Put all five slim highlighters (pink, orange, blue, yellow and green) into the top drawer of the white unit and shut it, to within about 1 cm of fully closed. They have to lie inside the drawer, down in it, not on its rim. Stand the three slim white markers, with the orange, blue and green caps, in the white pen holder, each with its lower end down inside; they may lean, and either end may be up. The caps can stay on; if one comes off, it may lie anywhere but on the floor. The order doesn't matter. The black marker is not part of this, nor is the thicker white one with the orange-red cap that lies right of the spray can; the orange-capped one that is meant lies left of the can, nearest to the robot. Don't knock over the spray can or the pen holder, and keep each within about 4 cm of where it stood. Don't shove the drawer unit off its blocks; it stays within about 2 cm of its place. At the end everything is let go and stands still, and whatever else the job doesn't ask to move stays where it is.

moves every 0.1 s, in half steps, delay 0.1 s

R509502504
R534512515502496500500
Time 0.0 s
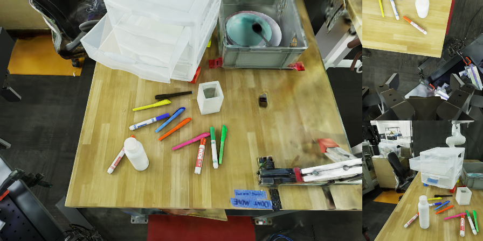C563 R427592295497600500514500401085

R571526531504490499500
R616548550507482497500
R662572567509476498500
R702602579511470496500
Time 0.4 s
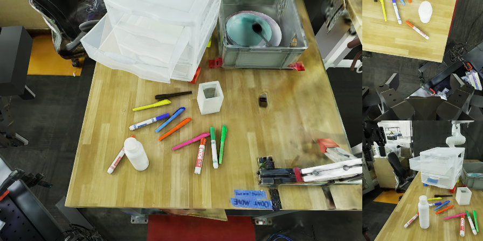C563 R434595299498600501518501402085

R732634585513466495500
R685614566511472496500
R695640564511470494500
R700664559512468492500
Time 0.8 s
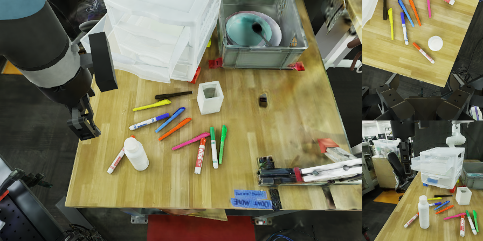C563 R459607308500600505530505405085

R658636544509474494500
R669664542511472494500
R666686535512470492500
R629652526509476494500
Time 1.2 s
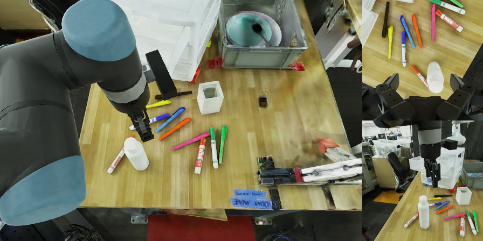C563 R481625314502600510541508409085

R630672522509474494500
R619678516507474493500
R612682510507474493500
R596670507507476493500
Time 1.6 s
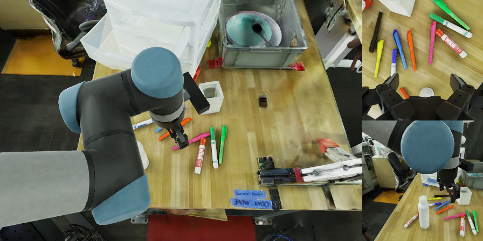C563 R497645317504599514551510415085

R571634502505482495500
R545592501505488497500
R525556499502494498500
R510530500
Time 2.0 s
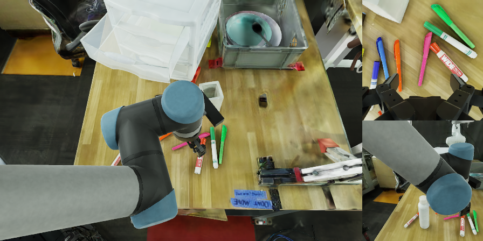C563 R507662318505599516559510420085

R504516499
R500510500
R500506500
R498504500
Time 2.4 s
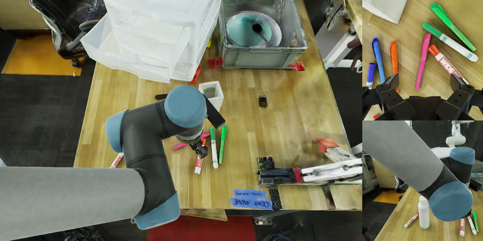C563 R508664318505598517559510420085

hold
hold
hold
hold
R498506502498502502460
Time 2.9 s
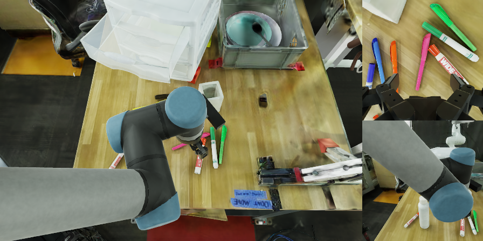C563 R508665318505598517559511420085

R498510502493504503460
R497516504491508506460
R499518504488510508490
R499524506481514513460
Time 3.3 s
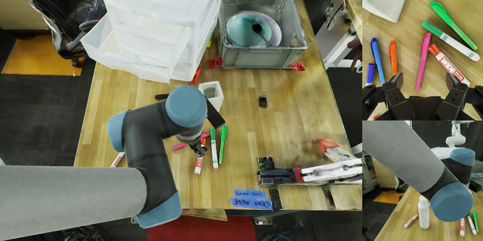C563 R508666318504599515558510419064

R498530508476520516470
R498534510471522521481
R498538512469524522481
R498540512471522521492
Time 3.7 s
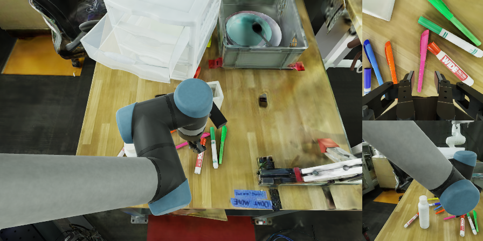C563 R507669319498600507551507414031

R498540512474520519500
R498536510481514513500
R498532508488510508500
R499526504493504505500
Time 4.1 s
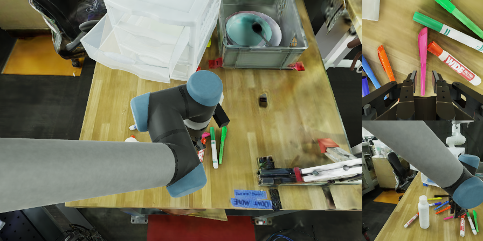C563 R507674320490600497543502410026

R502520502
R500514500
R498510500
R500506500498500500474
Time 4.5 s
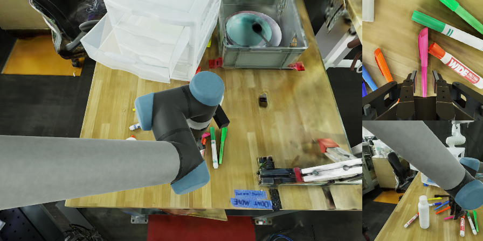C563 R507677321489599496542501409026

R502504500498500500474
R502502500498500500474
hold
R502500500498500500487
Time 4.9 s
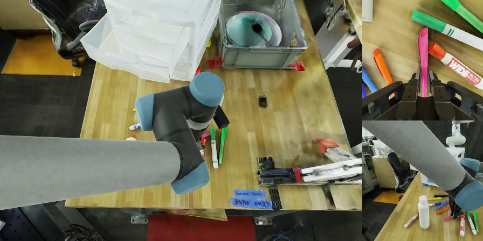C563 R507677321488599496542501409011

R500500498498500500491
R500490498498500500491
R500480498498500500491
R500470498495500503491
R502460498490500508491
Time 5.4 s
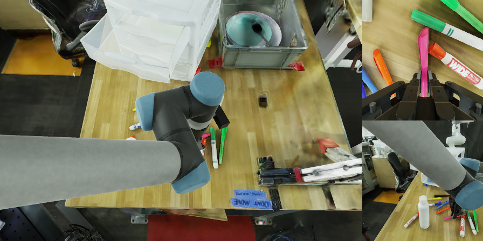C563 R507677321488599495542501409009

R507454497487500512491
R509452496482500517491
R509450496482500517491
R507452495482500519491
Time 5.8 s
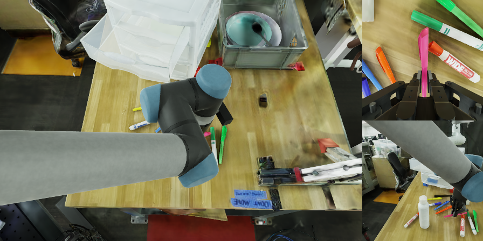C563 R508672320483598491542498409009

R505464497487500514491
R502474498492500511491
R500484498495500505491
R500492500
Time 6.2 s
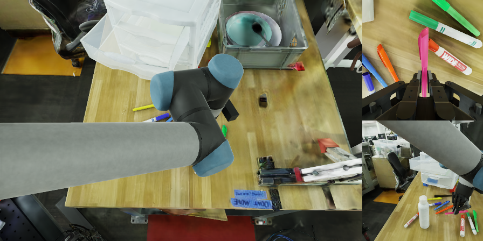C563 R508668320477596485542496409009

R500496500
hold
hold
hold
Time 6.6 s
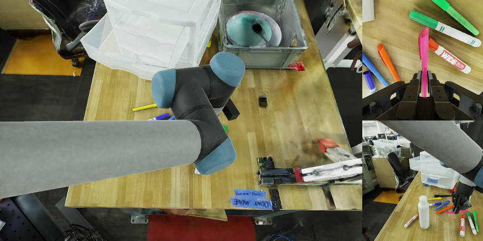C563 R508667320477596484542495409009

hold
R503462515502498498491
R507362548511498494491
R499228587520496490491
R498244581520496490491
R493292564516498491491
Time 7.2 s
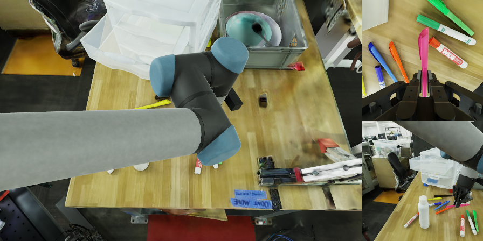C563 R509654324478597487543497410009

R469232571520496490491
R471292553516498493491
R445230562522496490491
R452290545518498493491
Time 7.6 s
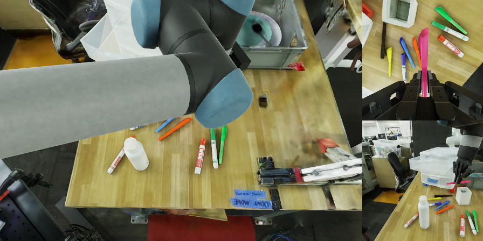C563 R507626333482598493544502410009

R447302540518498493491
R460362527513498495491
R472408517509498498491
R482444511507500497491
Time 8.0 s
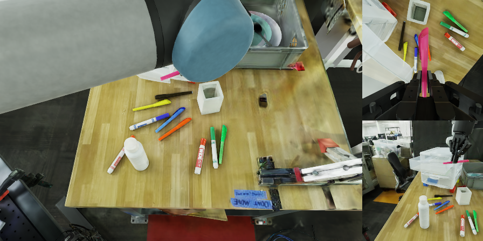C563 R502603337485599499545506411009

R491468506
R493480505
R495486505
R497490504
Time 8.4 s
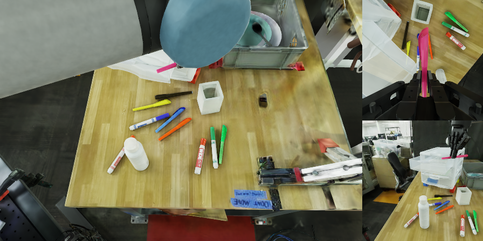C563 R500598338485599500545507411009

R498494502
hold
hold
hold
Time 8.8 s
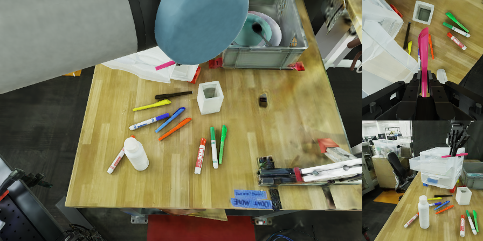C563 R500597338486599502545508411009

R502504498
R502506498
R502504498
R502504498
R502504498
R500504498
R500504500
R493506507
R485506515
R477506524498500500491
R472506529
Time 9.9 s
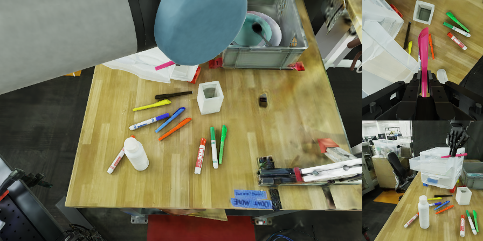C563 R499598339486599502545508411009

R467506532496502499491
R467504534
R465504534
R465504534496502497491
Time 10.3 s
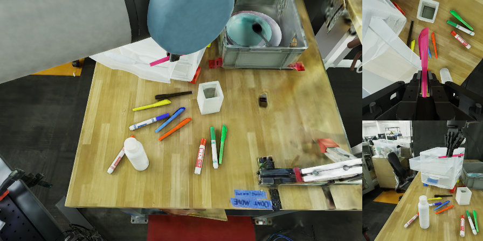C563 R496598343486599501544507411009

R465504534
R465502534495502497491
R465500534495502497491
R465500534495502497491
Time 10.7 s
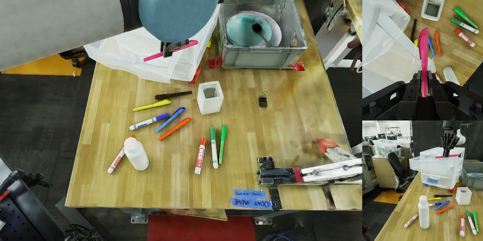C563 R492599346486599499544506410009

R465500534
R464502536
R464502536496502497491
R464504536
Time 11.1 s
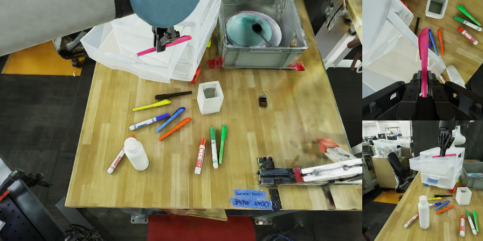C563 R488600350487599498543504410009

R465506534496502497491
R467508534496502497491
R467510532
R467514532496502497491
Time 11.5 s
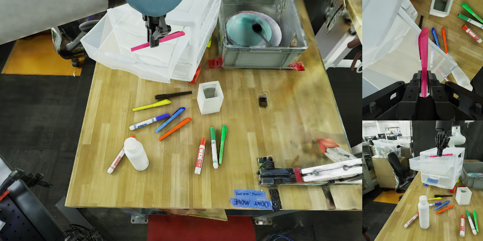C563 R484600354488599497542502409009

R469520531
R472524529496502499491
R475532524
R480536520496502499491
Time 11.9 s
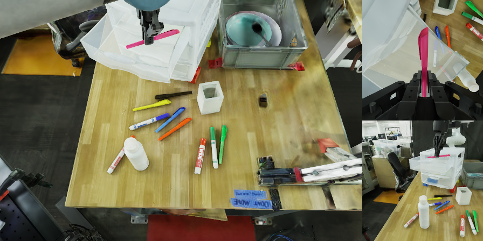C563 R480602358489599496541501409009

R483540515
R487544512
R490546508
R493546507
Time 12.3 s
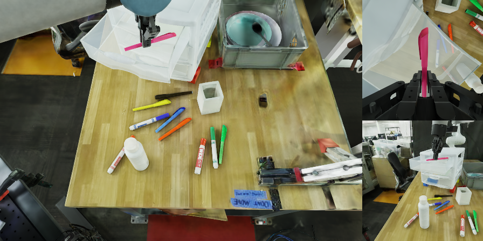C563 R478607360489599495541500409009

R495546505
R495546503
R495542503
R498536502
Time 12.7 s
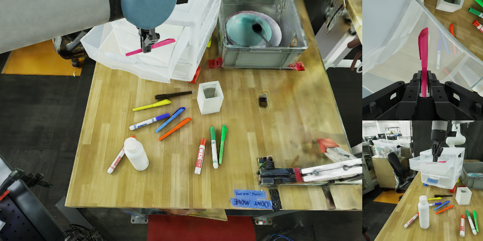C563 R478613361489599495540500409009

R498528502
R498522502
R498516502500500500518
R498512502500500500518
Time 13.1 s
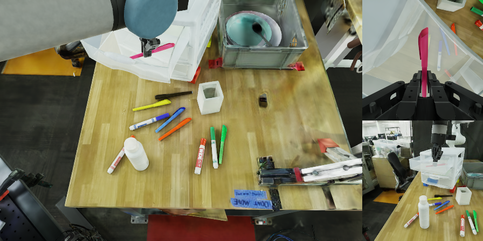C563 R478617361489599495540500409009

R498508502500500500518
R498504502500500500518
R500490500500500500510
R500478500
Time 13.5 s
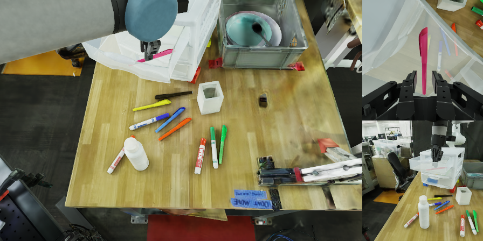C563 R478617361489599495540500409027

R502468500
R506458499
R513452498
R517450497
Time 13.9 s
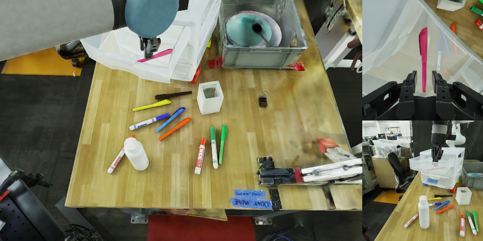C563 R478615361488599494540500409027

R522450494
R526450493500502498500
R530454494502506500500
R534458493504510501500
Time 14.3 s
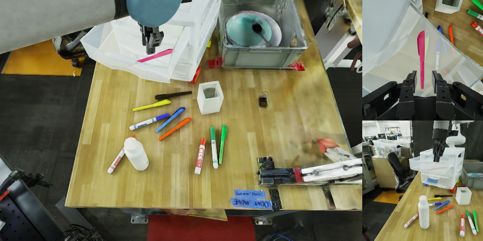C563 R480610360488599495540500408027

R536462493504514503500
R536466493505516505500
R538468493505520505500
R538470491507520507500
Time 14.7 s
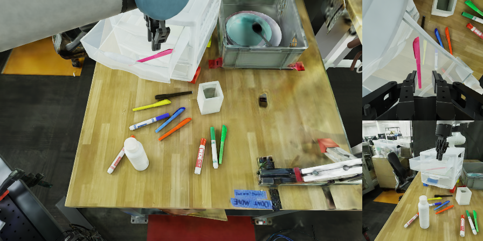C563 R484606359487599496536501407027

R540472492507522507500
R540472492509522508500
R540474494509524508500
R540474494509524506500
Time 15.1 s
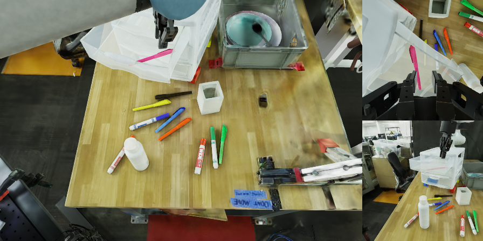C563 R489603358485599500527504404027

R540474494509524506500
R538474493509524506500
R529478496507518505500
R529478496507518505500
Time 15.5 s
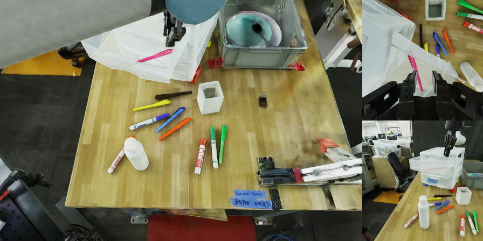C563 R494600357482598505518508402027

R529476496507518505500
R532474494507520505500
R534472495507520505500
R536468495507520505500
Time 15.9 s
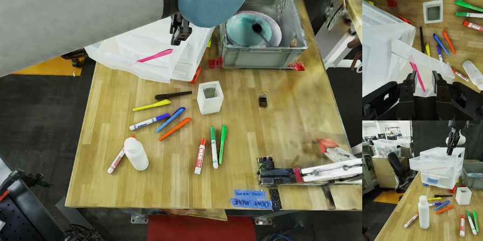C563 R498598356481598509510511401027

R536466495507520504500
R534464495507518504500
R534462495507518504500
R523470496505514503500
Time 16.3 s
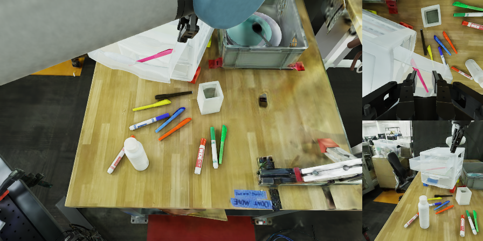C563 R502594355480597513502514401027

R517478497504508503500
R508486500504506501500
R504492501
R502494500
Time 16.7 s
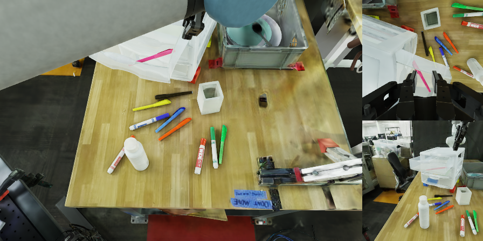C563 R504592355480597515497515401027

R500494502
R500494502
R500494502
R500494500
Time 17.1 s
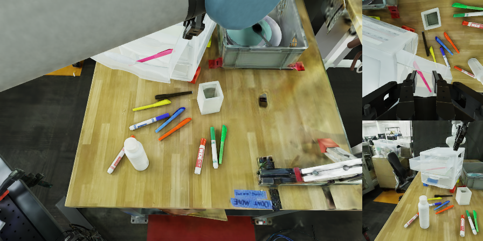C563 R504592355480597516497516401027

R500496500
hold
hold
hold
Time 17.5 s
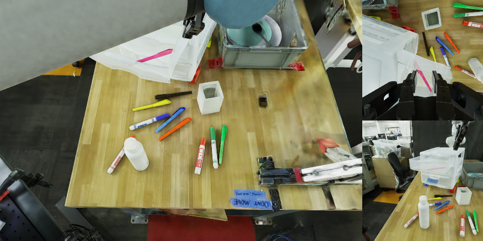C563 R504591355480597517496516401027

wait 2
R502510498500498500500
R509534496500494498500
R518572489503486496500
R529618479505480495500
R533666468507472493500
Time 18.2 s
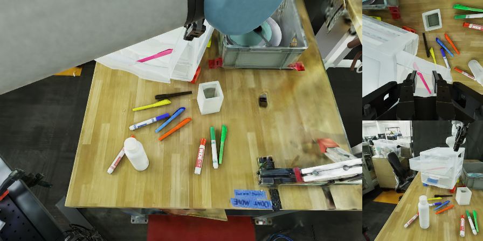C563 R505594355481597517499517402027

R531708455510466492500
R522738441510460490500
R512694451510468492500
R497704442510466492500
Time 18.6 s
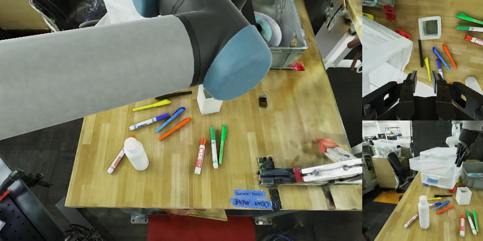C563 R509615350482597518513521403027

R483710433510464490500
R467724422510460490500
R452726415511458488500
R440712414511458488500
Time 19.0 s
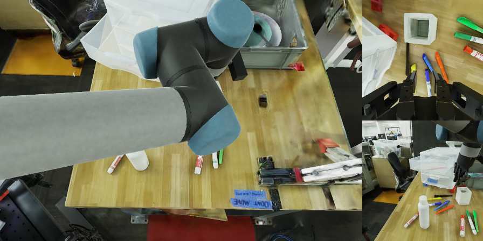C563 R509639343484597520528524407027

R433686419510462490500
R435652430508468491500
R446612446505476495500
R460574463503486496500
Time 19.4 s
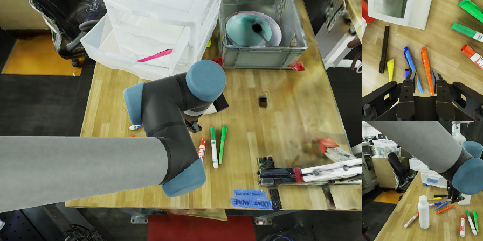C563 R502662333486597522544526414027

R474546478502492498500
R484528489
R489520494
R493514496
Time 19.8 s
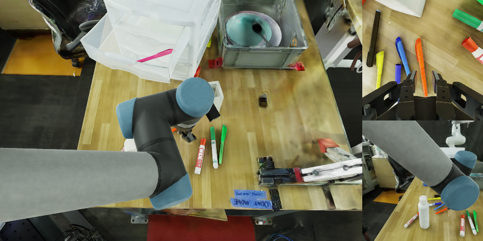C563 R499667330487597522549526417027

R494512499
R496510499
R496506499
R498504500
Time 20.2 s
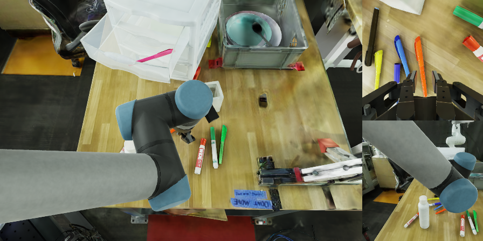C563 R498669330486596523549526417027

hold
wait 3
R500506502496496489500
R497516504490492478500
R493522505487488465500
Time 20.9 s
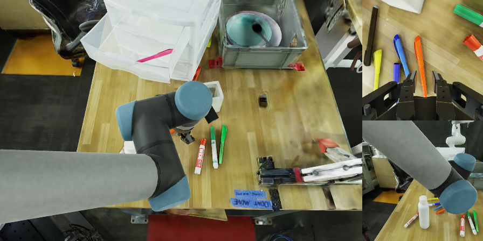C563 R498670330487597522549526417027

R491526506484484456500
R486524507483484452500
R482520511484484450500
R484518509487488461500
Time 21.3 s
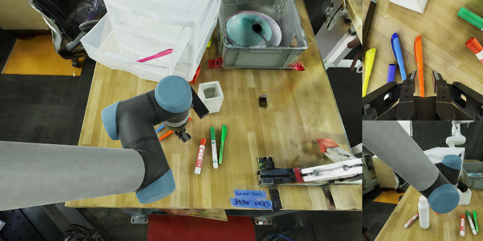C563 R497673331501599516557513419027

R486518507491492472500
R491518504495496483500
R495516503496498491500
R496514499
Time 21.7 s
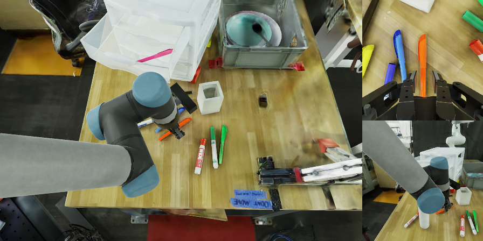C563 R495675332514598513561502421027

R496510497
R498506498498500500473
R500504500498500500473
R500502500498500500473
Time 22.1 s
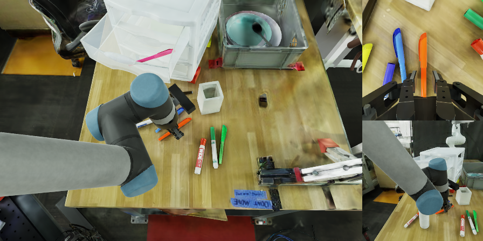C563 R495677332515598512561501421027

hold
R502500500498500498486
R502500500500500498491
R503490496500500498491
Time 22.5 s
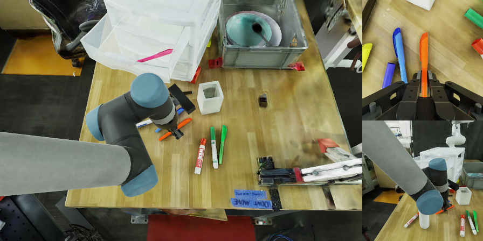C563 R495677332515598512561501421009

R504482493500500500491
R505476485
R509470477
R509468473505502503491
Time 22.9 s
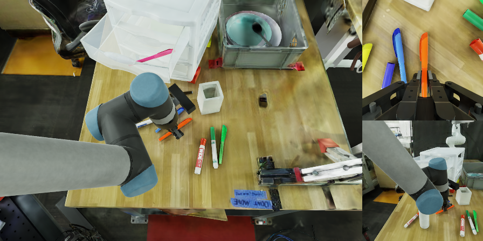C563 R495676331515598512561500421009

R510468469507504505491
R510466469511506508491
R510466469513506509491
R510464471515506509491
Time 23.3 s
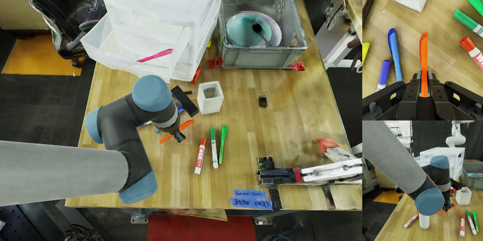C563 R496673328513598514560503420009

R509464473515508509491
R509460477515506509491
R506458479513506509491
R505466485511504506491
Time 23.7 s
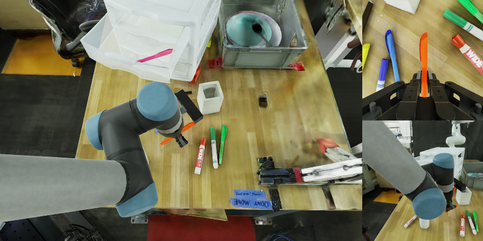C563 R497669324510598518558509419009

R502474490507504504491
R501484494
R500488498
R500492500
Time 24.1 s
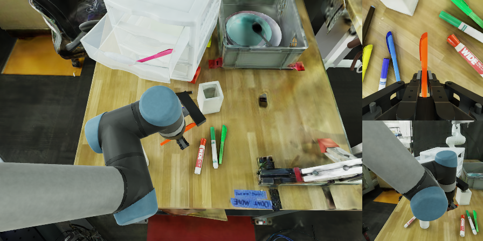C563 R498666323508597521556513418009

R500492500
R500494500
R500496500
hold
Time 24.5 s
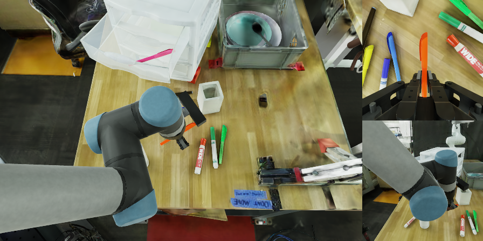C563 R498665323508597522556513418009

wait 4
R499482504502502498491
R497430514507510495491
R491356525516520491491
R476278536527530487491
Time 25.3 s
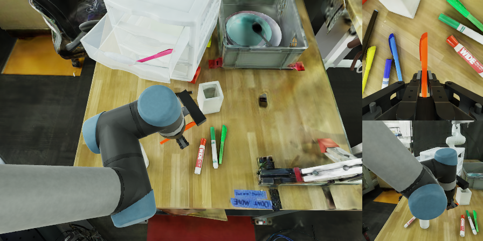C563 R498662323510597523555514417009

R455214542538538485491
R456262534531532488491
R437246530537534489491
R420252525537532489491
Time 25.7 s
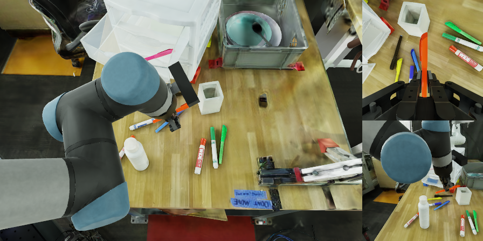C563 R495634327519593533544522413009

R433306517530524492491
R428320514528522493491
R439362510523518496491
R454404507517512497491
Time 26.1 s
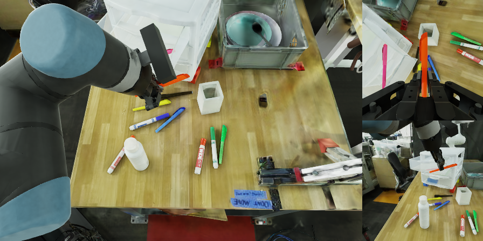C563 R487608330527587542535532412009

R469440504511508498491
R481468502506504499491
R489486502
R493494503
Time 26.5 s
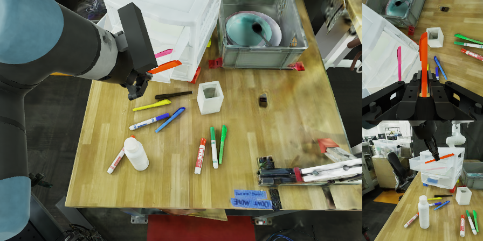C563 R482599330529584546531537412009

R495498503
hold
hold
hold
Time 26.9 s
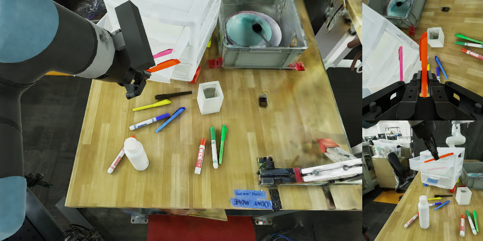C563 R482598330529584546531537413009

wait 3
R500502510496500501491
R496502520493500503491
R494502531491500502491
R493502537489500504491
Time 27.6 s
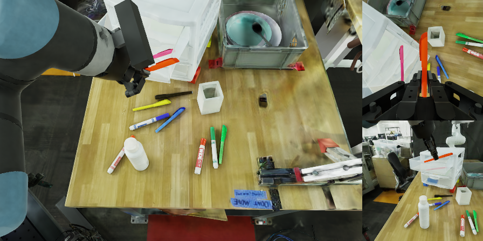C563 R481598331529584546531537412009

R492502541487502504491
R492502541485502503491
R491502543483502503491
R491500543483502505491
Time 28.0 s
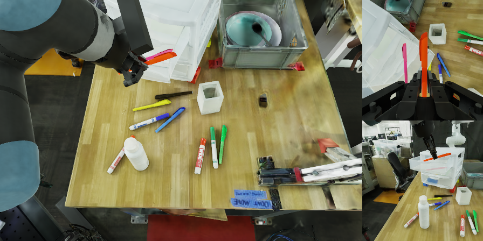C563 R480599336527587542530533411009

R491500543481500504491
R493500544481500504491
R494500542481500504491
R494500542481500504491
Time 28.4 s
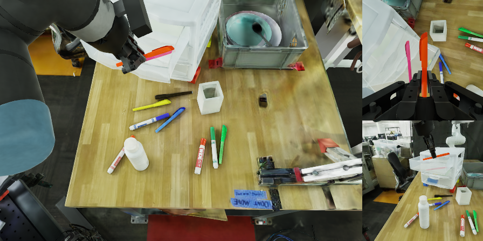C563 R478599342525590535530527409009

R492500541479500504491
R491500543479500504491
R491502543479500504491
R491502543479500504491
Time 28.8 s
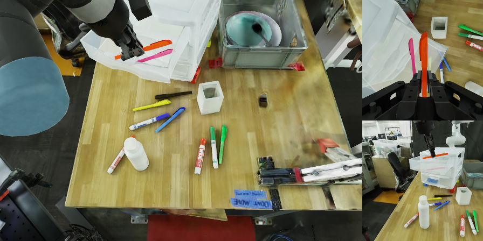C563 R477599347523593528530521407009

R493504544479500504491
R493506544479500504491
R493508544479500502491
R494510542481500502491
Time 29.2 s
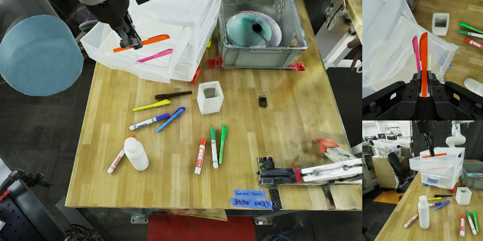C563 R475599353521596520529513405009

R492514541481500502491
R492516539481500502491
R494522538483500503491
R495526536484500501491
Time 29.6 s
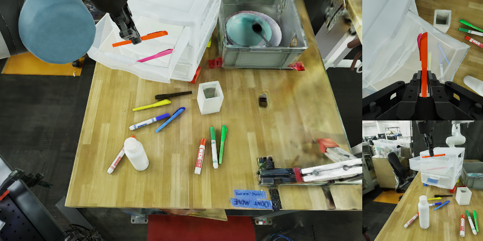C563 R474601358519597513530507405009

R496530532485498501491
R496534528488498500491
R497538524492500500491
R500542520
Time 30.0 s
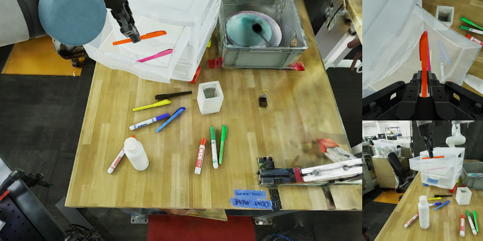C563 R472604362518598507530502405009

R501544516
R504544513
R502546509
R503548507
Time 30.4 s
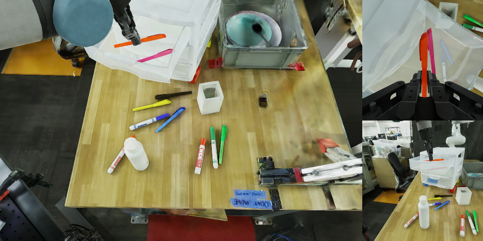C563 R472609364518598506530500405009

R503544505
R504540503
R504532501
R504526499
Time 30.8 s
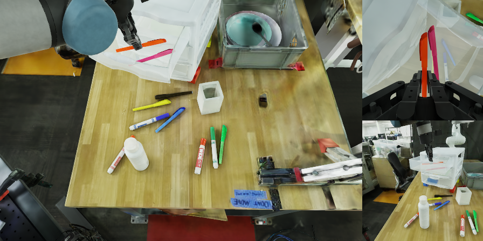C563 R472614365518598506530500405009

R504518499498500498516
R504514499498500498516
R504510499498500498516
R504508499498500500516
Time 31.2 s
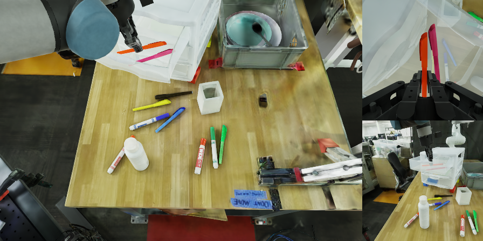C563 R472616365518598506530500405013

R505494497498500500509
R505482497
R503470495
R503460495
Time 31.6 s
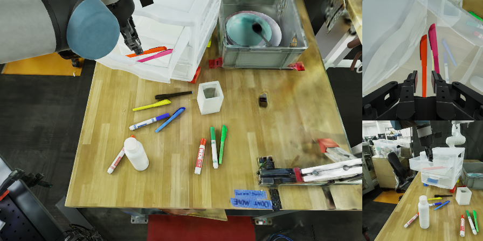C563 R472616365518598505530500405025

R502454490
R502450488
R501450484
R502450480
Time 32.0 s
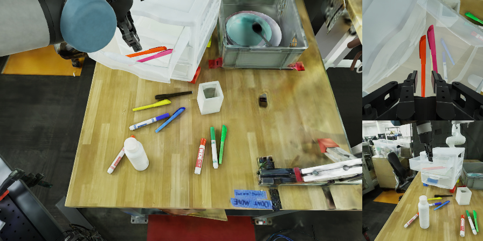C563 R471612364518598505530500405025

R501452476501498494500
R502454472502496492500
R500458467503492486500
R499462463504488482500
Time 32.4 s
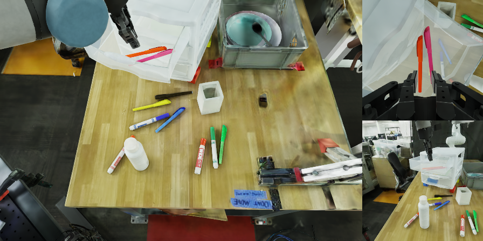C563 R471607362519598506531499405025

R498468461506486481500
R496472458507482477500
R496476456507482475500
R497478454509480475500
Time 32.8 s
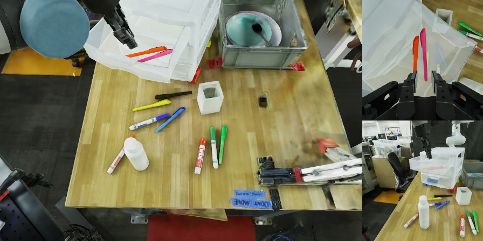C563 R470604358525596509537499407025

R497480454509480473500
R497484453509478473500
R495486452512478472500
R495488452512478470500
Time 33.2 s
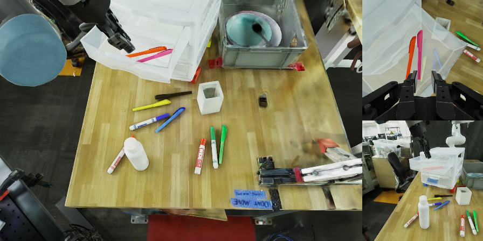C563 R469602353534593515545498410025

R495488454514478470500
R493490454514476470500
R493490456516476473500
R493492456516476473500
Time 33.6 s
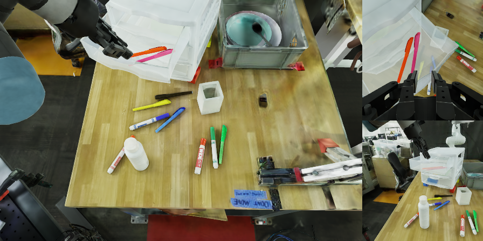C563 R468601347543587524553497415025

R493492456518476473500
R492492458517478475500
R495494466514482480500
R494494468512484482500
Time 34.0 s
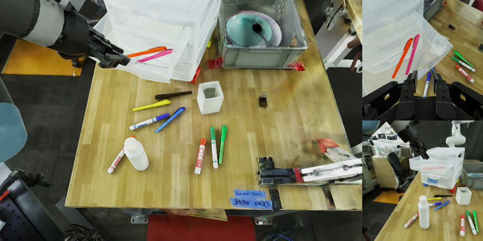C563 R467601342549580534560496420025

R494494470511486484500
R494494470511486484500
R494494470513486484500
R495494473511488486500
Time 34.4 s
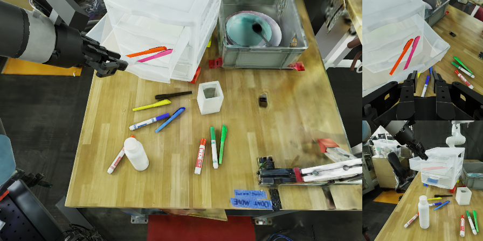C563 R467601339552575541565496424025

R495494475511488488500
R496494479508490489500
R498494481508492491500
R497494483508492491500
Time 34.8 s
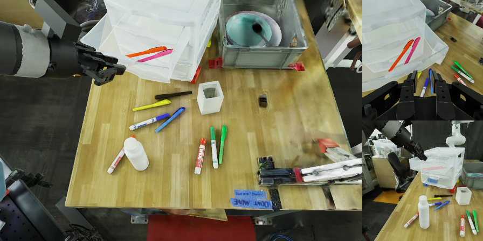C563 R466601335554570547569495428025

R497496483507494493500
R497496483507494493500
R499496485505494493500
R498496487505494495500
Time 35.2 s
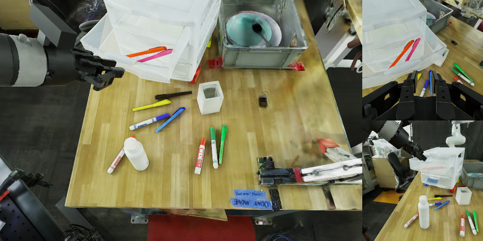C563 R465600334554568550571496429025

R498496489505496495500
R498494489505496497500
R500494490503498496500
R500494490503498496500
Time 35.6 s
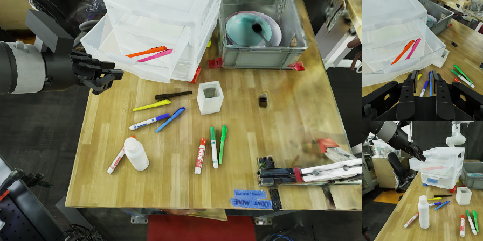C563 R465600332554566552572496431025

R500496492
R500496492503498496500
R500496492
R500496492505496497500
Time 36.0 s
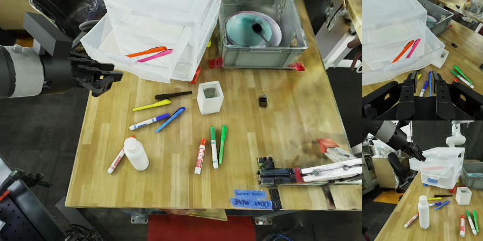C563 R465600331554565553572495431025

R500496492505496497500
R500496492505496497500
R500496492
R500496492
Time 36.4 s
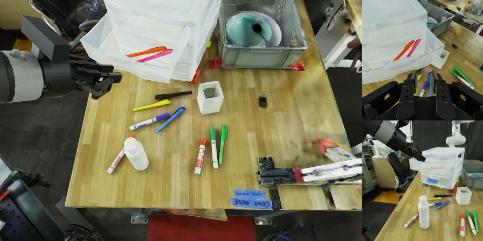C563 R465600330554564554573496432025

R500496492
R499496494
R501496496
R500496498
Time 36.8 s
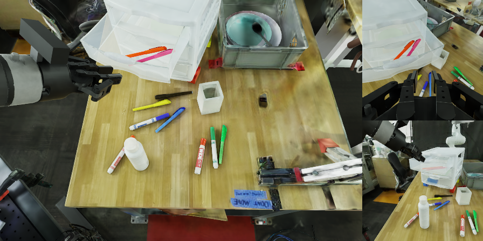C563 R464600329554563555574496432025

R500496498
R500496500
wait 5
R504510503
R512536511499498504500
R522576523498498512500
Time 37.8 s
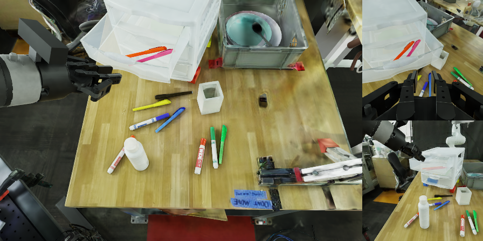C563 R465600329554563555574496432025

R529626536496498520500
R533674547493496525500
R530718555492496531500
R520750555491496535500
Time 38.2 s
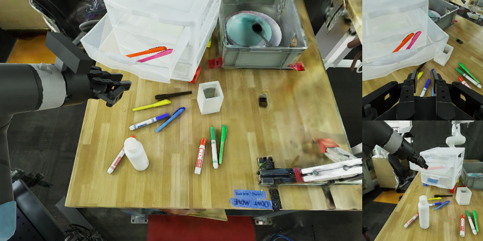C563 R468613333550567555574500433025

R510702541492498529500
R497712536492498529500
R486712530492498529500
R474716525490498529500
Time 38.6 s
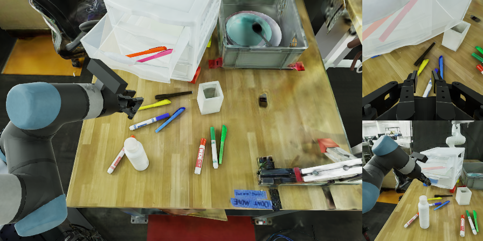C563 R470639338540575553575507434025

R469700520491498525500
R471660513494498521500
R478608508495498513500
R485566505498498508500
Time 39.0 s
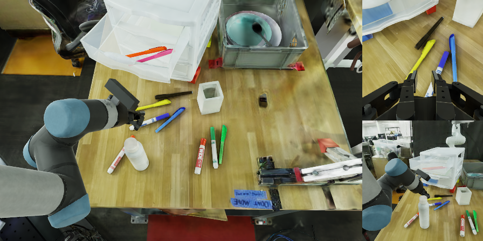C563 R467663341531580551574513434025

R491536504
R495518503
R498510502
R500506502
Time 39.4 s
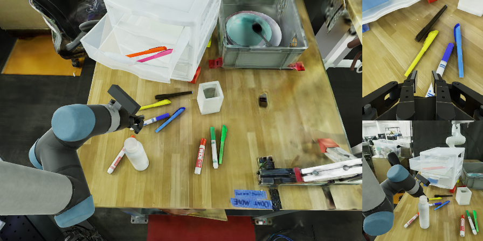C563 R466668341529581550574514434025

R500504502
hold
hold
hold
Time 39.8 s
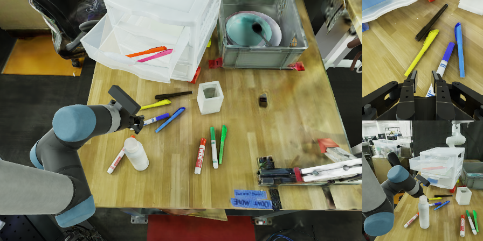C563 R466669341529581550574514435025

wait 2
R505504507498512498500
R509510514497522495500
R514516521496534491500
R519518526494544489500
R521518529495552487500
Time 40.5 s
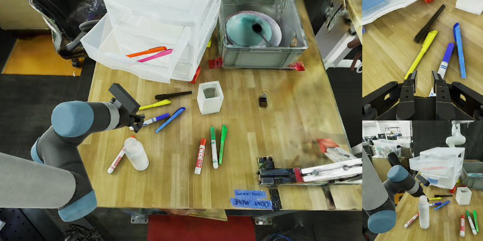C563 R466670343533581548570513429025

R522516531493556484500
R522512531493560484500
R522510531493560484500
R522508531493558484500
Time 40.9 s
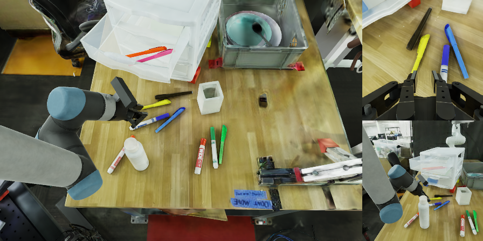C563 R469672347547580536553507416025

R522508533491556486500
R522510533492542488500
R522510533493532493500
R519512528497520495500
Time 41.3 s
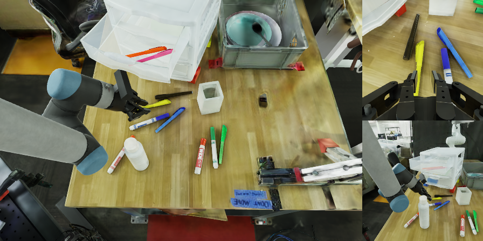C563 R471673351558578522533502406025

R516514524498512498500
R511516515498506498500
R507516507
R504512503
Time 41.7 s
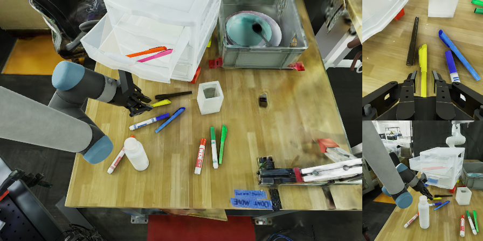C563 R473675355560578518528501404025

R500510500
R502506498498502500475
R503504496498502500475
R503502496498502500475
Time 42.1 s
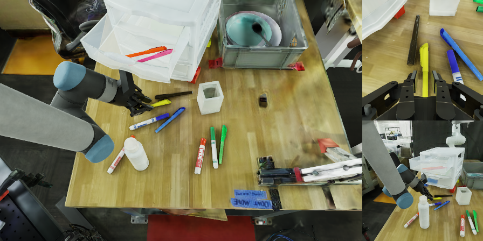C563 R473676355560578518528501404025

R503502496
R503502496500502500488
R503502496500500500491
R498494489500500500491
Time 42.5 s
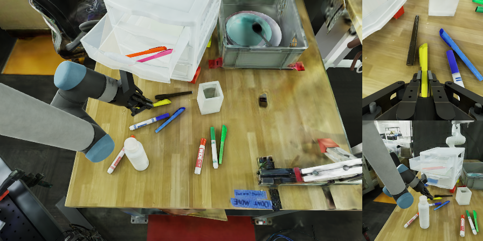C563 R473676355561578517527500404009

R493488482500500500491
R489486473
R484484466
R483482462500496500491
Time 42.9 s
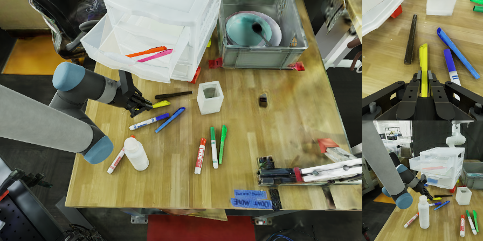C563 R473676353561578517527500404009

R482482460500494498491
R482480460500488498491
R482480460501484496491
R481480462499480496491
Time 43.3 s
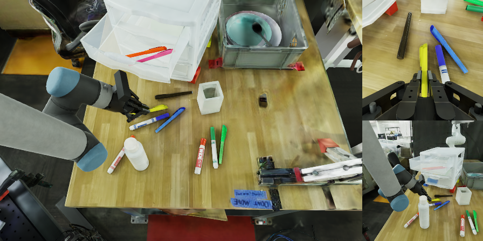C563 R471675348561578517529499404009

R481478464499478496491
R485482473499482496491
R487480475501482496491
R486480477501482496491
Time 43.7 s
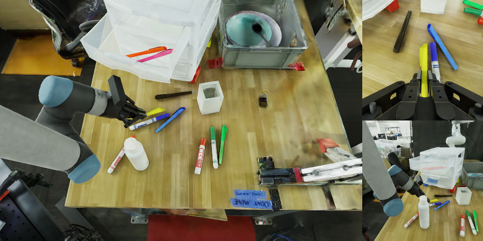C563 R469673344560577521536497407009

R488480479501482496491
R486476477501480496491
R487472475499478496491
R485466473499476496491
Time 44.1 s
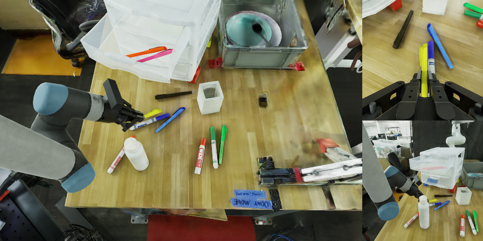C563 R467672340560576525542496410009

R485462473499476496491
R487458475501476496491
R486454477501478494491
R491462484501484496491
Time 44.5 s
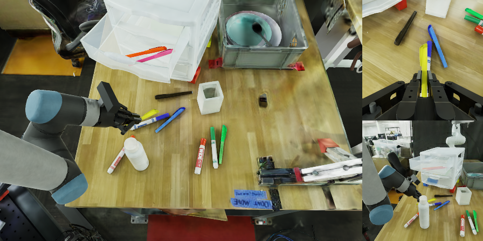C563 R465668337558576529551494414009

R494472491503488496491
R496480497502494498491
R498486500
R498490502
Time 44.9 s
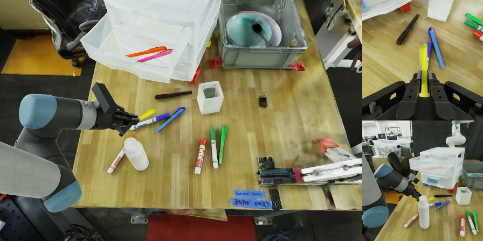C563 R465665335558575532555493417009

R498492502
R498494502
R500494502
hold
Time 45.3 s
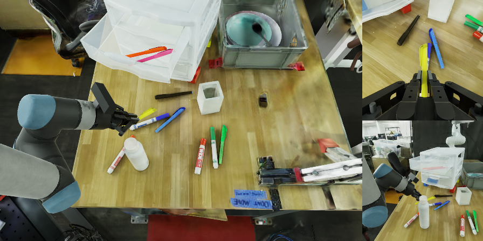C563 R464664335558575533555494417009

hold
hold
hold
hold
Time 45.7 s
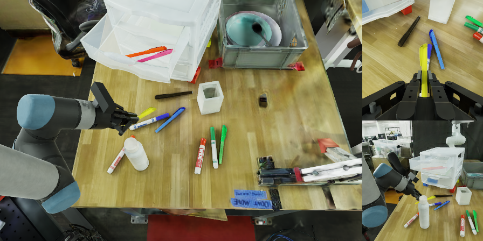C563 R464664335558575533555494417009

hold
R502494500498502498491
R509472498497508495491
R517436495496518489491
R522390490495530483491
R524342484495542476491
R519296475496550469491
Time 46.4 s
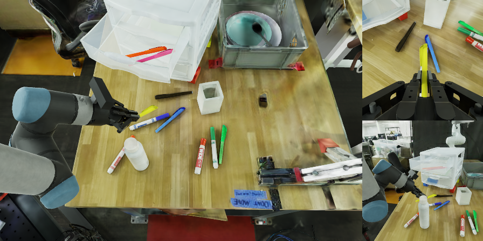C563 R466657335562573529550491414009

R509260465499556463491
R493236454502558460491
R489292461502544468491
R478292455505542466491
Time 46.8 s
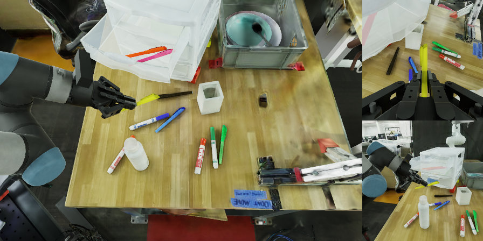C563 R468631331576564513528485405009

R471302451507538467491
R467314451506536469491
R470346457507528475491
R476394469504520482491
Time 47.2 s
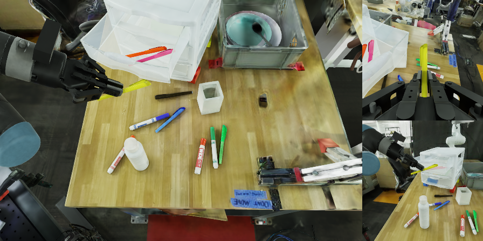C563 R465608326585553501511485402009

R485434481502512488491
R492464490501506494491
R495482495
R498490498
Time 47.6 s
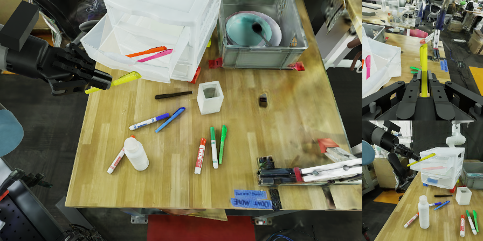C563 R463598323588548496504486401009

R498494500
hold
hold
hold
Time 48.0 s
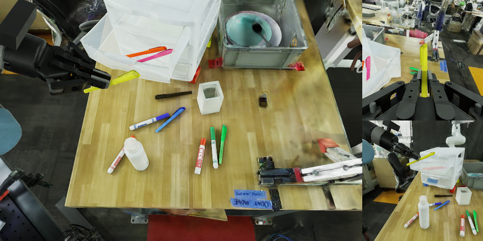C563 R462597323588548496503486401009

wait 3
R504502511
R505504524499500504491
R507504534499498506491
R508504540498498508491
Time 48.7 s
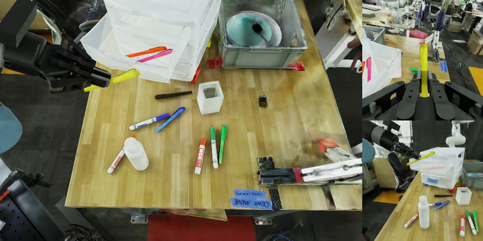C563 R463597324588548496503486401009

R507506544500498510491
R507506548500496512491
R508506551500496512491
R507506548500496512491
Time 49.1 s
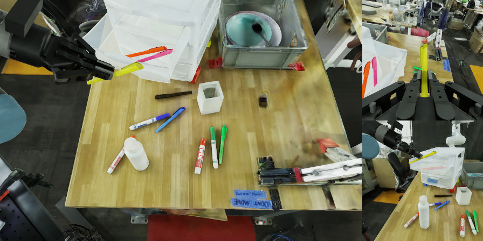C563 R464597329586551496504486401009

R508506551499496514491
R506506550499496514491
R508508551499496516491
R506508550499496516491
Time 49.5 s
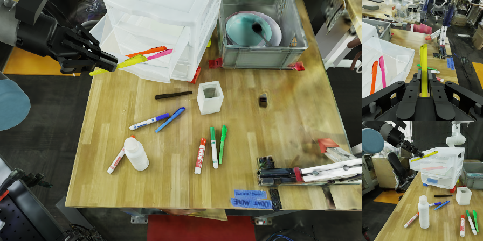C563 R465597334584555497506486401009

R506508550499494516491
R506508550499494516491
R506508550497494516491
R506508550497494516491
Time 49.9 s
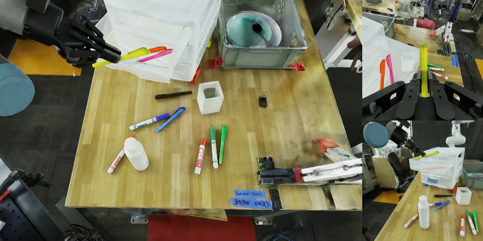C563 R466597340580560498509485401009

R506508550497496516491
R506508550497496516491
R506510550497496516491
R506510550499496516491
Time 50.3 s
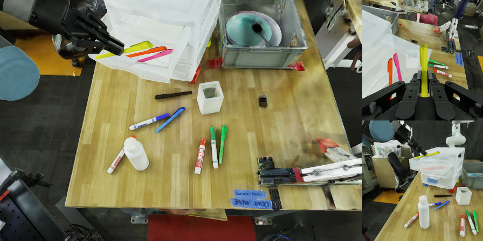C563 R467597346577564499511485402009

R506512550499494516491
R506514550499494516491
R507516548497494516491
R507516548497496514491
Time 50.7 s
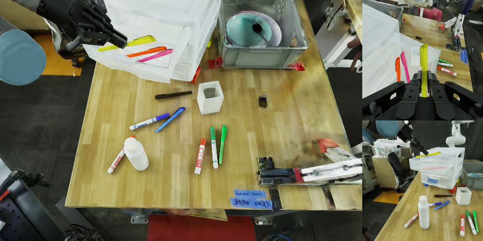C563 R468597351573569499514485402009

R507518548497496514491
R507520548497496514491
R507524548497496514491
R505526546498496512491
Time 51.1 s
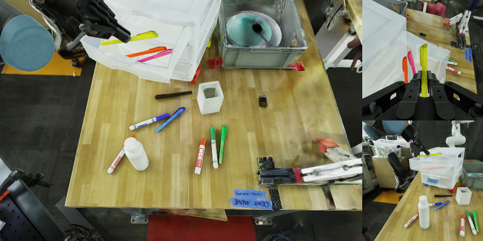C563 R469599357569572500516484403009

R505530544498496512491
R504534542498496510491
R505538538498498508491
R503542535499498506491
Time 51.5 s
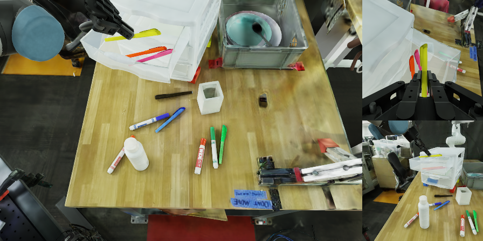C563 R469601362566575500518484403009

R504544531
R502548529
R501548525
R502550521
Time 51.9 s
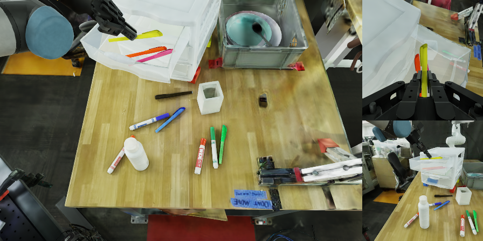C563 R470606365565576499519483403009

R501552516
R501552515
R500548510
R499544506
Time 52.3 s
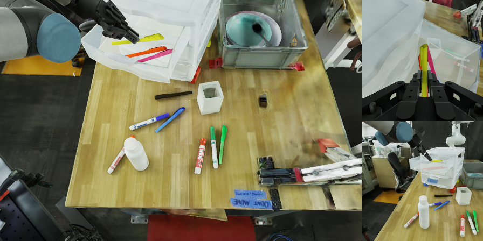C563 R470611367565576500519484403009

R497538504
R498532502
R498526502500500502514
R498520502500500502513
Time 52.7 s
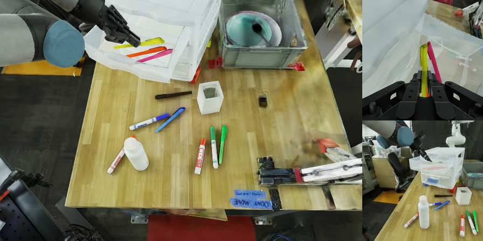C563 R471614368565576500519484403009

R498516502500500502513
R498514502500500502513
R498500498500500502507
R499488496
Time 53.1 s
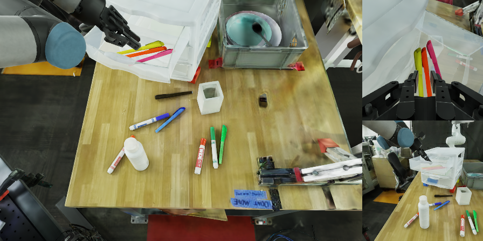C563 R471616368565576500519484403022

R500476490
R501466486
R502460480
R503458476
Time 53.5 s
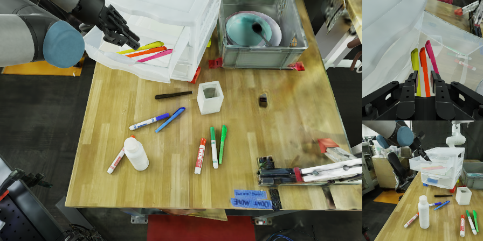C563 R470614367564577499519483403022

R504458470
R505462466
R505464464502492498500
R505466464504486499500
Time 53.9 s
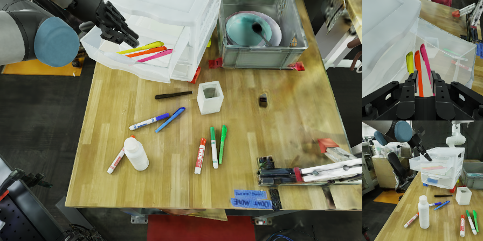C563 R471610364564577499519484403022

R506468462507480497500
R506468462511474498500
R506468460511470498500
R506470460513468498500
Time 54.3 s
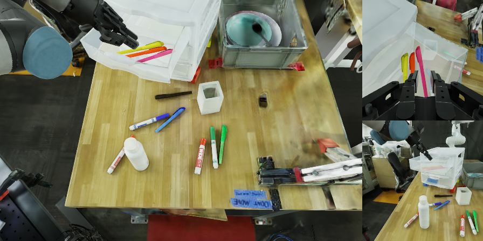C563 R471606360565576506526486404022

R506472460513464498500
R506472460515462499500
R506474460515460499500
R504474460515458499500
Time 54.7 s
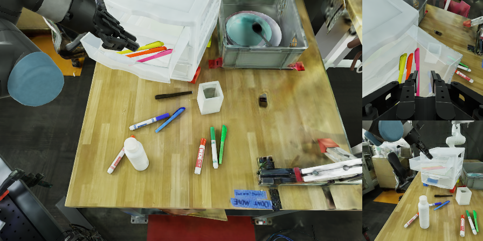C563 R472603355563575519539490408022

R504476458515456499500
R504476458516456499500
R504478458516454499500
R504478458516454499500
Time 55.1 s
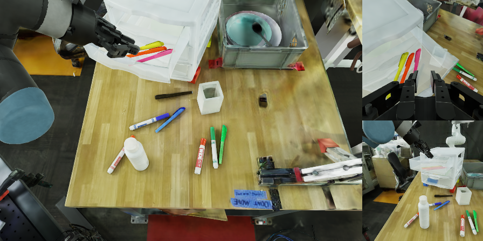C563 R473601350558574534555496416022

R502480458516454499500
R502482458515456499500
R503484466512466500500
R502486468510468500500
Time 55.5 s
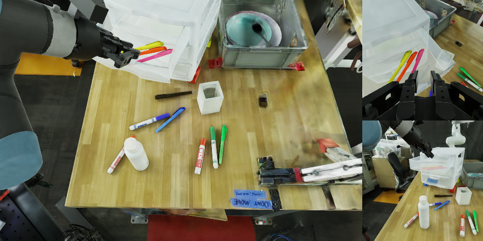C563 R473599346550572549570501428022

R502488470510472500500
R502490472508474500500
R502492472508474502500
R502492472508476502500
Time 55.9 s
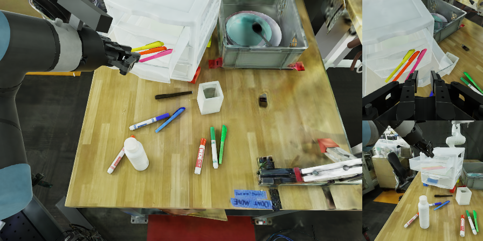C563 R474598342543569558578504437022

R501492474508478502500
R501494476506480501500
R500494478506482501500
R500494480506484501500
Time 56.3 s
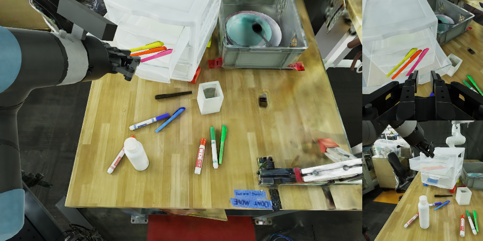C563 R474598339537568563583506445022

R500496482504486501500
R500496482504488501500
R499496484504490501500
R499496485504490501500
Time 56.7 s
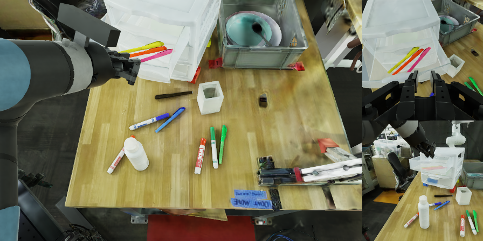C563 R474598337533567567587507450022

R498496487504492501500
R500496490502492500500
R500498490502494500500
R500498490502494500500
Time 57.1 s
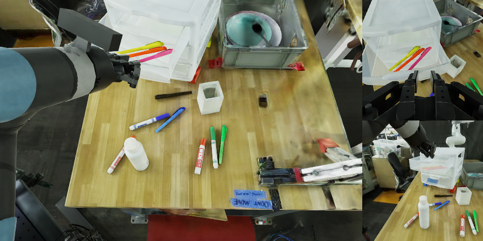C563 R474597335530566568588508454022

R500498490
R500496490502494500500
R500496490
R500496490
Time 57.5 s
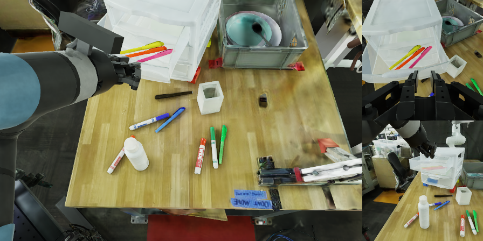C563 R474597334528566569589508456022

R500496490502494500500
R500498492
R500498492
R500498492502494500500
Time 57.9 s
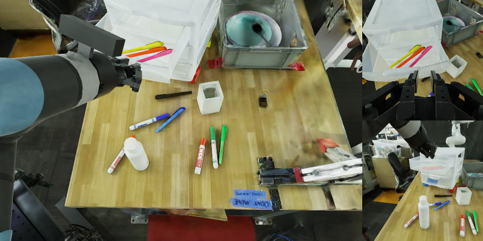C563 R474597333527566570590509457022

R500498492
R499496494
R499496496
R498496498
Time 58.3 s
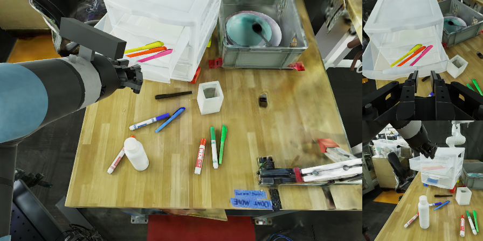C563 R474598333525566571591509459022

R498496498
R500496498
hold
hold
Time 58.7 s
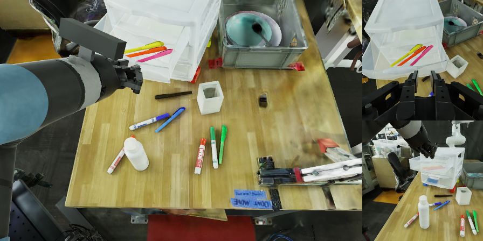C563 R474597332525565571591509460022

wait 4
R506516501498502502500
R522556502491502506500
R543616500479504514500
R559688500467506522500
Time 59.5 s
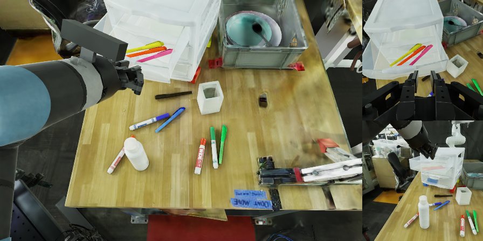C563 R475599332525566571591510459022

R568752495453506529500
R554714495460504525500
R547748489454504525500
R532766484452502527500
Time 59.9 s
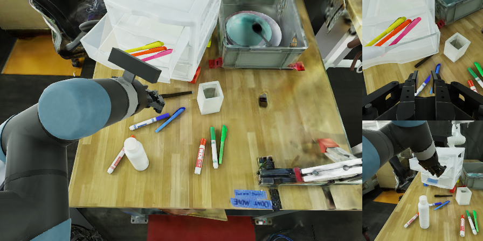C563 R482623332518578559589513455022

R521714486461500521500
R512724480459500520500
R502708478462498519500
R498676479466498516500
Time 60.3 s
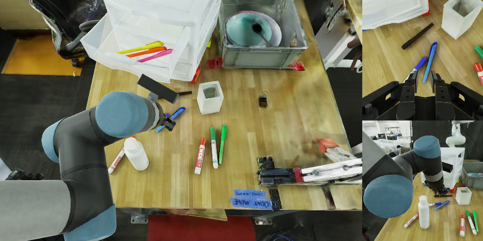C563 R485651330510589545587514453022

R497626485475498511500
R496580489484498507500
R499544494491498502500
R498522498
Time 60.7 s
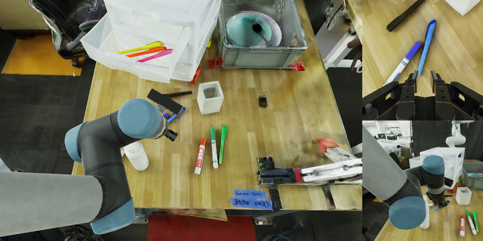C563 R485668328505594535587514452022

R500512498
R500506500
R502504500
R502502500
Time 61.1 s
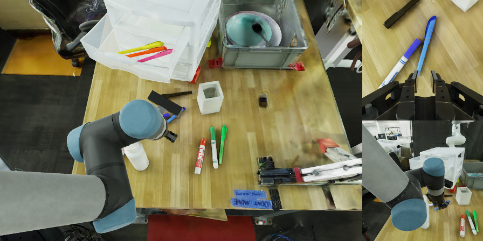C563 R485670328504594534587513452022

hold
hold
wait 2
R499510504494512499500
R500520510488522498500
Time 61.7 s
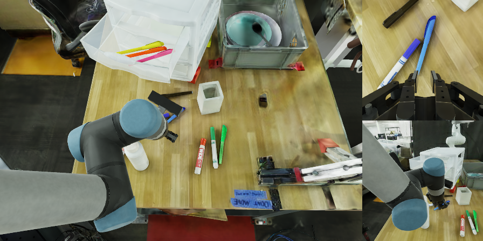C563 R485670328505594533587512452022

R500526518482534496500
R501528525477542493500
R502524533475544493500
R503520537475542495500
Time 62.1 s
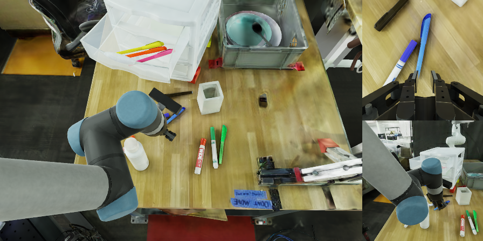C563 R485673330510596526581508442022

R502518533482532496500
R503518527488522498500
R500518518494512499500
R500516510496506499500
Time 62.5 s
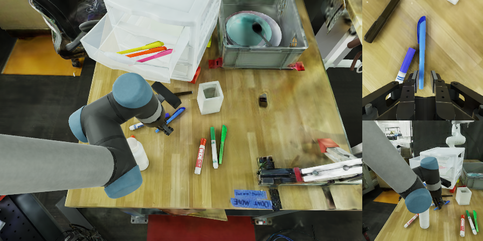C563 R486675334515598516572501430022

R499514506
R498510502
R498506500500500500478
R500504500500500500478
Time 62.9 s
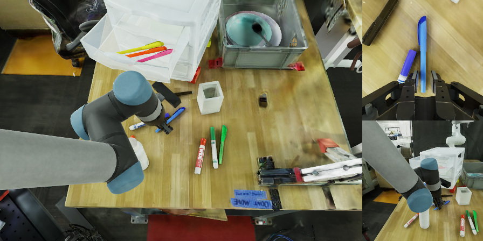C563 R485677335515598515570500429022

R500502500500500500478
hold
R500502500500500500490
R498502500500500502491
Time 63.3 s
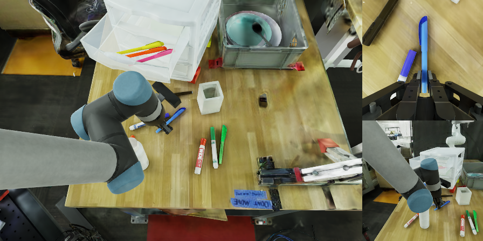C563 R486677335515598515571500429009

R502496492500500502491
R505492485
R511492474500502502491
R515490466500504500491
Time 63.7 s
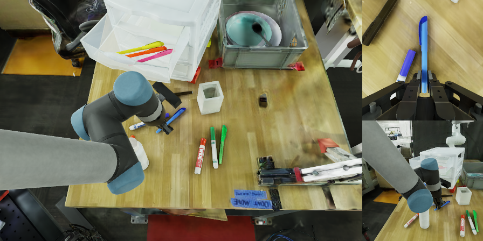C563 R486677334515598515571500429009

R518490461502514500491
R518488461504522501491
R516488469504520501491
R516486471504526501491
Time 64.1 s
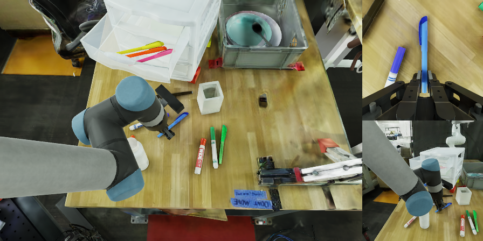C563 R488676330515598514567500426009

R514484472504528501491
R513484476504528501491
R514480472504534501491
R516476469504540501491
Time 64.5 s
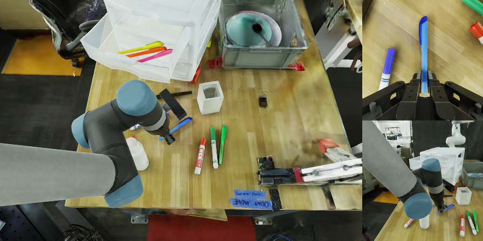C563 R489675327516598514559502419009

R517470467504544501491
R519466467504548501491
R517462467504546501491
R516460469504542501491
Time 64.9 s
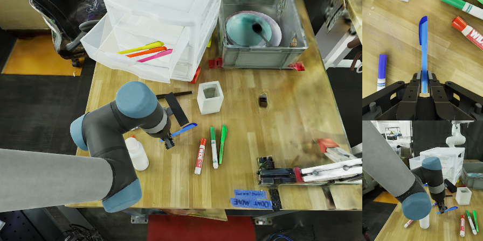C563 R491673324518598512544503410009

R511468476502532500491
R507476483502520500491
R504484489500512500491
R502490492500506500491
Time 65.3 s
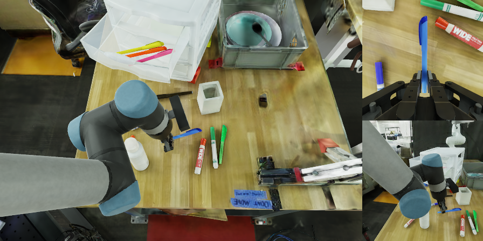C563 R493669321519598511531504405009

R501492494
R501494496
R500494498
R500496498
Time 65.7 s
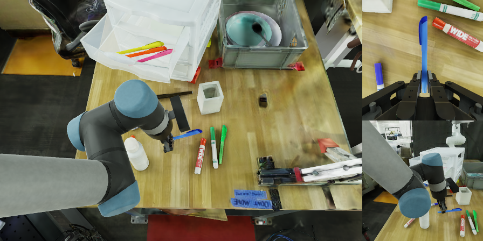C563 R493669320519598510529504404009

hold
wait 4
R499486504502500500491
R493442515510504502491
R480378527522508502491
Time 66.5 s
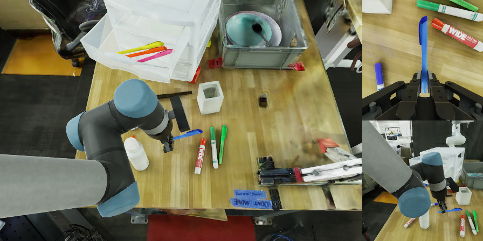C563 R493668320519598510529504404009

R462306539534512505491
R438244547545514507491
R443286538537512507491
R419262537541512508491
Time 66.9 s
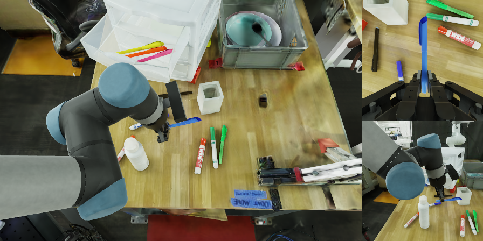C563 R490648324519596521525516404009

R398254531543514511491
R414304523535510509491
R398300520537510509491
R399322516535508509491
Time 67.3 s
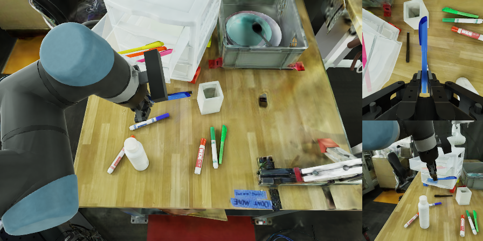C563 R478617327517592537518533408009

R410352512529506508491
R433396509521504506491
R456436505513504505491
R476466505507502504491
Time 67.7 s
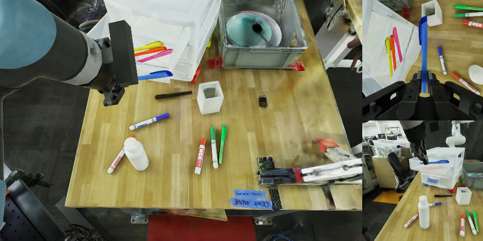C563 R469602329516588545515543411009

R487484504
R493492503
R497496504
R497498504
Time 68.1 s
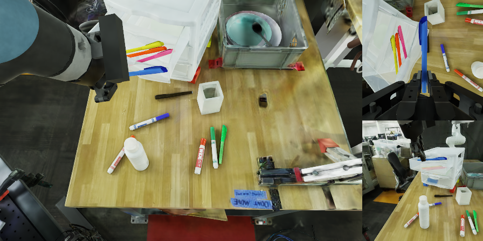C563 R467599329515587547514545412009

hold
hold
hold
hold
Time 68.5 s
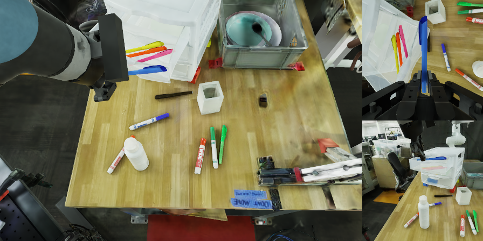C563 R467599329515587547514546412009

hold
R500500510496500499491
R498500522494500499491
R496502532490500498491
R494502540486500497491
R493502544484502497491
R493502544482502496491
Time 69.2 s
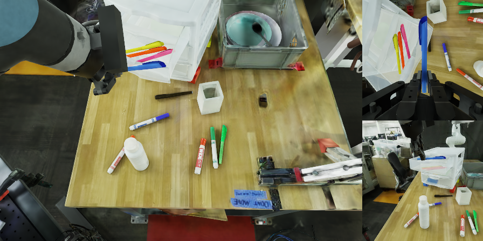C563 R466599333515588545514543411009

R493502544482502498491
R491504543480502498491
R491504543480502498491
R491504543480502498491
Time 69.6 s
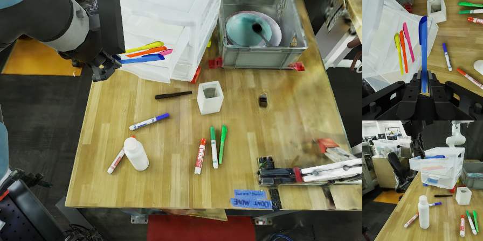C563 R465599338516591539514537408009

R491504543478502498491
R493506544478502498491
R493506544476502497491
R493506544476502497491
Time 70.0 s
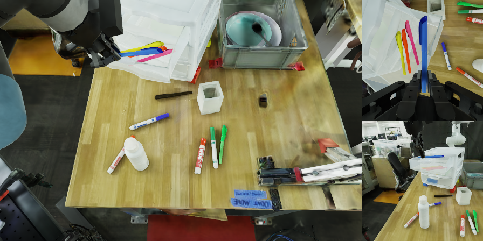C563 R464599344517594531514529405009

R491508543476502497491
R491508543476502497491
R491510543478502498491
R491510543478502498491
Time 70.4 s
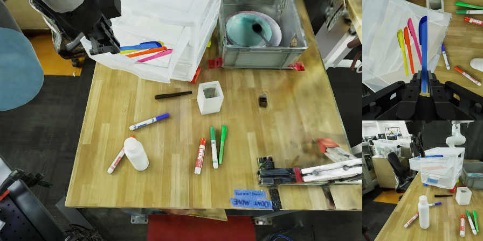C563 R463600349518596522513520403009

R491512543478502496491
R493512544478502496491
R493514544478500496491
R494516542478500496491
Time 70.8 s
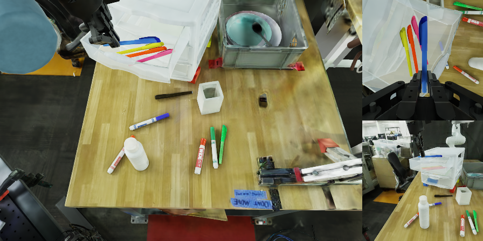C563 R462601354519597514513512401009

R494518542480500498491
R492520539480502498491
R492522539482502498491
R493524537482502496491
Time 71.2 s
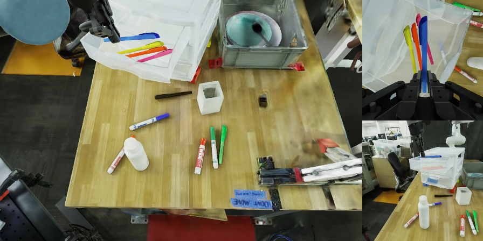C563 R461602360520598506512504401009

R493528537486502497491
R495532536488500498491
R495534534492500498491
R496538530494500499491
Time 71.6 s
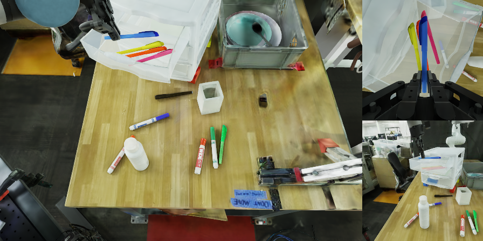C563 R460605364521598501512498401009

R497540526
R498544522
R498546518
R499546514
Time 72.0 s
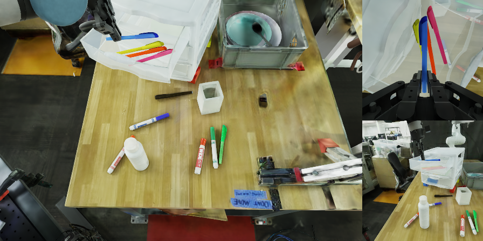C563 R459610368521598499512497401009

R500544510
R499540506
R500534502
R500528500
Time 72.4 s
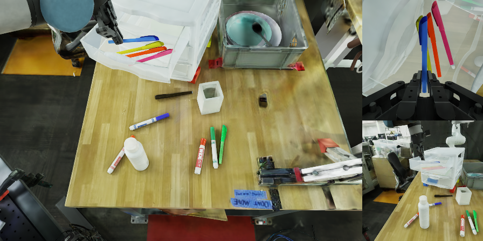C563 R459614370521598499512497401009

R500522498498500500519
R500516498498500500519
R500512498498500500519
R500510498498500500519
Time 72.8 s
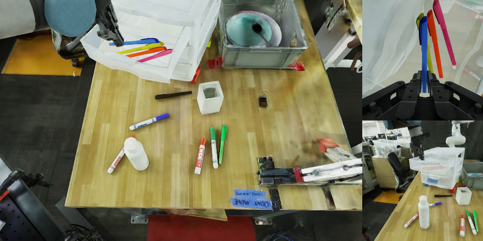C563 R459616370521598499512497401013

R507498495498500500511
R512488492
R520480490
R527474487
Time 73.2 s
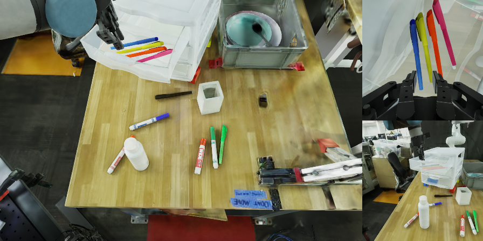C563 R459617370521598499512496401028

R534470484
R538468481
R540470482
R541470480
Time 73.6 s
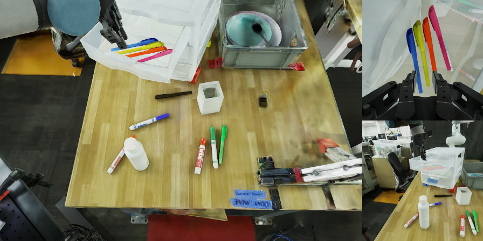C563 R462614368521598498512496401028

R543472480502498498500
R543472480
R542472482504494499500
R542472482506492499500
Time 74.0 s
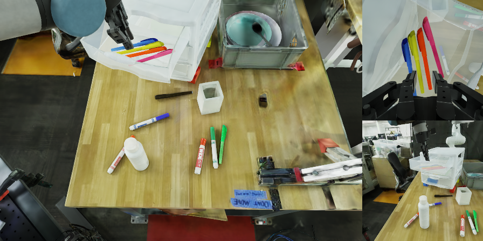C563 R467612365521598498512496401028

R542472482508488500500
R542472482510484500500
R542474482512482500500
R542476482512482500500
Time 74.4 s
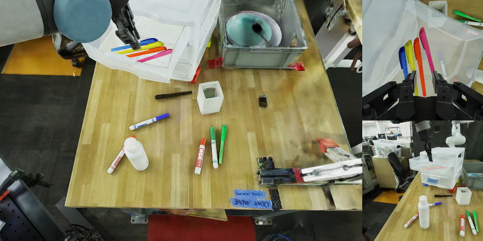C563 R472610363521598502517498401028

R542476482514482501500
R542476482514480501500
R542476482514480501500
R540476482514480501500
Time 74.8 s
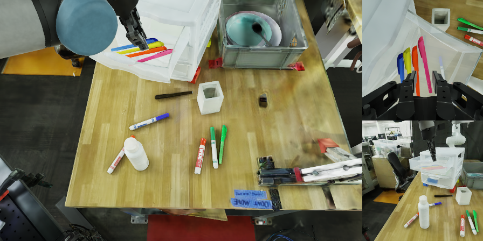C563 R477608361520598508524503403028

R540476482514480501500
R538476483514478501500
R538476483514478501500
R538476483516478501500
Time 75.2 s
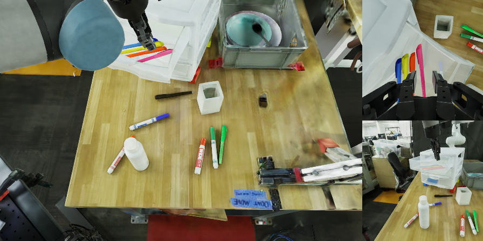C563 R483605359519597516534509406028

R538474481516478501500
R540474482516478503500
R538472481514478503500
R538472483514478503500
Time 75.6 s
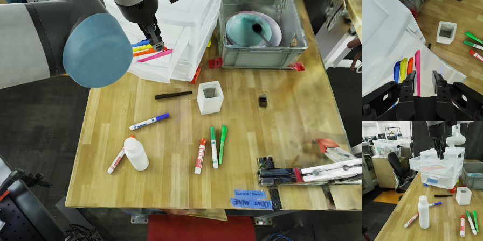C563 R487604357516596522541514410028

R529476487510484502500
R529474487512484502500
R531472488512484502500
R531470486512482502500
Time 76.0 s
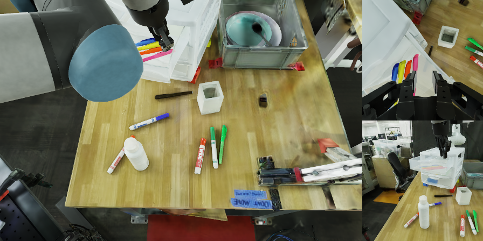C563 R491602355513595528548518414028

R534466484512482502500
R534464484512482502500
R533462486509482504500
R531460488509484504500
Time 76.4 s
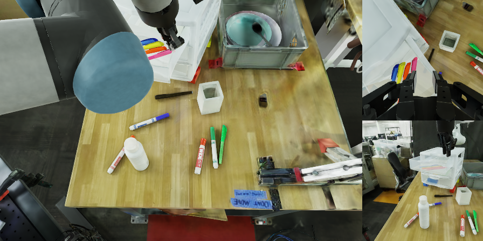C563 R494598353510594533554523419028

R529458489509486504500
R520466492507490504500
R513476495506492501500
R509484496
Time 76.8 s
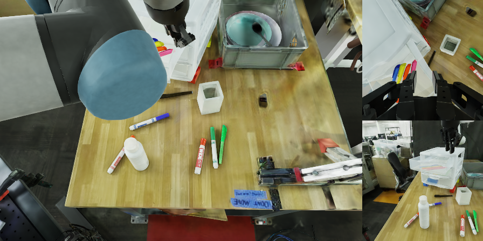C563 R498594352507593536558526423028

R505490497
R502494498
R502494500
R502496500
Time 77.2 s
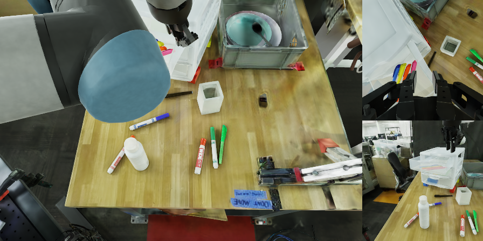C563 R498593352506593537559527424028

R502496500
hold
hold
hold
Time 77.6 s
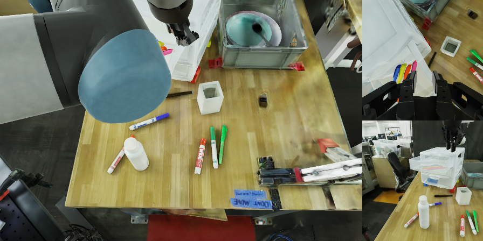C563 R498593352506592538559527424028

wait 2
R507510497498498500500
R526534493493492496500
R555570482485482495500
R586614468475470491500
R615658454465456489500
R635698439458444487500
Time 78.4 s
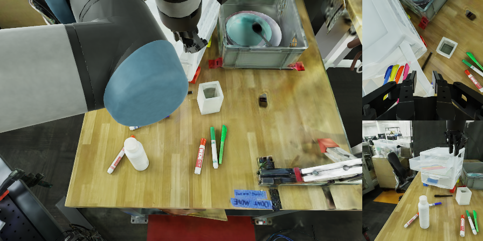C563 R504600350505594533565522427028

R610664449465454489500
R615684437463448493500
R613700427460444494500
R615722415458436498500
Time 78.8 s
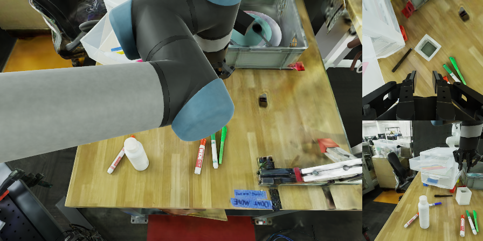C563 R518621344504598520580509440028

R589678430465448499500
R582680427467448502500
R571668429469450504500
R563656431473454505500
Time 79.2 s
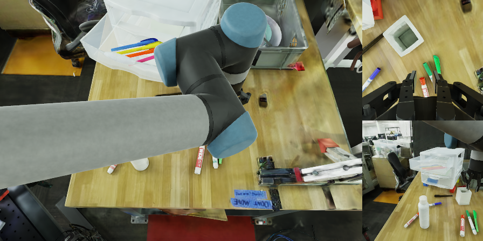C563 R530644335501600505591501460028

R548628442476462505500
R533588458485474503500
R520554473489486502500
R511530484494492501500
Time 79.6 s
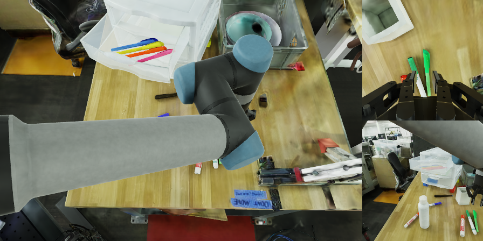C563 R536659329499600496597500475028

R506516491
R503510495
R503506496
R503506496
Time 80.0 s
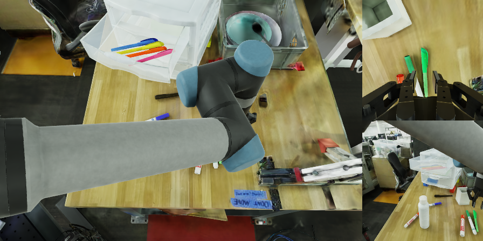C563 R537662327499600494597500477028

R502504498
hold
hold
hold
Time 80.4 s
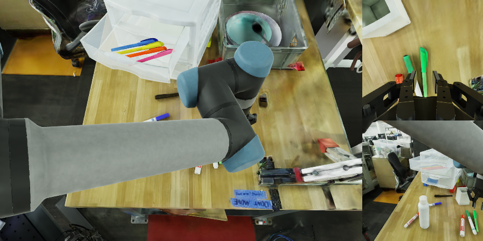C563 R537662327499600494597499478028

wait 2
R500508502511500498500
R500518502519498496500
R499526504530496494500
R499530506538494493500
R499532506544492493500
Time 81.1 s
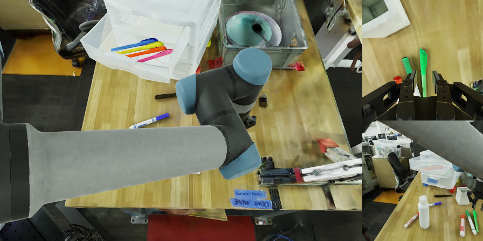C563 R537665327501600500598499478028

R498532508549492491500
R498532508551492492500
R498530508551492492500
R499530506542494492500
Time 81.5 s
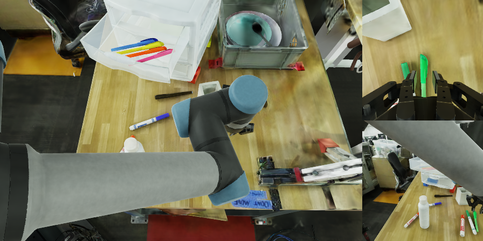C563 R537670328503598518598500481028

R499532506534494495500
R497532504523496496500
R495530503515498499500
R496526501508498500500
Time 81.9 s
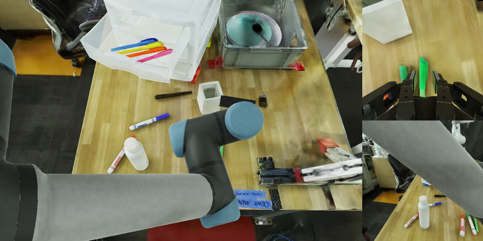C563 R538673328506594533599500483028

R496522501
R496516501
R496512499
R496508501502500500472
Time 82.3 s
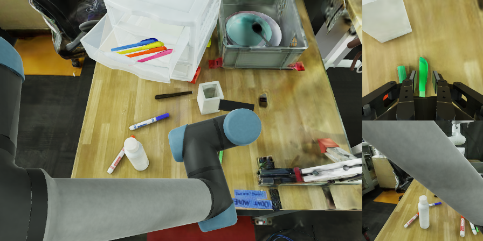C563 R538676328506594535599500484028

R495506503502500500472
R495504503502500500472
R495504503
R495504503502500502485
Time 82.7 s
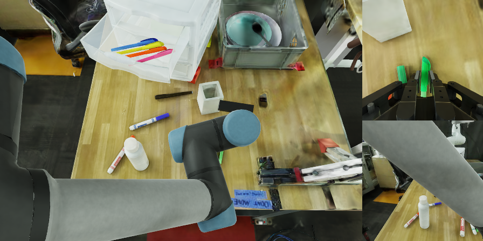C563 R538676328506593535599499484013

R496504501500500502489
R496494499500500502489
R496484499500500502489
R496474497495500507490
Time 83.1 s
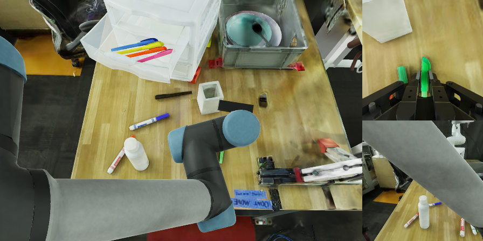C563 R537676329506593536599500484011

R497466495489502512490
R499458494486502520490
R500452492481504523490
R500450488481504525490
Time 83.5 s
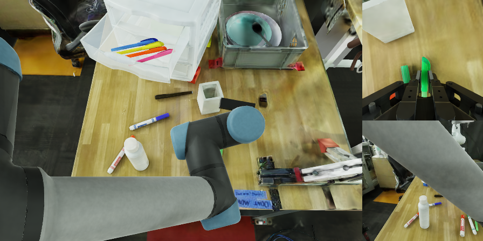C563 R536674328501594533598505483011

R499450485479504524490
R500458488484504519490
R502466490487502512490
R503474495493500507490
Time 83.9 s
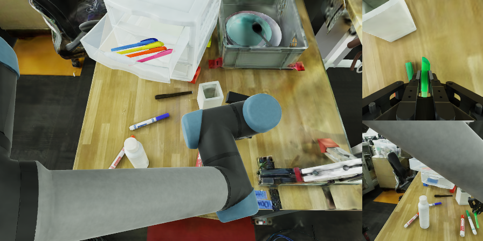C563 R536670327491596526597514481011

R505482497
R504486499
R504488499
R504490499
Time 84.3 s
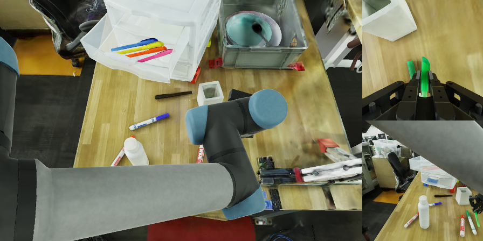C563 R536669326489596524597516480011

R502492498
R502494500
R502496500
hold
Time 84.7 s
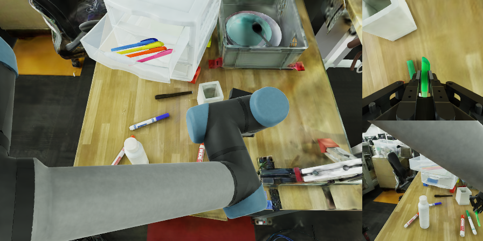C563 R536668326489597523597516480011

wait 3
R496486509500504500490
R485442534500510502490
R464380568499518504490
R436310604497528505490
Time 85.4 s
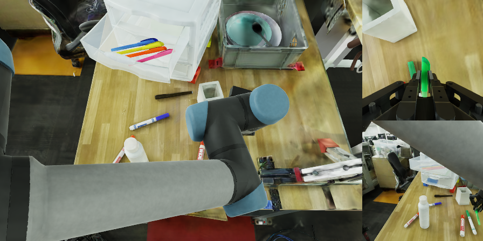C563 R536665328490597523597515479011

R404248634496538509490
R414288611496532507490
R387260616496536509490
R412326582499526506490
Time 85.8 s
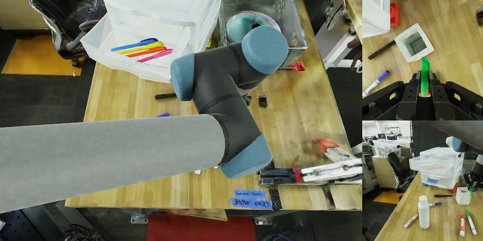C563 R527640341490597523593517467011

R387300585498530508490
R371288582498532508490
R393330566498526508490
R388336559498524508490
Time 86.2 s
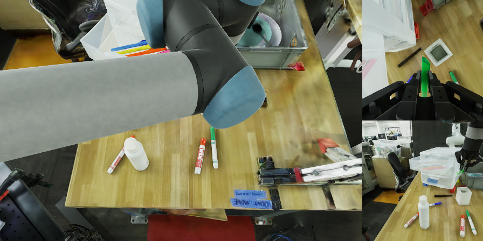C563 R515616351491597523587519455011

R407372545499520506490
R433410529499514504490
R458444518499508504490
R476470509
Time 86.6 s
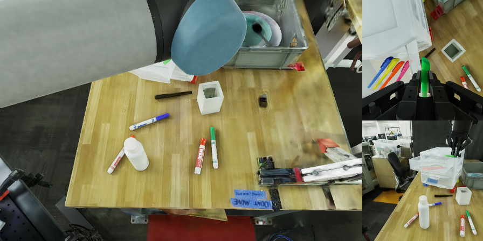C563 R504600357491597524583521448011

R487486505
R493494503
R495498503
hold
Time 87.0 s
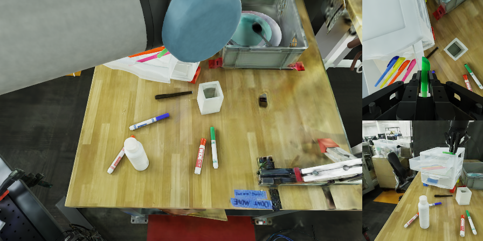C563 R502597358490597523582521447011

hold
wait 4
R491504502500508498490
R482508507503514495490
R473512511504522493490
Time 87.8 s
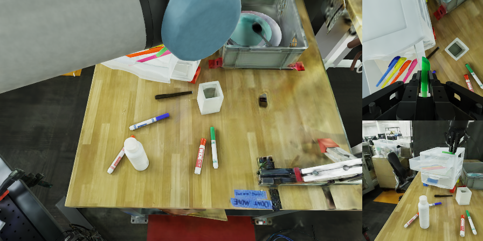C563 R501597358490597524581522446011

R467512514504528491490
R464512515504532489490
R463512513504536489490
R463512513505538487490
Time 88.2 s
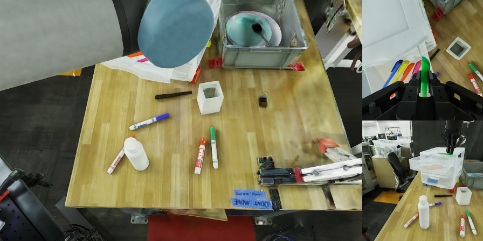C563 R497598360496596527576520438011

R461512513503542486490
R461512513503544484490
R461512513503544484490
R463514511501544484490
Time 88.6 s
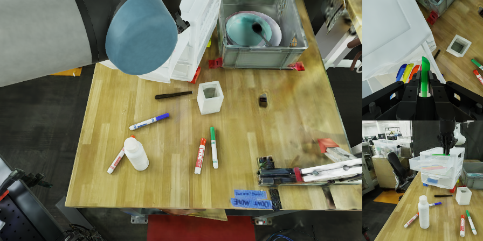C563 R493600363505596528566518427011

R465518511501544484490
R467522510501544484490
R470528508501544484490
R476532505499542485490
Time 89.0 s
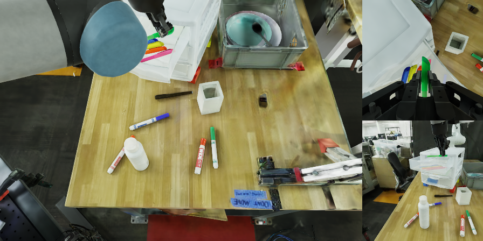C563 R488602364516595527552515416011

R481536504499540485490
R485540501498536487490
R490542500498532487490
R492546498498524491490
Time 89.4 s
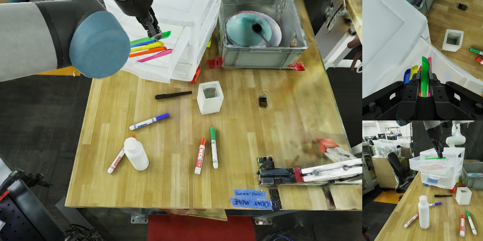C563 R486606366526594524538513408011

R495548497499516494490
R496550497499508496490
R498552498
R499548496
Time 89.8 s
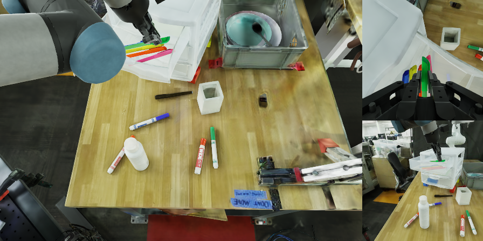C563 R485610366530593522532512406011

R501544496
R501536496
R501530496
R501524496498502500514
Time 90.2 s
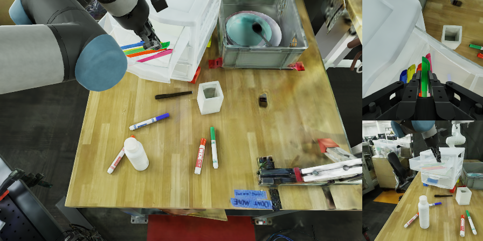C563 R484615366531593522531512406011

R501520496498502500513
R501516496498502500513
R501512496498502500513
R501500494498500500507
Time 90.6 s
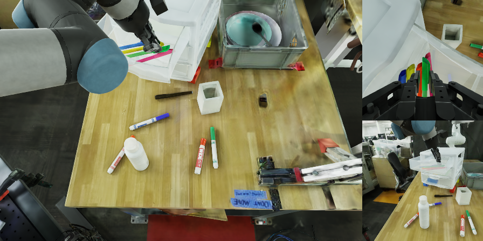C563 R484616366531593522531512406021

R500488492
R496478487
R493470484
R490466480
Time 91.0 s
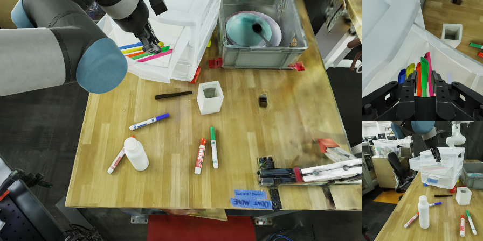C563 R484616365531593522531512406024

R487464475
R484468470503492495500
R482470468506486491500
R480472467509480485476
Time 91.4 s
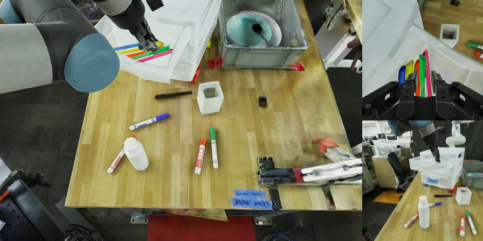C563 R482612363531592522532512406024

R480472469514474482476
R478472469516470481476
R478472469518466479490
R477472471521464478489
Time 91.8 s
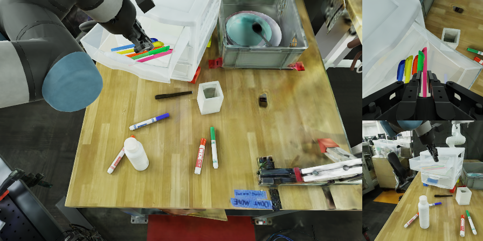C563 R480609360534589530542514410006

R477472471521462478500
R477470471523462478500
R477470471525462478500
R477468471525462478499
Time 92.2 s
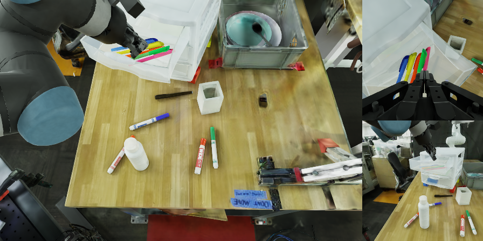C563 R477606356536583543557517419001

R477468473524462480499
R479468473524464482499
R479466473524464482499
R479466473522468484499
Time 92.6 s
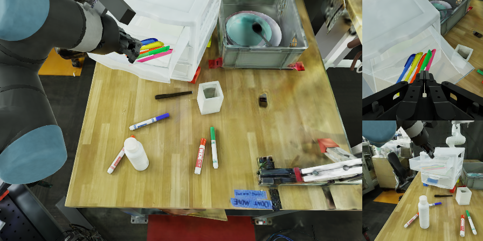C563 R474602353535575556570519431001

R479466473521470486499
R484474478514478491499
R489482485509486494499
R494488491505492497499
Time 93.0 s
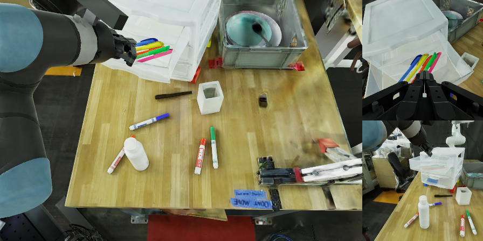C563 R472599350531568566579520442001

R497492495
R498496498
hold
hold
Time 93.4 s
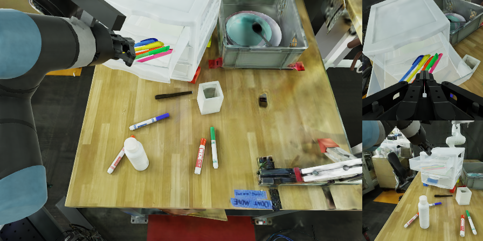C563 R471597350530567568580520444001

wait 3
R494504489500498498499
R490508480501496496499
R485514473501494494499
R482516468502494492499
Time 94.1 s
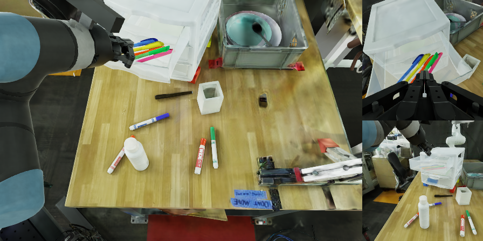C563 R471598348530567568581520445001

R480520465502492490499
R480522465502492490499
R480526467502492490499
R480528469502492490499
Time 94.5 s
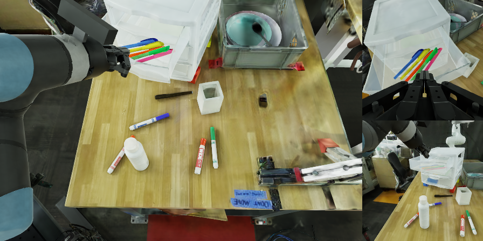C563 R468600344530565570583518448001

R481532472502492490499
R481534474502490488499
R482536478502490488499
R482536480502490488499
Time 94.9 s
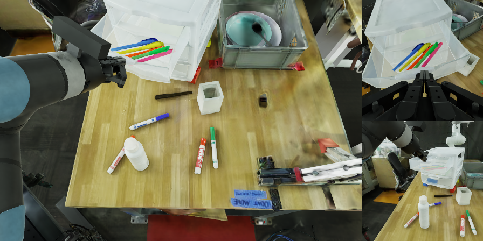C563 R466604341530563571586515451001

R483540484502490488499
R484542489502490488499
R485544493503488486499
R484546497503488486499
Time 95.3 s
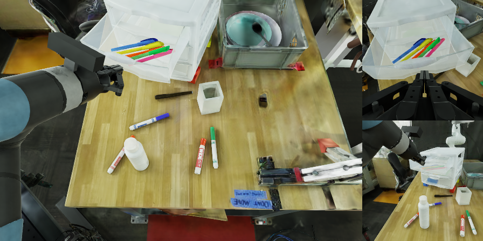C563 R464609339530561573588511455001

R486548499503488486499
R487548504501486486499
R490548508501486484499
R491546513502484482499
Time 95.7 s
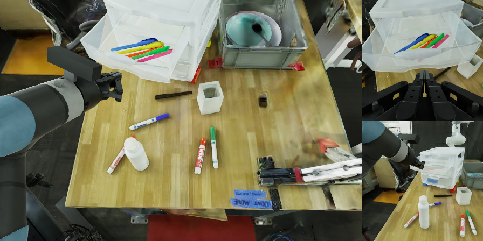C563 R462614338530559575591506459001

R498540522503488486499
R502532529502492490499
R507522538501494494499
R510514543
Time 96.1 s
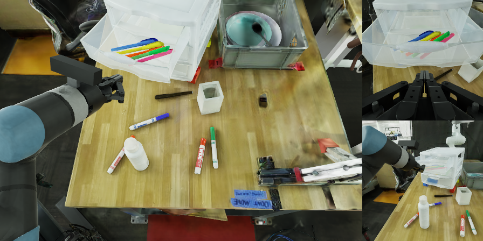C563 R462619340529556577593501464001

R515508546
R517506546
R519504547
R519502547
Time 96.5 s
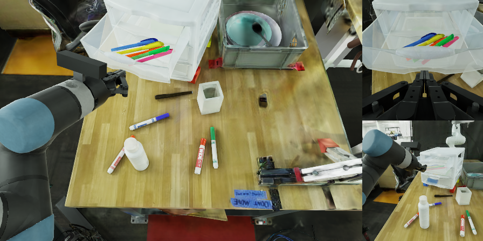C563 R463620346528556578594500466001

R521502547
R521502547
R521502547
R521502547
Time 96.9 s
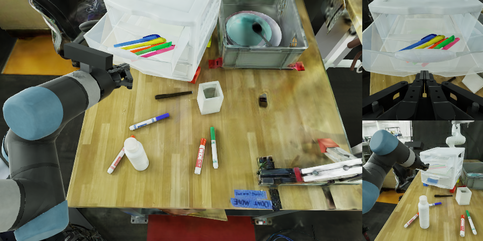C563 R465620351528556578594500466001

R521502547
R521502547
R521502549
R521502549
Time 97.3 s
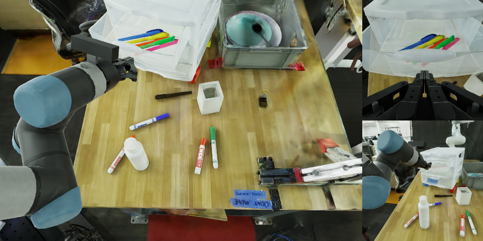C563 R467620357528556578594500466001

R521502549
R521502547
R521502547
R519502547
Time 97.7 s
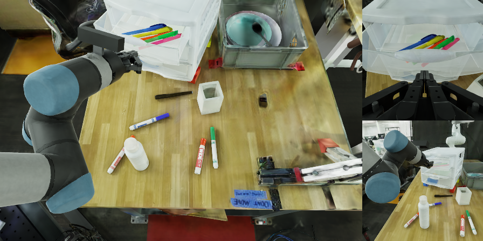C563 R469620362528556578594500466001

R519502547
R519502549
R521504549
R521504549
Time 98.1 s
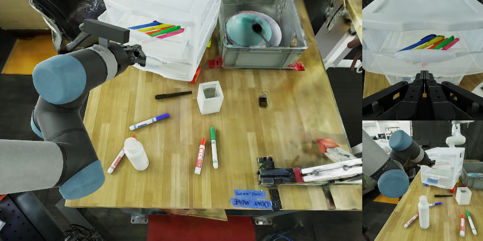C563 R471620368528556578594500466001

R521504549
R519504549
R519504547
R519504547
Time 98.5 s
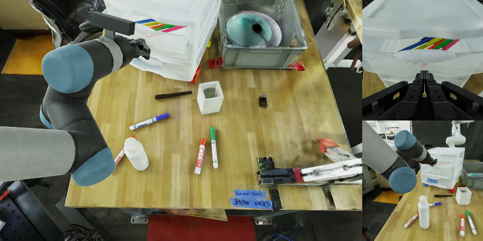C563 R473620373528556578594500466001

R515504536
R514504531
R513504527
R510504522
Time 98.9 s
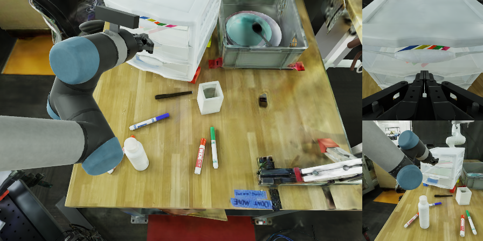C563 R475620378528556578594500466001

R510504520
R507504516
R506504511
R502496500
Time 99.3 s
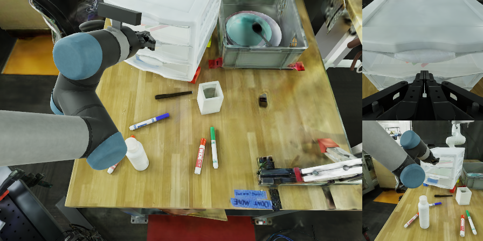C563 R476620380528556578594500466001

R498490489
R494482478500502500530
R491474472500502500530
R489470465500502500530
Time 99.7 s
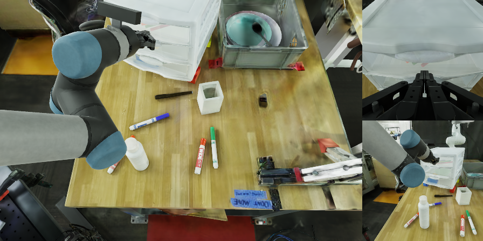C563 R475619379529556578594500466001

R487468465500500500530
R489476471500500500517
R492482480
R496490489
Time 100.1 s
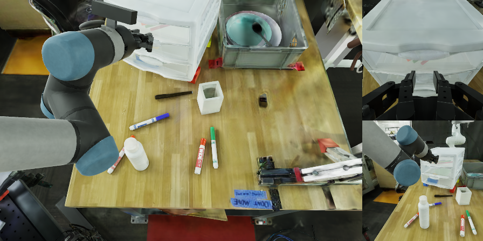C563 R474615375529556578594500465031

R497494493
R499496496
R498496498
hold
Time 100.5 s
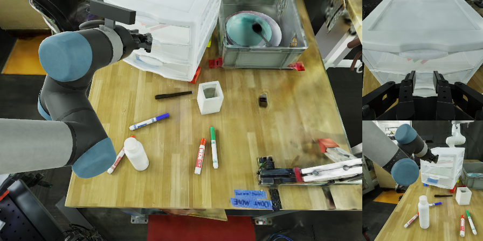C563 R474615374529556578594500465031

hold
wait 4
R511510496496500499500
R543530480488502498500
R589562455477504493500
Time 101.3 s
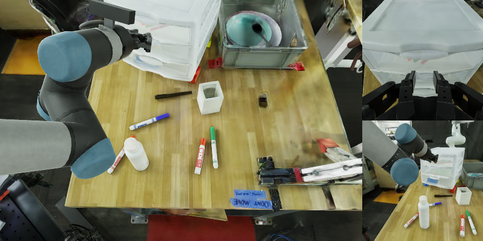C563 R474615374529556578594500465031

R638602422461504492500
R682640384445502491500
R653620398453502493500
R668642366444498495500
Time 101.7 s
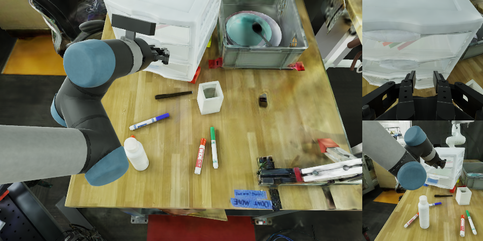C563 R488625366532565569593492465031

R674658335439494498500
R638630362449494500500
R644646333444490505500
R636654311441486509500
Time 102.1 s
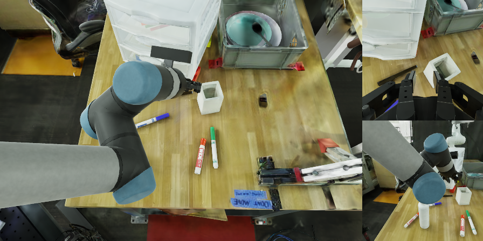C563 R507641350532579553594483469031

R604624346453488509500
R597628330453484513500
R583622331456482516500
R571614337460482516500
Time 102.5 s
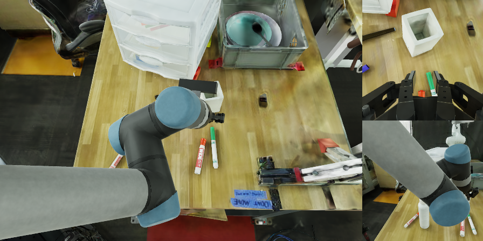C563 R521657330526589537596481478031

R554592364466484516500
R535564405477490512500
R520540443486494507500
R512524470493498505500
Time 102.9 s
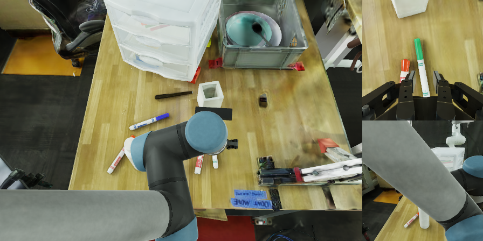C563 R528668314518595526598485487031

R507514483
R504510491
R503508495
R503506496
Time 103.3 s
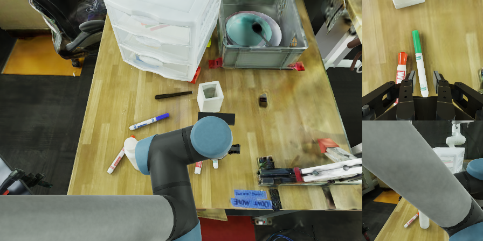C563 R529669312517595525598486488031

R502504498
hold
hold
hold
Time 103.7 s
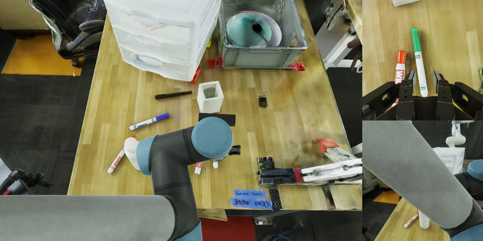C563 R529670311517596524598486488031

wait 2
R498508502499492506500
R498516502497484514500
R498524502494476521500
R497530504493472527500
R497530504495474524500
R497528504496480520500
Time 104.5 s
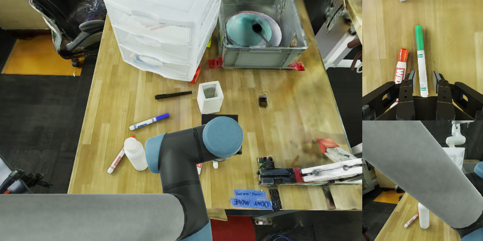C563 R529673311508597522600493496031

R497524504497486514500
R498520502498492508500
R500514502501496504500
R500510500
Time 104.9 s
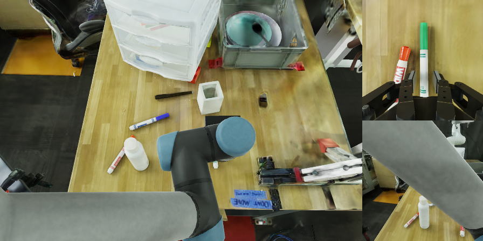C563 R529676311500598521600500503031

R500506502502498500469
R500504502502500500469
R499502504502500500469
hold
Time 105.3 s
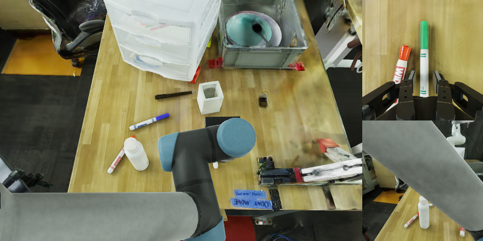C563 R529677311499598521600500504024

R499500504500500500482
R500500502500500500487
R500490502500500500487
R501480504500500500487
R502472509500504500490
R506464511500508500490
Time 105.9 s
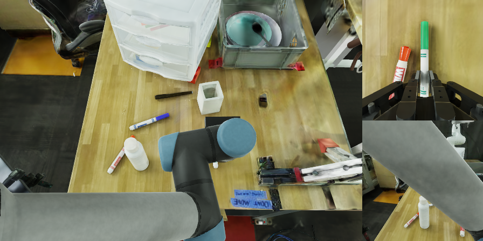C563 R529676311499598521600500503013

R509460516502518502490
R513456519504528503490
R514456521505540503490
R514456523505546503490
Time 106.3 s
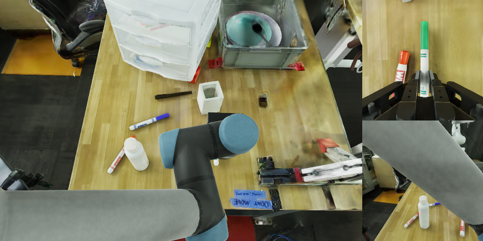C563 R529673313499598522600501497013

R513456525505550503490
R513456525507552504490
R514454523505550503490
R514454523506546501490
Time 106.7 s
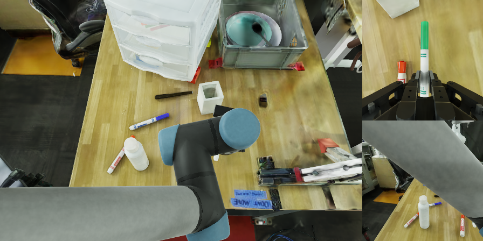C563 R531669316502597524596504474013

R511460516504534501490
R510470512504522499490
R506478509502512498490
R505482505
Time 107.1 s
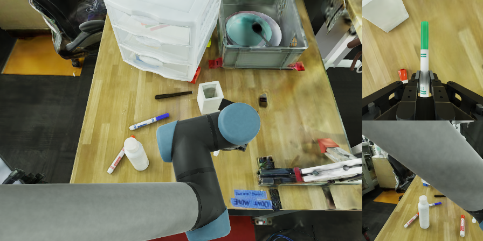C563 R532666317505597525592506462013

R503486505
R504486503
R502488502
R502492502
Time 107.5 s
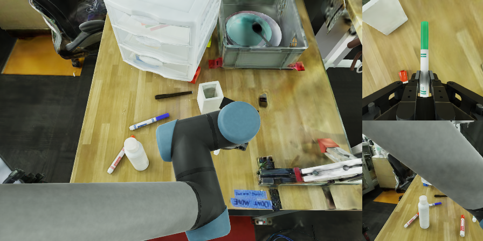C563 R532665318505597526592505460013

R502496500
hold
hold
hold
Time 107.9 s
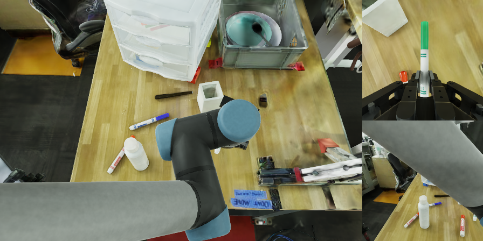C563 R532663318506596526592505460013

hold
R500500510505512505490
R500496520511526508490
R502492533516540513490
R500490539519548516490
R501490545523552519490
R501490547525554519490
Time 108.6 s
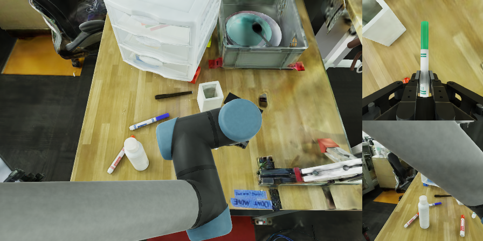C563 R533662321506595530585511448013

R501488547524554521490
R501488547524554523490
R501488547524552525490
R501488547524552525490
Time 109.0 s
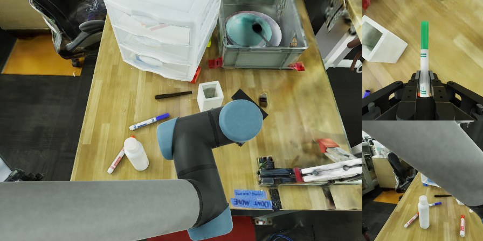C563 R533660326506592538570523432013

R499486547523552527490
R499486545525552527490
R499484545525550529490
R497484544525550529490
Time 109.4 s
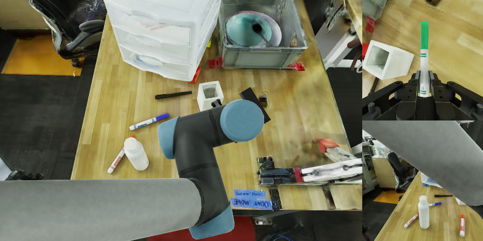C563 R534657332506589545551536422013

R497482544524548531490
R497482544524548533490
R497482544524548533490
R498480542524548535490
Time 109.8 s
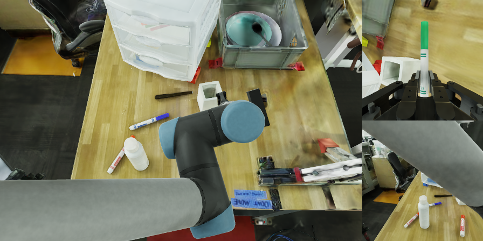C563 R534654337506585553529549418013

R498480542524546535490
R496478542523546537490
R496478542523544539490
R496478540523544539490
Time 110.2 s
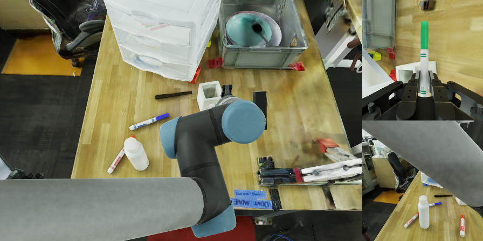C563 R534651342505580560505560420013

R494478540522542541490
R494476540522542541490
R494476540524542544490
R494474538524540544490
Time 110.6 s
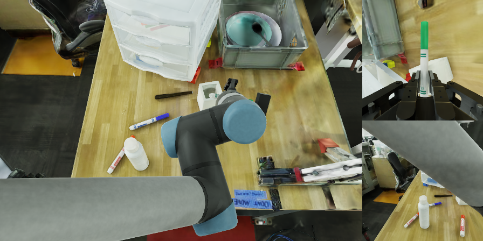C563 R533647347504575566481566427013

R493474537524540546490
R493472537524538546490
R491472535521536547490
R491472535521536547490
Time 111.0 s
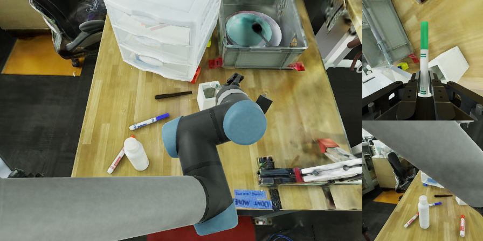C563 R533643351503569573458567439013

R491472535521534549490
R491472535521534549490
R491470533520532551490
R489470533520532551490
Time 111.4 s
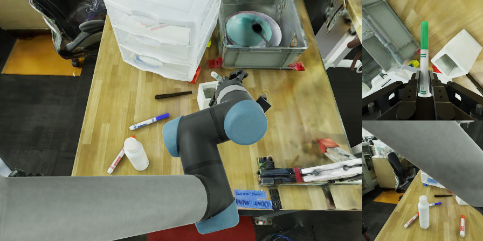C563 R532639355502563578437561452013

R490468531520530553490
R488468530520530553490
R488468530520528555490
R488468528520528555490
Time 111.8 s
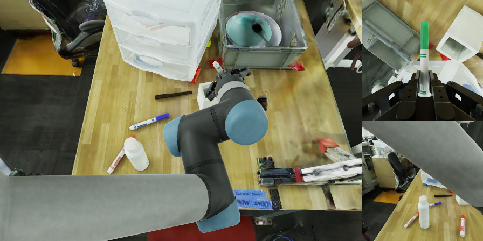C563 R531634359500556583420550466013

R488468528519526557490
R487466526519524557490
R487466526519524559490
R485466525519522559490
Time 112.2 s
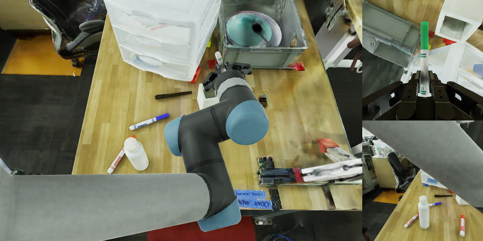C563 R530630362497549587408532479013

R485464524518520561490
R485464524516520560490
R488474518513514547490
R491486513508510532490
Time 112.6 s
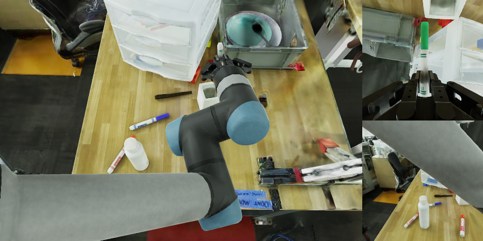C563 R528625365495541591401510489013

R495494507504504519490
R495502503502502511490
R498504502503500507490
R498506502
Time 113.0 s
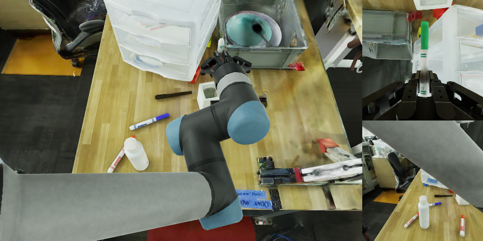C563 R528623366493538592400501493013

R498506502
R500506500
hold
hold
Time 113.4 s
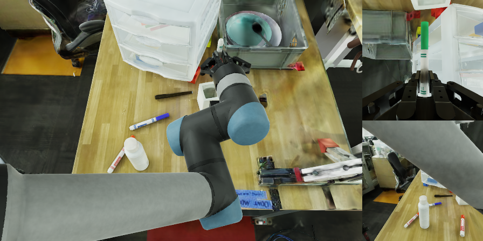C563 R527623366492537592400499492013

hold
hold
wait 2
R491498494501504496490
R479498492503506496490
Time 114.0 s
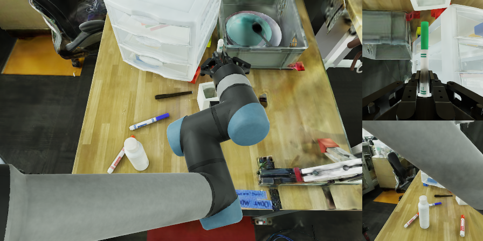C563 R527624366492537592400499492013

R470500488505508495490
R464500485505510493490
R464506485508512491490
R467510483510514492490
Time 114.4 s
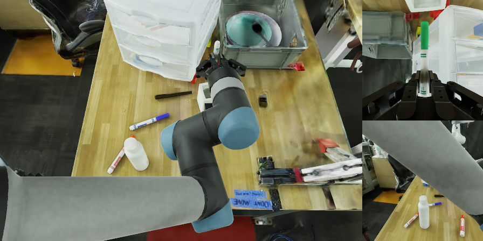C563 R525624365496536593400500495013

R472520486510514492490
R478528487510514492490
R486536489507510493490
R492542490505508495490
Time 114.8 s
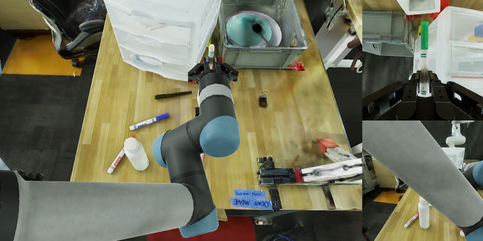C563 R521626363502532595400504501013

R495546493503506496490
R499548494
R501548494
R501550494
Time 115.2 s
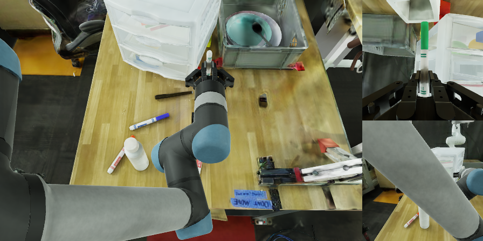C563 R521631362505530595400506503013

R501550494
R503550495
R503548495
R503548495
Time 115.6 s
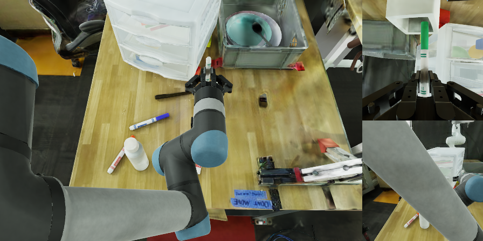C563 R521637362505530595400506504013

R503546495
R503546495
R503546495
R503546495
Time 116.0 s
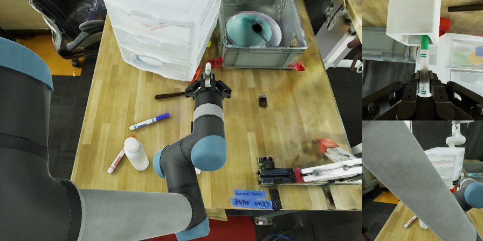C563 R521643361505530595400506504013

R503542496
R503536496
R501528496
R500522498
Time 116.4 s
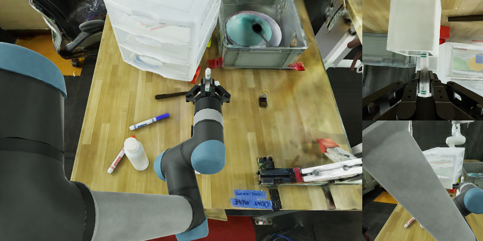C563 R521647360506530595400506504013

R500516498500500500515
R500510500500500500515
R500506500500500500515
R500504500500500500515
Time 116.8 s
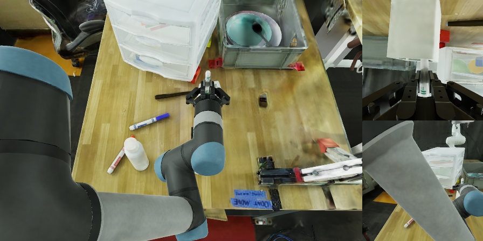C563 R522649360506530595400506504016

R500502500500500500510
hold
R499490496
R500478492
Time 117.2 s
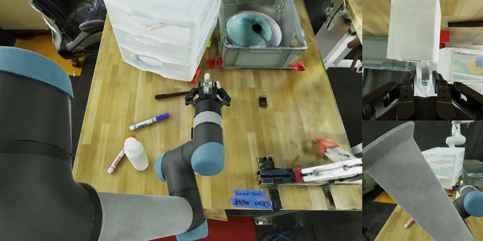C563 R522650360506531595400506504028

R498466489
R498456487
R499452485
R499448485
R497448485
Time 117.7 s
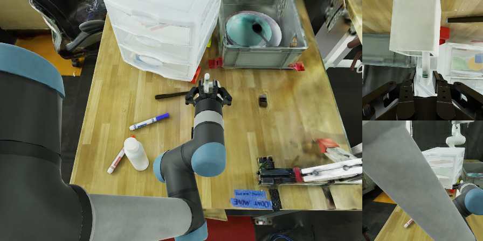C563 R522646359506531595400506504029

R497446485
R497446485
R497446485
R497446485
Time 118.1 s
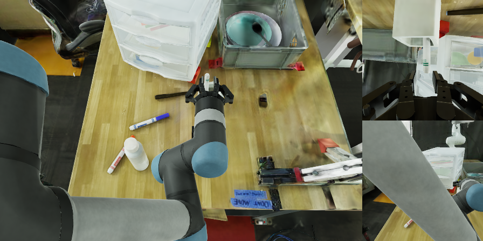C563 R522640357506531595400506504029

R497446485
R497446485
R497446485
R497448485
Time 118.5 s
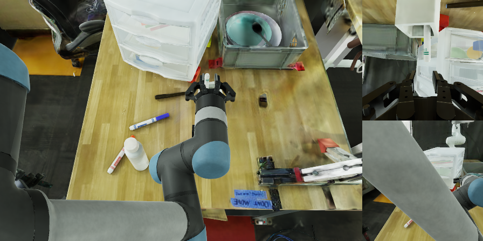C563 R522635355506531595400506504029

R497448485
R496458487
R498470491
R497480495
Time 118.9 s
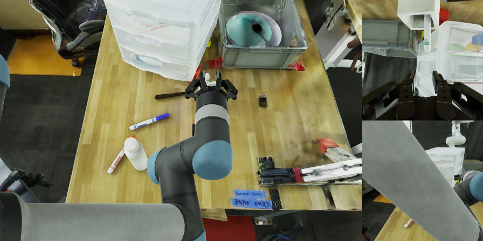C563 R521630353506531595400506504029

R496486497
R498490500
R498492500
R498492500
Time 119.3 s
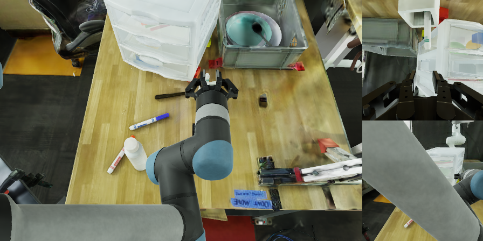C563 R521628353506531595400506504029

R498494500
hold
hold
hold
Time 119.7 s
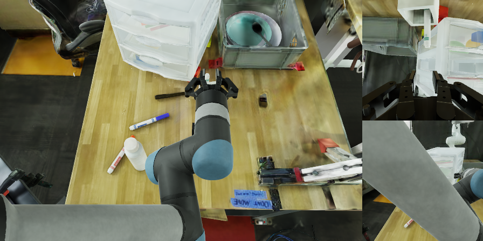C563 R521627353506530595400506504029

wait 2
R500506502499502504500
R498518508493506515500
R495536513483512533500
R488558520471522553500
R473580523457530573500
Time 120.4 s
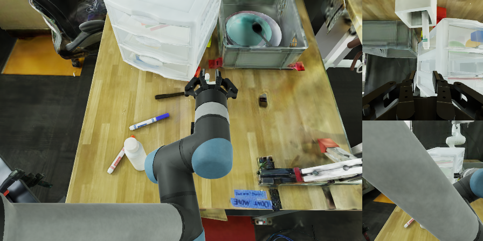C563 R521629354506533594400500506029

R455600520443538591500
R431616511431546602500
R405624495420552606500
R378624476409556606500
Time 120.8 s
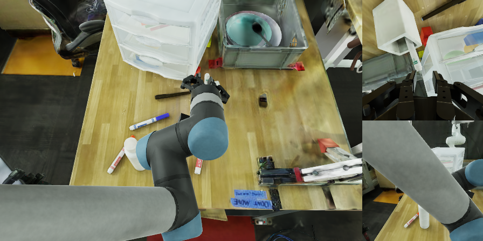C563 R517639356503554584408469523029

R356616453402558601500
R342602434398558592500
R335582416396554579500
R341560407401550566500
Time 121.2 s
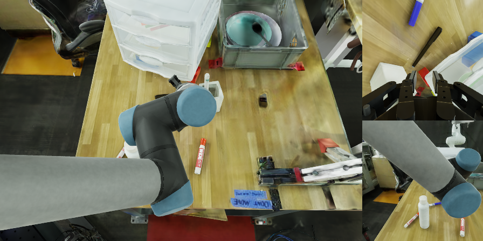C563 R501654352490581559437450559029

R354540405410542553500
R378524414423532540500
R409512433442522527500
R440506453462514515500
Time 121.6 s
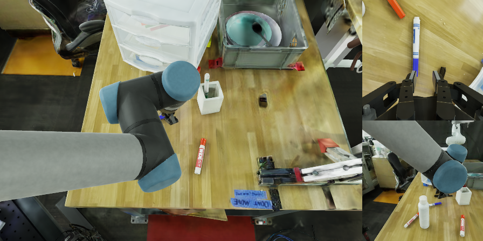C563 R484660342476593528461464585029

R465502473476508507500
R483502484487504504500
R491502492494502501500
R497502495
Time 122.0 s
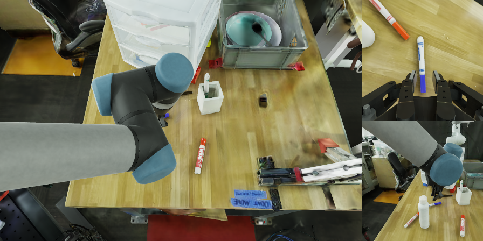C563 R478660337473594518467473590029

hold
hold
hold
hold
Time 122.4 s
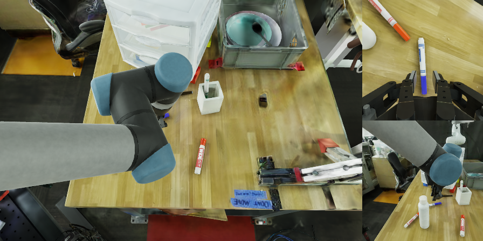C563 R478660337473595517467474591029

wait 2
R501508504493498505500
R504518509485498511500
R505526513476496518500
R507532516469494522500
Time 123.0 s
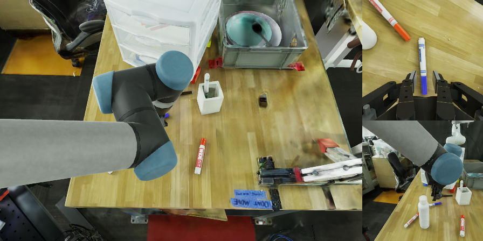C563 R478661337471595515467476591029

R507536516464492527500
R507538516461492531500
R505538515459490533500
R505540513459488533500
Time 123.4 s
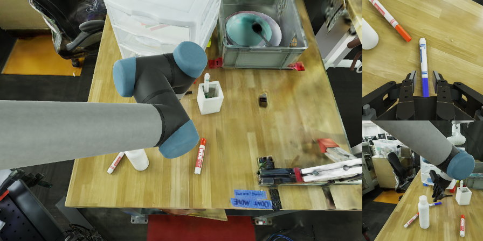C563 R479664339462592501466485593029

R505540513461488531500
R505540513464488529500
R504542511473490523500
R504544511480494516500
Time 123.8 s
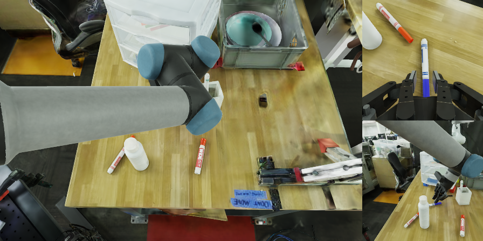C563 R480669341451586484463496593029

R502540509488496510500
R503538507495498507500
R501532504
R502526502
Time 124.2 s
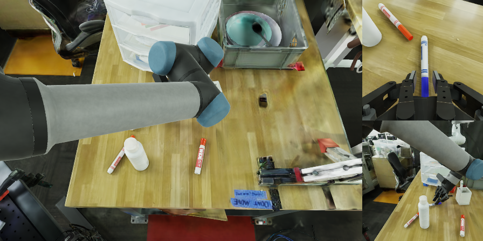C563 R480673342447582478461500592029

R500520500
R498516500
R498512500500500500472
R500510502500500500472
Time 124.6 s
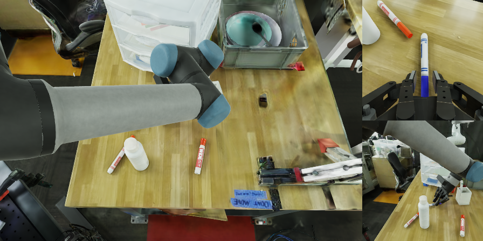C563 R480675342446581477461500592029

R500508500500500500472
R500508500
R500508500500500502484
R498506500500500502487
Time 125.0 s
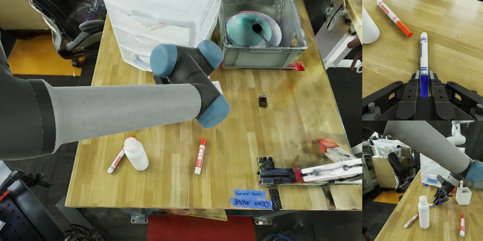C563 R481675342447582478461500592013

R498496500500500502487
R496484499500500502487
R492474498504502499490
R488464498511504494490
R486458499520504490490
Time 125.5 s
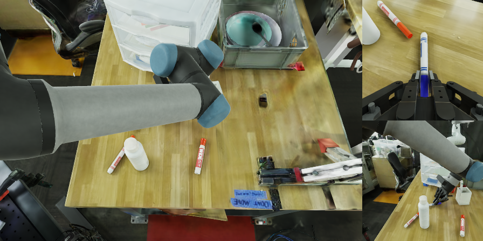C563 R480674342447581478461500592013

R484456499531506486490
R482456498538506483490
R480456498544506482490
R478454498544506482490
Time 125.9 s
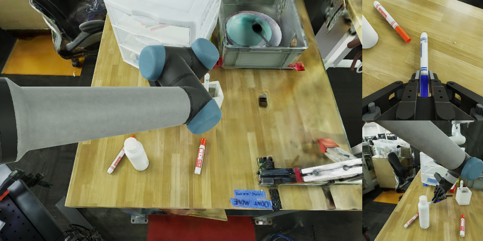C563 R478670342451586487462492592013

R476454499544504484490
R482464498533504488490
R488472500522502492490
R494482501513502495490
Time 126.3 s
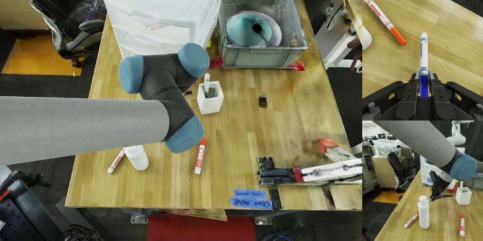C563 R475666341456590503463479590013

R498488502507502497490
R500490502
R502492502
R502494502
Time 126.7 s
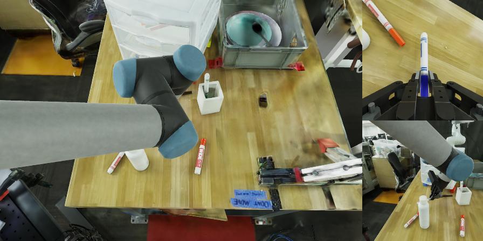C563 R475665341458590506463477590013

R502496502
hold
hold
hold
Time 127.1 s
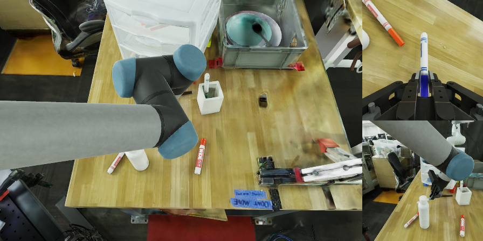C563 R475664342458590507463476590013

hold
R504500501502498500490
R509496506509494498490
R520492512517488495490
R535486521528482491490
R549476530540476486490
R566466538551468480490
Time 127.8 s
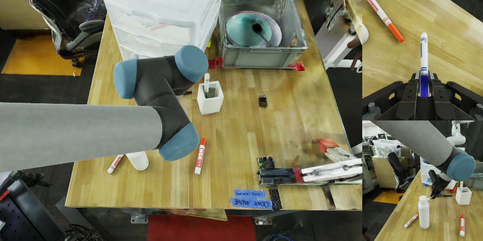C563 R477663343459590511459471587013

R579456542561462471490
R591444545568454465490
R599432546572450457490
R605422544575446450490
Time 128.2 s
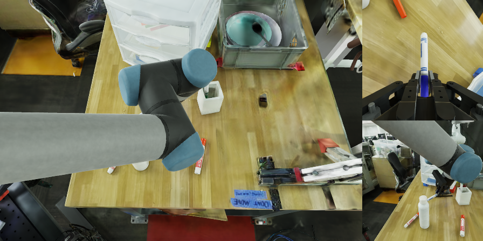C563 R486658348465590527444457571013

R608412540575442442490
R609404534574440435490
R608396530571440429490
R604392523568442426490
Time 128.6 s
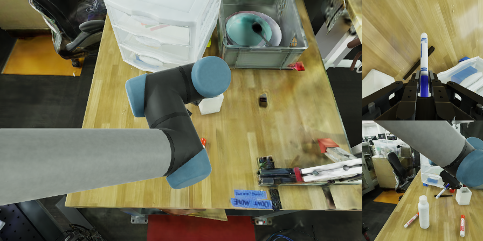C563 R499648353476584548420455540013

R597390515564444423490
R588390509558448424490
R579396504551452427490
R567404499544458431490
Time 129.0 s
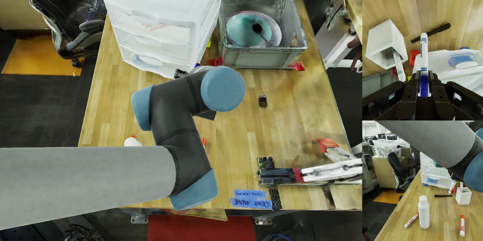C563 R511635355488574566403476509013

R556416497537464438490
R544430496529472449490
R531448496520480461490
R519466498513488476490
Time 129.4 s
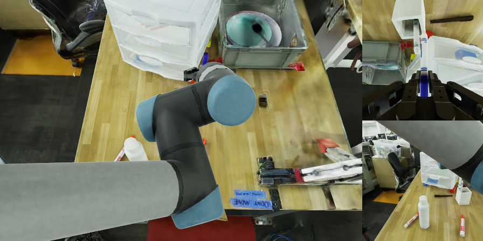C563 R518625355495565576400501492013

R511480498507494485490
R504490499504496493490
R502496498
hold
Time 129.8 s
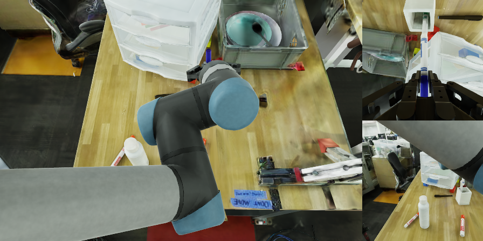C563 R520622355497562578401510488013

hold
hold
hold
R509500508498498502490
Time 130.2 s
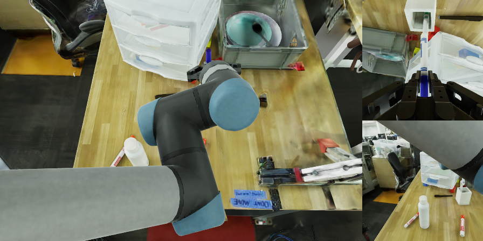C563 R520622355497562579401510488013

R518502514497496505490
R526504522496492507490
R531508527494490509490
R535512529494488511490
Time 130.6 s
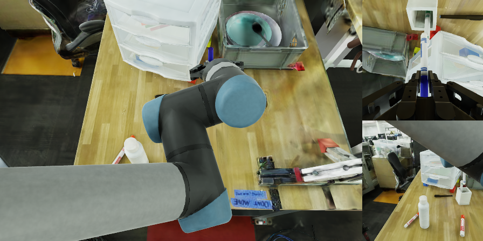C563 R522621356495562578401509486013

R535514529491486513490
R531524527491484515490
R528532522489482514490
R521542516489484514490
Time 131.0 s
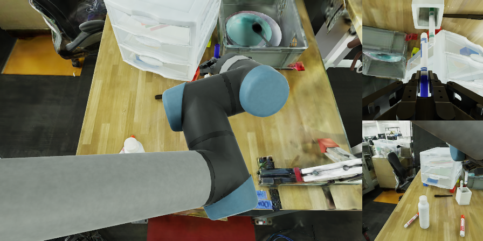C563 R526622359487564576402504480013

R515550509489486512490
R507554504492488511490
R504558501495492507490
R500558498495494505490
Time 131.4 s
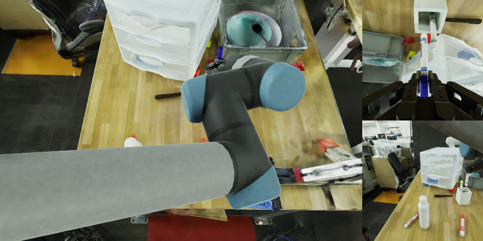C563 R528626360480565573403498475013

R498560498
R499560496
R499560496
R499562494
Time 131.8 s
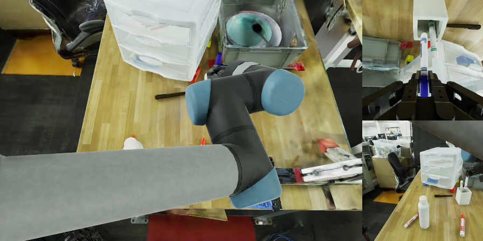C563 R528631360477566572404497473013

R499562494
R499562494
R500562492
R500562492
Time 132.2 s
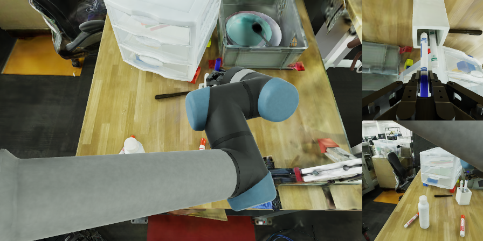C563 R528637360477566572404497472013

R500562492
R500556492
R499552494
R499544494
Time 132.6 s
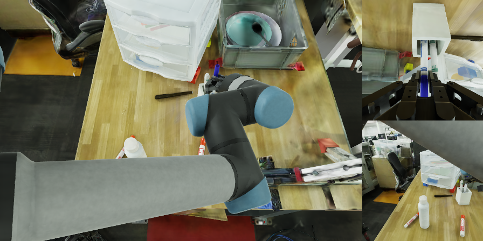C563 R528643359477566572404497472013

R499536496
R499530496498500502518
R499526496498500502518
R499522496498500502518
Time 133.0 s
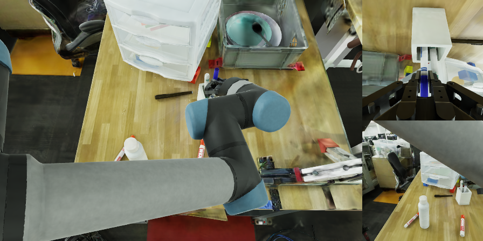C563 R528646359477566572404497472013

R499518496498500500518
R498516498498500500511
R498514498
R499502496
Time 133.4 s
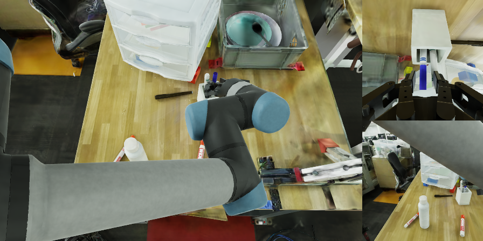C563 R528647359477566572404497472031

R499488496
R501474496
R501462494
R503452495
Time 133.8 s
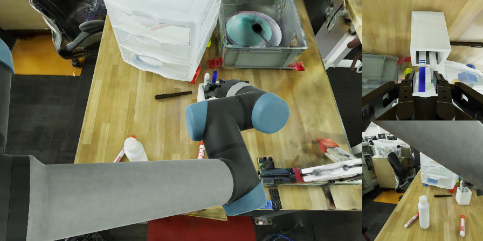C563 R528647358477566571404496472031

R503444495
R505442495
R505440495
R505440495
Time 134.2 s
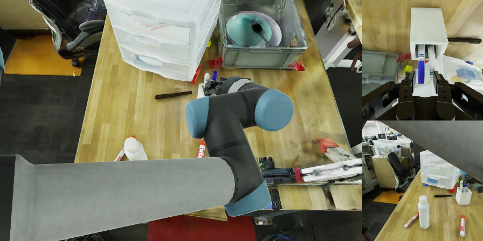C563 R528642357477566571404496472031

R505438495
R505438495
R505438495
R503438495
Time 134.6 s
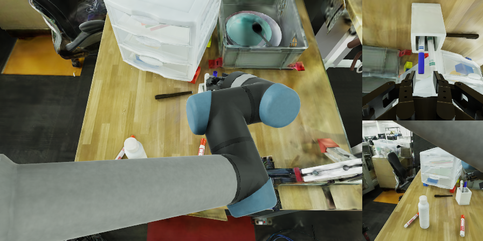C563 R528637357477566571404496472031

R503438495
R503438495
R503438495
R505450497
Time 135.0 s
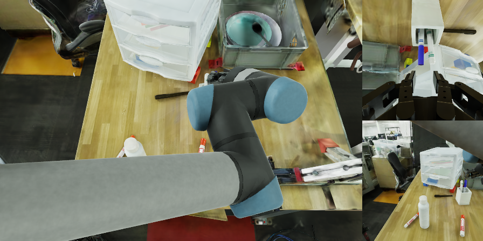C563 R528631356477566571404496472031

R502460498
R502472500
R502478500
R502482500
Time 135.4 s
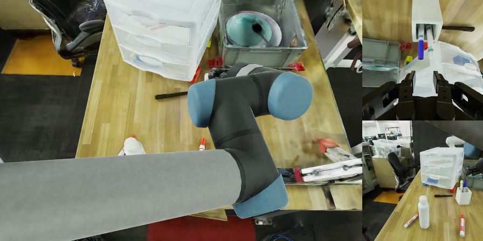C563 R528628356477566571404496472031

R502484500
R502486500
R502490500
R502494500
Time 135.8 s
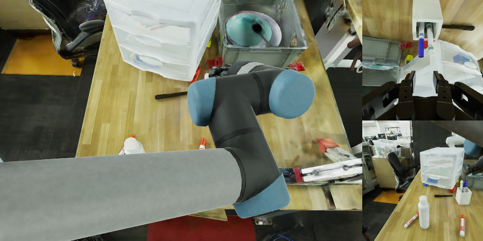C563 R529626356477566571404496472031

hold
hold
hold
hold
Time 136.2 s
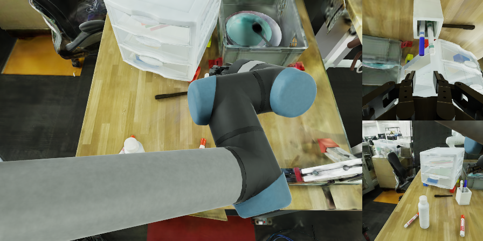C563 R529625356477566571404497472031

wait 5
R490508500497500504500
R467524502488502508500
R431546500473504515500
R386570498455508522500
R343590489438512526500
R305604473421516527500
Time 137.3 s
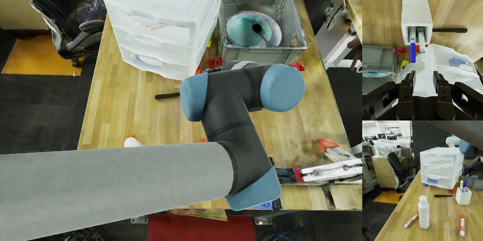C563 R522631356475572565404489475031

R279612452407518524500
R264612428398522518500
R315582438420518511500
R318574421420518504500
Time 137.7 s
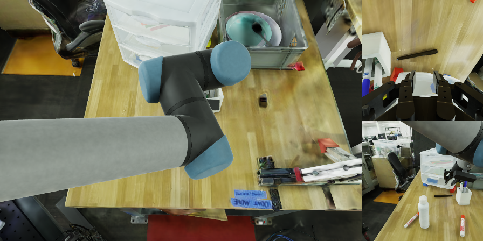C563 R497644351469587538405471489031

R323564407419520496500
R320558390415520489500
R328548380416520483500
R348536382423518478500
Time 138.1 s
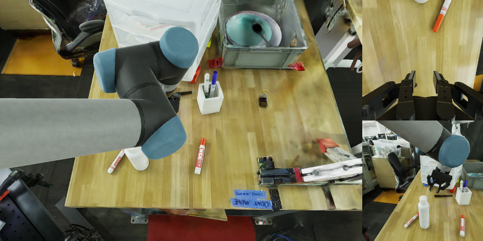C563 R476653341471595509405470507031

R376524396435514479500
R410514419453510482500
R443506448470506488500
R467502469484504491500
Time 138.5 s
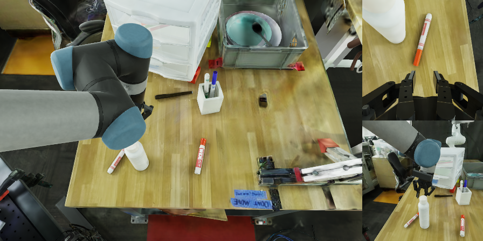C563 R460657328478596483404481520031

R483500484491502494500
R491500494
R495498497
R496498499
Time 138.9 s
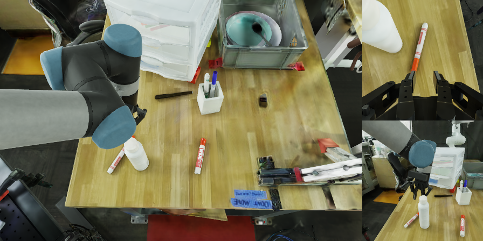C563 R457657325480596478404485522031

hold
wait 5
R503510496494504501500
R504520493488508500500
R504528489478512500500
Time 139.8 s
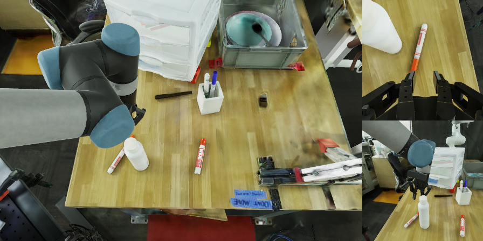C563 R457657325481595477404486523031

R505534487472514498500
R505538485465516499500
R506540483462518498500
R506540483459520500500
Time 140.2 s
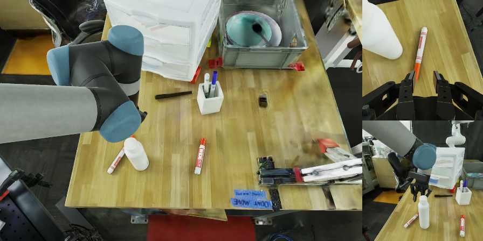C563 R457661323480593468405490530031

R506542483459520502500
R505542485459520502500
R503542484460518504500
R503542486464516505500
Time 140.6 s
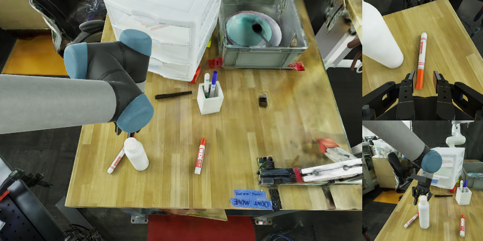C563 R458665321477586455408495539031

R502542488466514505500
R502544490477510504500
R504544491483506503500
R501540494491504502500
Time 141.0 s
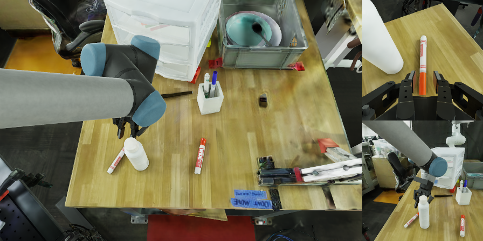C563 R458670320472579446410499545031

R501536494
R501530496
R502526498
R501520496
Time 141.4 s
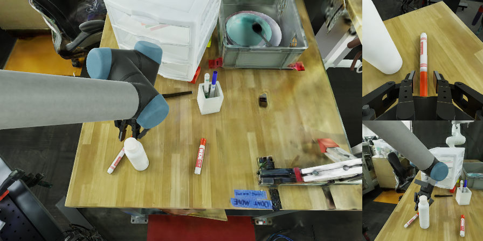C563 R458674319471578444411500545031

R501516496
R501512496498500500469
R500510498498500502469
R500508498498500502469
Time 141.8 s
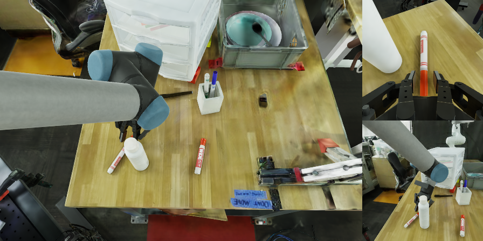C563 R458675319471578444411500546031

R500506498
R500504500500500500482
R500502500500500500487
R500492500500500500487
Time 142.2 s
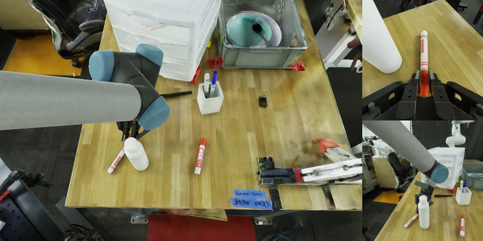C563 R458676319471577443411500545013

R502482500500500500487
R502472500
R504462503502500500490
R505456503510502500490
R507452505518506500490
R507452507526508501490
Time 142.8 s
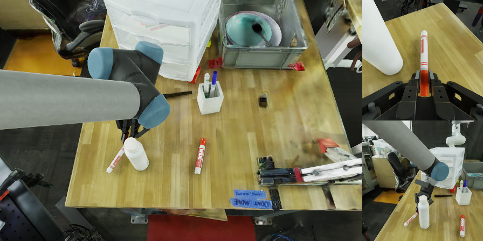C563 R459673319471577444411499546013

R506452509532510502490
R506452509536510503490
R506452509538510504490
R506452511538510504490
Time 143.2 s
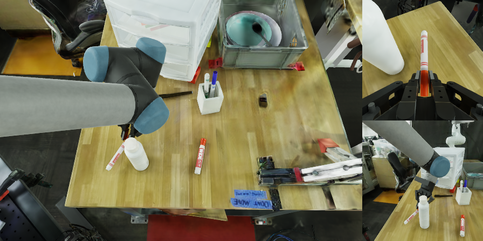C563 R459668319468583454413493548013

R508452512540508504490
R508452512536508505490
R508452512534506505490
R504462509526504503490
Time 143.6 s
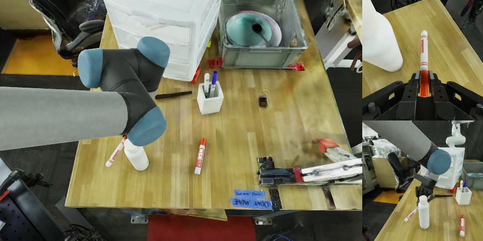C563 R460663320465588468415484550013

R503472507518504502490
R501482504512502500490
R501488504506502499490
R499492504
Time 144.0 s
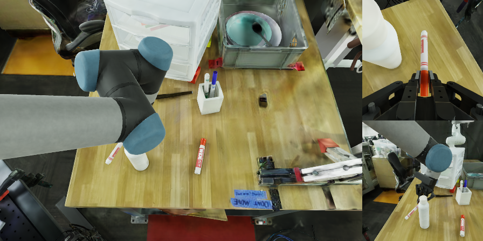C563 R461660321464590476416479549013

R499492504
R499494504
R500496502
hold
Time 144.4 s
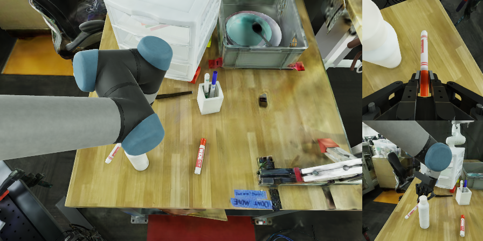C563 R461659321464590477416479549013

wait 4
R505500505504498501490
R520496520514498503490
R544490544530494504490
R573480572548490504490
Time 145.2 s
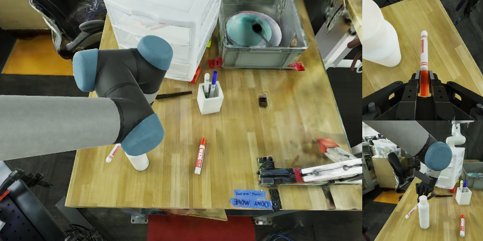C563 R462658322464591479416478549013

R607466597567486503490
R640448616584480498490
R668428628596474491490
R693406628606470480490
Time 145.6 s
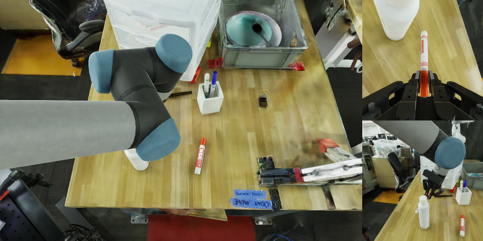C563 R473654332463593500414466537013

R708384623610466471490
R664404590585474474490
R666392576584472466490
R665382564581474461490
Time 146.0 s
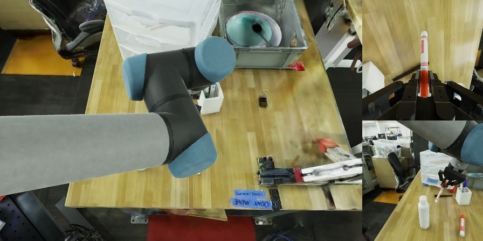C563 R495642347469588535408463510013

R669372554580472455490
R661370542577474454490
R639382530566478456490
R605408517550484465490
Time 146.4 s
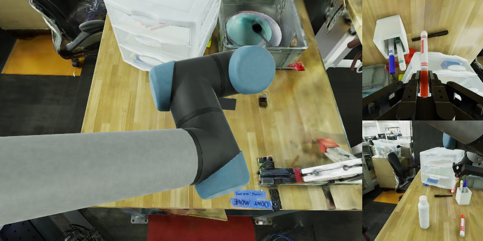C563 R514628354478577560403480490013

R569440510531490476490
R540466504519494485490
R522484502509496494490
R512494502
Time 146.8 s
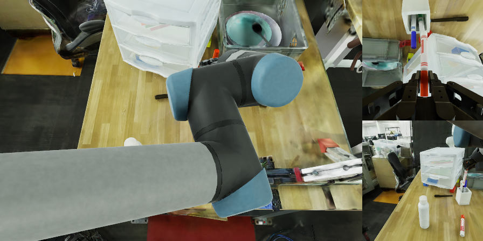C563 R524619355483568571402493483013

R506500501
R504502501
R502504500
hold
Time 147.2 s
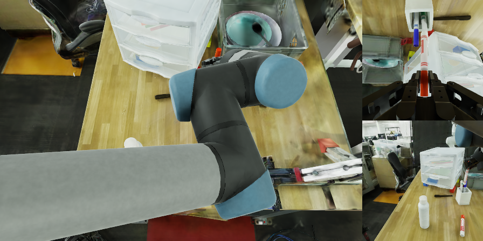C563 R525618355483567572402495482013

hold
hold
hold
hold
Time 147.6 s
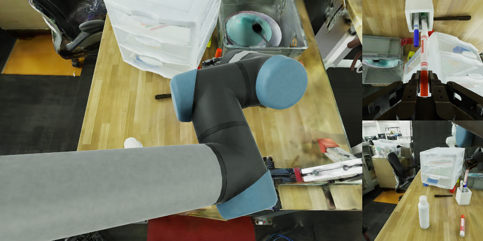C563 R525618355483567572402494482013

hold
R507506505
R512512513498500498490
R514522513
R514530513
R510538510
R507542507496500497490
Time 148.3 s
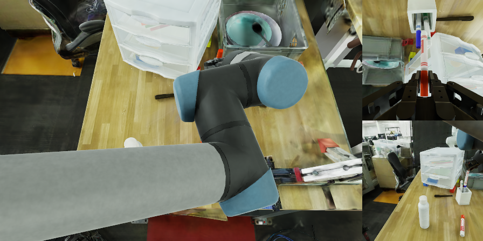C563 R527620357483567572402495482013

R505544503
R502546500
R500548500
R498550498
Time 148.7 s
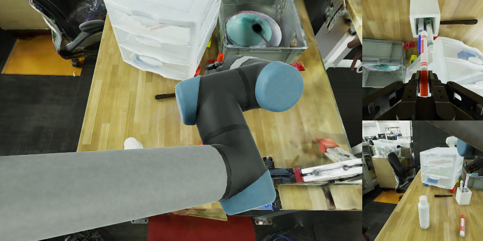C563 R528625357484568571402495482013

R496550497
R496550497
R496550497
R497552495
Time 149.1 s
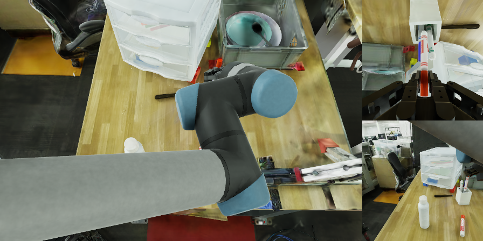C563 R527630357484568571402495482013

R497552495
R497552495
R497552493
R497550493
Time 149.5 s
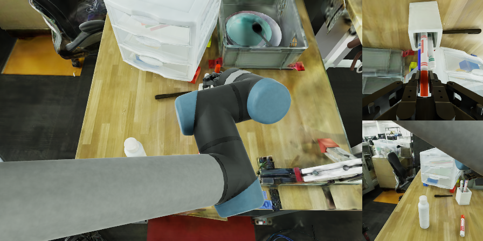C563 R527636357484568571402495482013

R497550493
R497550493
R499546494
R499540494
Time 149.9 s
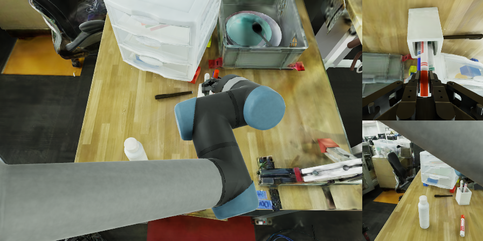C563 R527641356484568571402495482013

R499534496
R499528496
R499522496498500500517
R499516496498500500517
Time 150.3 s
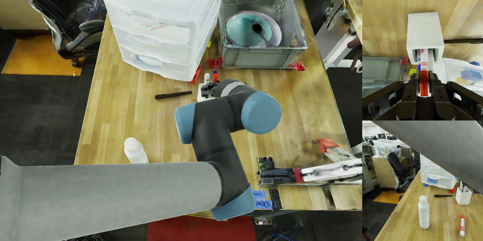C563 R527645356484568571402495482013

R499512496498500500517
R499508496498500500517
R501508496500500500511
R500506498
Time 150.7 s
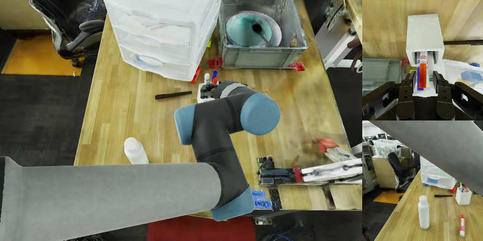C563 R527646356484568571402495482030

R501494494
R502482490
R503472486
R503462484
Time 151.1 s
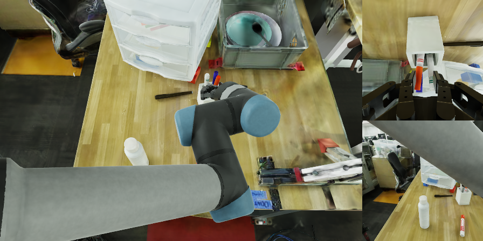C563 R527647355483568571402495482030

R503454484
R503452484
R503448484
R506448483
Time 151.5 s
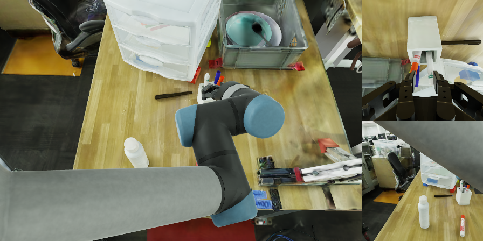C563 R527643353483568571402495482030

R506446483500500498540
R506446483500500498540
R506444483500500498540
R507444483500500498540
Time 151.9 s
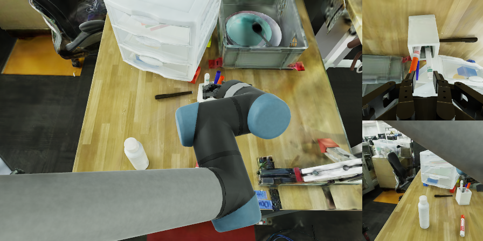C563 R527639351483568571402495482036

R507444483500500498540
R507444483500500498527
R504454489500500498515
R504464493500500498515
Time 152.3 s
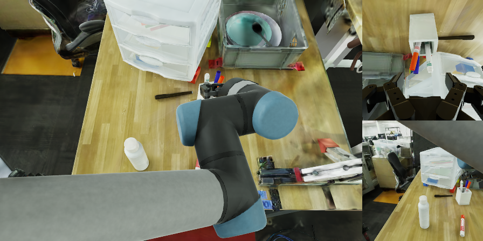C563 R528634349483569571402495482075

R503474496500500498505
R502480498
R502482500
R502486500
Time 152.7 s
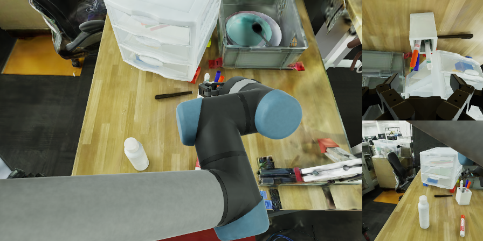C563 R528631348483569571402495482085

R502490500
R502494500
hold
hold
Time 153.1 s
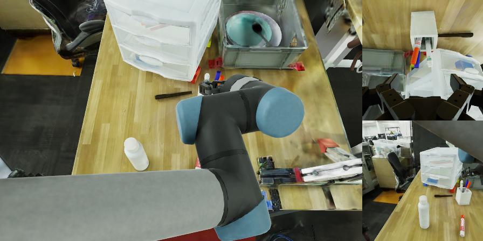C563 R528630348484569571402496482085

hold
hold
hold
hold
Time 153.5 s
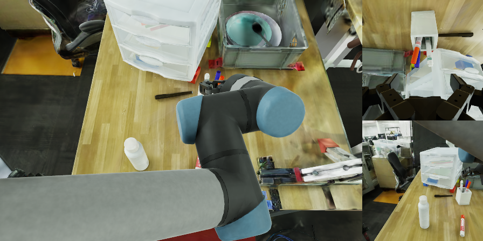C563 R529629348484569571402496482085

hold
hold
hold
hold
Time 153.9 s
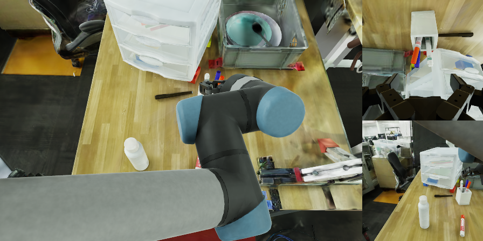C563 R529629348484569571402496482085

hold
hold
hold
hold
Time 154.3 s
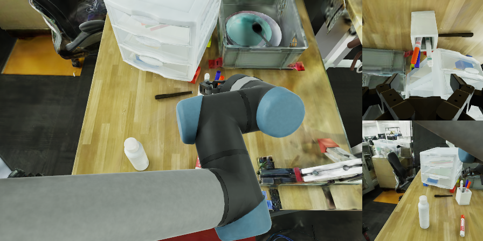C563 R529630348484569571402496482085

done
